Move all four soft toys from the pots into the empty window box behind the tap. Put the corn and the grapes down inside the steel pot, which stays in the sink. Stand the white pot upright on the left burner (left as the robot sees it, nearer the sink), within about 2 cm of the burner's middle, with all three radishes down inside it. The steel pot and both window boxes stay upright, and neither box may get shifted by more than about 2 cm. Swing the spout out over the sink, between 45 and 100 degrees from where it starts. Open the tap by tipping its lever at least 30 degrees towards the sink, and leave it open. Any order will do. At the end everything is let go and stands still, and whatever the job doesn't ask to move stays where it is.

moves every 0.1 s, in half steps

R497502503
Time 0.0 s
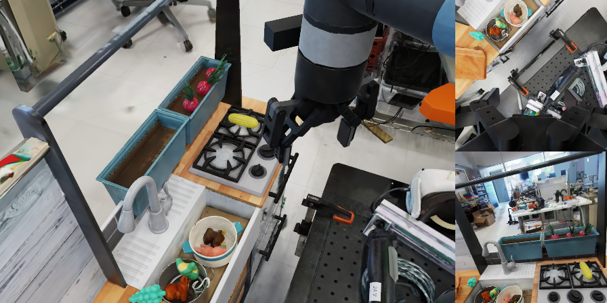C548 R526607339502600499593499536085

R489512514501496502500
R477524529502492506500
R467540543503488510500
R458554556503484512500
R454566563505480511500
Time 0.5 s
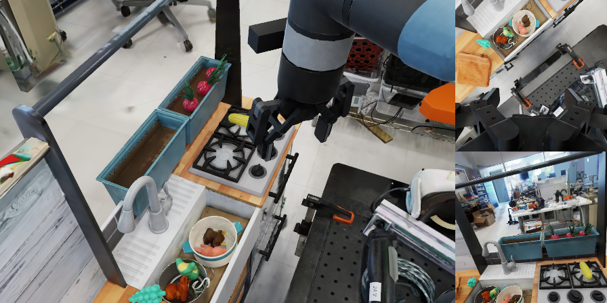C548 R520613347496600501590503544085

R452576572508478512500
R453582576508476514500
R456590577509474516500
R459592574511472516500
R464594571515470514500
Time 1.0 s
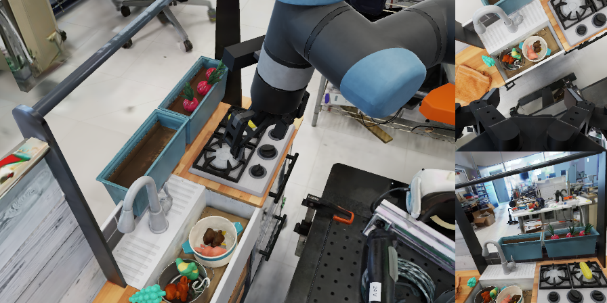C548 R509631365483598508579509561085

R471592567517470514500
R478590561516470512500
R484584553516472512500
R490576545515474510500
R494570535515476510500
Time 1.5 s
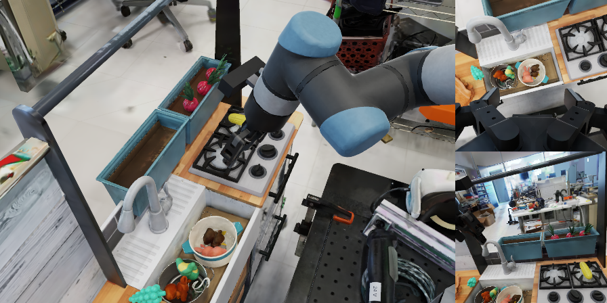C548 R504649378470594516562506578085

R498560528515478508500
R502552520514482506500
R504542513512484505500
R504532507509488502500
R503522503504492501500
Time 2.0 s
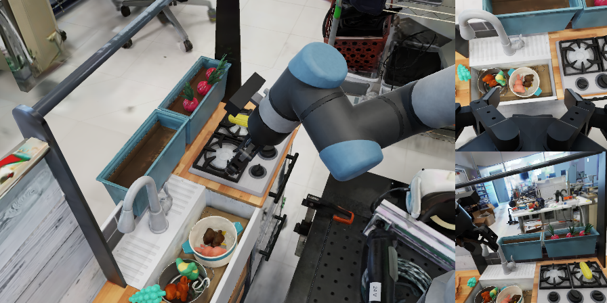C548 R504658382464591521552500586085

R502512499
R503508497
R503504495
R503504495
R503504495
R503504497
R501502498
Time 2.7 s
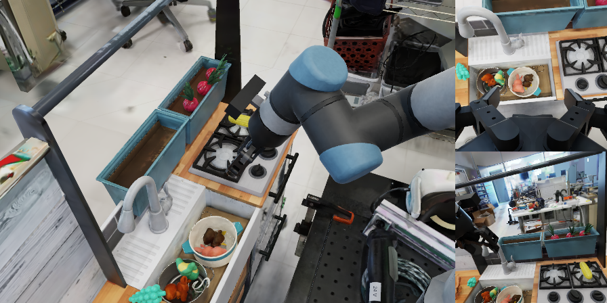C548 R504659382464591521551500586085

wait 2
R497508503498502499500
R488530510494504493500
R476564519487506485500
R465602525483508476500
R455634525481510470500
R452660520481512464500
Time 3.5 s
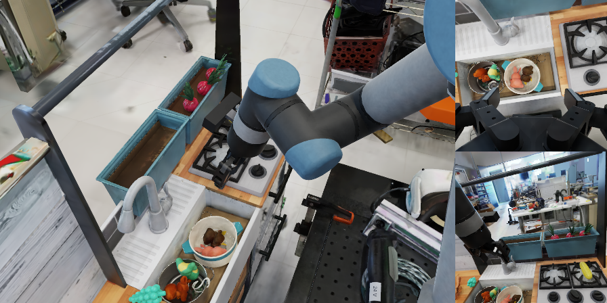C548 R498678387479597513556501583085

R453678510483512461500
R460686499486510458500
R467682487491508461500
R475664480494506466500
R485632477497506474500
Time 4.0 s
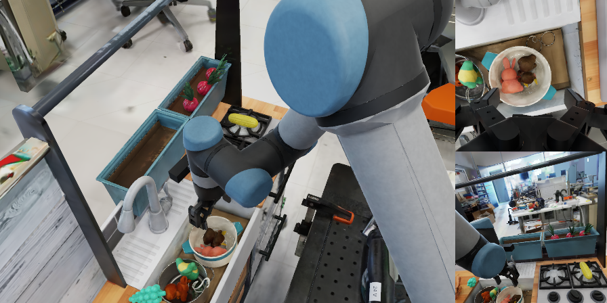C548 R490717386509600505561491579085

R491586484497502482500
R496540493500500492500
R498512499
hold
hold
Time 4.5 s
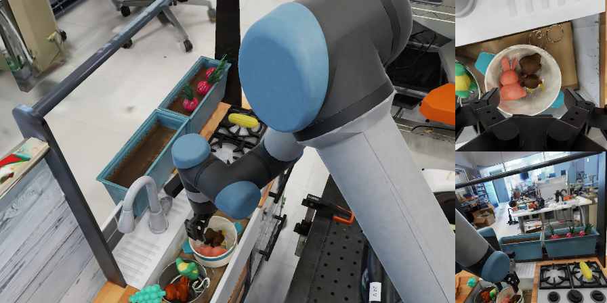C548 R490724384514599504561488579085

hold
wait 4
R500510500498500501460
R502520501498500501460
R502528501498500501460
R503530503498500501472
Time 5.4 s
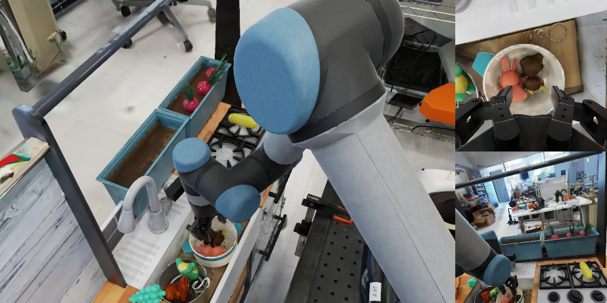C548 R490727384514599503560489579052

R504530505499500502487
R506530505
R506528505
R507528502498500501500
R506528505
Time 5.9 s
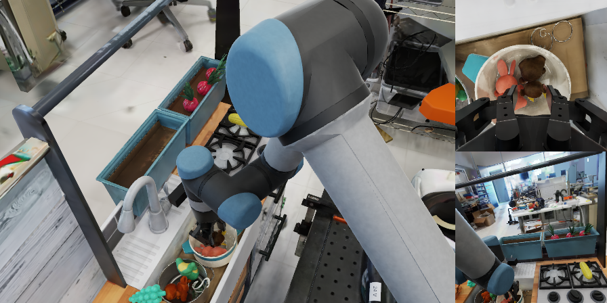C548 R491734384513599503560490579039

R506530505
R505528503
R505524503
R505518503
R504516505
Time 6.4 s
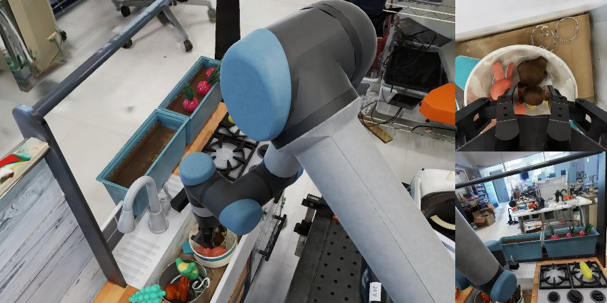C548 R491740384513599502560490579039

R503512503
R503510503
R504506501
R504506501
R504504501498500501461
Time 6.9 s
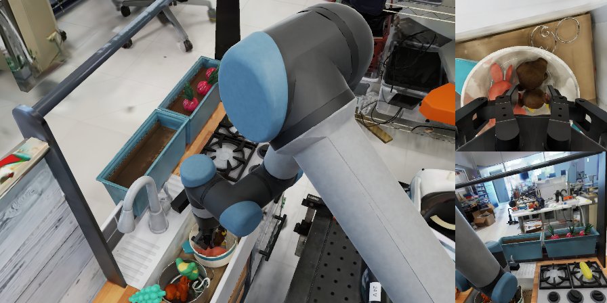C548 R491741385512599503560490579038

R504502501498500501461
R504502501500500500463
R504502501499500498478
R502500501500500500480
R502500499498500501480
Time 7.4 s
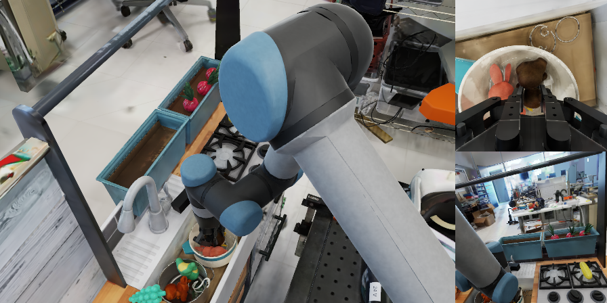C548 R491742385513599502560491579020

R499494498500500500481
R499488498
R499480496
R497474497
R495468497
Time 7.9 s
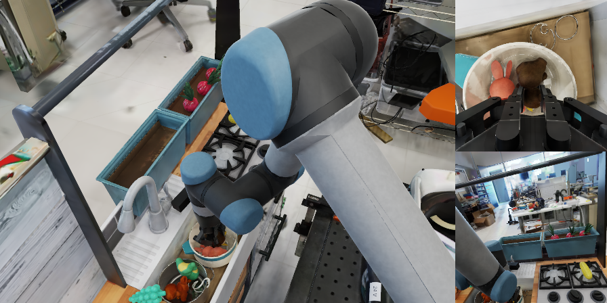C548 R492739384513599502560491579019

R493466498
R493464496
R493464496
R493462496
R493462496
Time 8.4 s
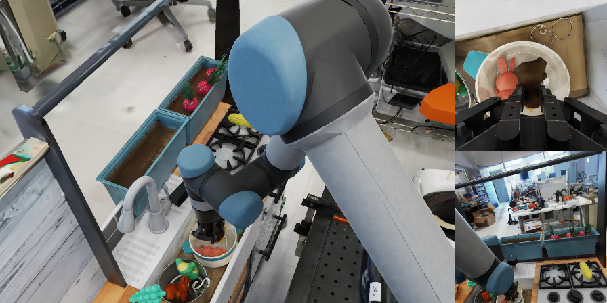C548 R491732384513599502560491579019

R493474496
R495486497
R496494499
R496494499
R496494499
R496494501
R496496501
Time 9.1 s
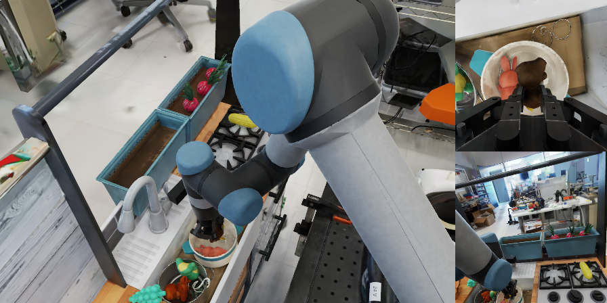C548 R491730383513599502560491579019

hold
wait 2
R486470523504500505490
R458396579514498519490
R433298642527494534490
R452336614522494527490
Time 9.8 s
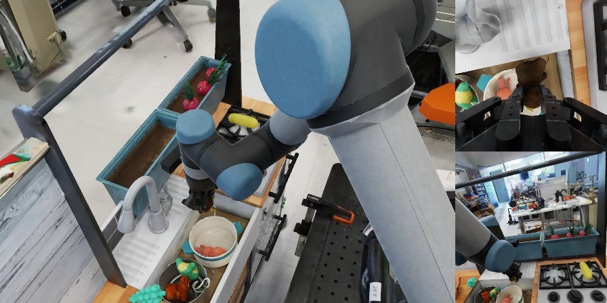C548 R483709398500599512559490580019

R459306618527494528490
R472302606528494525490
R474288610529494527490
R492396552514496513490
R501474516
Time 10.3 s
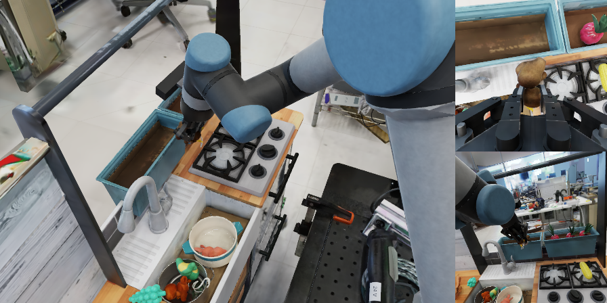C548 R477674416484595527558487580019

R503502503
R503502503
R503502503
R503502503
hold
R481504520499496504490
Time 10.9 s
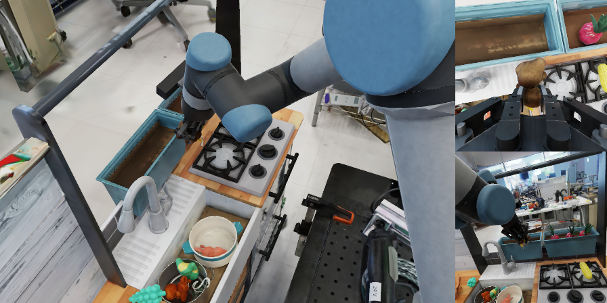C548 R477674417484595528558487580019

R432506559499484517490
R392506594498472528490
R401504589500472527490
R447504549500484515490
R487504512
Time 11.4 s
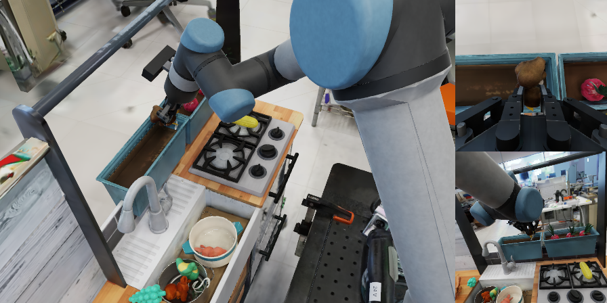C548 R461675431466591523547495588019

hold
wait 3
R498512501
R496522501
R494532502
R494532502500502500490
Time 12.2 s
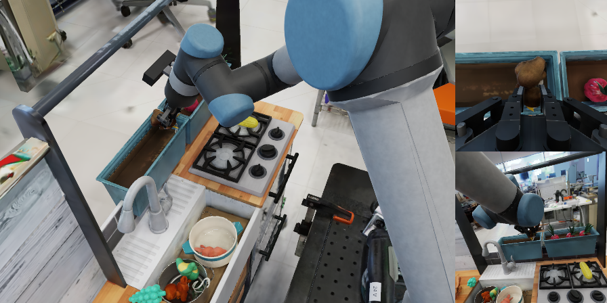C548 R461679431466591523547495588019

R492532502
R494530502
R494528500
R494526500
R494524500
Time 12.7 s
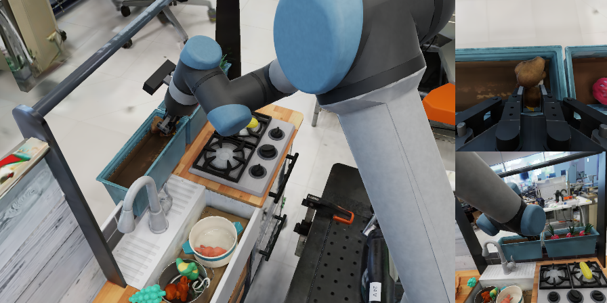C548 R460685432466591523547495588019

R496522501
R496516499
R496512499
R496506499498500501516
R498504499498500501516
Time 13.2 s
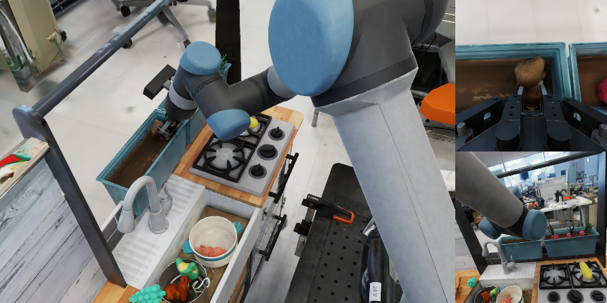C548 R460688432466591523547495588023

R498502499500500500516
R498502501500500500508
hold
hold
R503494497
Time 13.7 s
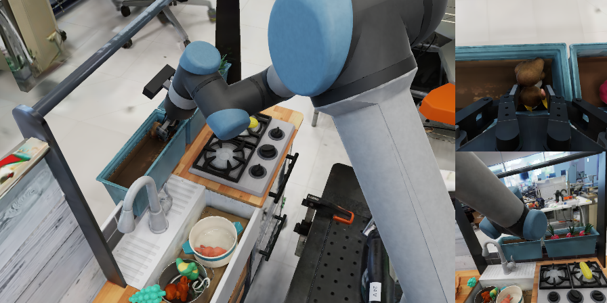C548 R459688432466591523547496588034

R505486496
R508476493
R511470495
R513466494
R513464494
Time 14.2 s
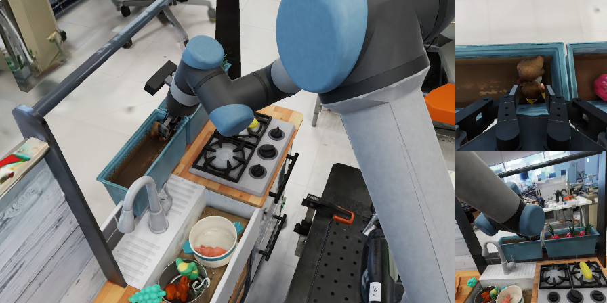C548 R461684430466591523547496588034

R515464494502500501508
R517464493502498501508
R519468493502496499506
R521468492502494499500
R524472489502494499500
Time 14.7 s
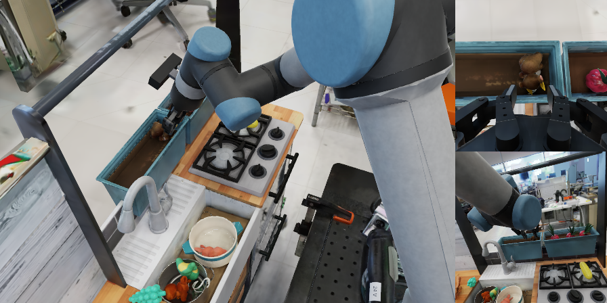C548 R465678428466591523545495589042

R526472488502494501500
R524474489502494499500
R524474491502494499500
R517480495
R510488499
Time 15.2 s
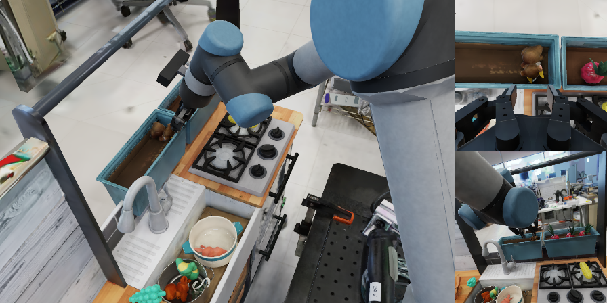C548 R470674426465591522541494591042

R502494501
R501494502
R501494502
R501494502
R500496500
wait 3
R514586454481498493500
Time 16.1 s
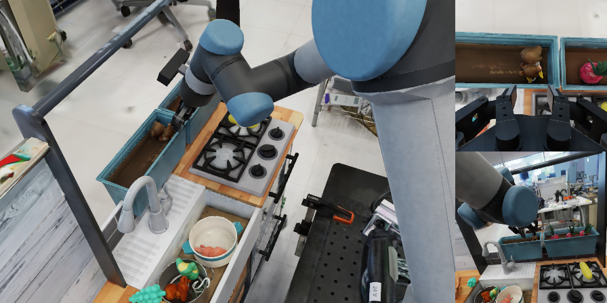C548 R470674426465591522541494591042

R556758336438496474500
R553740345443498475500
R589780268423498464500
R554646363457500479500
R575674322447498474500
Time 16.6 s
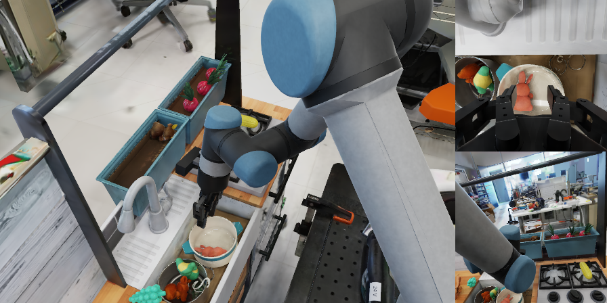C548 R484724388485596478542527587042

R527560430481500491500
R523548443485500492500
R499504496
R501504496
R501504496
R501504496
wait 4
R499512496
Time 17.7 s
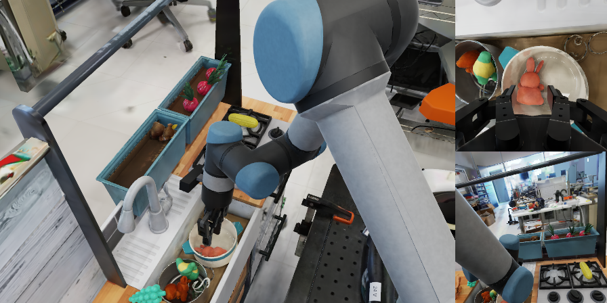C548 R488730381488595471543531584042

R498522492498498501500
R497530490
R495530491499496502500
R496528493
R496528493
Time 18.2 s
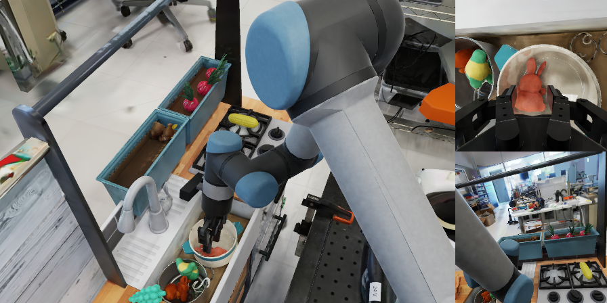C548 R487737378488595470542532585042

R496526493
R494524493
R494520495
R495516497
R495512497
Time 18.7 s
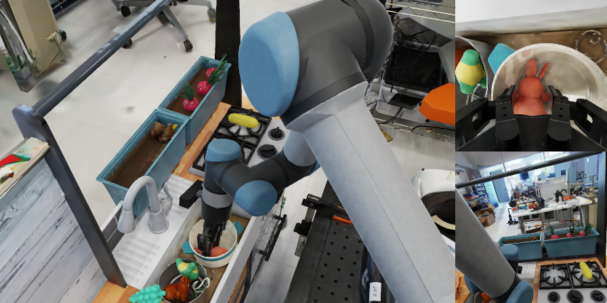C548 R487741377488595470542532585042

R496508499
R496504499
R498502501
R498502501501500502492
R499500502501500502492
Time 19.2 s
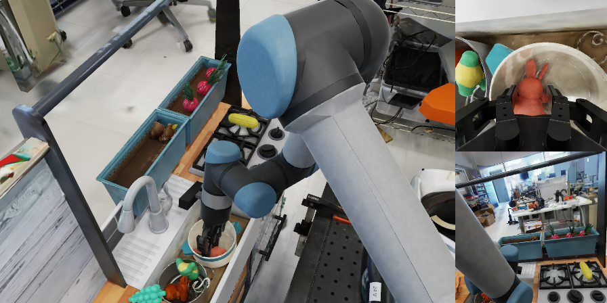C548 R486742377488595470541532585037

R500500500500500500493
hold
R501500502500500500466
R500500500500500500466
R500500500500500500468
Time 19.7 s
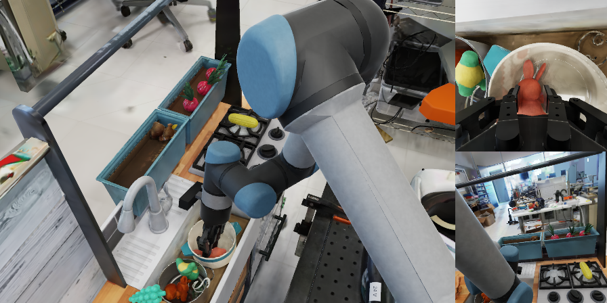C548 R486742377488595470541533585029

R500500500500500500470
R500500500500500500471
R501494502500500500471
R501490504
R500482506
R498476509
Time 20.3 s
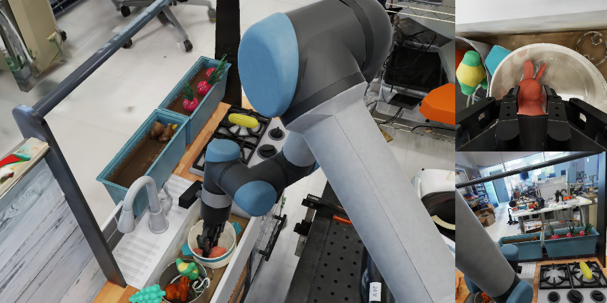C548 R486741377488594469541533585029

R499470511
R499468511
R501466510
R499466511
R501466512
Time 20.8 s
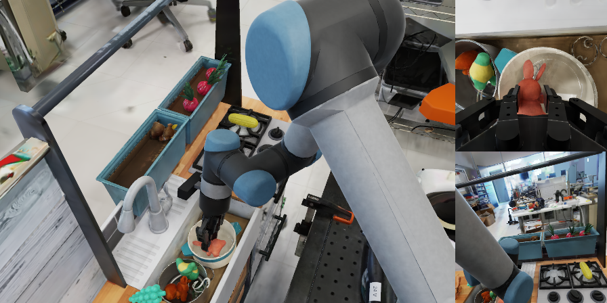C548 R486734379488594469541533585029

R500466513
R501476510
R499488504
R501496502
R501496502
R501496502
R501496502
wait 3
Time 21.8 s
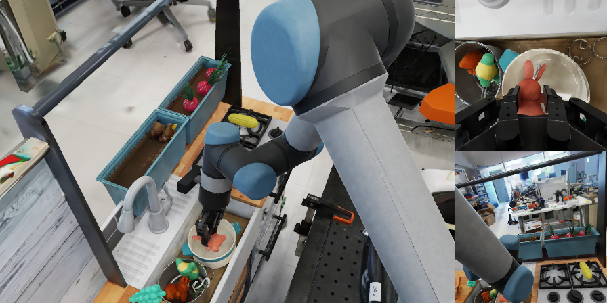C548 R486731380488595470541533585029

R489470518506496505490
R459390553516486512490
R428288590531476520490
R414214598540470524490
R443300560528480517490
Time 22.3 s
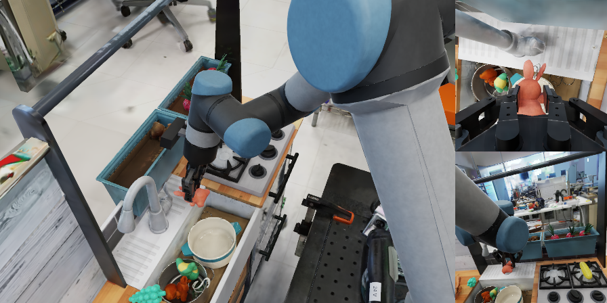C548 R475695394480597485526520594029

R457320539523482514490
R475374520515488510490
R478390517515490508490
R492470502505496503490
R496498499
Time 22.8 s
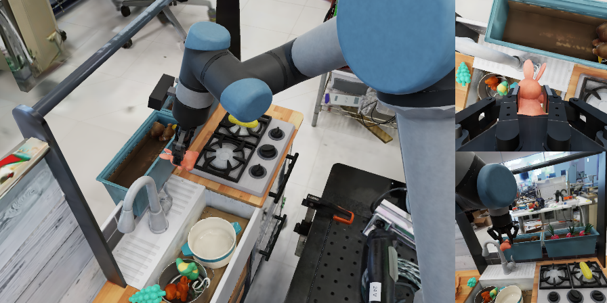C548 R471674398475597492518512598029

R496500499
R496500499
R496500499
hold
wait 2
R470502532502500508490
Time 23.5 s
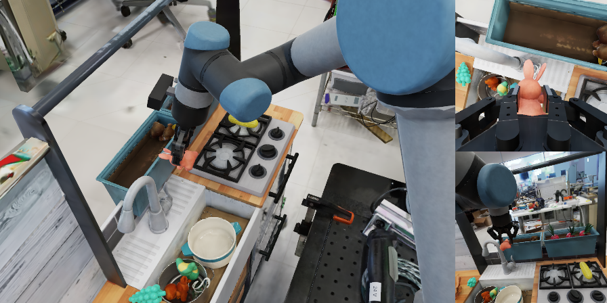C548 R470674398475597493518512598029

R410506599512496528490
R363510659519492544490
R378512648519490543490
R439508582511494522490
R488504524504498505490
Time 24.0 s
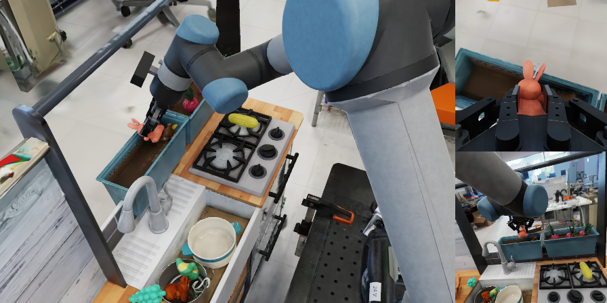C548 R449675422453588501511505599029

R505502503
R504502501
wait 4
R502510499
R501522498
R501530498
R501534498501502502490
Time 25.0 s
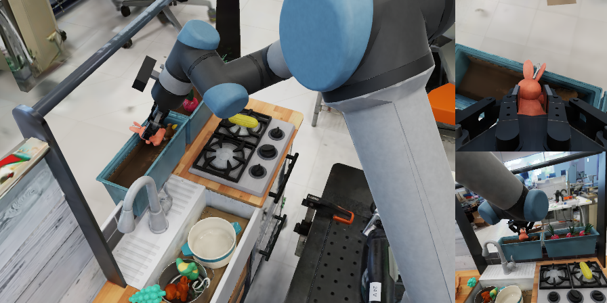C548 R450678422453588501511505599029

R501534498
R501536496
R501532496
R501532496
R501528496
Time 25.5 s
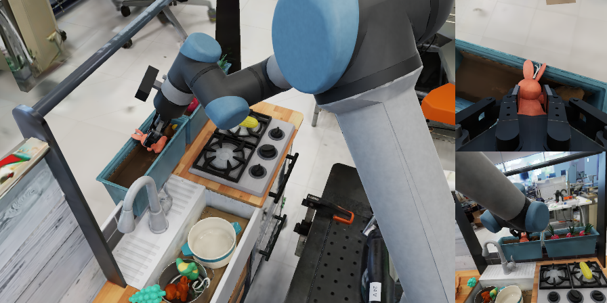C548 R450684422452588502512504599029

R501526496
R501520496
R499518496
R499514498499500498516
R499510498499500498516
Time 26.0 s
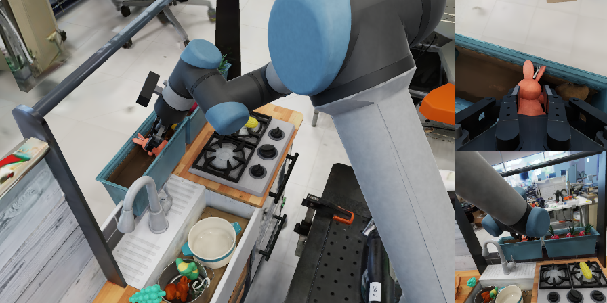C548 R450687422453588502512504599033

R499506498500500500516
R497504497500500500509
R497504497
R499504498
R504494499
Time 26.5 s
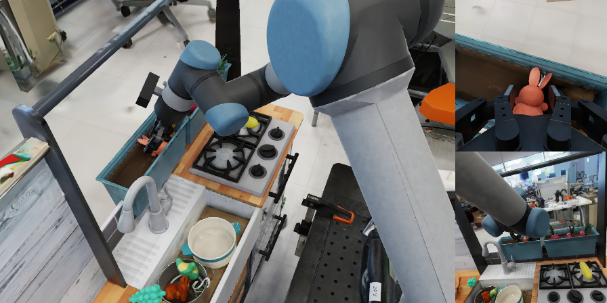C548 R450688421453588502512504599045

R506486498
R508474500
R511468503
R509474504
R509474504
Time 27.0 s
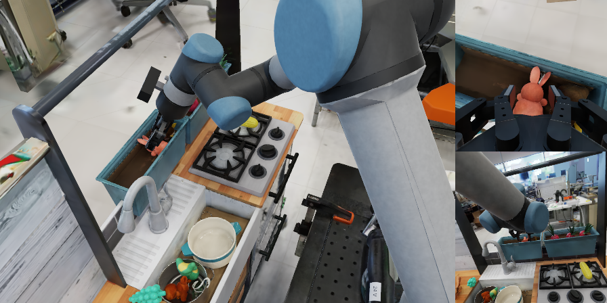C548 R451684421453588502512504599045

R509472504
R509474504
R510474505501500502493
R512470505501500502493
R512472505500500500493
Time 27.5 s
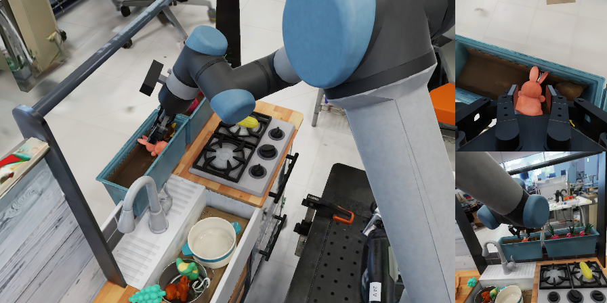C548 R453679421453588501512505599038

R507482502
R502494501
R501492504
R501492504
R501494502
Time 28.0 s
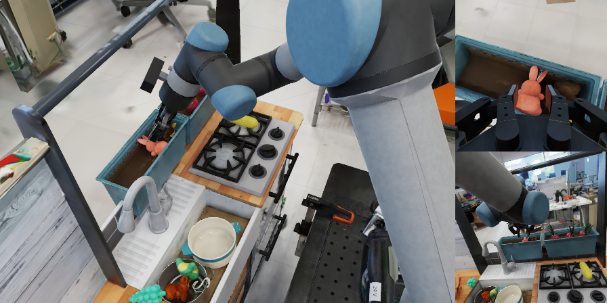C548 R454678422453588501512505599038

hold
hold
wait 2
R504500484501504498500
R514502442506516492500
R532498387514530483500
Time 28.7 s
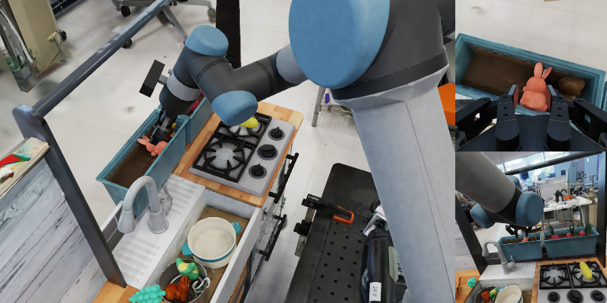C548 R456678416456590506517502598038

R553492347520542482500
R570480338525546485500
R573476358523542493500
R555478403518528497500
R526488455508514500500
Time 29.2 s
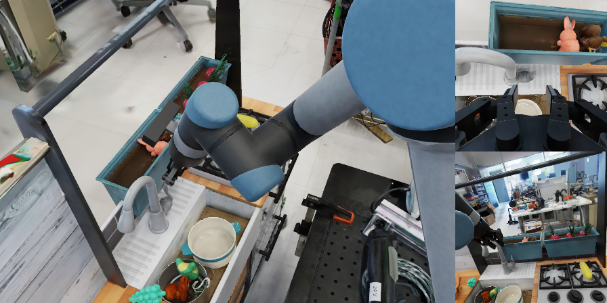C548 R469674388469590530544485589038

R505496488
hold
R497502497
R497502497
hold
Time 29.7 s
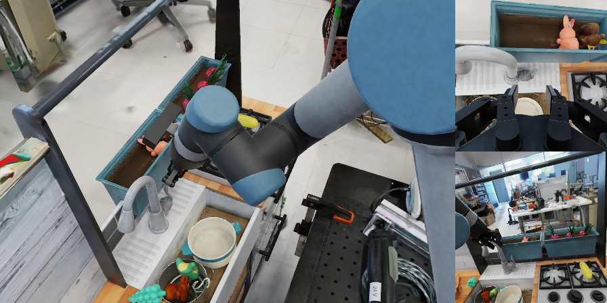C548 R470674386470590532546484588038

hold
R497524488497502497500
R488584460492510488500
R485658419486522475500
R493714383487530464500
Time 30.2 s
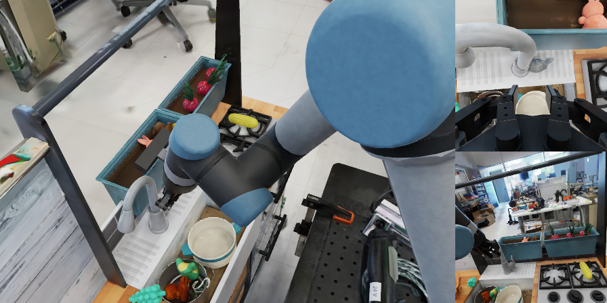C548 R468691378481594529551484584038

R510726370493530460500
R523700379500526465500
R523636414503516474500
R513564459502508487500
R505518490
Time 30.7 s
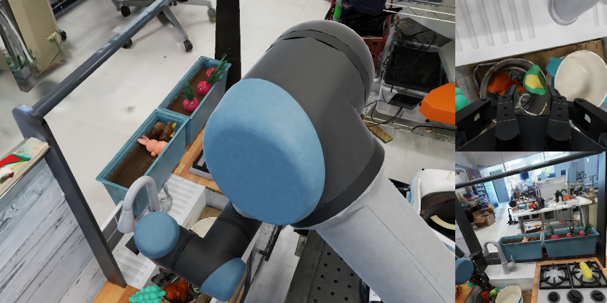C548 R471723358505595530559473576038

hold
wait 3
R502512506501498498500
R503522512503494495500
R504530515504492493500
R504530515504492493500
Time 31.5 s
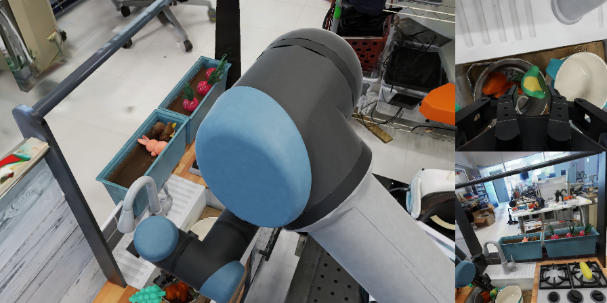C548 R471727360507595532555470578038

R503530516505492494500
R502528514503492495500
R501526512
R501524512
R503520510
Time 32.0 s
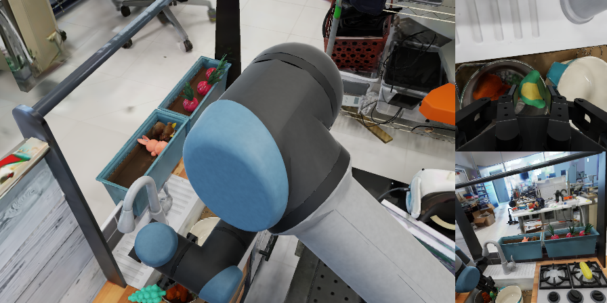C548 R472733362508594533551468580038

R503518510
R502514506
R502512506
R503508503
R503504503
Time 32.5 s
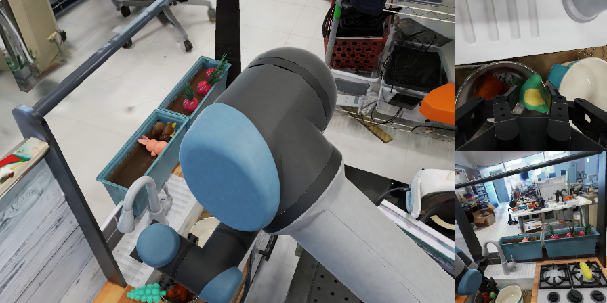C548 R472735363508594533551467579038

R502502501500500500462
R502502499500500500462
R502502499500500500464
R502502499500500500472
R502502499499500498472
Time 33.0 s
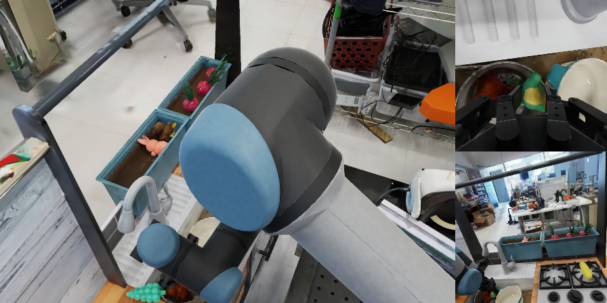C548 R472735363507594534551467579028

R502502499499500498472
R501498498
R501492498
R501484496
R501478496
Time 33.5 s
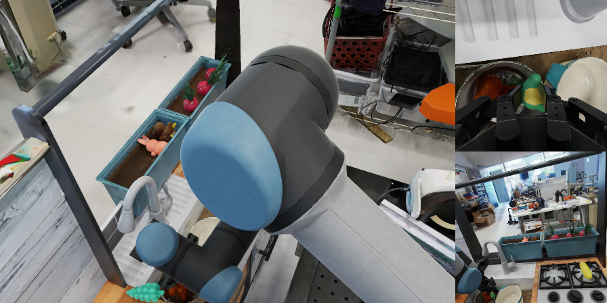C548 R472734363508594533551467579028

R499472496
R497470497
R497468497
R497468497
R497468497
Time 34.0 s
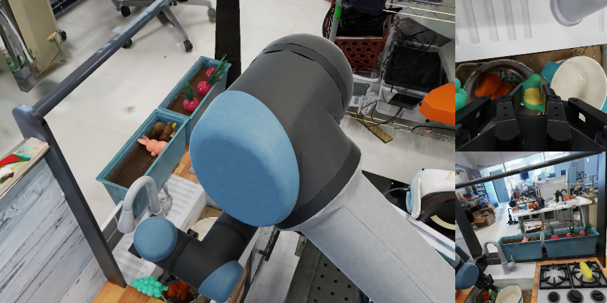C548 R472729362509594533551467579028

R495468497
R497478497
R498486499
R498494499
R498494499
R498494499
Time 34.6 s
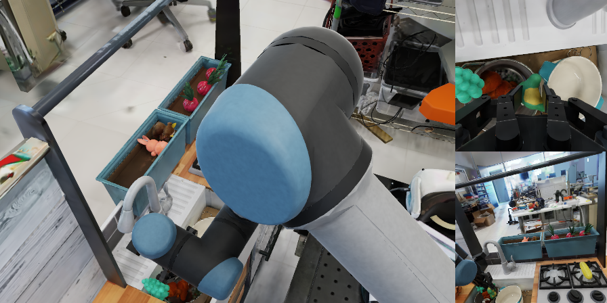C548 R472726362509594533551467579027

R498494501
R498496501
hold
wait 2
R500484508497500505490
R502442529495500518490
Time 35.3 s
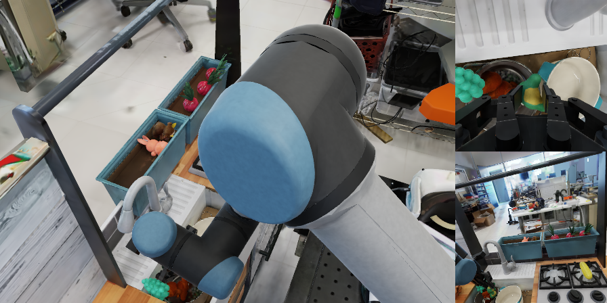C548 R472723363507594533552469580027

R507382554490498536490
R517326574490494553490
R532290580497490561490
R546276572506486563490
R554288555515484558490
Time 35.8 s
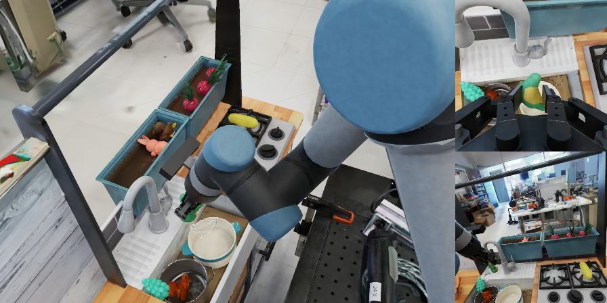C548 R478683377466589529554493584027

R552324535518484547490
R539386518515490531490
R519448507508496512490
R505488503
hold
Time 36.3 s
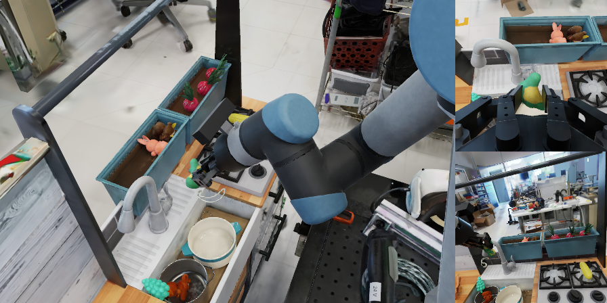C548 R484664380449580534550495587027

hold
hold
R490502509498498501490
R460506528491494505490
R421510552479486508490
R390510572468482511490
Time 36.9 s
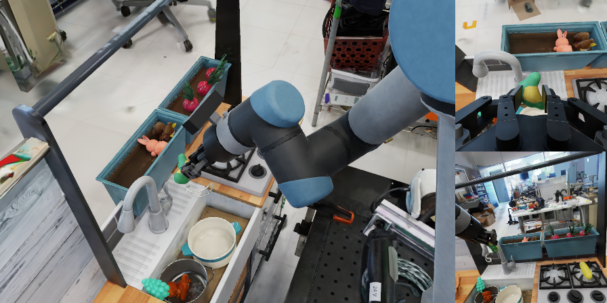C548 R475665386445580525545503589027

R376502584463478515490
R380494587461480517490
R394488581463482517490
R417486566471488515490
R448490544480492510490
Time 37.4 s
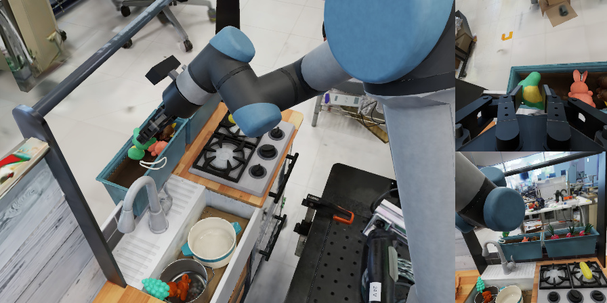C548 R451662403434575496530532590027

R477498521491496505490
R496504507
R501506502
R501506502
R501504502
hold
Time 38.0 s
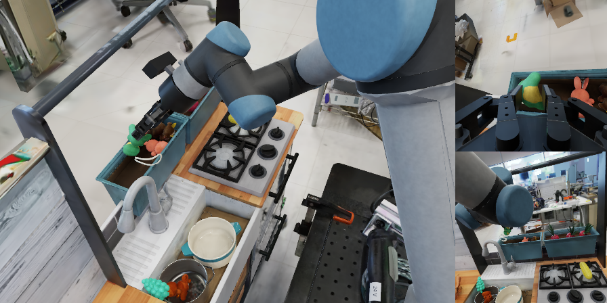C548 R450662404433574493529535589027

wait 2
R494508495497498497490
R488516489494496493490
R483522484491492490490
R480524483491492490490
R480522483491490492490
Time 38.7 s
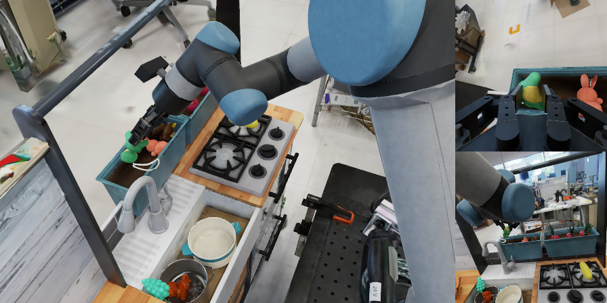C548 R447666402438577486527538588027

R480524483491492492490
R482524482491490492490
R482524482491492490490
R485526484491490490490
R486528487491492490490
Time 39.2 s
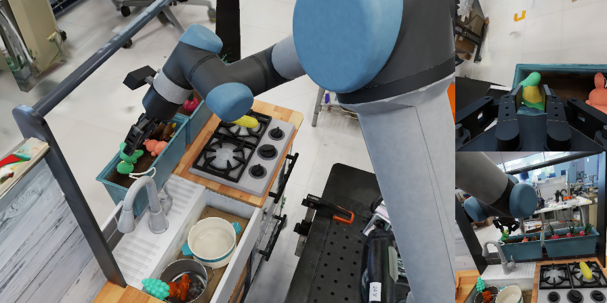C548 R444670400444580478525542587027

R489530491494492493490
R491530490496494495490
R493532492497496497490
R493532492
R494530493
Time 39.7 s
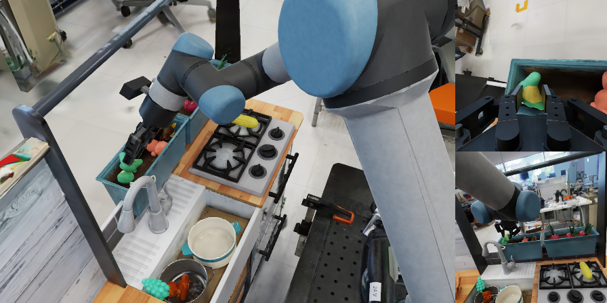C548 R443678399448581473523544587026

R491526492
R494524493
R494520493
R496516495
R494512495
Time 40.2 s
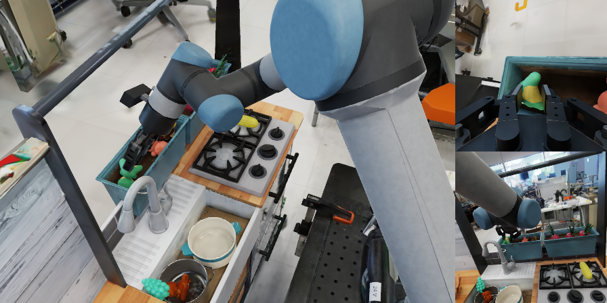C548 R442682399448581473523544587026

R496508495500498500517
R496506495500500500517
R500506492500500500517
R500506494499500498510
R500506492
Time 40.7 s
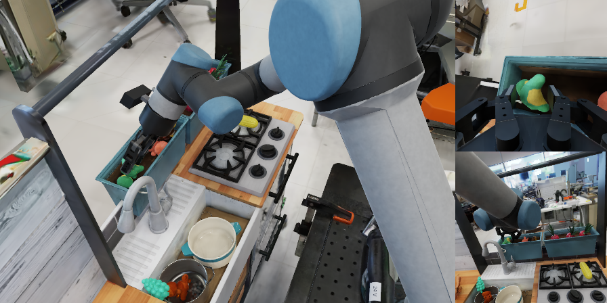C548 R442683399448581473523544587043

R498504494
R501494498
R507486502
R514478506
R517472510
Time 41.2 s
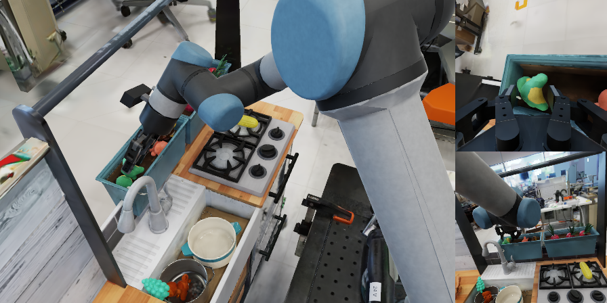C548 R443681398449581473523544587043

R513478509
R513476509
R515474508
R513476509
R513476509
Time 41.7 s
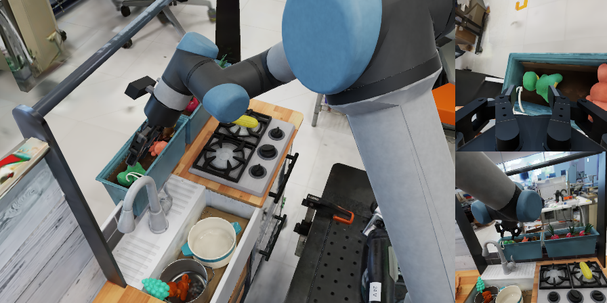C548 R445677400449581472523544587043

R514474511
R514474511
R506484507
R503492503
R501492504
R501492504
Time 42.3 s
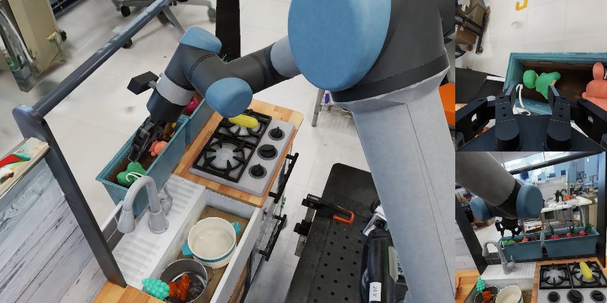C548 R447675401449581472523544587043

R501492504
R501494502
hold
hold
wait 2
R508492483504496501500
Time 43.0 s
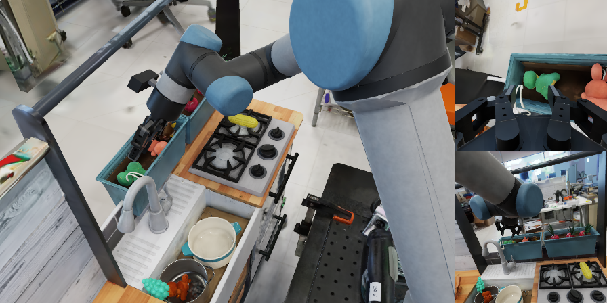C548 R447674401448581473523544587043

R525474443515486500500
R548454392527472500500
R566444360535464500500
R568450362534464501500
R552466399525474501500
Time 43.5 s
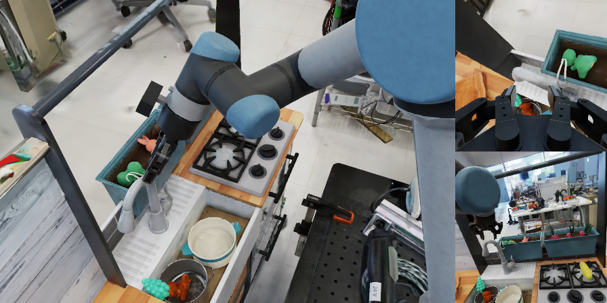C548 R459665377453586479504525597043

R525484451513486500500
R506496486504496501500
hold
hold
hold
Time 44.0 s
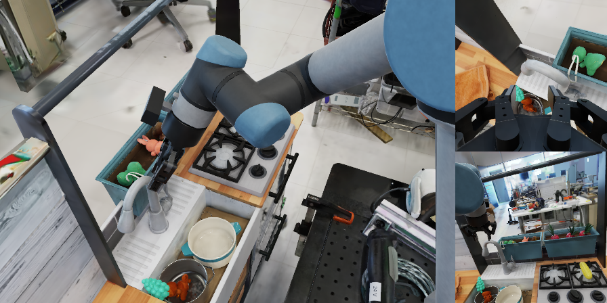C548 R461663373453586481500522598043

R498532492505494494500
R499612473514482483500
R507712444527464471500
R525782416537450462500
R525698435527462471500
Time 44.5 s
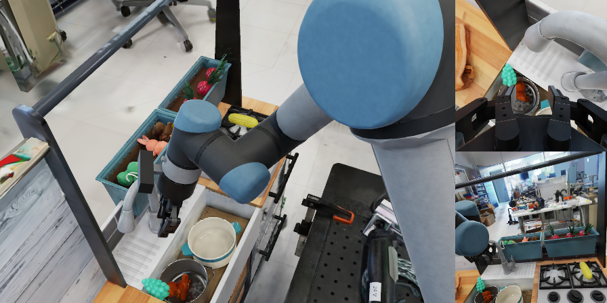C548 R463699364472595488481507598043

R540686430527462471500
R549664432524464474500
R554670428524464474500
R531580464511482486500
R509524489503496497500
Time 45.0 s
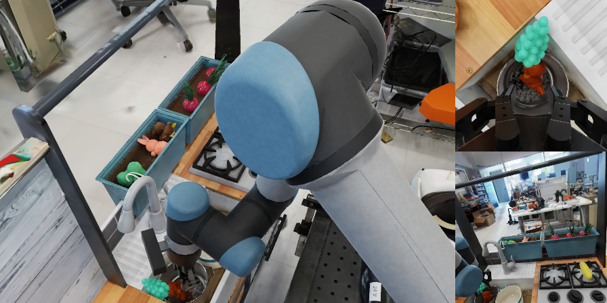C548 R471727352489599499461497592043

R503504495
R501504498
R503504497
R501504498
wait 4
R497510503499498498500
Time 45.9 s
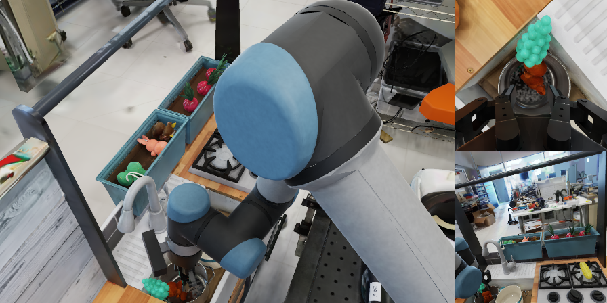C548 R472728352489599499461497592043

R495520506498496499500
R493528506496496499500
R495528506496496501500
R494528508496496501500
R494528508496494501500
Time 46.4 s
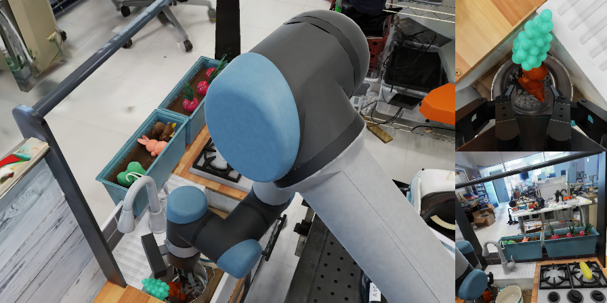C548 R470733353489599496458499591043

R493528506
R497528505496496501500
R497530503
R497530503
R496528501
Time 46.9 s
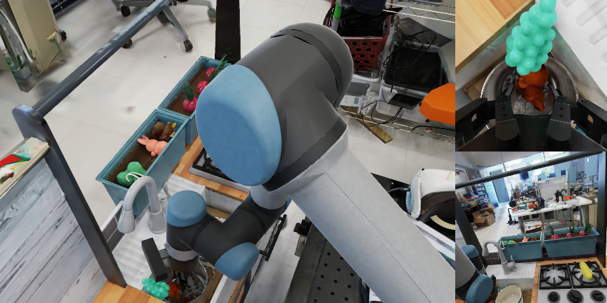C548 R469740353489599494456501590043

R496524501
R496518501
R496516501
R498512501
R498510501
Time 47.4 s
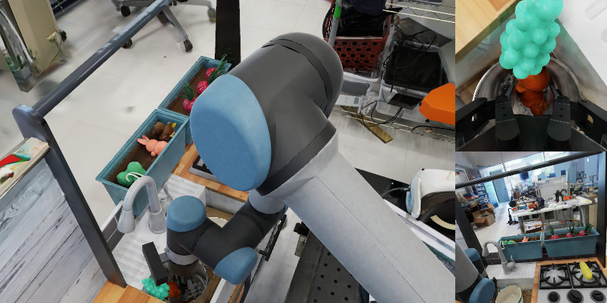C548 R469744353489599494456501590043

R498504501
hold
R498500501500500500460
R498498501500500500460
R498498501500500500460
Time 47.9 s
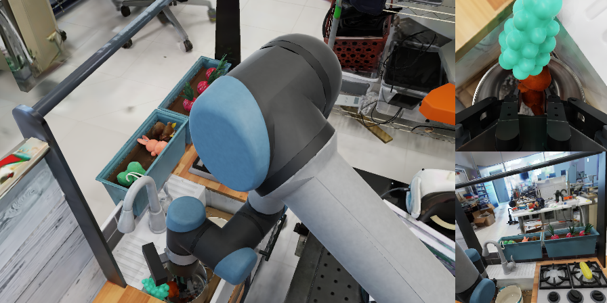C548 R469744353489599494456501590026

R500500500500500500474
R500500500500500500474
R500498500500500500474
R500494500
R500488500
R500480500
R501474502
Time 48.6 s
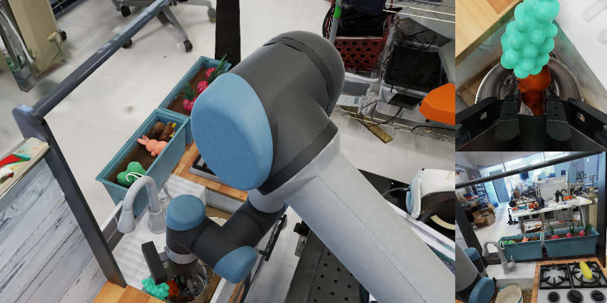C548 R469742353489599494456501590026

R501470502
R501468502
R502466501
R502466501
R502466501
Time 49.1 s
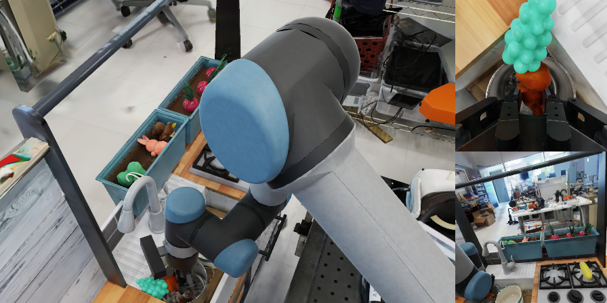C548 R469736353489599494456501590026

R501466504
R501476504
R501488504
hold
hold
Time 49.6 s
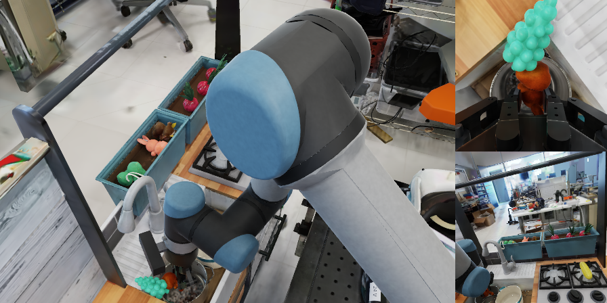C548 R469733353489599494456501590026

hold
hold
R500484508501504502490
R499440532500514506490
R503382562500526513490
R512332586499538517490
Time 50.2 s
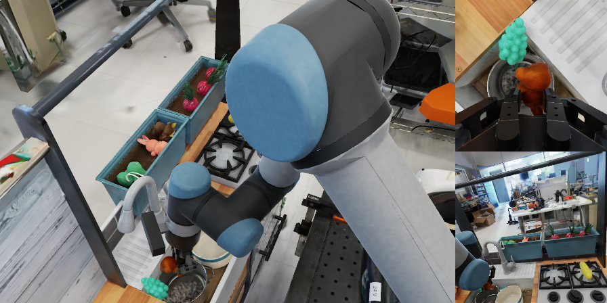C548 R470719360484599495465499594026

R527308592500544521490
R540304586500546521490
R547320570500544521490
R544354552499536517490
R532406530500524513490
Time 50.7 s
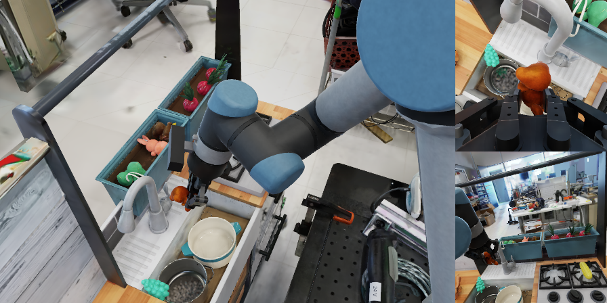C548 R477683376469595502495496600026

R514458513500510506490
R504492501
hold
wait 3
R486500517500506500490
R453494560503518503490
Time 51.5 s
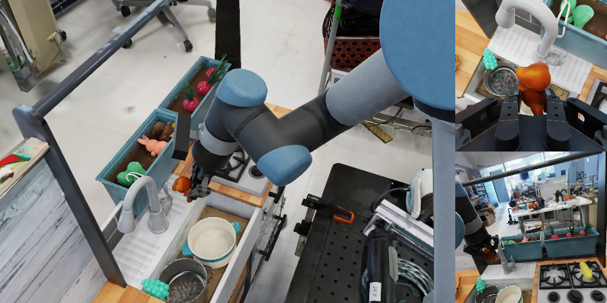C548 R478677379467594504501496600026

R408486612505532509490
R374480647508544512490
R363480652507548517490
R377484629504544515490
R415490587503528512490
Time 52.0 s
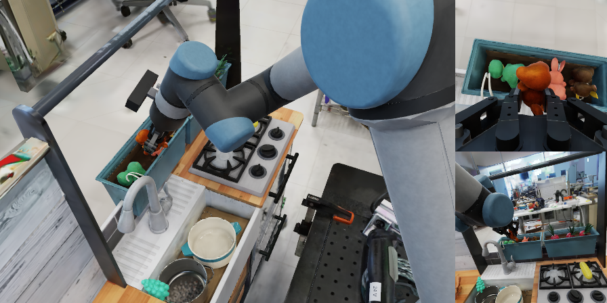C548 R453673409461590520533494594026

R457496538502512506490
R488502508
R497502497
R498504499
R497504497
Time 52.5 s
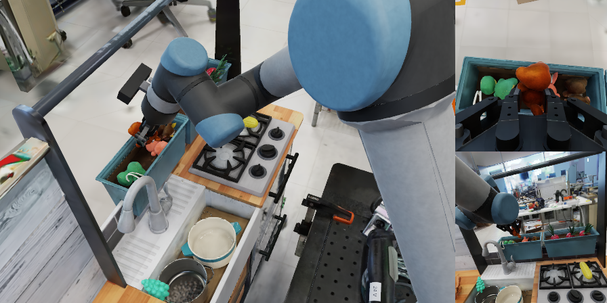C548 R449673412460589522536494593026

R498504499
R499500498
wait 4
R498510501
R496520501499500498490
R496530501
R496530501
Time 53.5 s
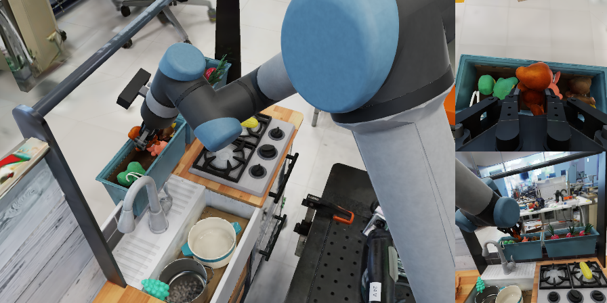C548 R449676412461589521536494593026

R496532501
R496532501499502498490
R496532501
R496530501
R496526501
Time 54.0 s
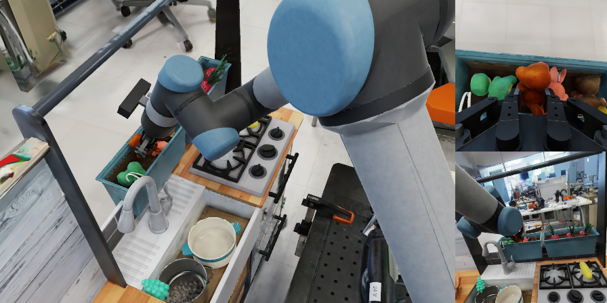C548 R448683412462590522537493593026

R496522501
R498516501
R498514501
R498508501500500500516
R498506501498500501516
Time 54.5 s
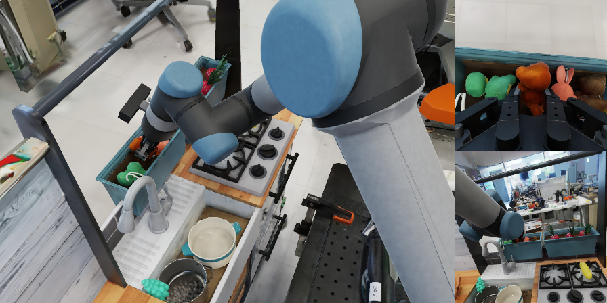C548 R448686412461590522537493593029

R498502501500500500516
R500502500500500500509
hold
hold
R503496497
R507488496
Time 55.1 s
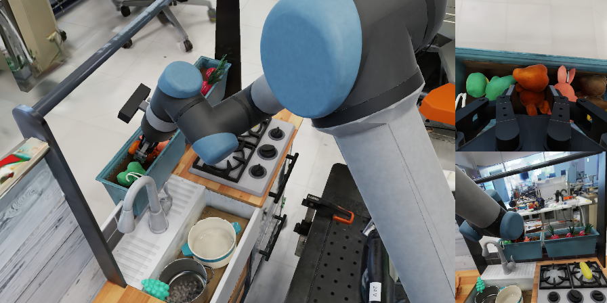C548 R448685412461590522537493593041

R511476495
R513470494
R510476497
R510476497
R512472497
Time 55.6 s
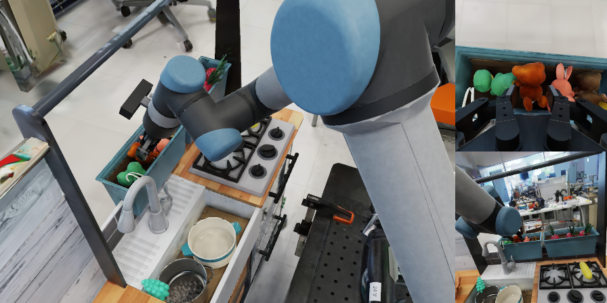C548 R450681411462590521537494593041

R510474497
R512474497500500500511
R512474497500500500511
R512476497500500500509
R504486501
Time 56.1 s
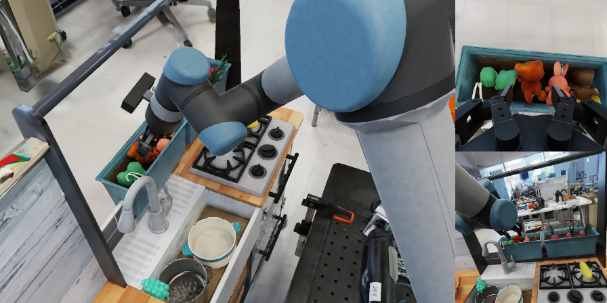C548 R452677410462590521537494593052

R503494503
R503494503
R502494501
R501494502
R501496502
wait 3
R513504488498494499500
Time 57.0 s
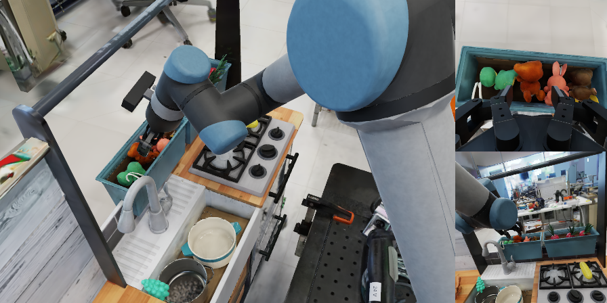C548 R452676410462590521536494593052

R541516455488480495500
R575530414479462493500
R595532383474452495500
R591526382475454499500
R566514412482468501500
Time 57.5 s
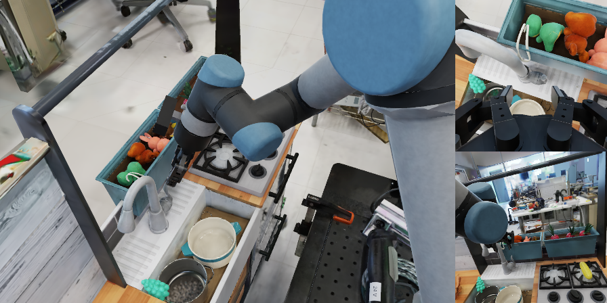C548 R469682390462592495509508599052

R531506458492484500500
R509502489
hold
hold
hold
R490524480502490499500
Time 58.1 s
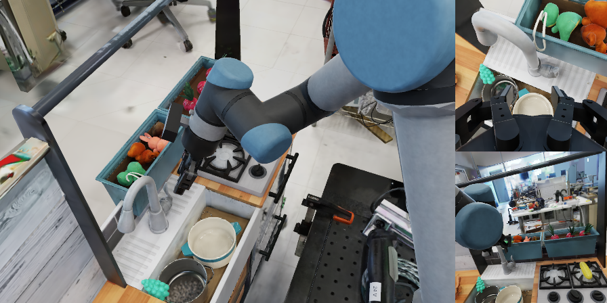C548 R471682386462592492504510599052

R470580425507468496500
R454650357514440492500
R456692307518422489500
R476686303516422489500
R494632352510442493500
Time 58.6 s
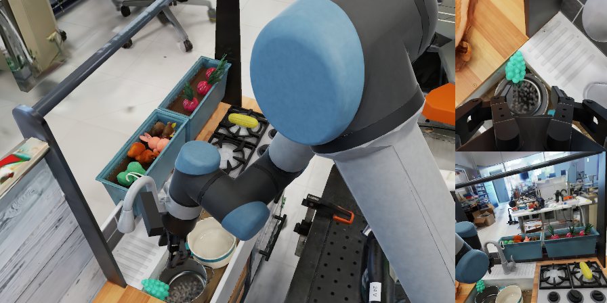C548 R464711358472595487463502593052

R503566424505472496500
R504520478501492498500
R503506495
R503504495
R499502496
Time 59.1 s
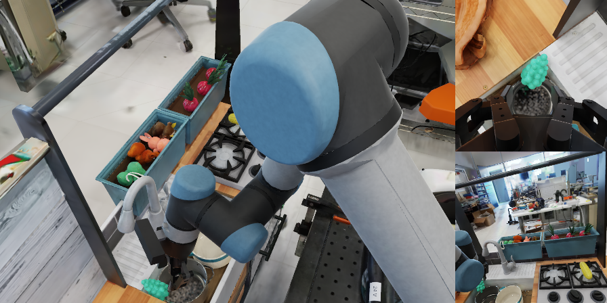C548 R464719348475596486452501588052

R501504498
R499502498
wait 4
R496512499501502502495
R491522498501502502495
R488532495
R488530495500502500500
R490532495500504500500
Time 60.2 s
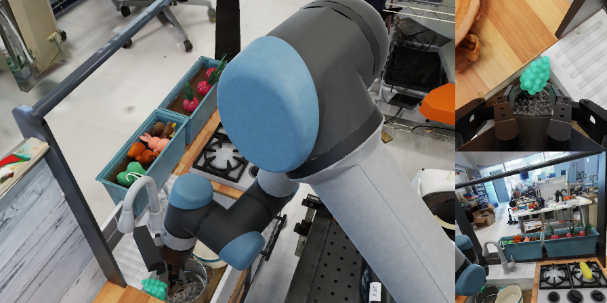C548 R462724347474596486453500588047

R491530496
R493522498
R493518498
R493518498
R495516497
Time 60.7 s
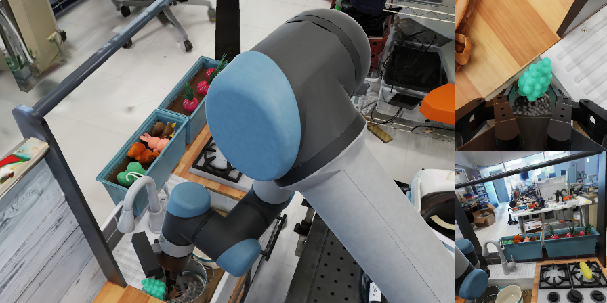C548 R461729347474596486454500589047

R495514497
R495512497
R495514497
R498510499
R500500500
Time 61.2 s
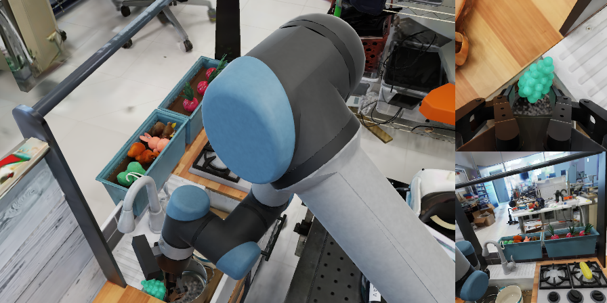C548 R461731346475596486454500589047

R500500500
R504494499
R501484504
R503486503
R501488504
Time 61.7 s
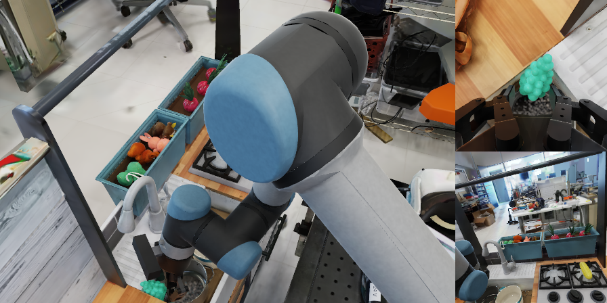C548 R461730346475596486454500589047

R501496502
R499496504
R499496504
R499496504
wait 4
R500502500
R500504500499502498500
R500506500499502498495
R502508499499502496495
R501510498
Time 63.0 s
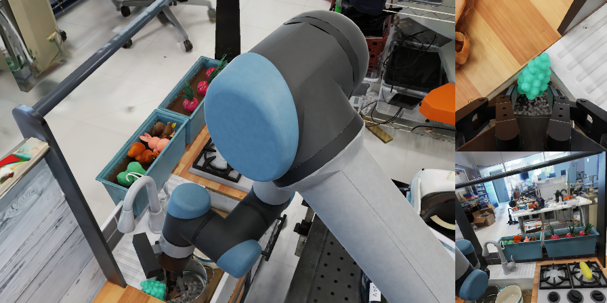C548 R461730347475596487455501589042

R501512498499502496500
R501510498
R501506498
R501504496500500500460
R501506496500500500460
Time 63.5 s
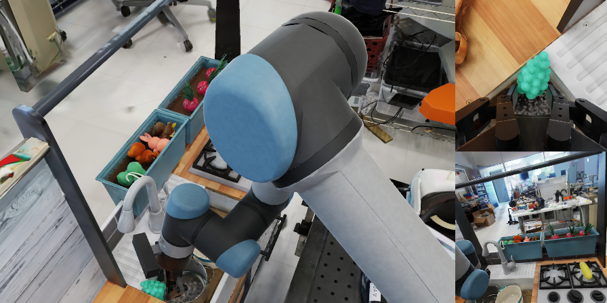C548 R461730347476596487456501590037

R501504496500500500460
R501504498499500498466
R501502498499500498466
R499502498500500500466
hold
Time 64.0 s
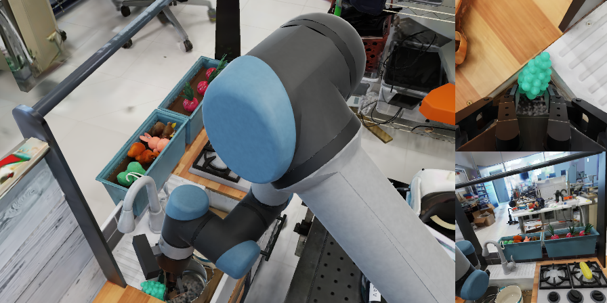C548 R461731347476596487456502590034

hold
hold
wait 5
R502496501
R504494501
R507488502
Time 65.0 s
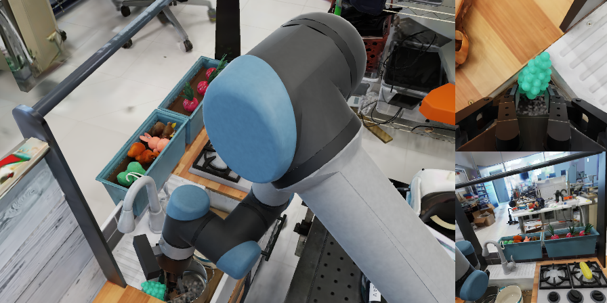C548 R462731346476596486456502590034

R507484504501500498490
R510478507503500495490
R511476509503500495490
R511476509503500495490
R511476509503500495490
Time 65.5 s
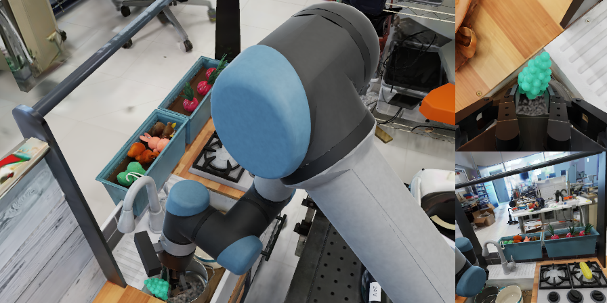C548 R464727347480597487456502590034

R507482508
R504488505
R499494504
R499494504
R497494505
R497494505
R499496504
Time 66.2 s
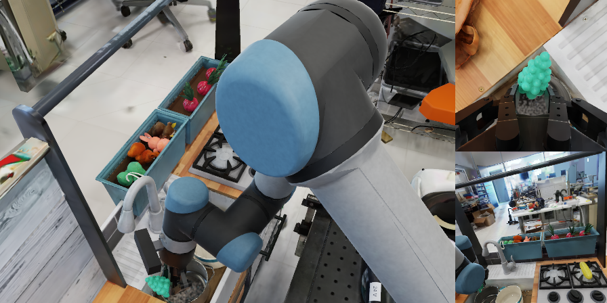C548 R465725348481597488456502590034

R499496504
hold
hold
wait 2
R506504505503500497490
R509506508507500494490
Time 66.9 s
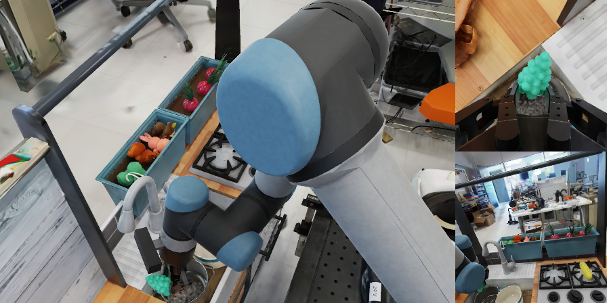C548 R466725349482598489456501590034

R514510513511502488490
R518512513512502484490
R523514514513502482490
R525516516515500479490
R523518516515502481490
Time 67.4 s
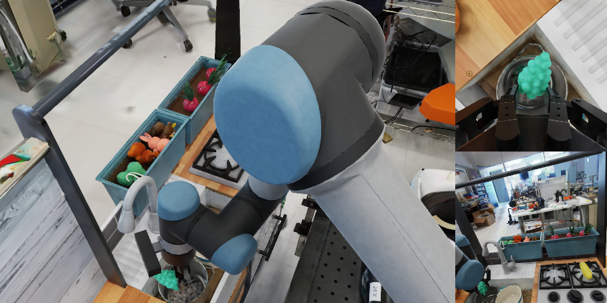C548 R470727353494600500457497590034

R523520516515502479490
R523522514515502479490
R523522514515502479490
R520528511515502481490
R517532508515502481490
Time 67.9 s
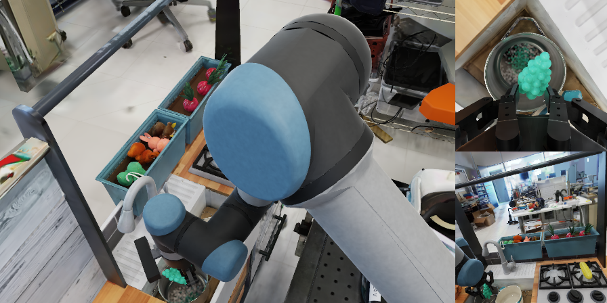C548 R475731357509599512458493590034

R509536504513500482490
R507536502510500485490
R504536501504500493490
R506536498
R506532498
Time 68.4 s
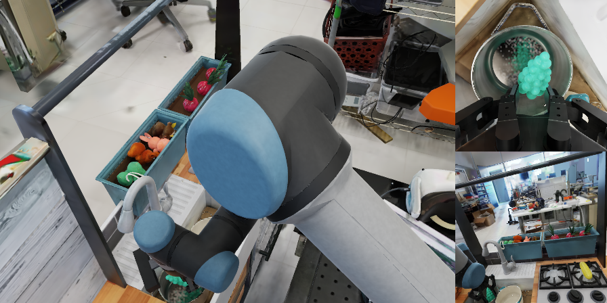C548 R476738358516597518458490590034

R504528499
R504522501
R502518499
R502512499500500500514
R502510499500500500511
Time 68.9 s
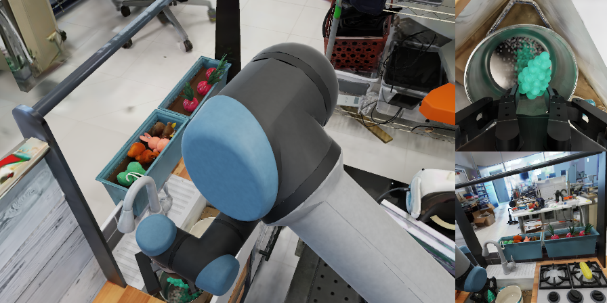C548 R476741359516597518458490590037

R502508499500500500511
R503508497499500498506
R503506497
R503506497
R501496496
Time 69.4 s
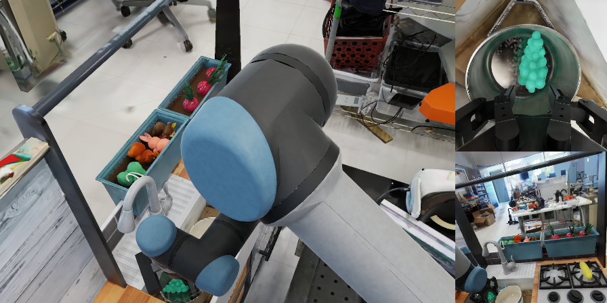C548 R476741359517597518458490590045

R501488496
R498476494
R498472494
R496466493
R496466493
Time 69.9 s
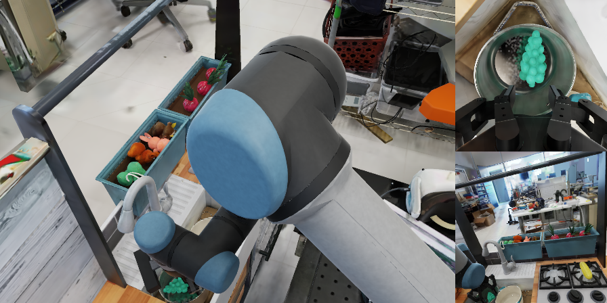C548 R476737358517597518458491590045

R496464493500500500507
R496464493500500500507
R496464493500500500506
R496464493
R496476495
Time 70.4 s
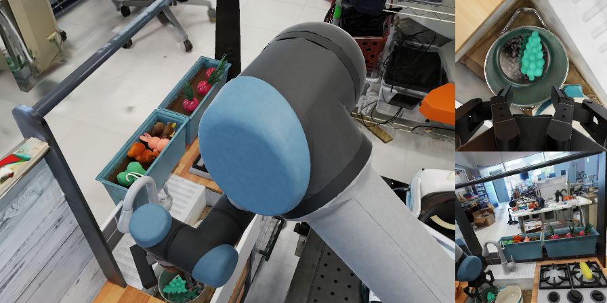C548 R476730357517597518458491590052

R499488496
R499496498
R499496498
R498496499
R498496499
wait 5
R521484529495508504500
R570450592486524510500
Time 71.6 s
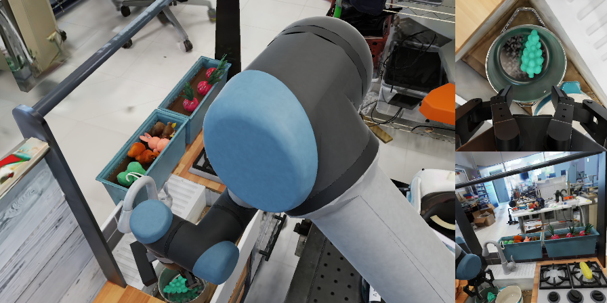C548 R478727360516597516460492591052

R622418641478540517500
R621422629480538518500
R570458569491522511500
R521490521497506503500
hold
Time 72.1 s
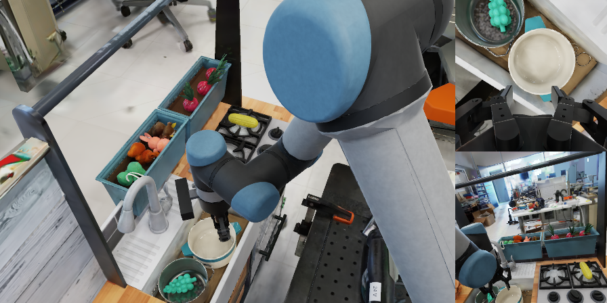C548 R494716378510599504478498598052

hold
hold
hold
R497500540501508504500
R489492641503530516500
R497476776505556532500
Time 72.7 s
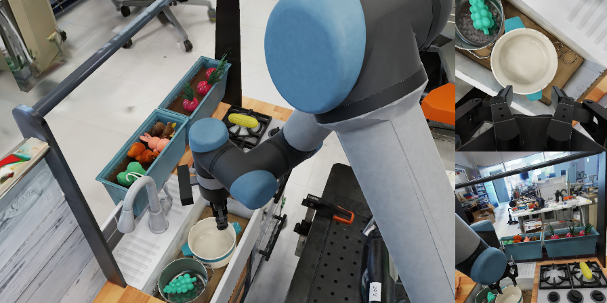C548 R493715393504600504489497599052

R503480724503544526500
R542468773506550529500
R588456803509556533500
R585460771508550529500
R599462713509540522500
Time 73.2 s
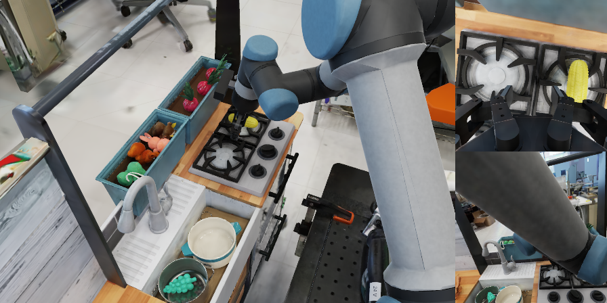C548 R505706453484598512529493595052

R578474638506526515500
R568476620506524513500
R521498529499506504500
R502504499
hold
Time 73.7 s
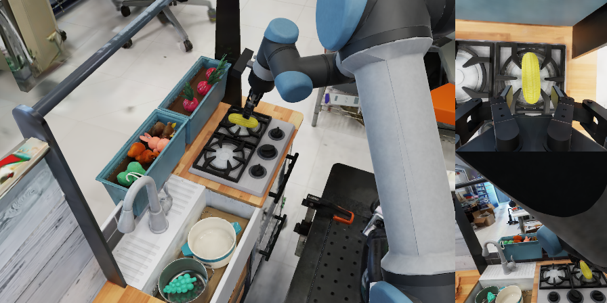C548 R514703470479596517539492592052

R502504499
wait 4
R495510504498498499500
R490520507493496498500
R484528509491494496500
R484530509488492495500
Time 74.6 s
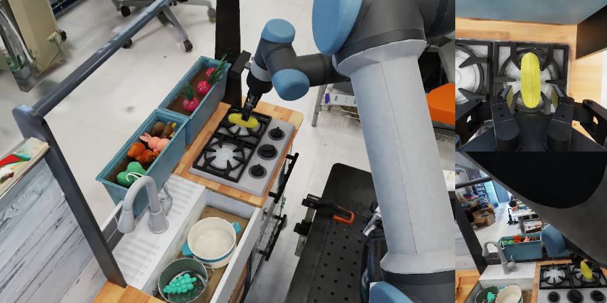C548 R513706471480597512537496593052

R485530504491492496500
R487532504491494496500
R489530499496496499500
R490526501
R491520498
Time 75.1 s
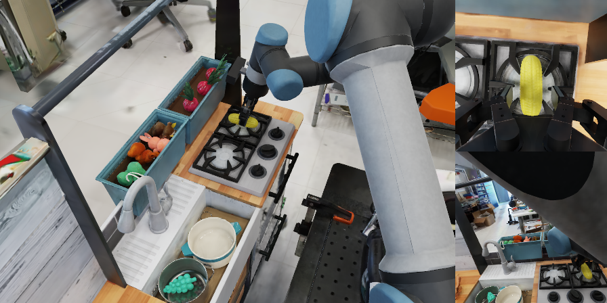C548 R511713472481598507534500594052

R492518500
R494514500
R494510500
R494506500
R494502500
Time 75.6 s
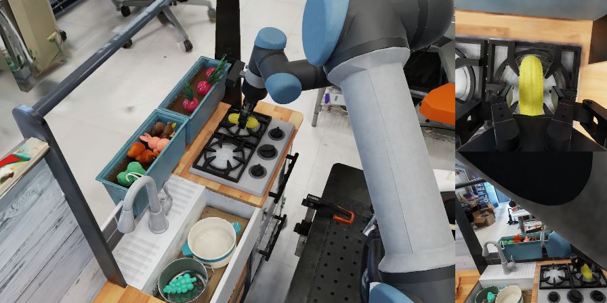C548 R511715472481598507534500594052

R496500499500500500460
R495498497500500500460
R495498497500500500460
R498496499499498498466
R497498497500498500472
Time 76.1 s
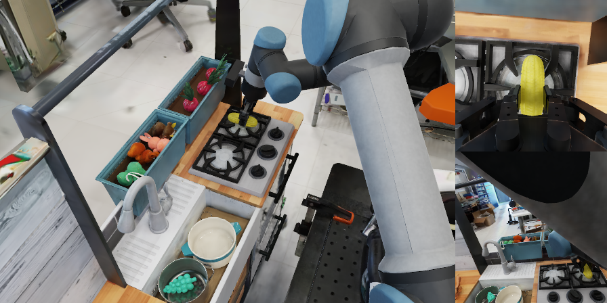C548 R510715472482598507534500594028

R499496498500500500472
R499492498500500500472
R499486498
R501476498
R502470499
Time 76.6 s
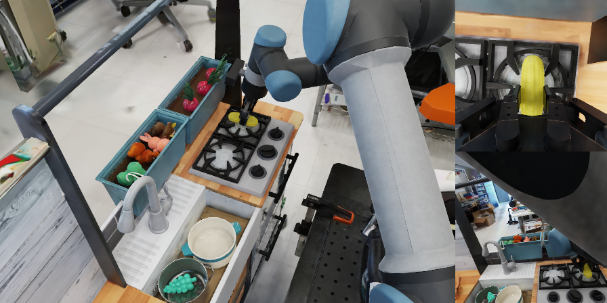C548 R511713472482598506534500594028

R503464497
R505464494
R505462490505494503490
R506466486507490504490
R505468482509488504490
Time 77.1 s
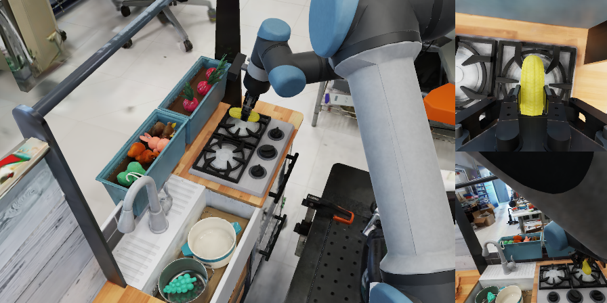C548 R511707470480598508530498595028

R505470480509488504490
R504470478509488504490
R503472476509488504490
R503472476509490504490
R502472479509490504490
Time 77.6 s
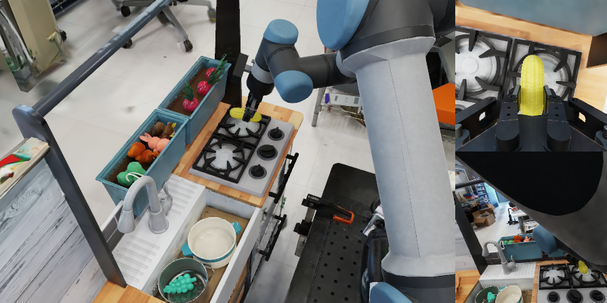C548 R512703465477597512523493597028

R502478487505492503490
R501486496
R502494501
R501494502
R501492502
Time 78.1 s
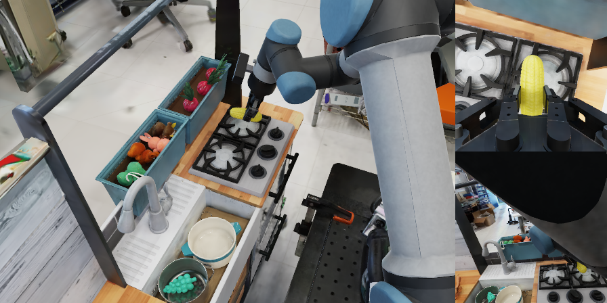C548 R512701463476596513519492598028

R501494502
hold
hold
hold
R478506473500494500490
R422522398495480497490
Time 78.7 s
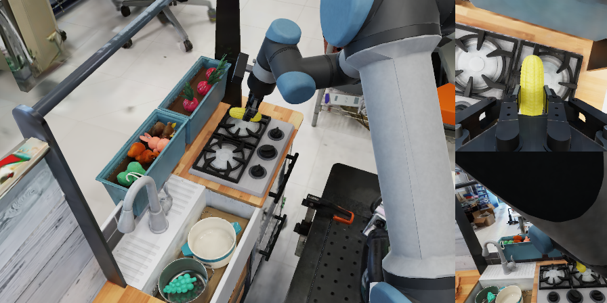C548 R510701460475596512517492598028

R357542287490458495490
R385532325493466496490
R379538269492454494490
R386542208490444493490
R400538235490450493490
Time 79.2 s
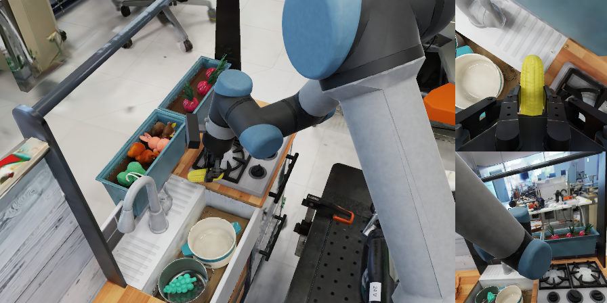C548 R483710407479598496482500598028

R438532235491450492490
R469528234493450490490
R474526260493454492490
R499514323494466493490
R505508388497478497490
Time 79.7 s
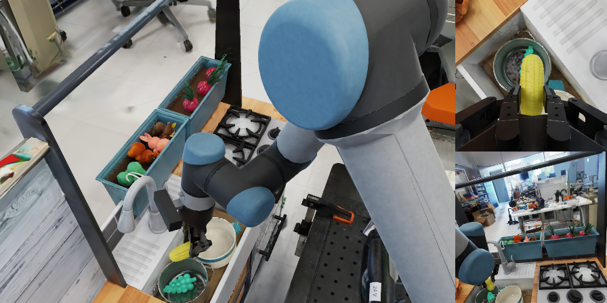C548 R477715364486598486455506589028

R507508402497482497490
R499502475
hold
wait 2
R493512498503500495490
R488522495504502491490
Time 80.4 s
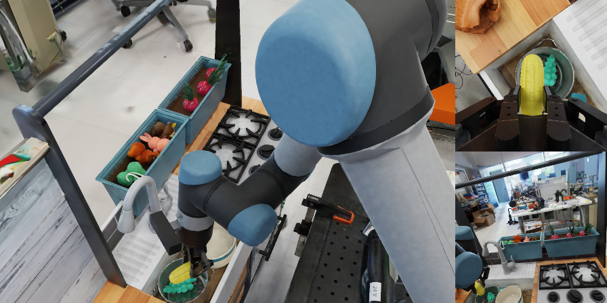C548 R477716352489598484449508585028

R488520495502502491490
R490520495502502491490
R489524497501502489490
R491522496502502491490
R491524496502502491490
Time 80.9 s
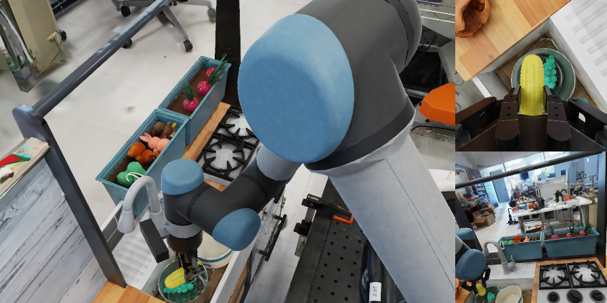C548 R474720352496599486451510587027

R492526494501502489490
R492524494502502491490
R496524493502502491490
R496528495502504491490
R496526495502502491490
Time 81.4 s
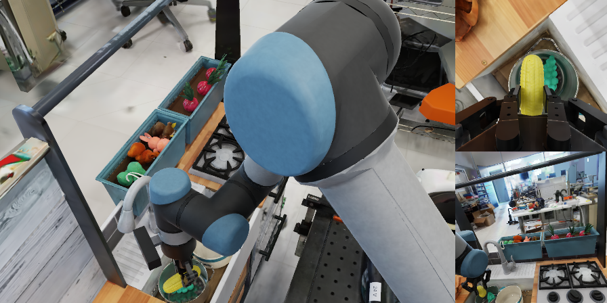C548 R473725351503599488453512588028

R501526496502502491490
R502528493501502489490
R503526495502502491490
R503526495
R507528494
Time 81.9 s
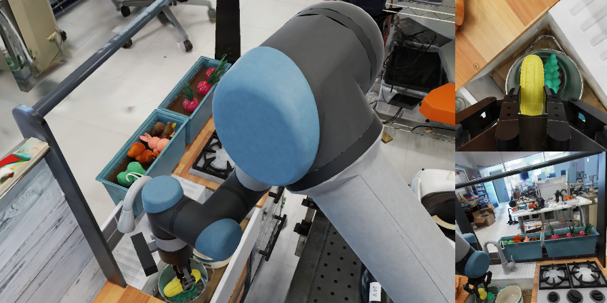C548 R473730351507599489455513588028

R505526494
R505524494
R505526494
R507530494
R505528496
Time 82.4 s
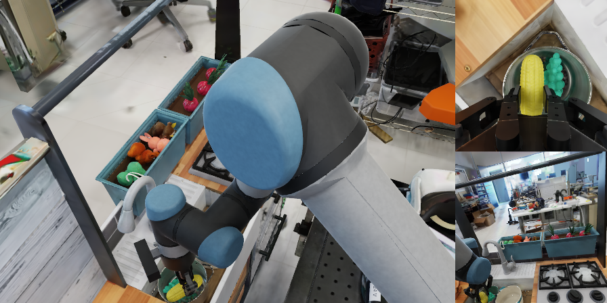C548 R474735350507599489455513588028

R503522497
R503518497
R503512497499500498514
R501508498499500498512
R501506498499500498512
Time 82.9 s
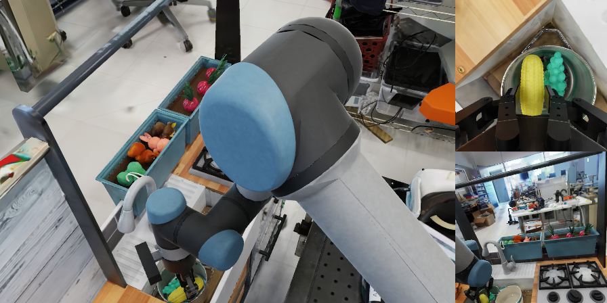C548 R474737350508599489455513588037

R501506498500500500505
R503506497
R503506497
R502496499
R500488500
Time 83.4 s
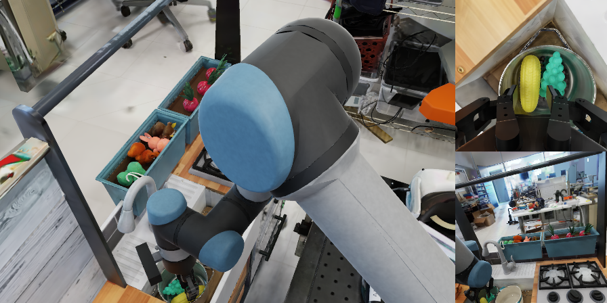C548 R474737350508599489455513588039

R499478502
R497472503
R497466505
R497466505
R497466505
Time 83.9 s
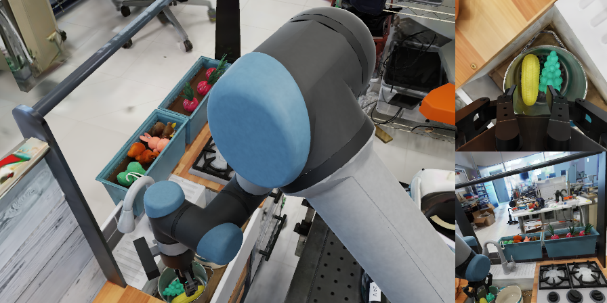C548 R474732350508599489455514588039

R497466505
R497466505501506502500
R499468504501512504500
R501472502503522510500
R502476501503530512500
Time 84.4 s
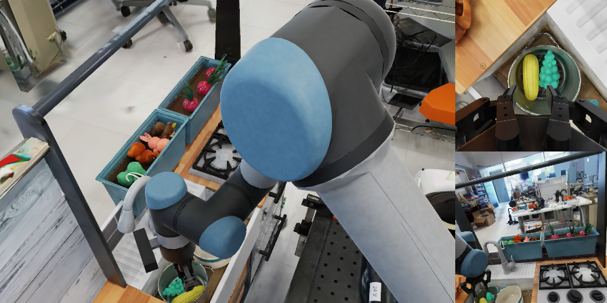C548 R474726350504599489462512592039

R506478498504534513491
R508480498504534513491
R506486498505522509492
R501492502504510505500
R497496505
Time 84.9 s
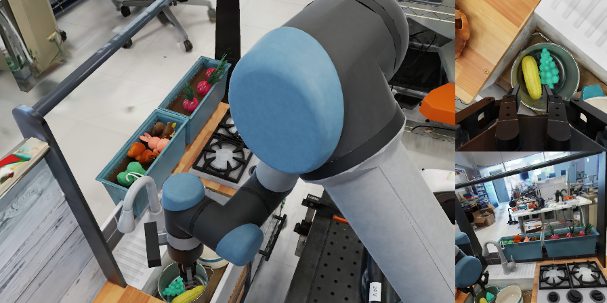C548 R475723349496600491478508597030

R497496505
R499496502
R499496502
R499496502
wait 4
R506500529499512498500
R527504600501538496500
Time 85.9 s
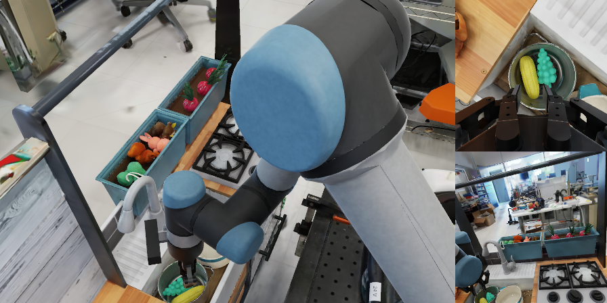C548 R475723353496600492482507598030

R560506687504572493500
R596510739507592490500
R614510727505590490500
R592508661504566493500
R551506575501532496500
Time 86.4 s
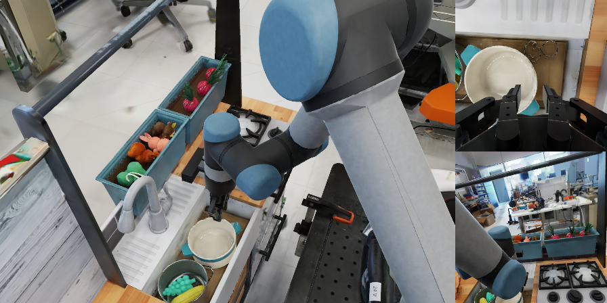C548 R493723394498600498538503593030

R513506517499508498500
R501506498
R501506498
R502506499
R502506499
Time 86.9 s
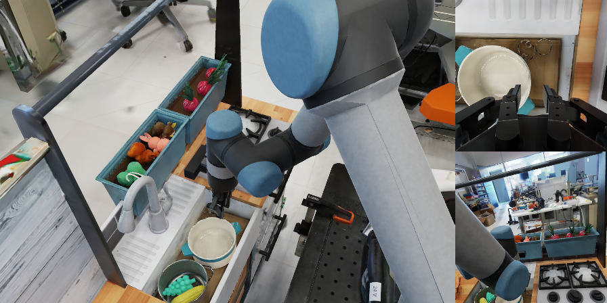C548 R494724396499600498541503591030

R501504498
hold
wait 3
R499512498
R497524497
R496532495
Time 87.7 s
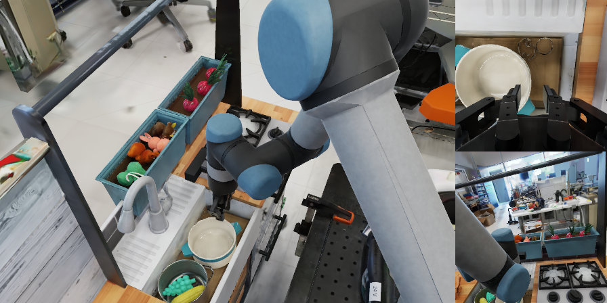C548 R495727396499600497541503591030

R494532495
R494532495
R495532497
R495528497
R496526499
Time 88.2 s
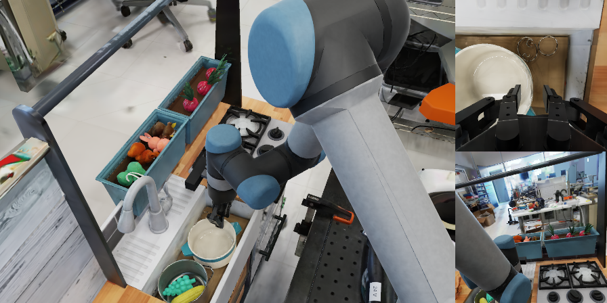C548 R494734395499600497541503591030

R496520499
R496518499
R496512499
R496510499
R496506499
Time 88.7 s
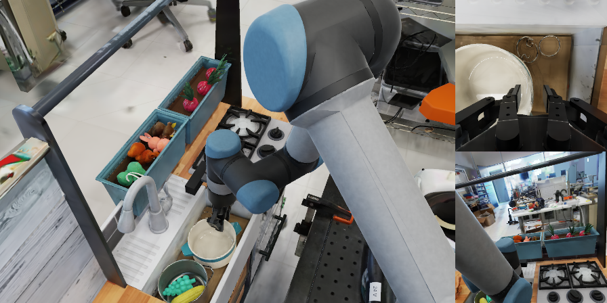C548 R494737395499600497541503591030

R496502499
R496500501502500501470
R496498501502500501470
R496498499501500502472
R498498499500500500487
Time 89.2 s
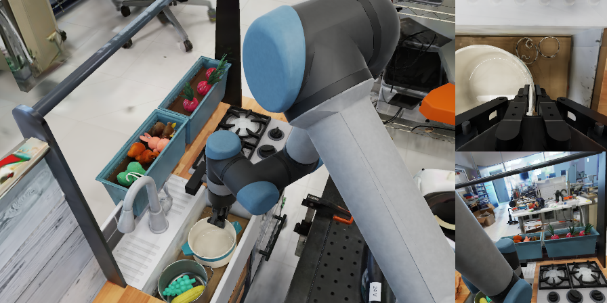C548 R494737395498600498541503591007

R498498499500500500493
R500498500500500500493
R498492501500500500493
R500486500
R501478502
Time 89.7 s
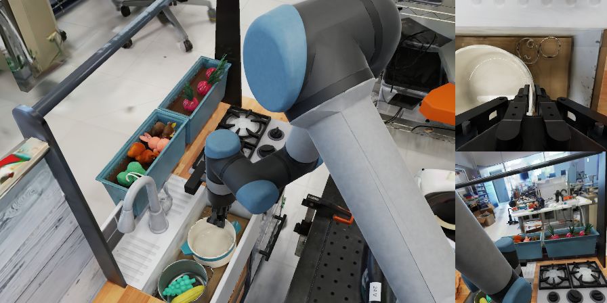C548 R494736395499600498541503591007

R501472502
R499466502
R501464502
R501464502
R501464502
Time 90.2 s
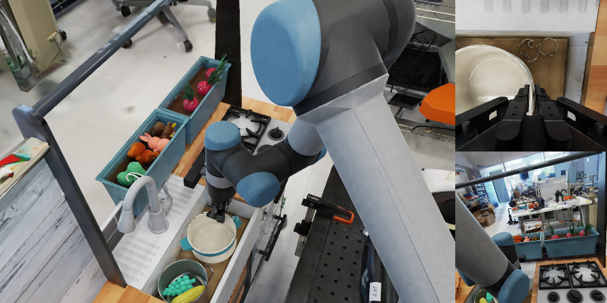C548 R494730395499600497541503591007

R501476502
R501486502
R501496502
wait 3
R506468527504496499493
R520404584508490498493
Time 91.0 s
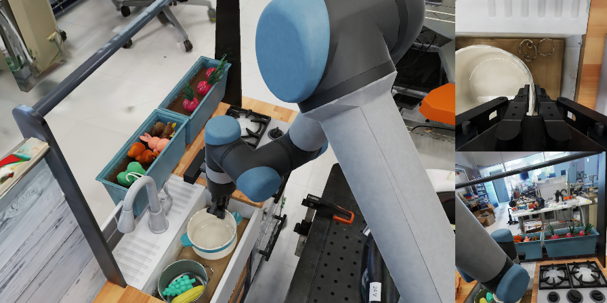C548 R494727396499600498541503591007

R538340633513482494493
R542344623511484495493
R526410567507490496493
R508474521
R501500504
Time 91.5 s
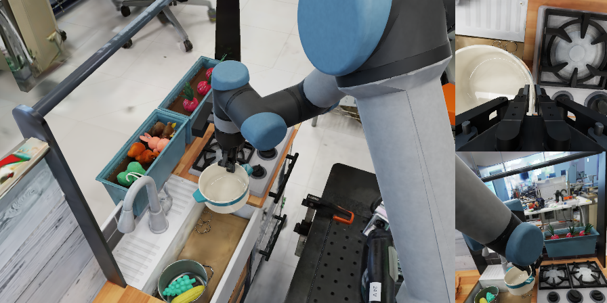C548 R500703415502600504532496595007

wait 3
R498500523501504502493
R498494578500514508493
R503488645498526515493
R512484686497534518493
R524484683497534518493
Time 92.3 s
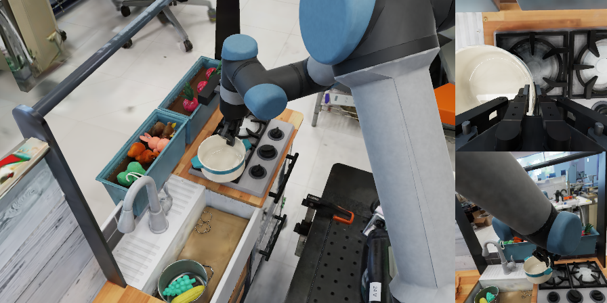C548 R501700440494600504546499589007

R523488631497526511493
R514496563500512506493
R504502513
R501504498
R501504498
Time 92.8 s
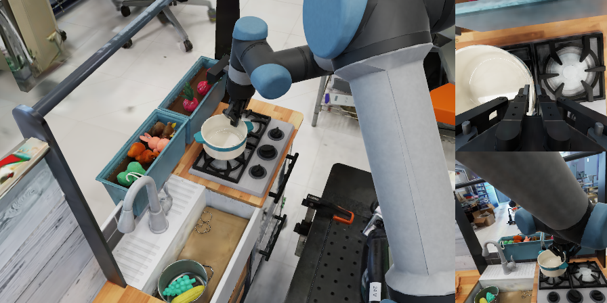C548 R503699452490599505553501585007

R499504498
R499504498
R501502498
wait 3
R498510499
R496520499
R496526499
R496522499
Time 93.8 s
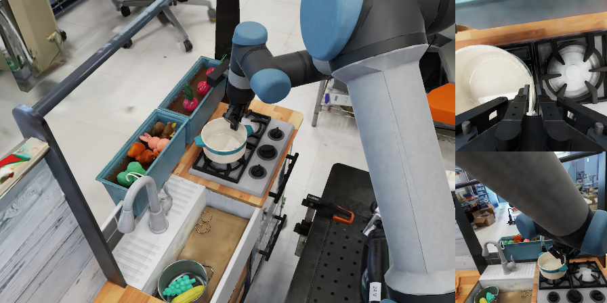C548 R503702452490599504553502585007

R496518499
R496516499
R496512499
R496508499
R496504499500500500525
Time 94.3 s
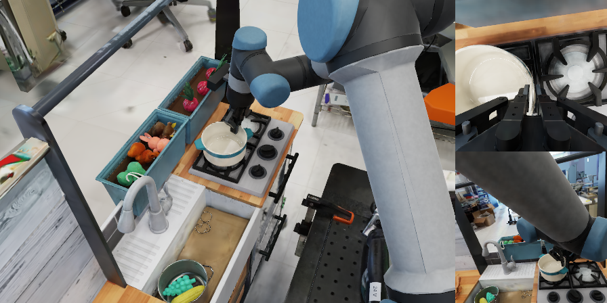C548 R503705452490599504553502585007

R496504499500500500525
R496502499500500500525
R496502499500500500513
R496500499
R496502499
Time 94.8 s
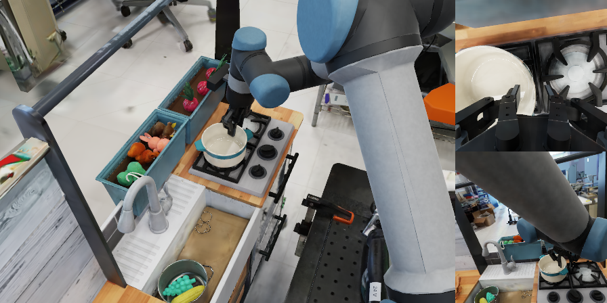C548 R503705452490599504554502584032

R498494499
R500488500
R502478499
R502472499
R504468499
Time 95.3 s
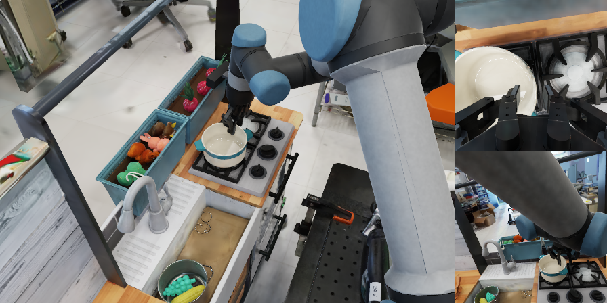C548 R503702452490599504554502584032

R504466499
R504468499500500500524
R504466501500500500524
R504476501500500500522
R505484503500500500510
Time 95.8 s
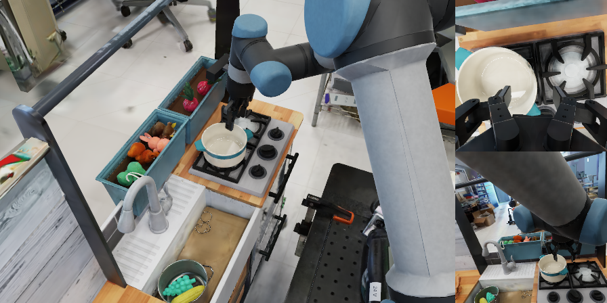C548 R503697451491599504553502585056

R503494503
R503494503
R503494503
R502496501
R502496501
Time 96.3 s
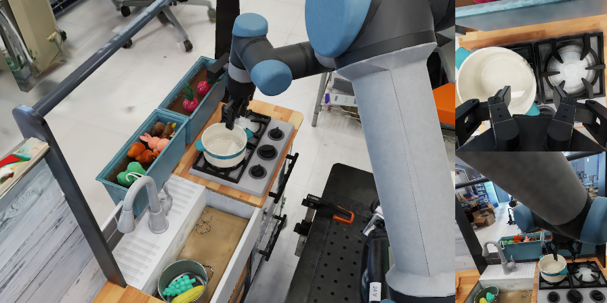C548 R503696451491599504553502585056

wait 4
R484486503506500505500
R442448508519496515500
R393400510535490527500
R361364503544486535500
R364360492542486536500
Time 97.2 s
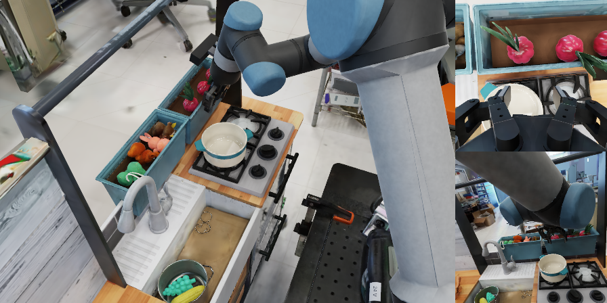C548 R486679453474594523549493587056

R402394487529488527500
R451446489515494514500
R484486494
R495500497
R495500497
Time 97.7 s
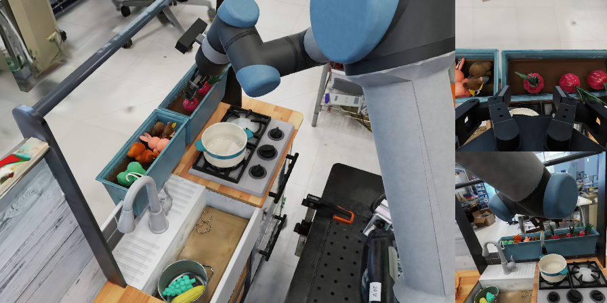C548 R477669452464588530547489588056

R495502497
R497502497
R498502499
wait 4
R495512504
R487520506500498500500
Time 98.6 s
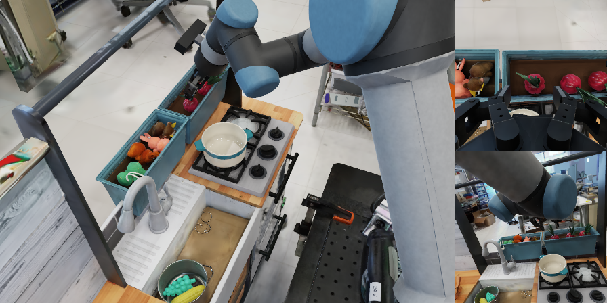C548 R476670452464588530547489588056

R484528509
R484528509
R484530509500498500500
R484530511
R486526510
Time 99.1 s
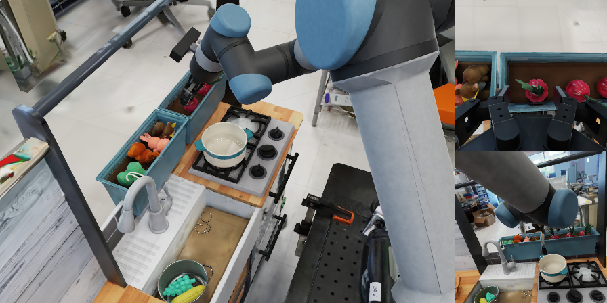C548 R473676454464588530545489588056

R490524509
R492520507
R493518506
R493512504
R495510504
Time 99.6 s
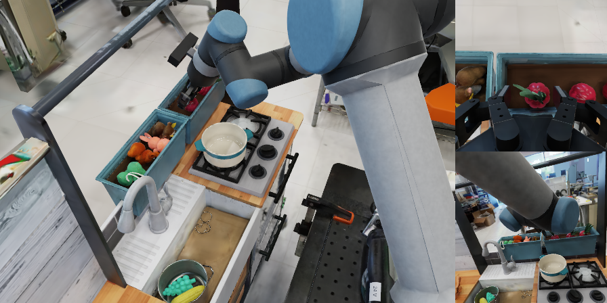C548 R471680455464588530545489588056

R497506503
R499504502
R501500502500498500460
R500500500500498500460
R500500500500500500460
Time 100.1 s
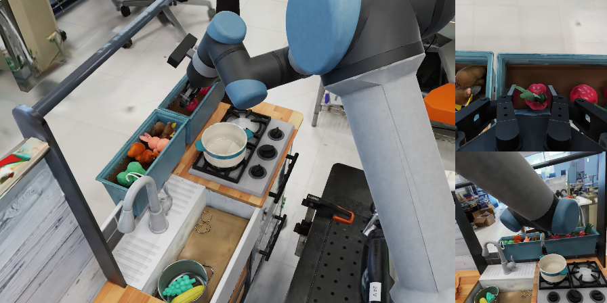C548 R471680455464588530545489589031

R501498502500500500461
R502500499500500500476
R505500494499500498488
R505504494499498498491
R505502494498500499491
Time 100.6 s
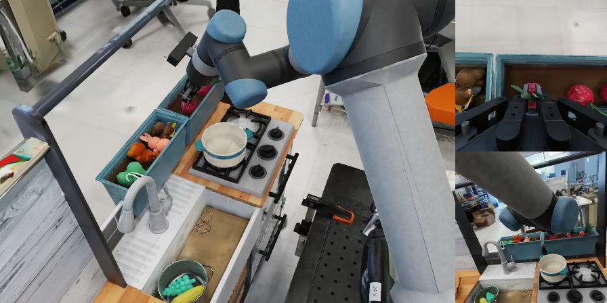C548 R471679455464588530545488589009

R501496498498500501491
R501490498
R502480499
R502474499
R502468499
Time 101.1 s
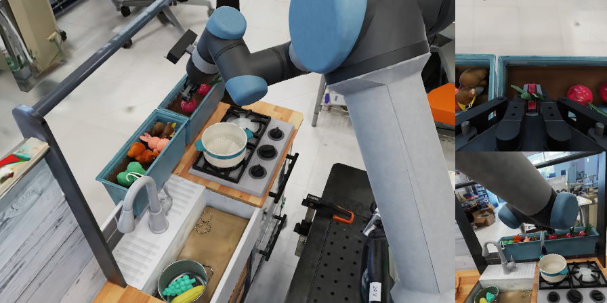C548 R471677455464588530545489589009

R502464499
R500462500
R500460500
R502462499
R502460499
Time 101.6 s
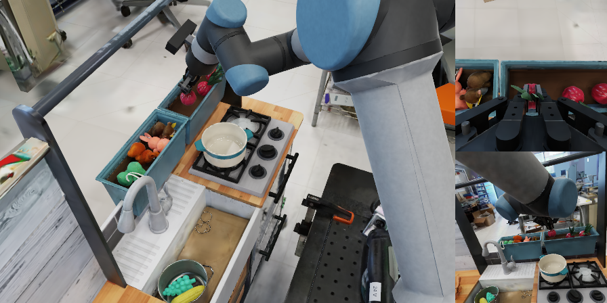C548 R471670455464588530545489589009

R507462496501502498491
R511464495503502495491
R518468491503504495491
R520472490503504497491
R523474487503506497491
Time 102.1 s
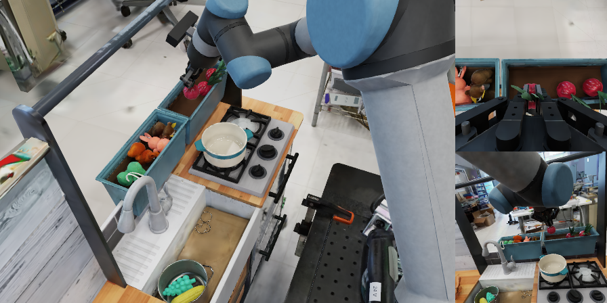C548 R474664453467589532547486587009

R523474487503504495491
R525476486503504495491
R523476487501504496491
R516484491
R507488496
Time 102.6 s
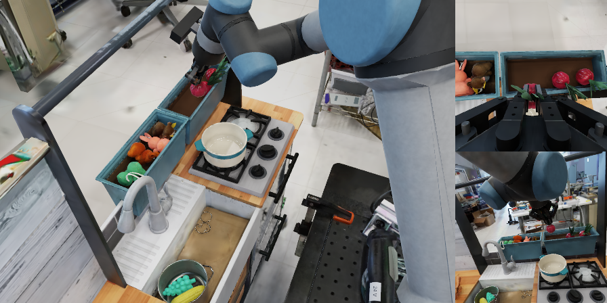C548 R478661451471590534549484585009

R504496499
R504496499
R502496499
hold
hold
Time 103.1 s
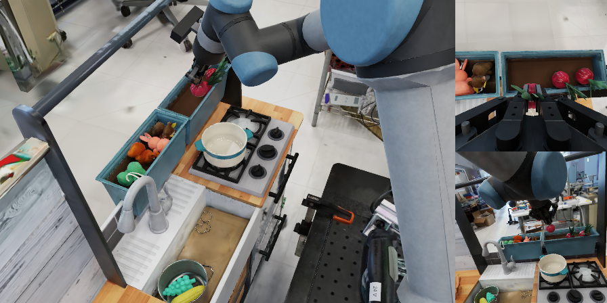C548 R478660451471590534549484585009

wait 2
R531568472492498494491
R592688407473490485491
R585676413475492486491
R580654408474492489491
R533562461490498495491
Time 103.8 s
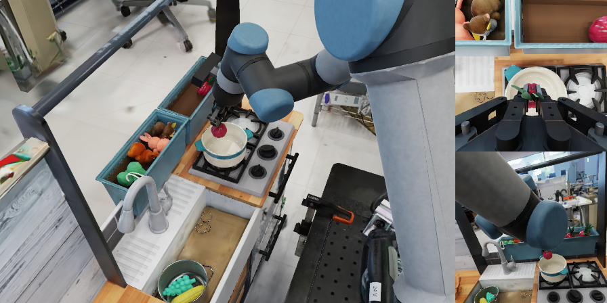C548 R492687436477595519544493589009

R526550467490498495491
R500506500
R499506498
R499506498
R499506498
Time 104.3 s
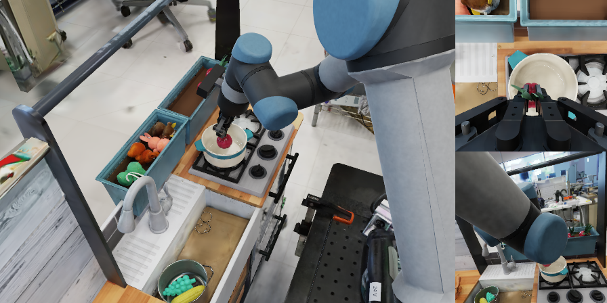C548 R494690434478596517544494590009

R499504498
hold
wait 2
R498512501
R498522501
R498530501
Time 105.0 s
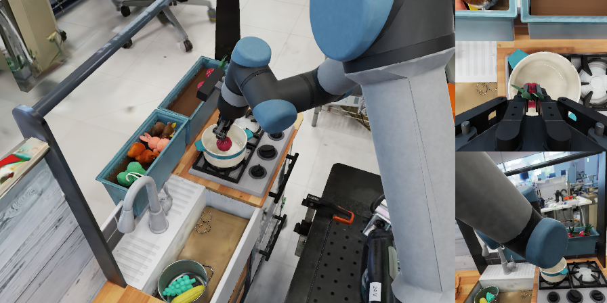C548 R494693434478596517544494590009

R498528499
R498526501
R496526501
R499522502
R499518502
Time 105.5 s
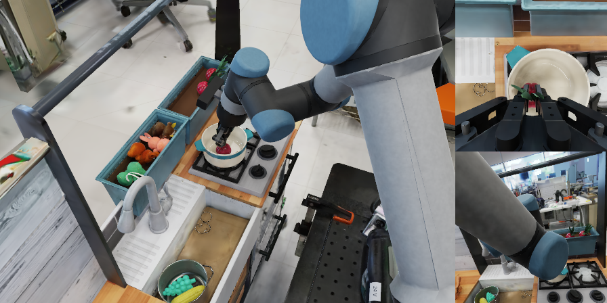C548 R493699434478596517544494590009

R499512502
R499512502
R499506502502500499523
R499502502502500499523
R499500502500500500523
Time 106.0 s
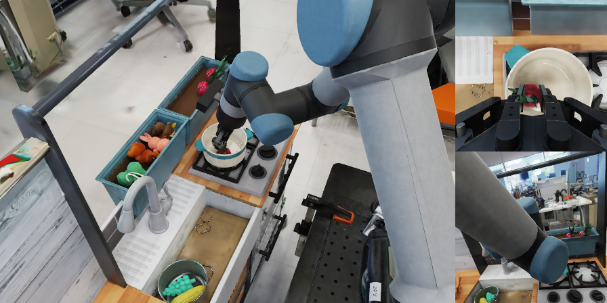C548 R493701434478596517544494590026

R500500500500500500512
hold
hold
R502492499
R504486499
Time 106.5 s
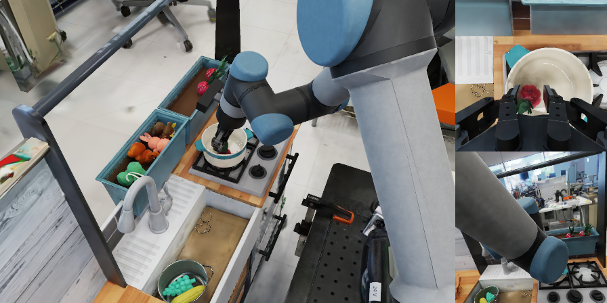C548 R493701434478596517544494590032

R505476496
R507472496
R509468495
R509468495
R509466495501500502524
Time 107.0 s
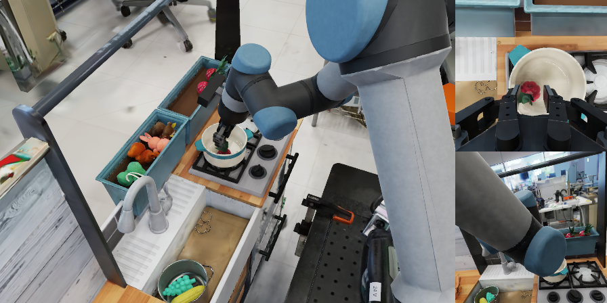C548 R494695433478596517544494590033

R509466495501500502524
R510468499497498503522
R511468501494498502510
R509478502
R505486503
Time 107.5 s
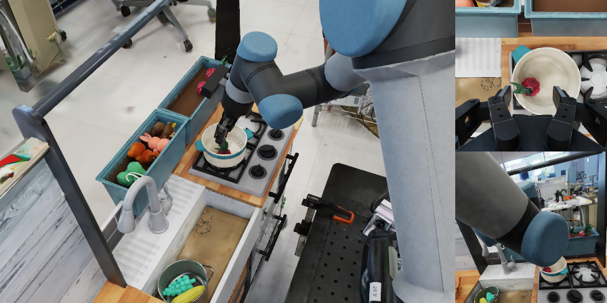C548 R496690432477596515543497590056

R503496503
R503496503
R503496503
R502496501
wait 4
R491476546503500510500
R481422649508502529500
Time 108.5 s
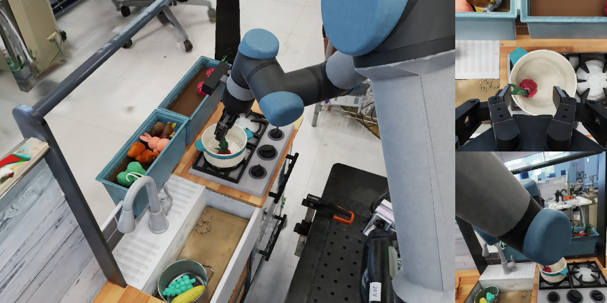C548 R495686437474595516543497590056

R484366740515504546500
R496400680512504534500
R507428619509502522500
R503478541502500508500
R502482535502500506500
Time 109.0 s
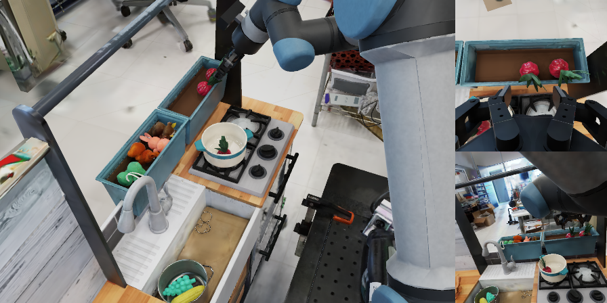C548 R495667469455586524545499589056

R499508498
R499506498
R499506498
R498506501
R498504501
hold
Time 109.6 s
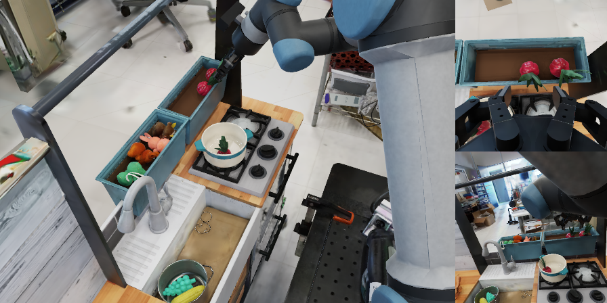C548 R495668469455586523545500589056

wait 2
R490508503499496498500
R483516507499494496500
R478522511498490494500
R478524511496492495500
R479524508496490495500
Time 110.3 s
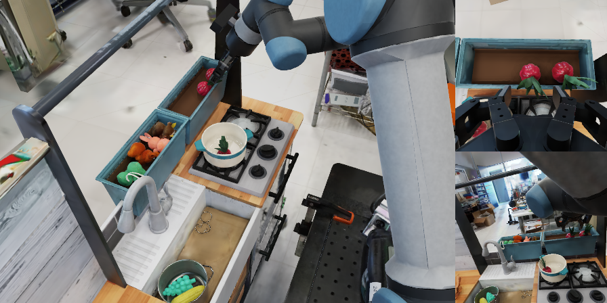C548 R491672471456588520541500591056

R479526508496492495500
R483526505499492496500
R483528507499494496500
R487526504
R487524504
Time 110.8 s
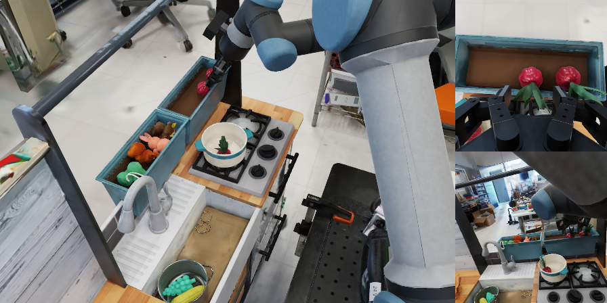C548 R488677472458589517537500593056

R490520501
R490518503
R492512502
R492510502
R496504501
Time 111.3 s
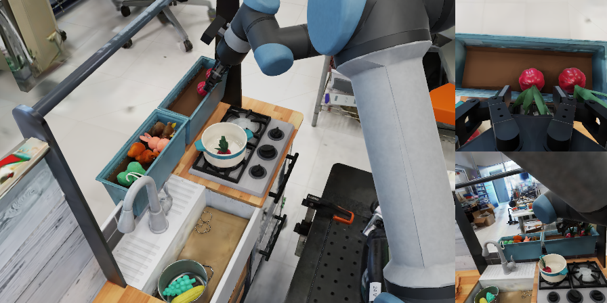C548 R486680473458589516537500593056

R496504501
R498500501500500500460
R498500501500500500460
R500498500500500500460
R500498500500500500462
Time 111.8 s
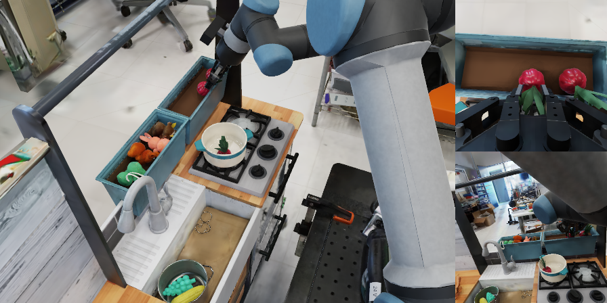C548 R486681473458589516537500593017

R500498500500500500477
R500498500500500500488
R500498500500500500492
R500498500500500500492
R500492500500500500492
R501486502
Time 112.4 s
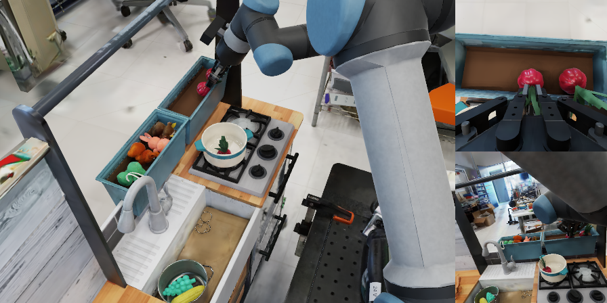C548 R486680473458589516537500593008

R501478502
R499474502
R499466502
R499464502
R501462502
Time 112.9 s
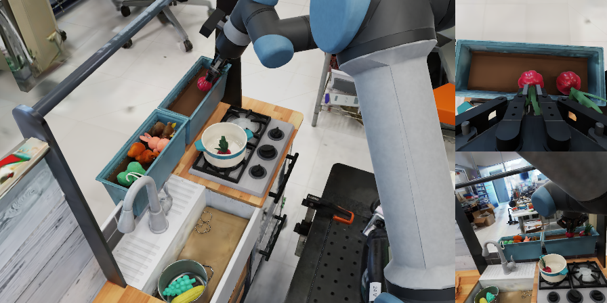C548 R486675473458589516537500593008

R501462502
R502462499502502501492
R502460499
R507464496506506500492
R513466494506510500492
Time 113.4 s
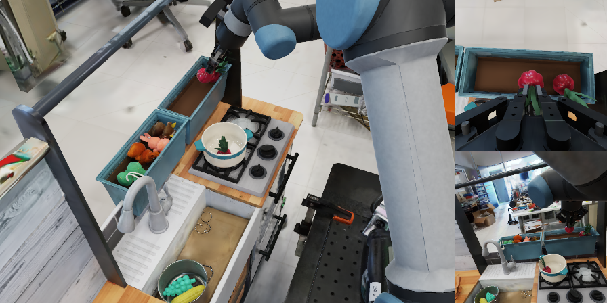C548 R487668472458589519539499592008

R518472491508512500492
R519472488508512500492
R521476488508512500492
R523476485508512500492
R521478486508512500492
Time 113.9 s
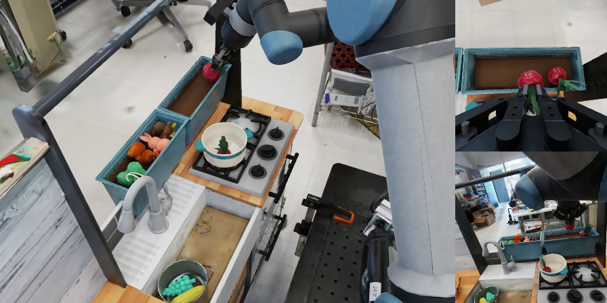C548 R491663469461588528547493588008

R523478485508512500492
R514484490506508498492
R507492494
hold
hold
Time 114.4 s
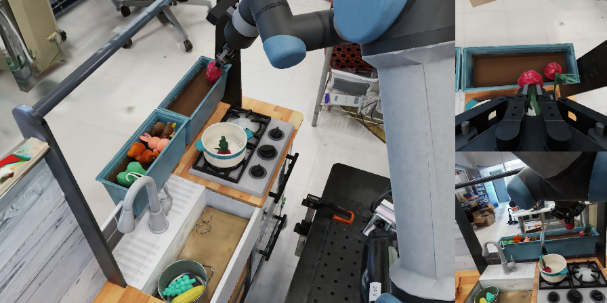C548 R493661468463587532551490586008

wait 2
R513540471494498493492
R539628405481492478492
R568702339469484465492
R551652375476486474492
R538600408484490482492
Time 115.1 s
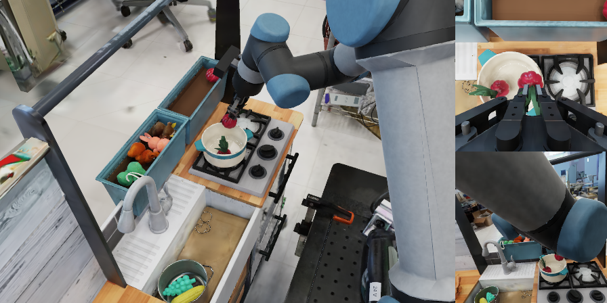C548 R502687447476596517543495590008

R515538464494496493492
R512532469494498493492
R499506498
R499506498
R500506500
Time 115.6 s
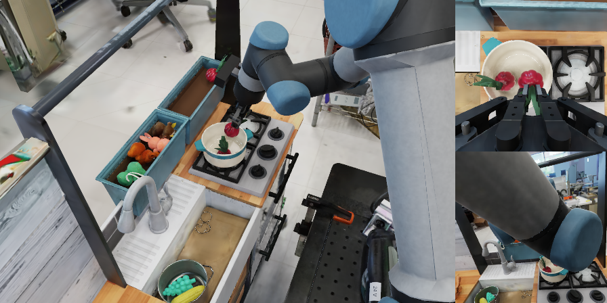C548 R504690443479597514542496591008

R500506500
hold
hold
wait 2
R500510500
R498520501
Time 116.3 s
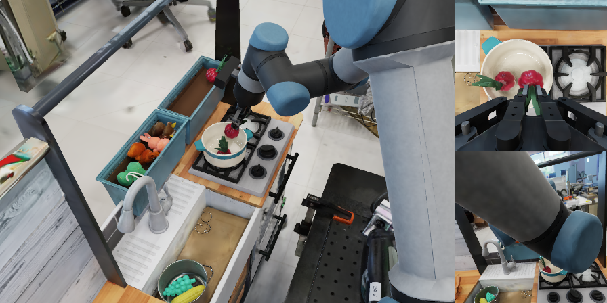C548 R504692443479597514542496591008

R498528501
R499530502501498502492
R499528502
R499526502
R500522500
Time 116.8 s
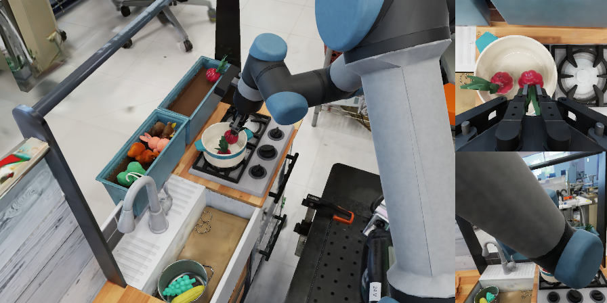C548 R503698443478596514541496591008

R500520500
R500514500
R500512500
R500506500500502500524
R501504502500502500524
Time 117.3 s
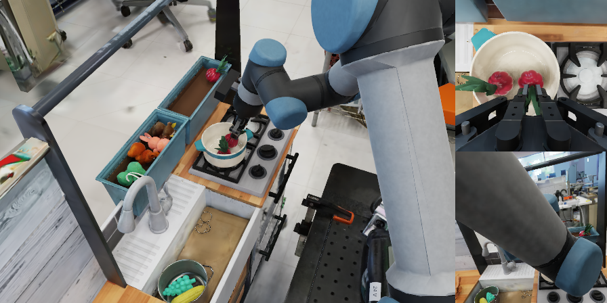C548 R503701443478597514542496591014

R501500502500500500524
R500500500500500500512
hold
hold
R502492499
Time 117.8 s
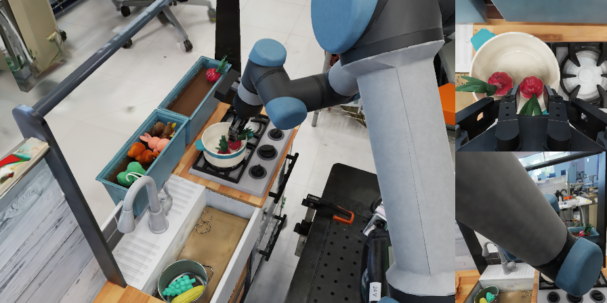C548 R503701443478597514542496591032

R503484497
R505474496
R507468496
R508476498
R508474498
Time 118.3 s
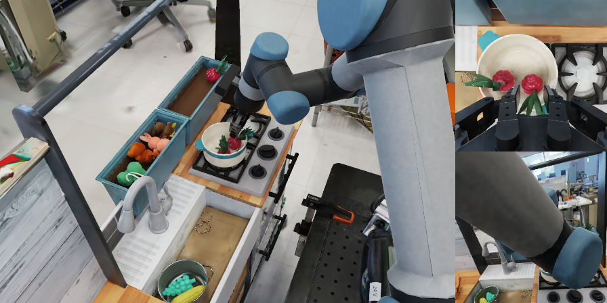C548 R504696442478597514542496591032

R510472497
R508474498
R508474498500500500524
R508472498500500500524
R508474498500500500522
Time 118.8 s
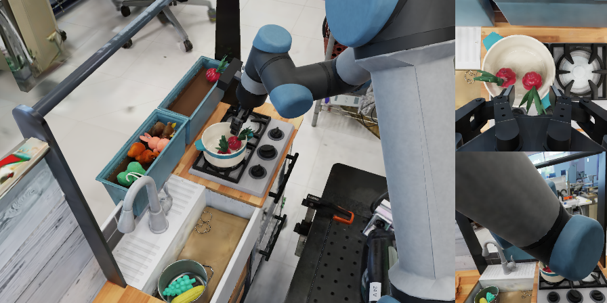C548 R505691441478597514542496591051

R504486499501500502510
R502496499
R502496501
R504496501
R502496501
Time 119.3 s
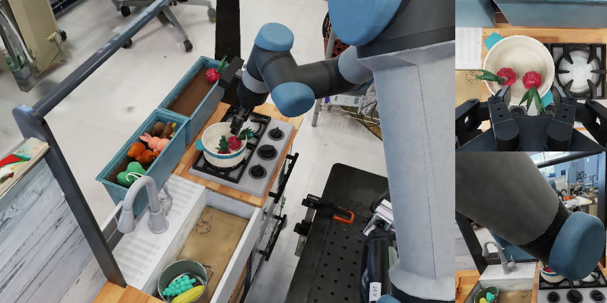C548 R505691441477596514541497591056

hold
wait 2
R494488529504502501500
R475460595511508509500
R459424674522516519500
R453400718526520526500
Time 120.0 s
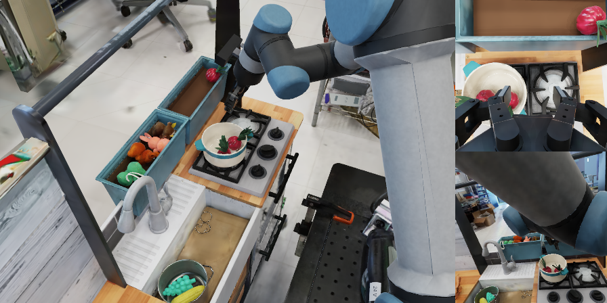C548 R501681461472593524547492588056

R460398705526520524500
R475424645518514518500
R488466568507506508500
R499498517
R500508500
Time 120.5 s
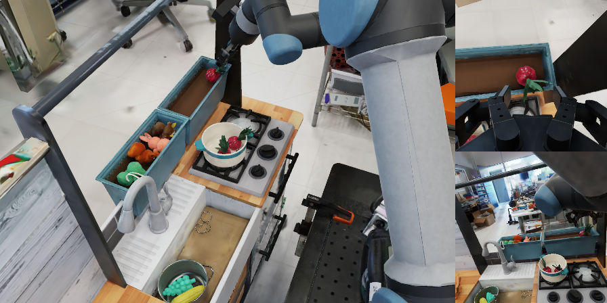C548 R496668484465587535554488583056

R500508500
R500508500
R500506500
hold
hold
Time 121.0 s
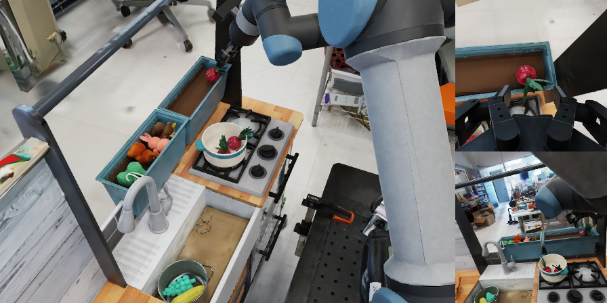C548 R496669484465587535554489583056

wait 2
R495508504
R490516507
R486522510498498499500
R486522508
R486524508498496499500
R483524507498496499500
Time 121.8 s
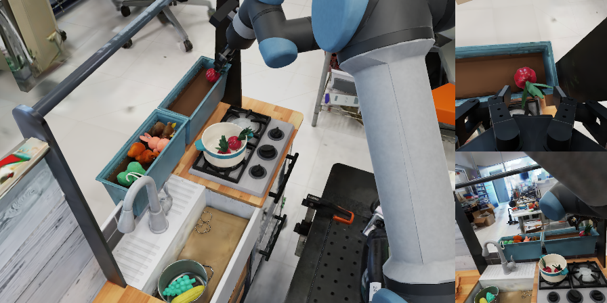C548 R495673487465588533554489584056

R483524507
R483524505
R487524504
R487520506
R488516503
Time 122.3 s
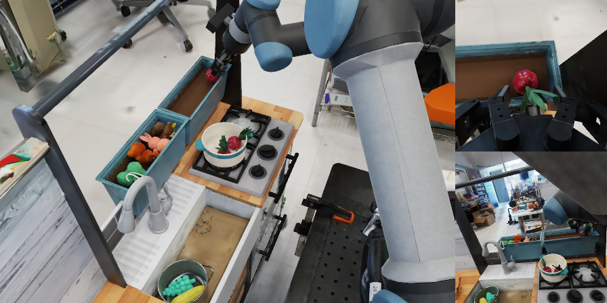C548 R492679489465588532553490584056

R488514503
R492510500
R492508502
R494504500
R494502500
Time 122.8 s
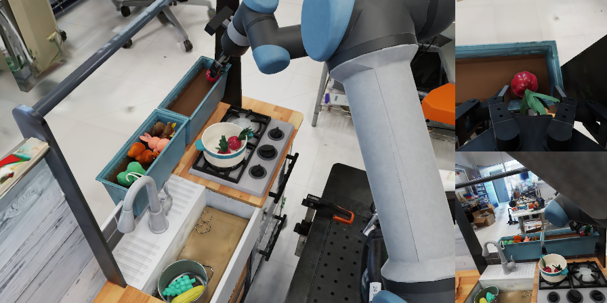C548 R491681489465588532553490585056

R495500497500498500460
R495498497500498500460
R497500497500498500460
R499500498500500500461
R499500498500500500476
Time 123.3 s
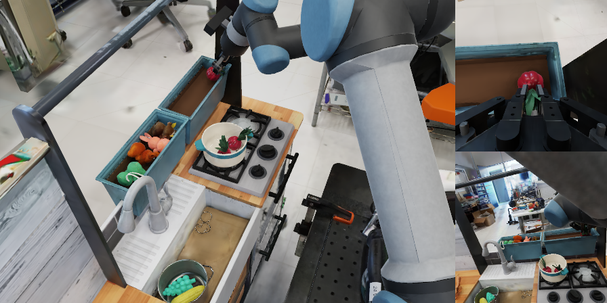C548 R491681489465588532552490585010

R499500498500500500488
R499500498500500500492
R499500498500500500492
R501494498500500500492
R501490498
R503482497
R502476499
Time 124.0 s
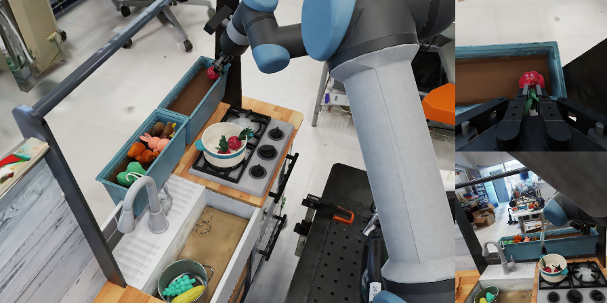C548 R491679489465588532552490585008

R504470499
R504468499
R504464499
R504464501
R504464501
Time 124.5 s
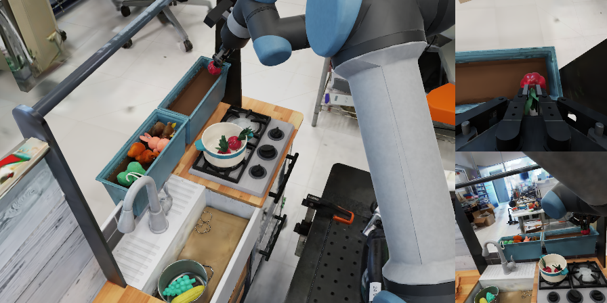C548 R491674488465588532552490585008

R506464500
R506464500
R506464500
R507474502
R505484503
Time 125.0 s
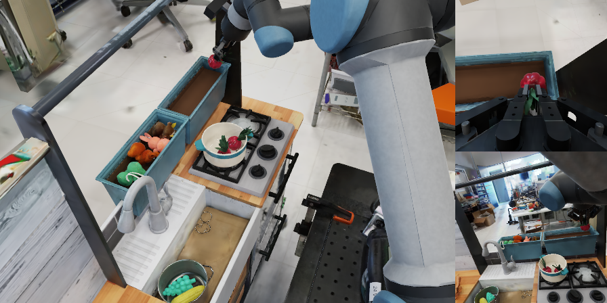C548 R491668487465588532552490585008

R505492503
R505492503
R505492503
R503494503
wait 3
R509500481499502496492
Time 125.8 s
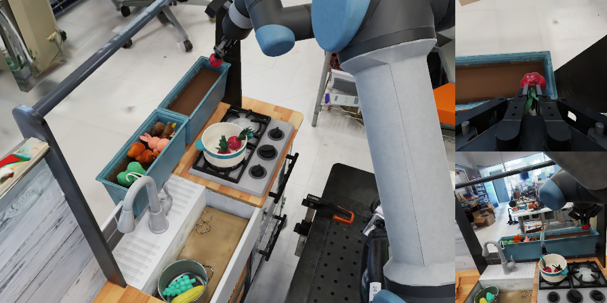C548 R492668487465588532552490585008

R529504435495506489492
R548508392493510481492
R545506395493510481492
R522502439497506488492
R503500482
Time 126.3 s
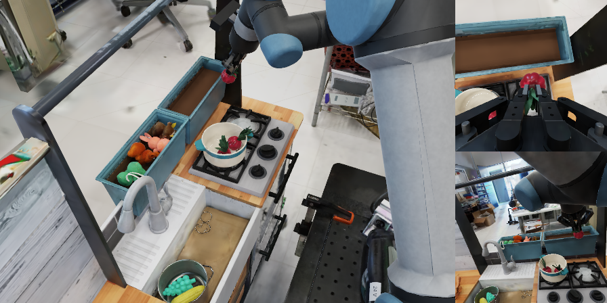C548 R500669471476592530556488582008

R495502497
R495502497
R497502497
R497502497
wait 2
R486532465496496499492
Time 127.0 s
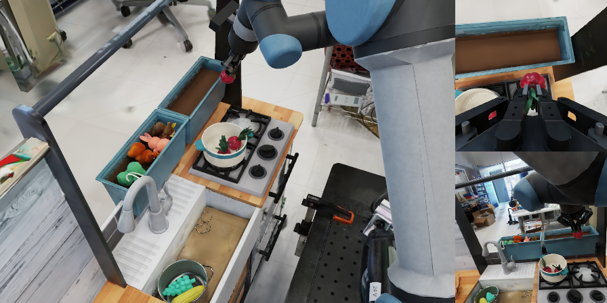C548 R500669470476593530555488582008

R462600384486490496492
R447656305479484492492
R459646310481486491492
R481580393490492495492
R495526470
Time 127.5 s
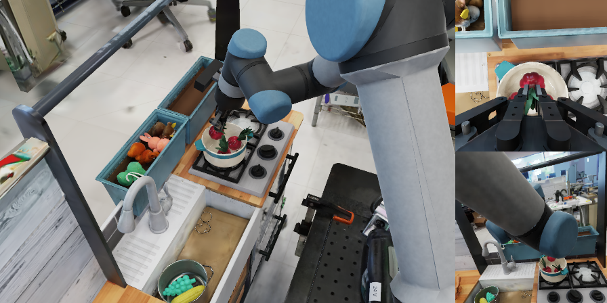C548 R492692441478596518548494587008

R499504498
R501504498
R501504498
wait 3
R498512501
R498524501
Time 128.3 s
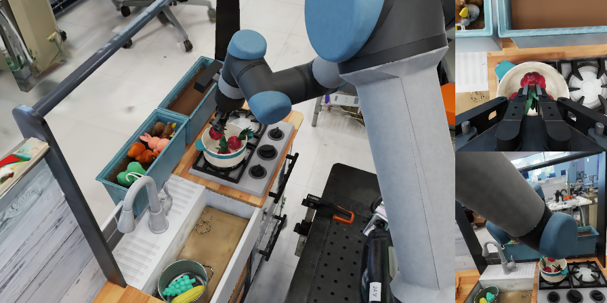C548 R492693440479596518548495588008

R496530501
R497530503
R497526503
R497526503
R499520502
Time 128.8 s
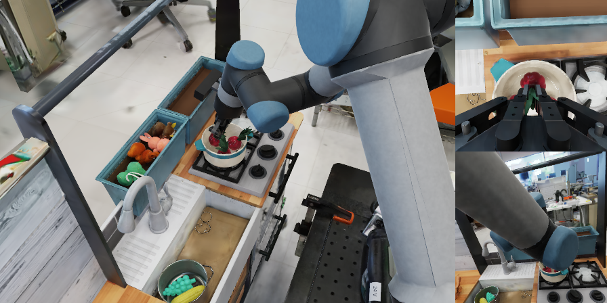C548 R492699441479596517548495588008

R497518503
R499514502
R499512502
R499506502500500500524
R499502502500500500524
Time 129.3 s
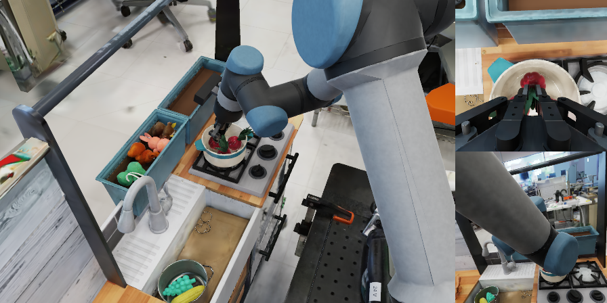C548 R491702441479596517548495588014

R499500502500500500524
R501500502500500500512
hold
hold
R502494499
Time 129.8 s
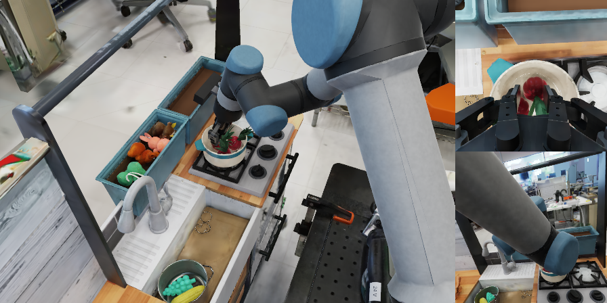C548 R491702441479596517548495588032

R503488497
R505478496
R507470496
R507466496
R509466495
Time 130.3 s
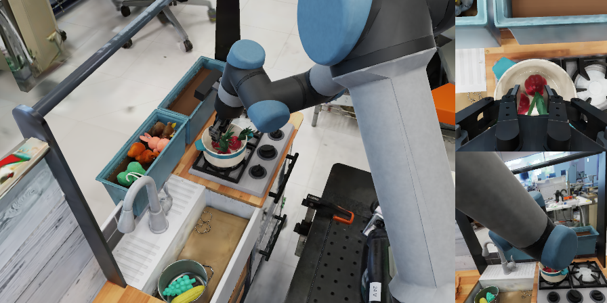C548 R492698440479596517548495588032

R508466498501500502508
R510466497502500501508
R504466501503498503507
R499468502506496505500
R497478505503496503500
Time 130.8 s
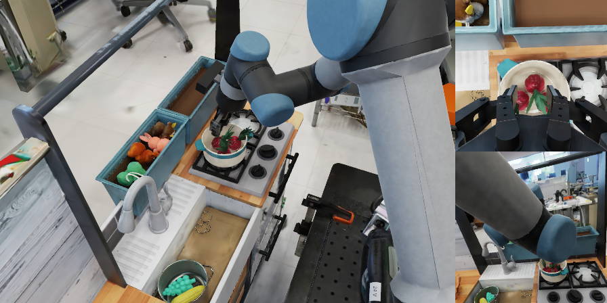C548 R492691440477595519547494588040

R501488502
R502494501
R502494501
R503494503
R503492503
R501494502
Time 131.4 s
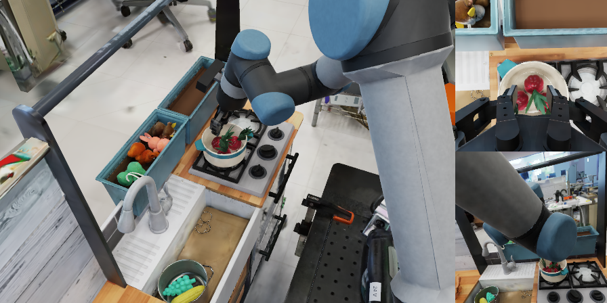C548 R493691440477595519546494589040

hold
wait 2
R496502495501496502500
R482506480505484503500
R465510458509468504500
R446514437514450504500
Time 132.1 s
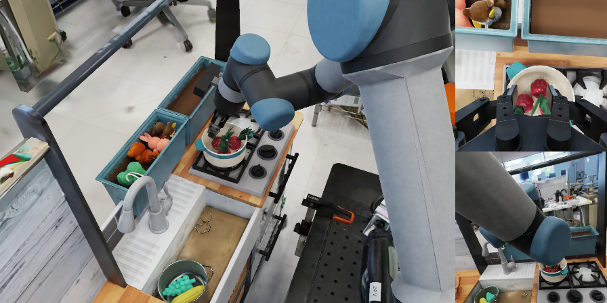C548 R489691436472594520535491593040

R436518416519438507500
R427518400523428508500
R428516388528424509500
R430514381529424508500
R438512380529426508500
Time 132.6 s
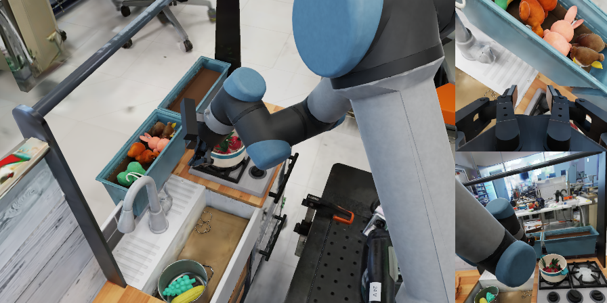C548 R475693416458589518488474596040

R446508387527432507500
R458506400525442507500
R469504422521456507500
R482506447514472504500
R490506474506486500500
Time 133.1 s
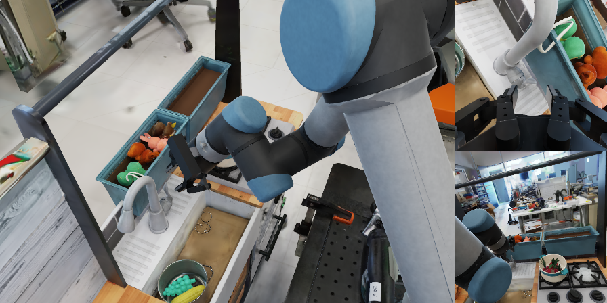C548 R466693396446583515453456576040

R497508488
R498506494
R499506496
R499506496
R499504496
hold
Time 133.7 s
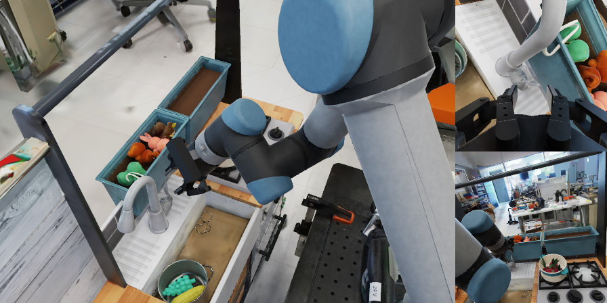C548 R466693395446583514452456576040

hold
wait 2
R494510502
R488520503
R483528505
R483526505
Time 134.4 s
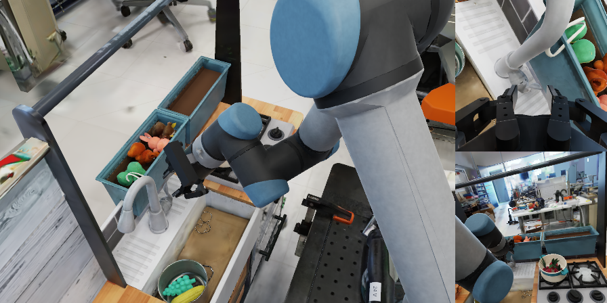C548 R464696395446583514452456576040

R483522505
R485518504
R488516503
R491512505
R500508500
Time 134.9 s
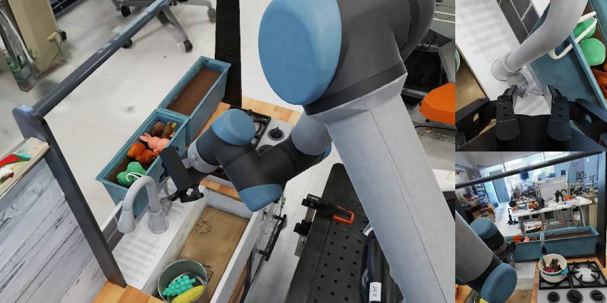C548 R462701396446583514452456576040

R507504494499502498500
R518504489498502494500
R522502491498502492500
R528502490498500492500
R530502489498500492500
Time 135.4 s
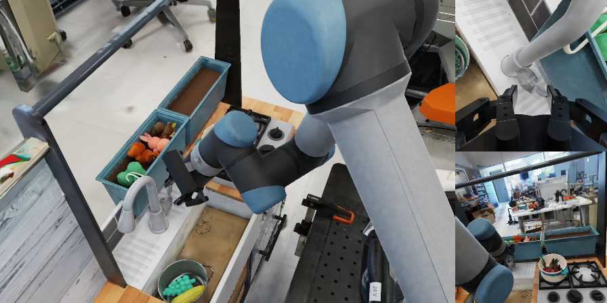C548 R466702393450586513450459576040

R531504491497500490500
R527506494497500490500
R520504496498500494500
R516504497499500496500
R516502497499502496500
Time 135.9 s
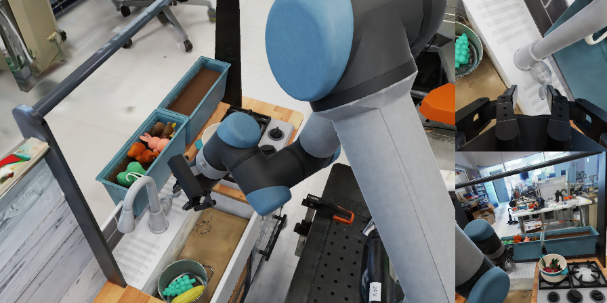C548 R470705391455589511447464577040

R513494500
R509484502
R504474505
R505470503
R506468505
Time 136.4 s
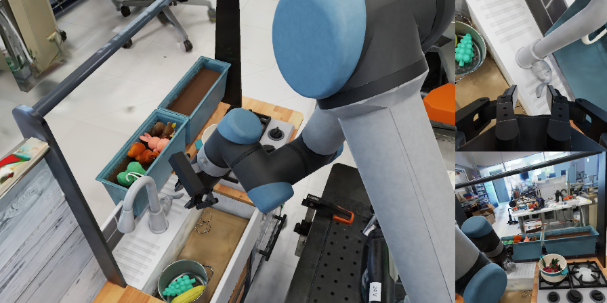C548 R472701391456589511447465577040

R505468503
R504468505502500499540
R503466503500500500540
R503476503500500500540
R502486501500500500531
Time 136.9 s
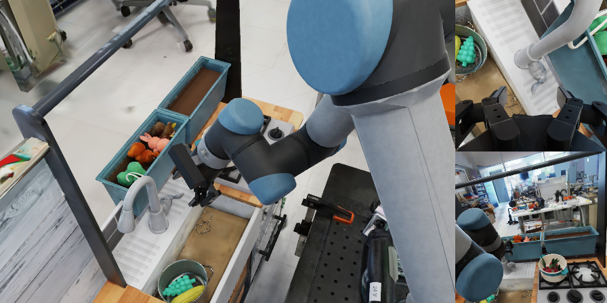C548 R472696391456589511447465577073

R501496504502500499519
R501496504500500500506
R501496502
R501496502
R501496502
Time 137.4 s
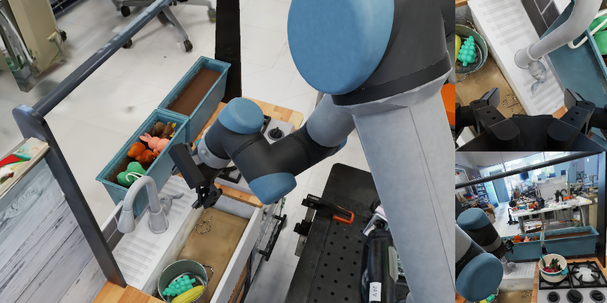C548 R472696391456589511447465577085

R501496502
hold
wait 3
R469474486504496499500
R405412446512486492500
R348348400521478488500
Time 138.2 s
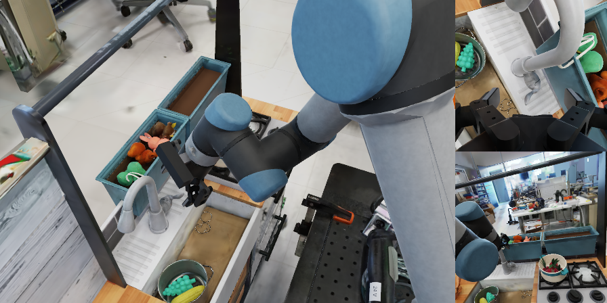C548 R463687386458590512442463573085

R361344393520480490500
R424410432511490495500
R479472477
R497500497
hold
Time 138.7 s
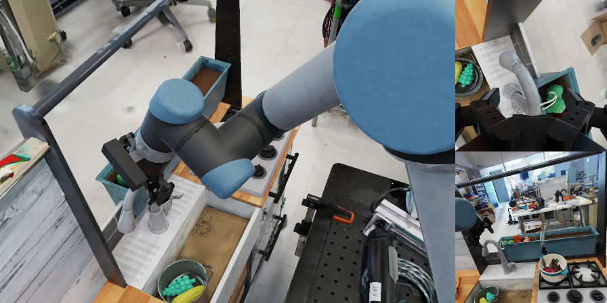C548 R450671375461591516436461566085

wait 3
R503504489501498498500
R507506479501498496500
R509510472500496494500
R507514473500498492500
R505522480500498492500
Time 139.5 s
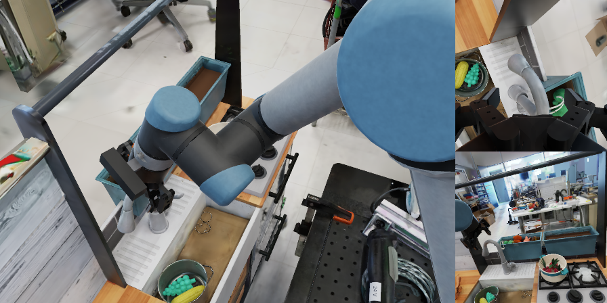C548 R451673371464592516434463565085

R500528487500498494500
R499532496
R496532499
R496528501
R496526501
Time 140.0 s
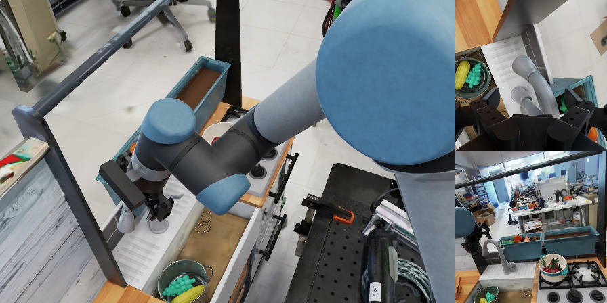C548 R450678370466593515433464565085

R498522501
R498520501
R505516494
R511514488
R519510486501492498500
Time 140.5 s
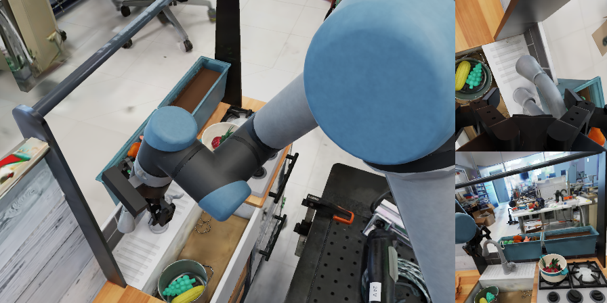C548 R451682369466593515432464564085

R520504490503484497500
R524500495503474497500
R529500498504472499500
R532502501506470498500
R534502501506470498500
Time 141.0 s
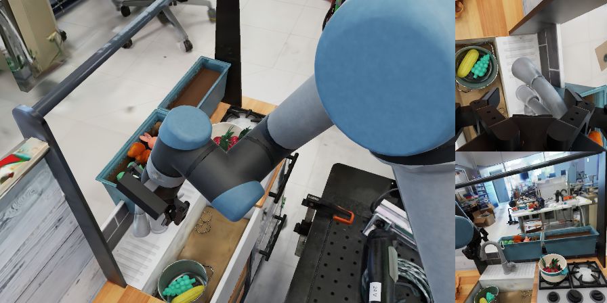C548 R456683368465593512422464551085

R533500505506468498500
R533500507506468498500
R532500511506470498500
R531500512506470498500
R529500513504472499500
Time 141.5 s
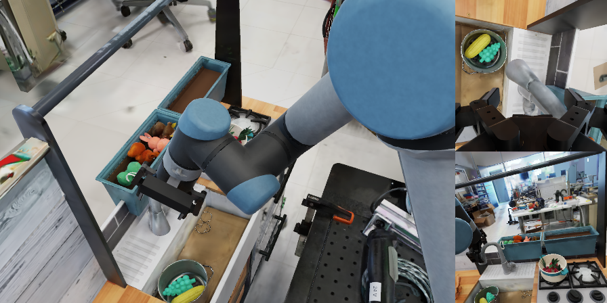C548 R463683370463593507411463526085

R525500514504474499500
R522500512504480499500
R518500511504482499500
R512494507502490499500
R507488504
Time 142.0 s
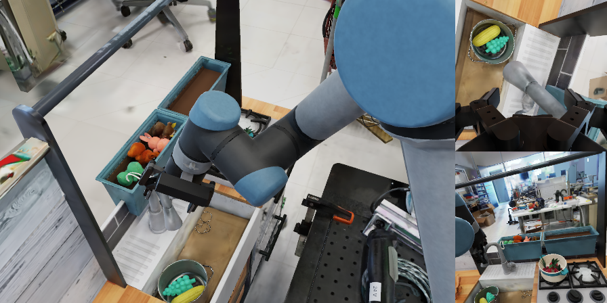C548 R466682372463593504408463512085

R505478503
R502474501
R502472501
R502472501
R502470501
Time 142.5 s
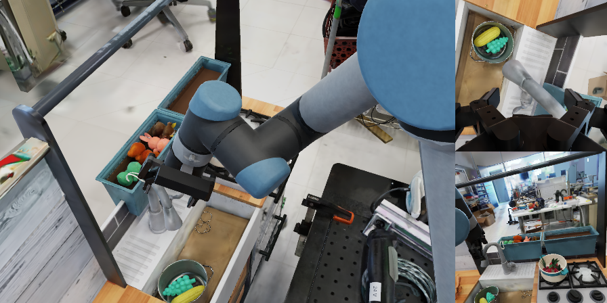C548 R466677372464593504408463513085

R501470504
R499480504
R501490504
hold
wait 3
R512474497
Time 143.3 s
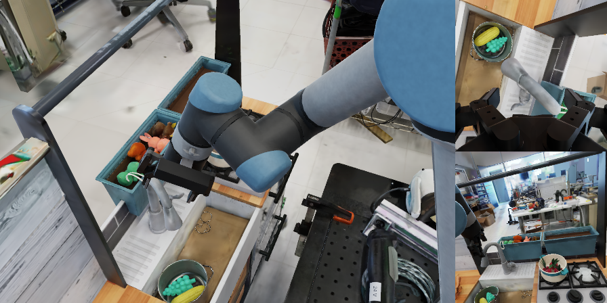C548 R466674372463593504408463513085

R539420484
R564376469
R563386467
R536440479
R513486494
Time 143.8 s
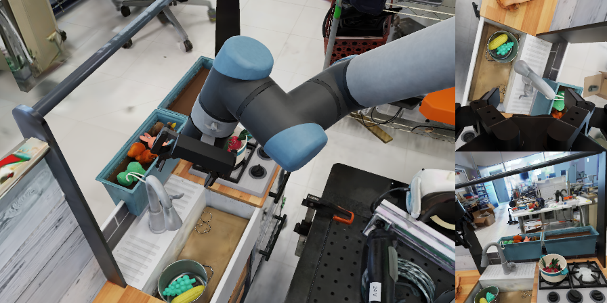C548 R476655367463593504408463513085

hold
hold
hold
hold
hold
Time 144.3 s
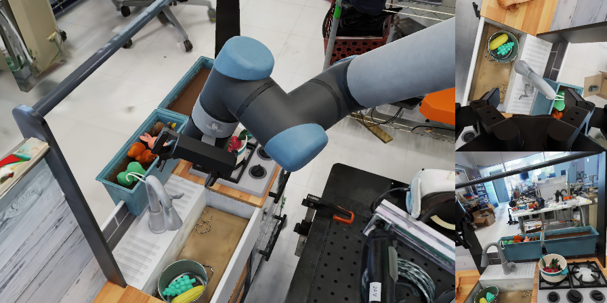C548 R477655367463593504408463513085

hold
hold
hold
hold
hold
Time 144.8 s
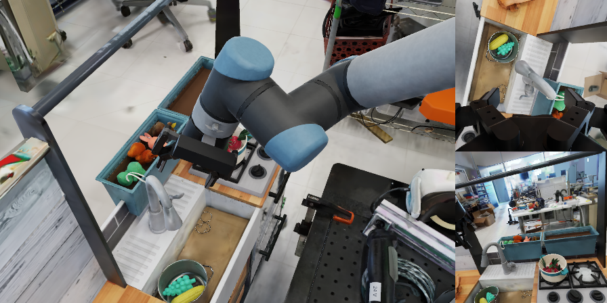C548 R477655367463593504408463513085

hold
hold
hold
hold
hold
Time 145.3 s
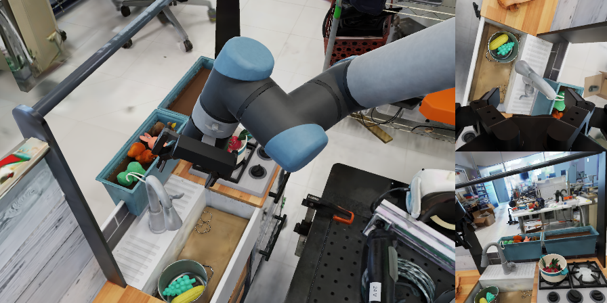C548 R477655367463593504408463513085

done
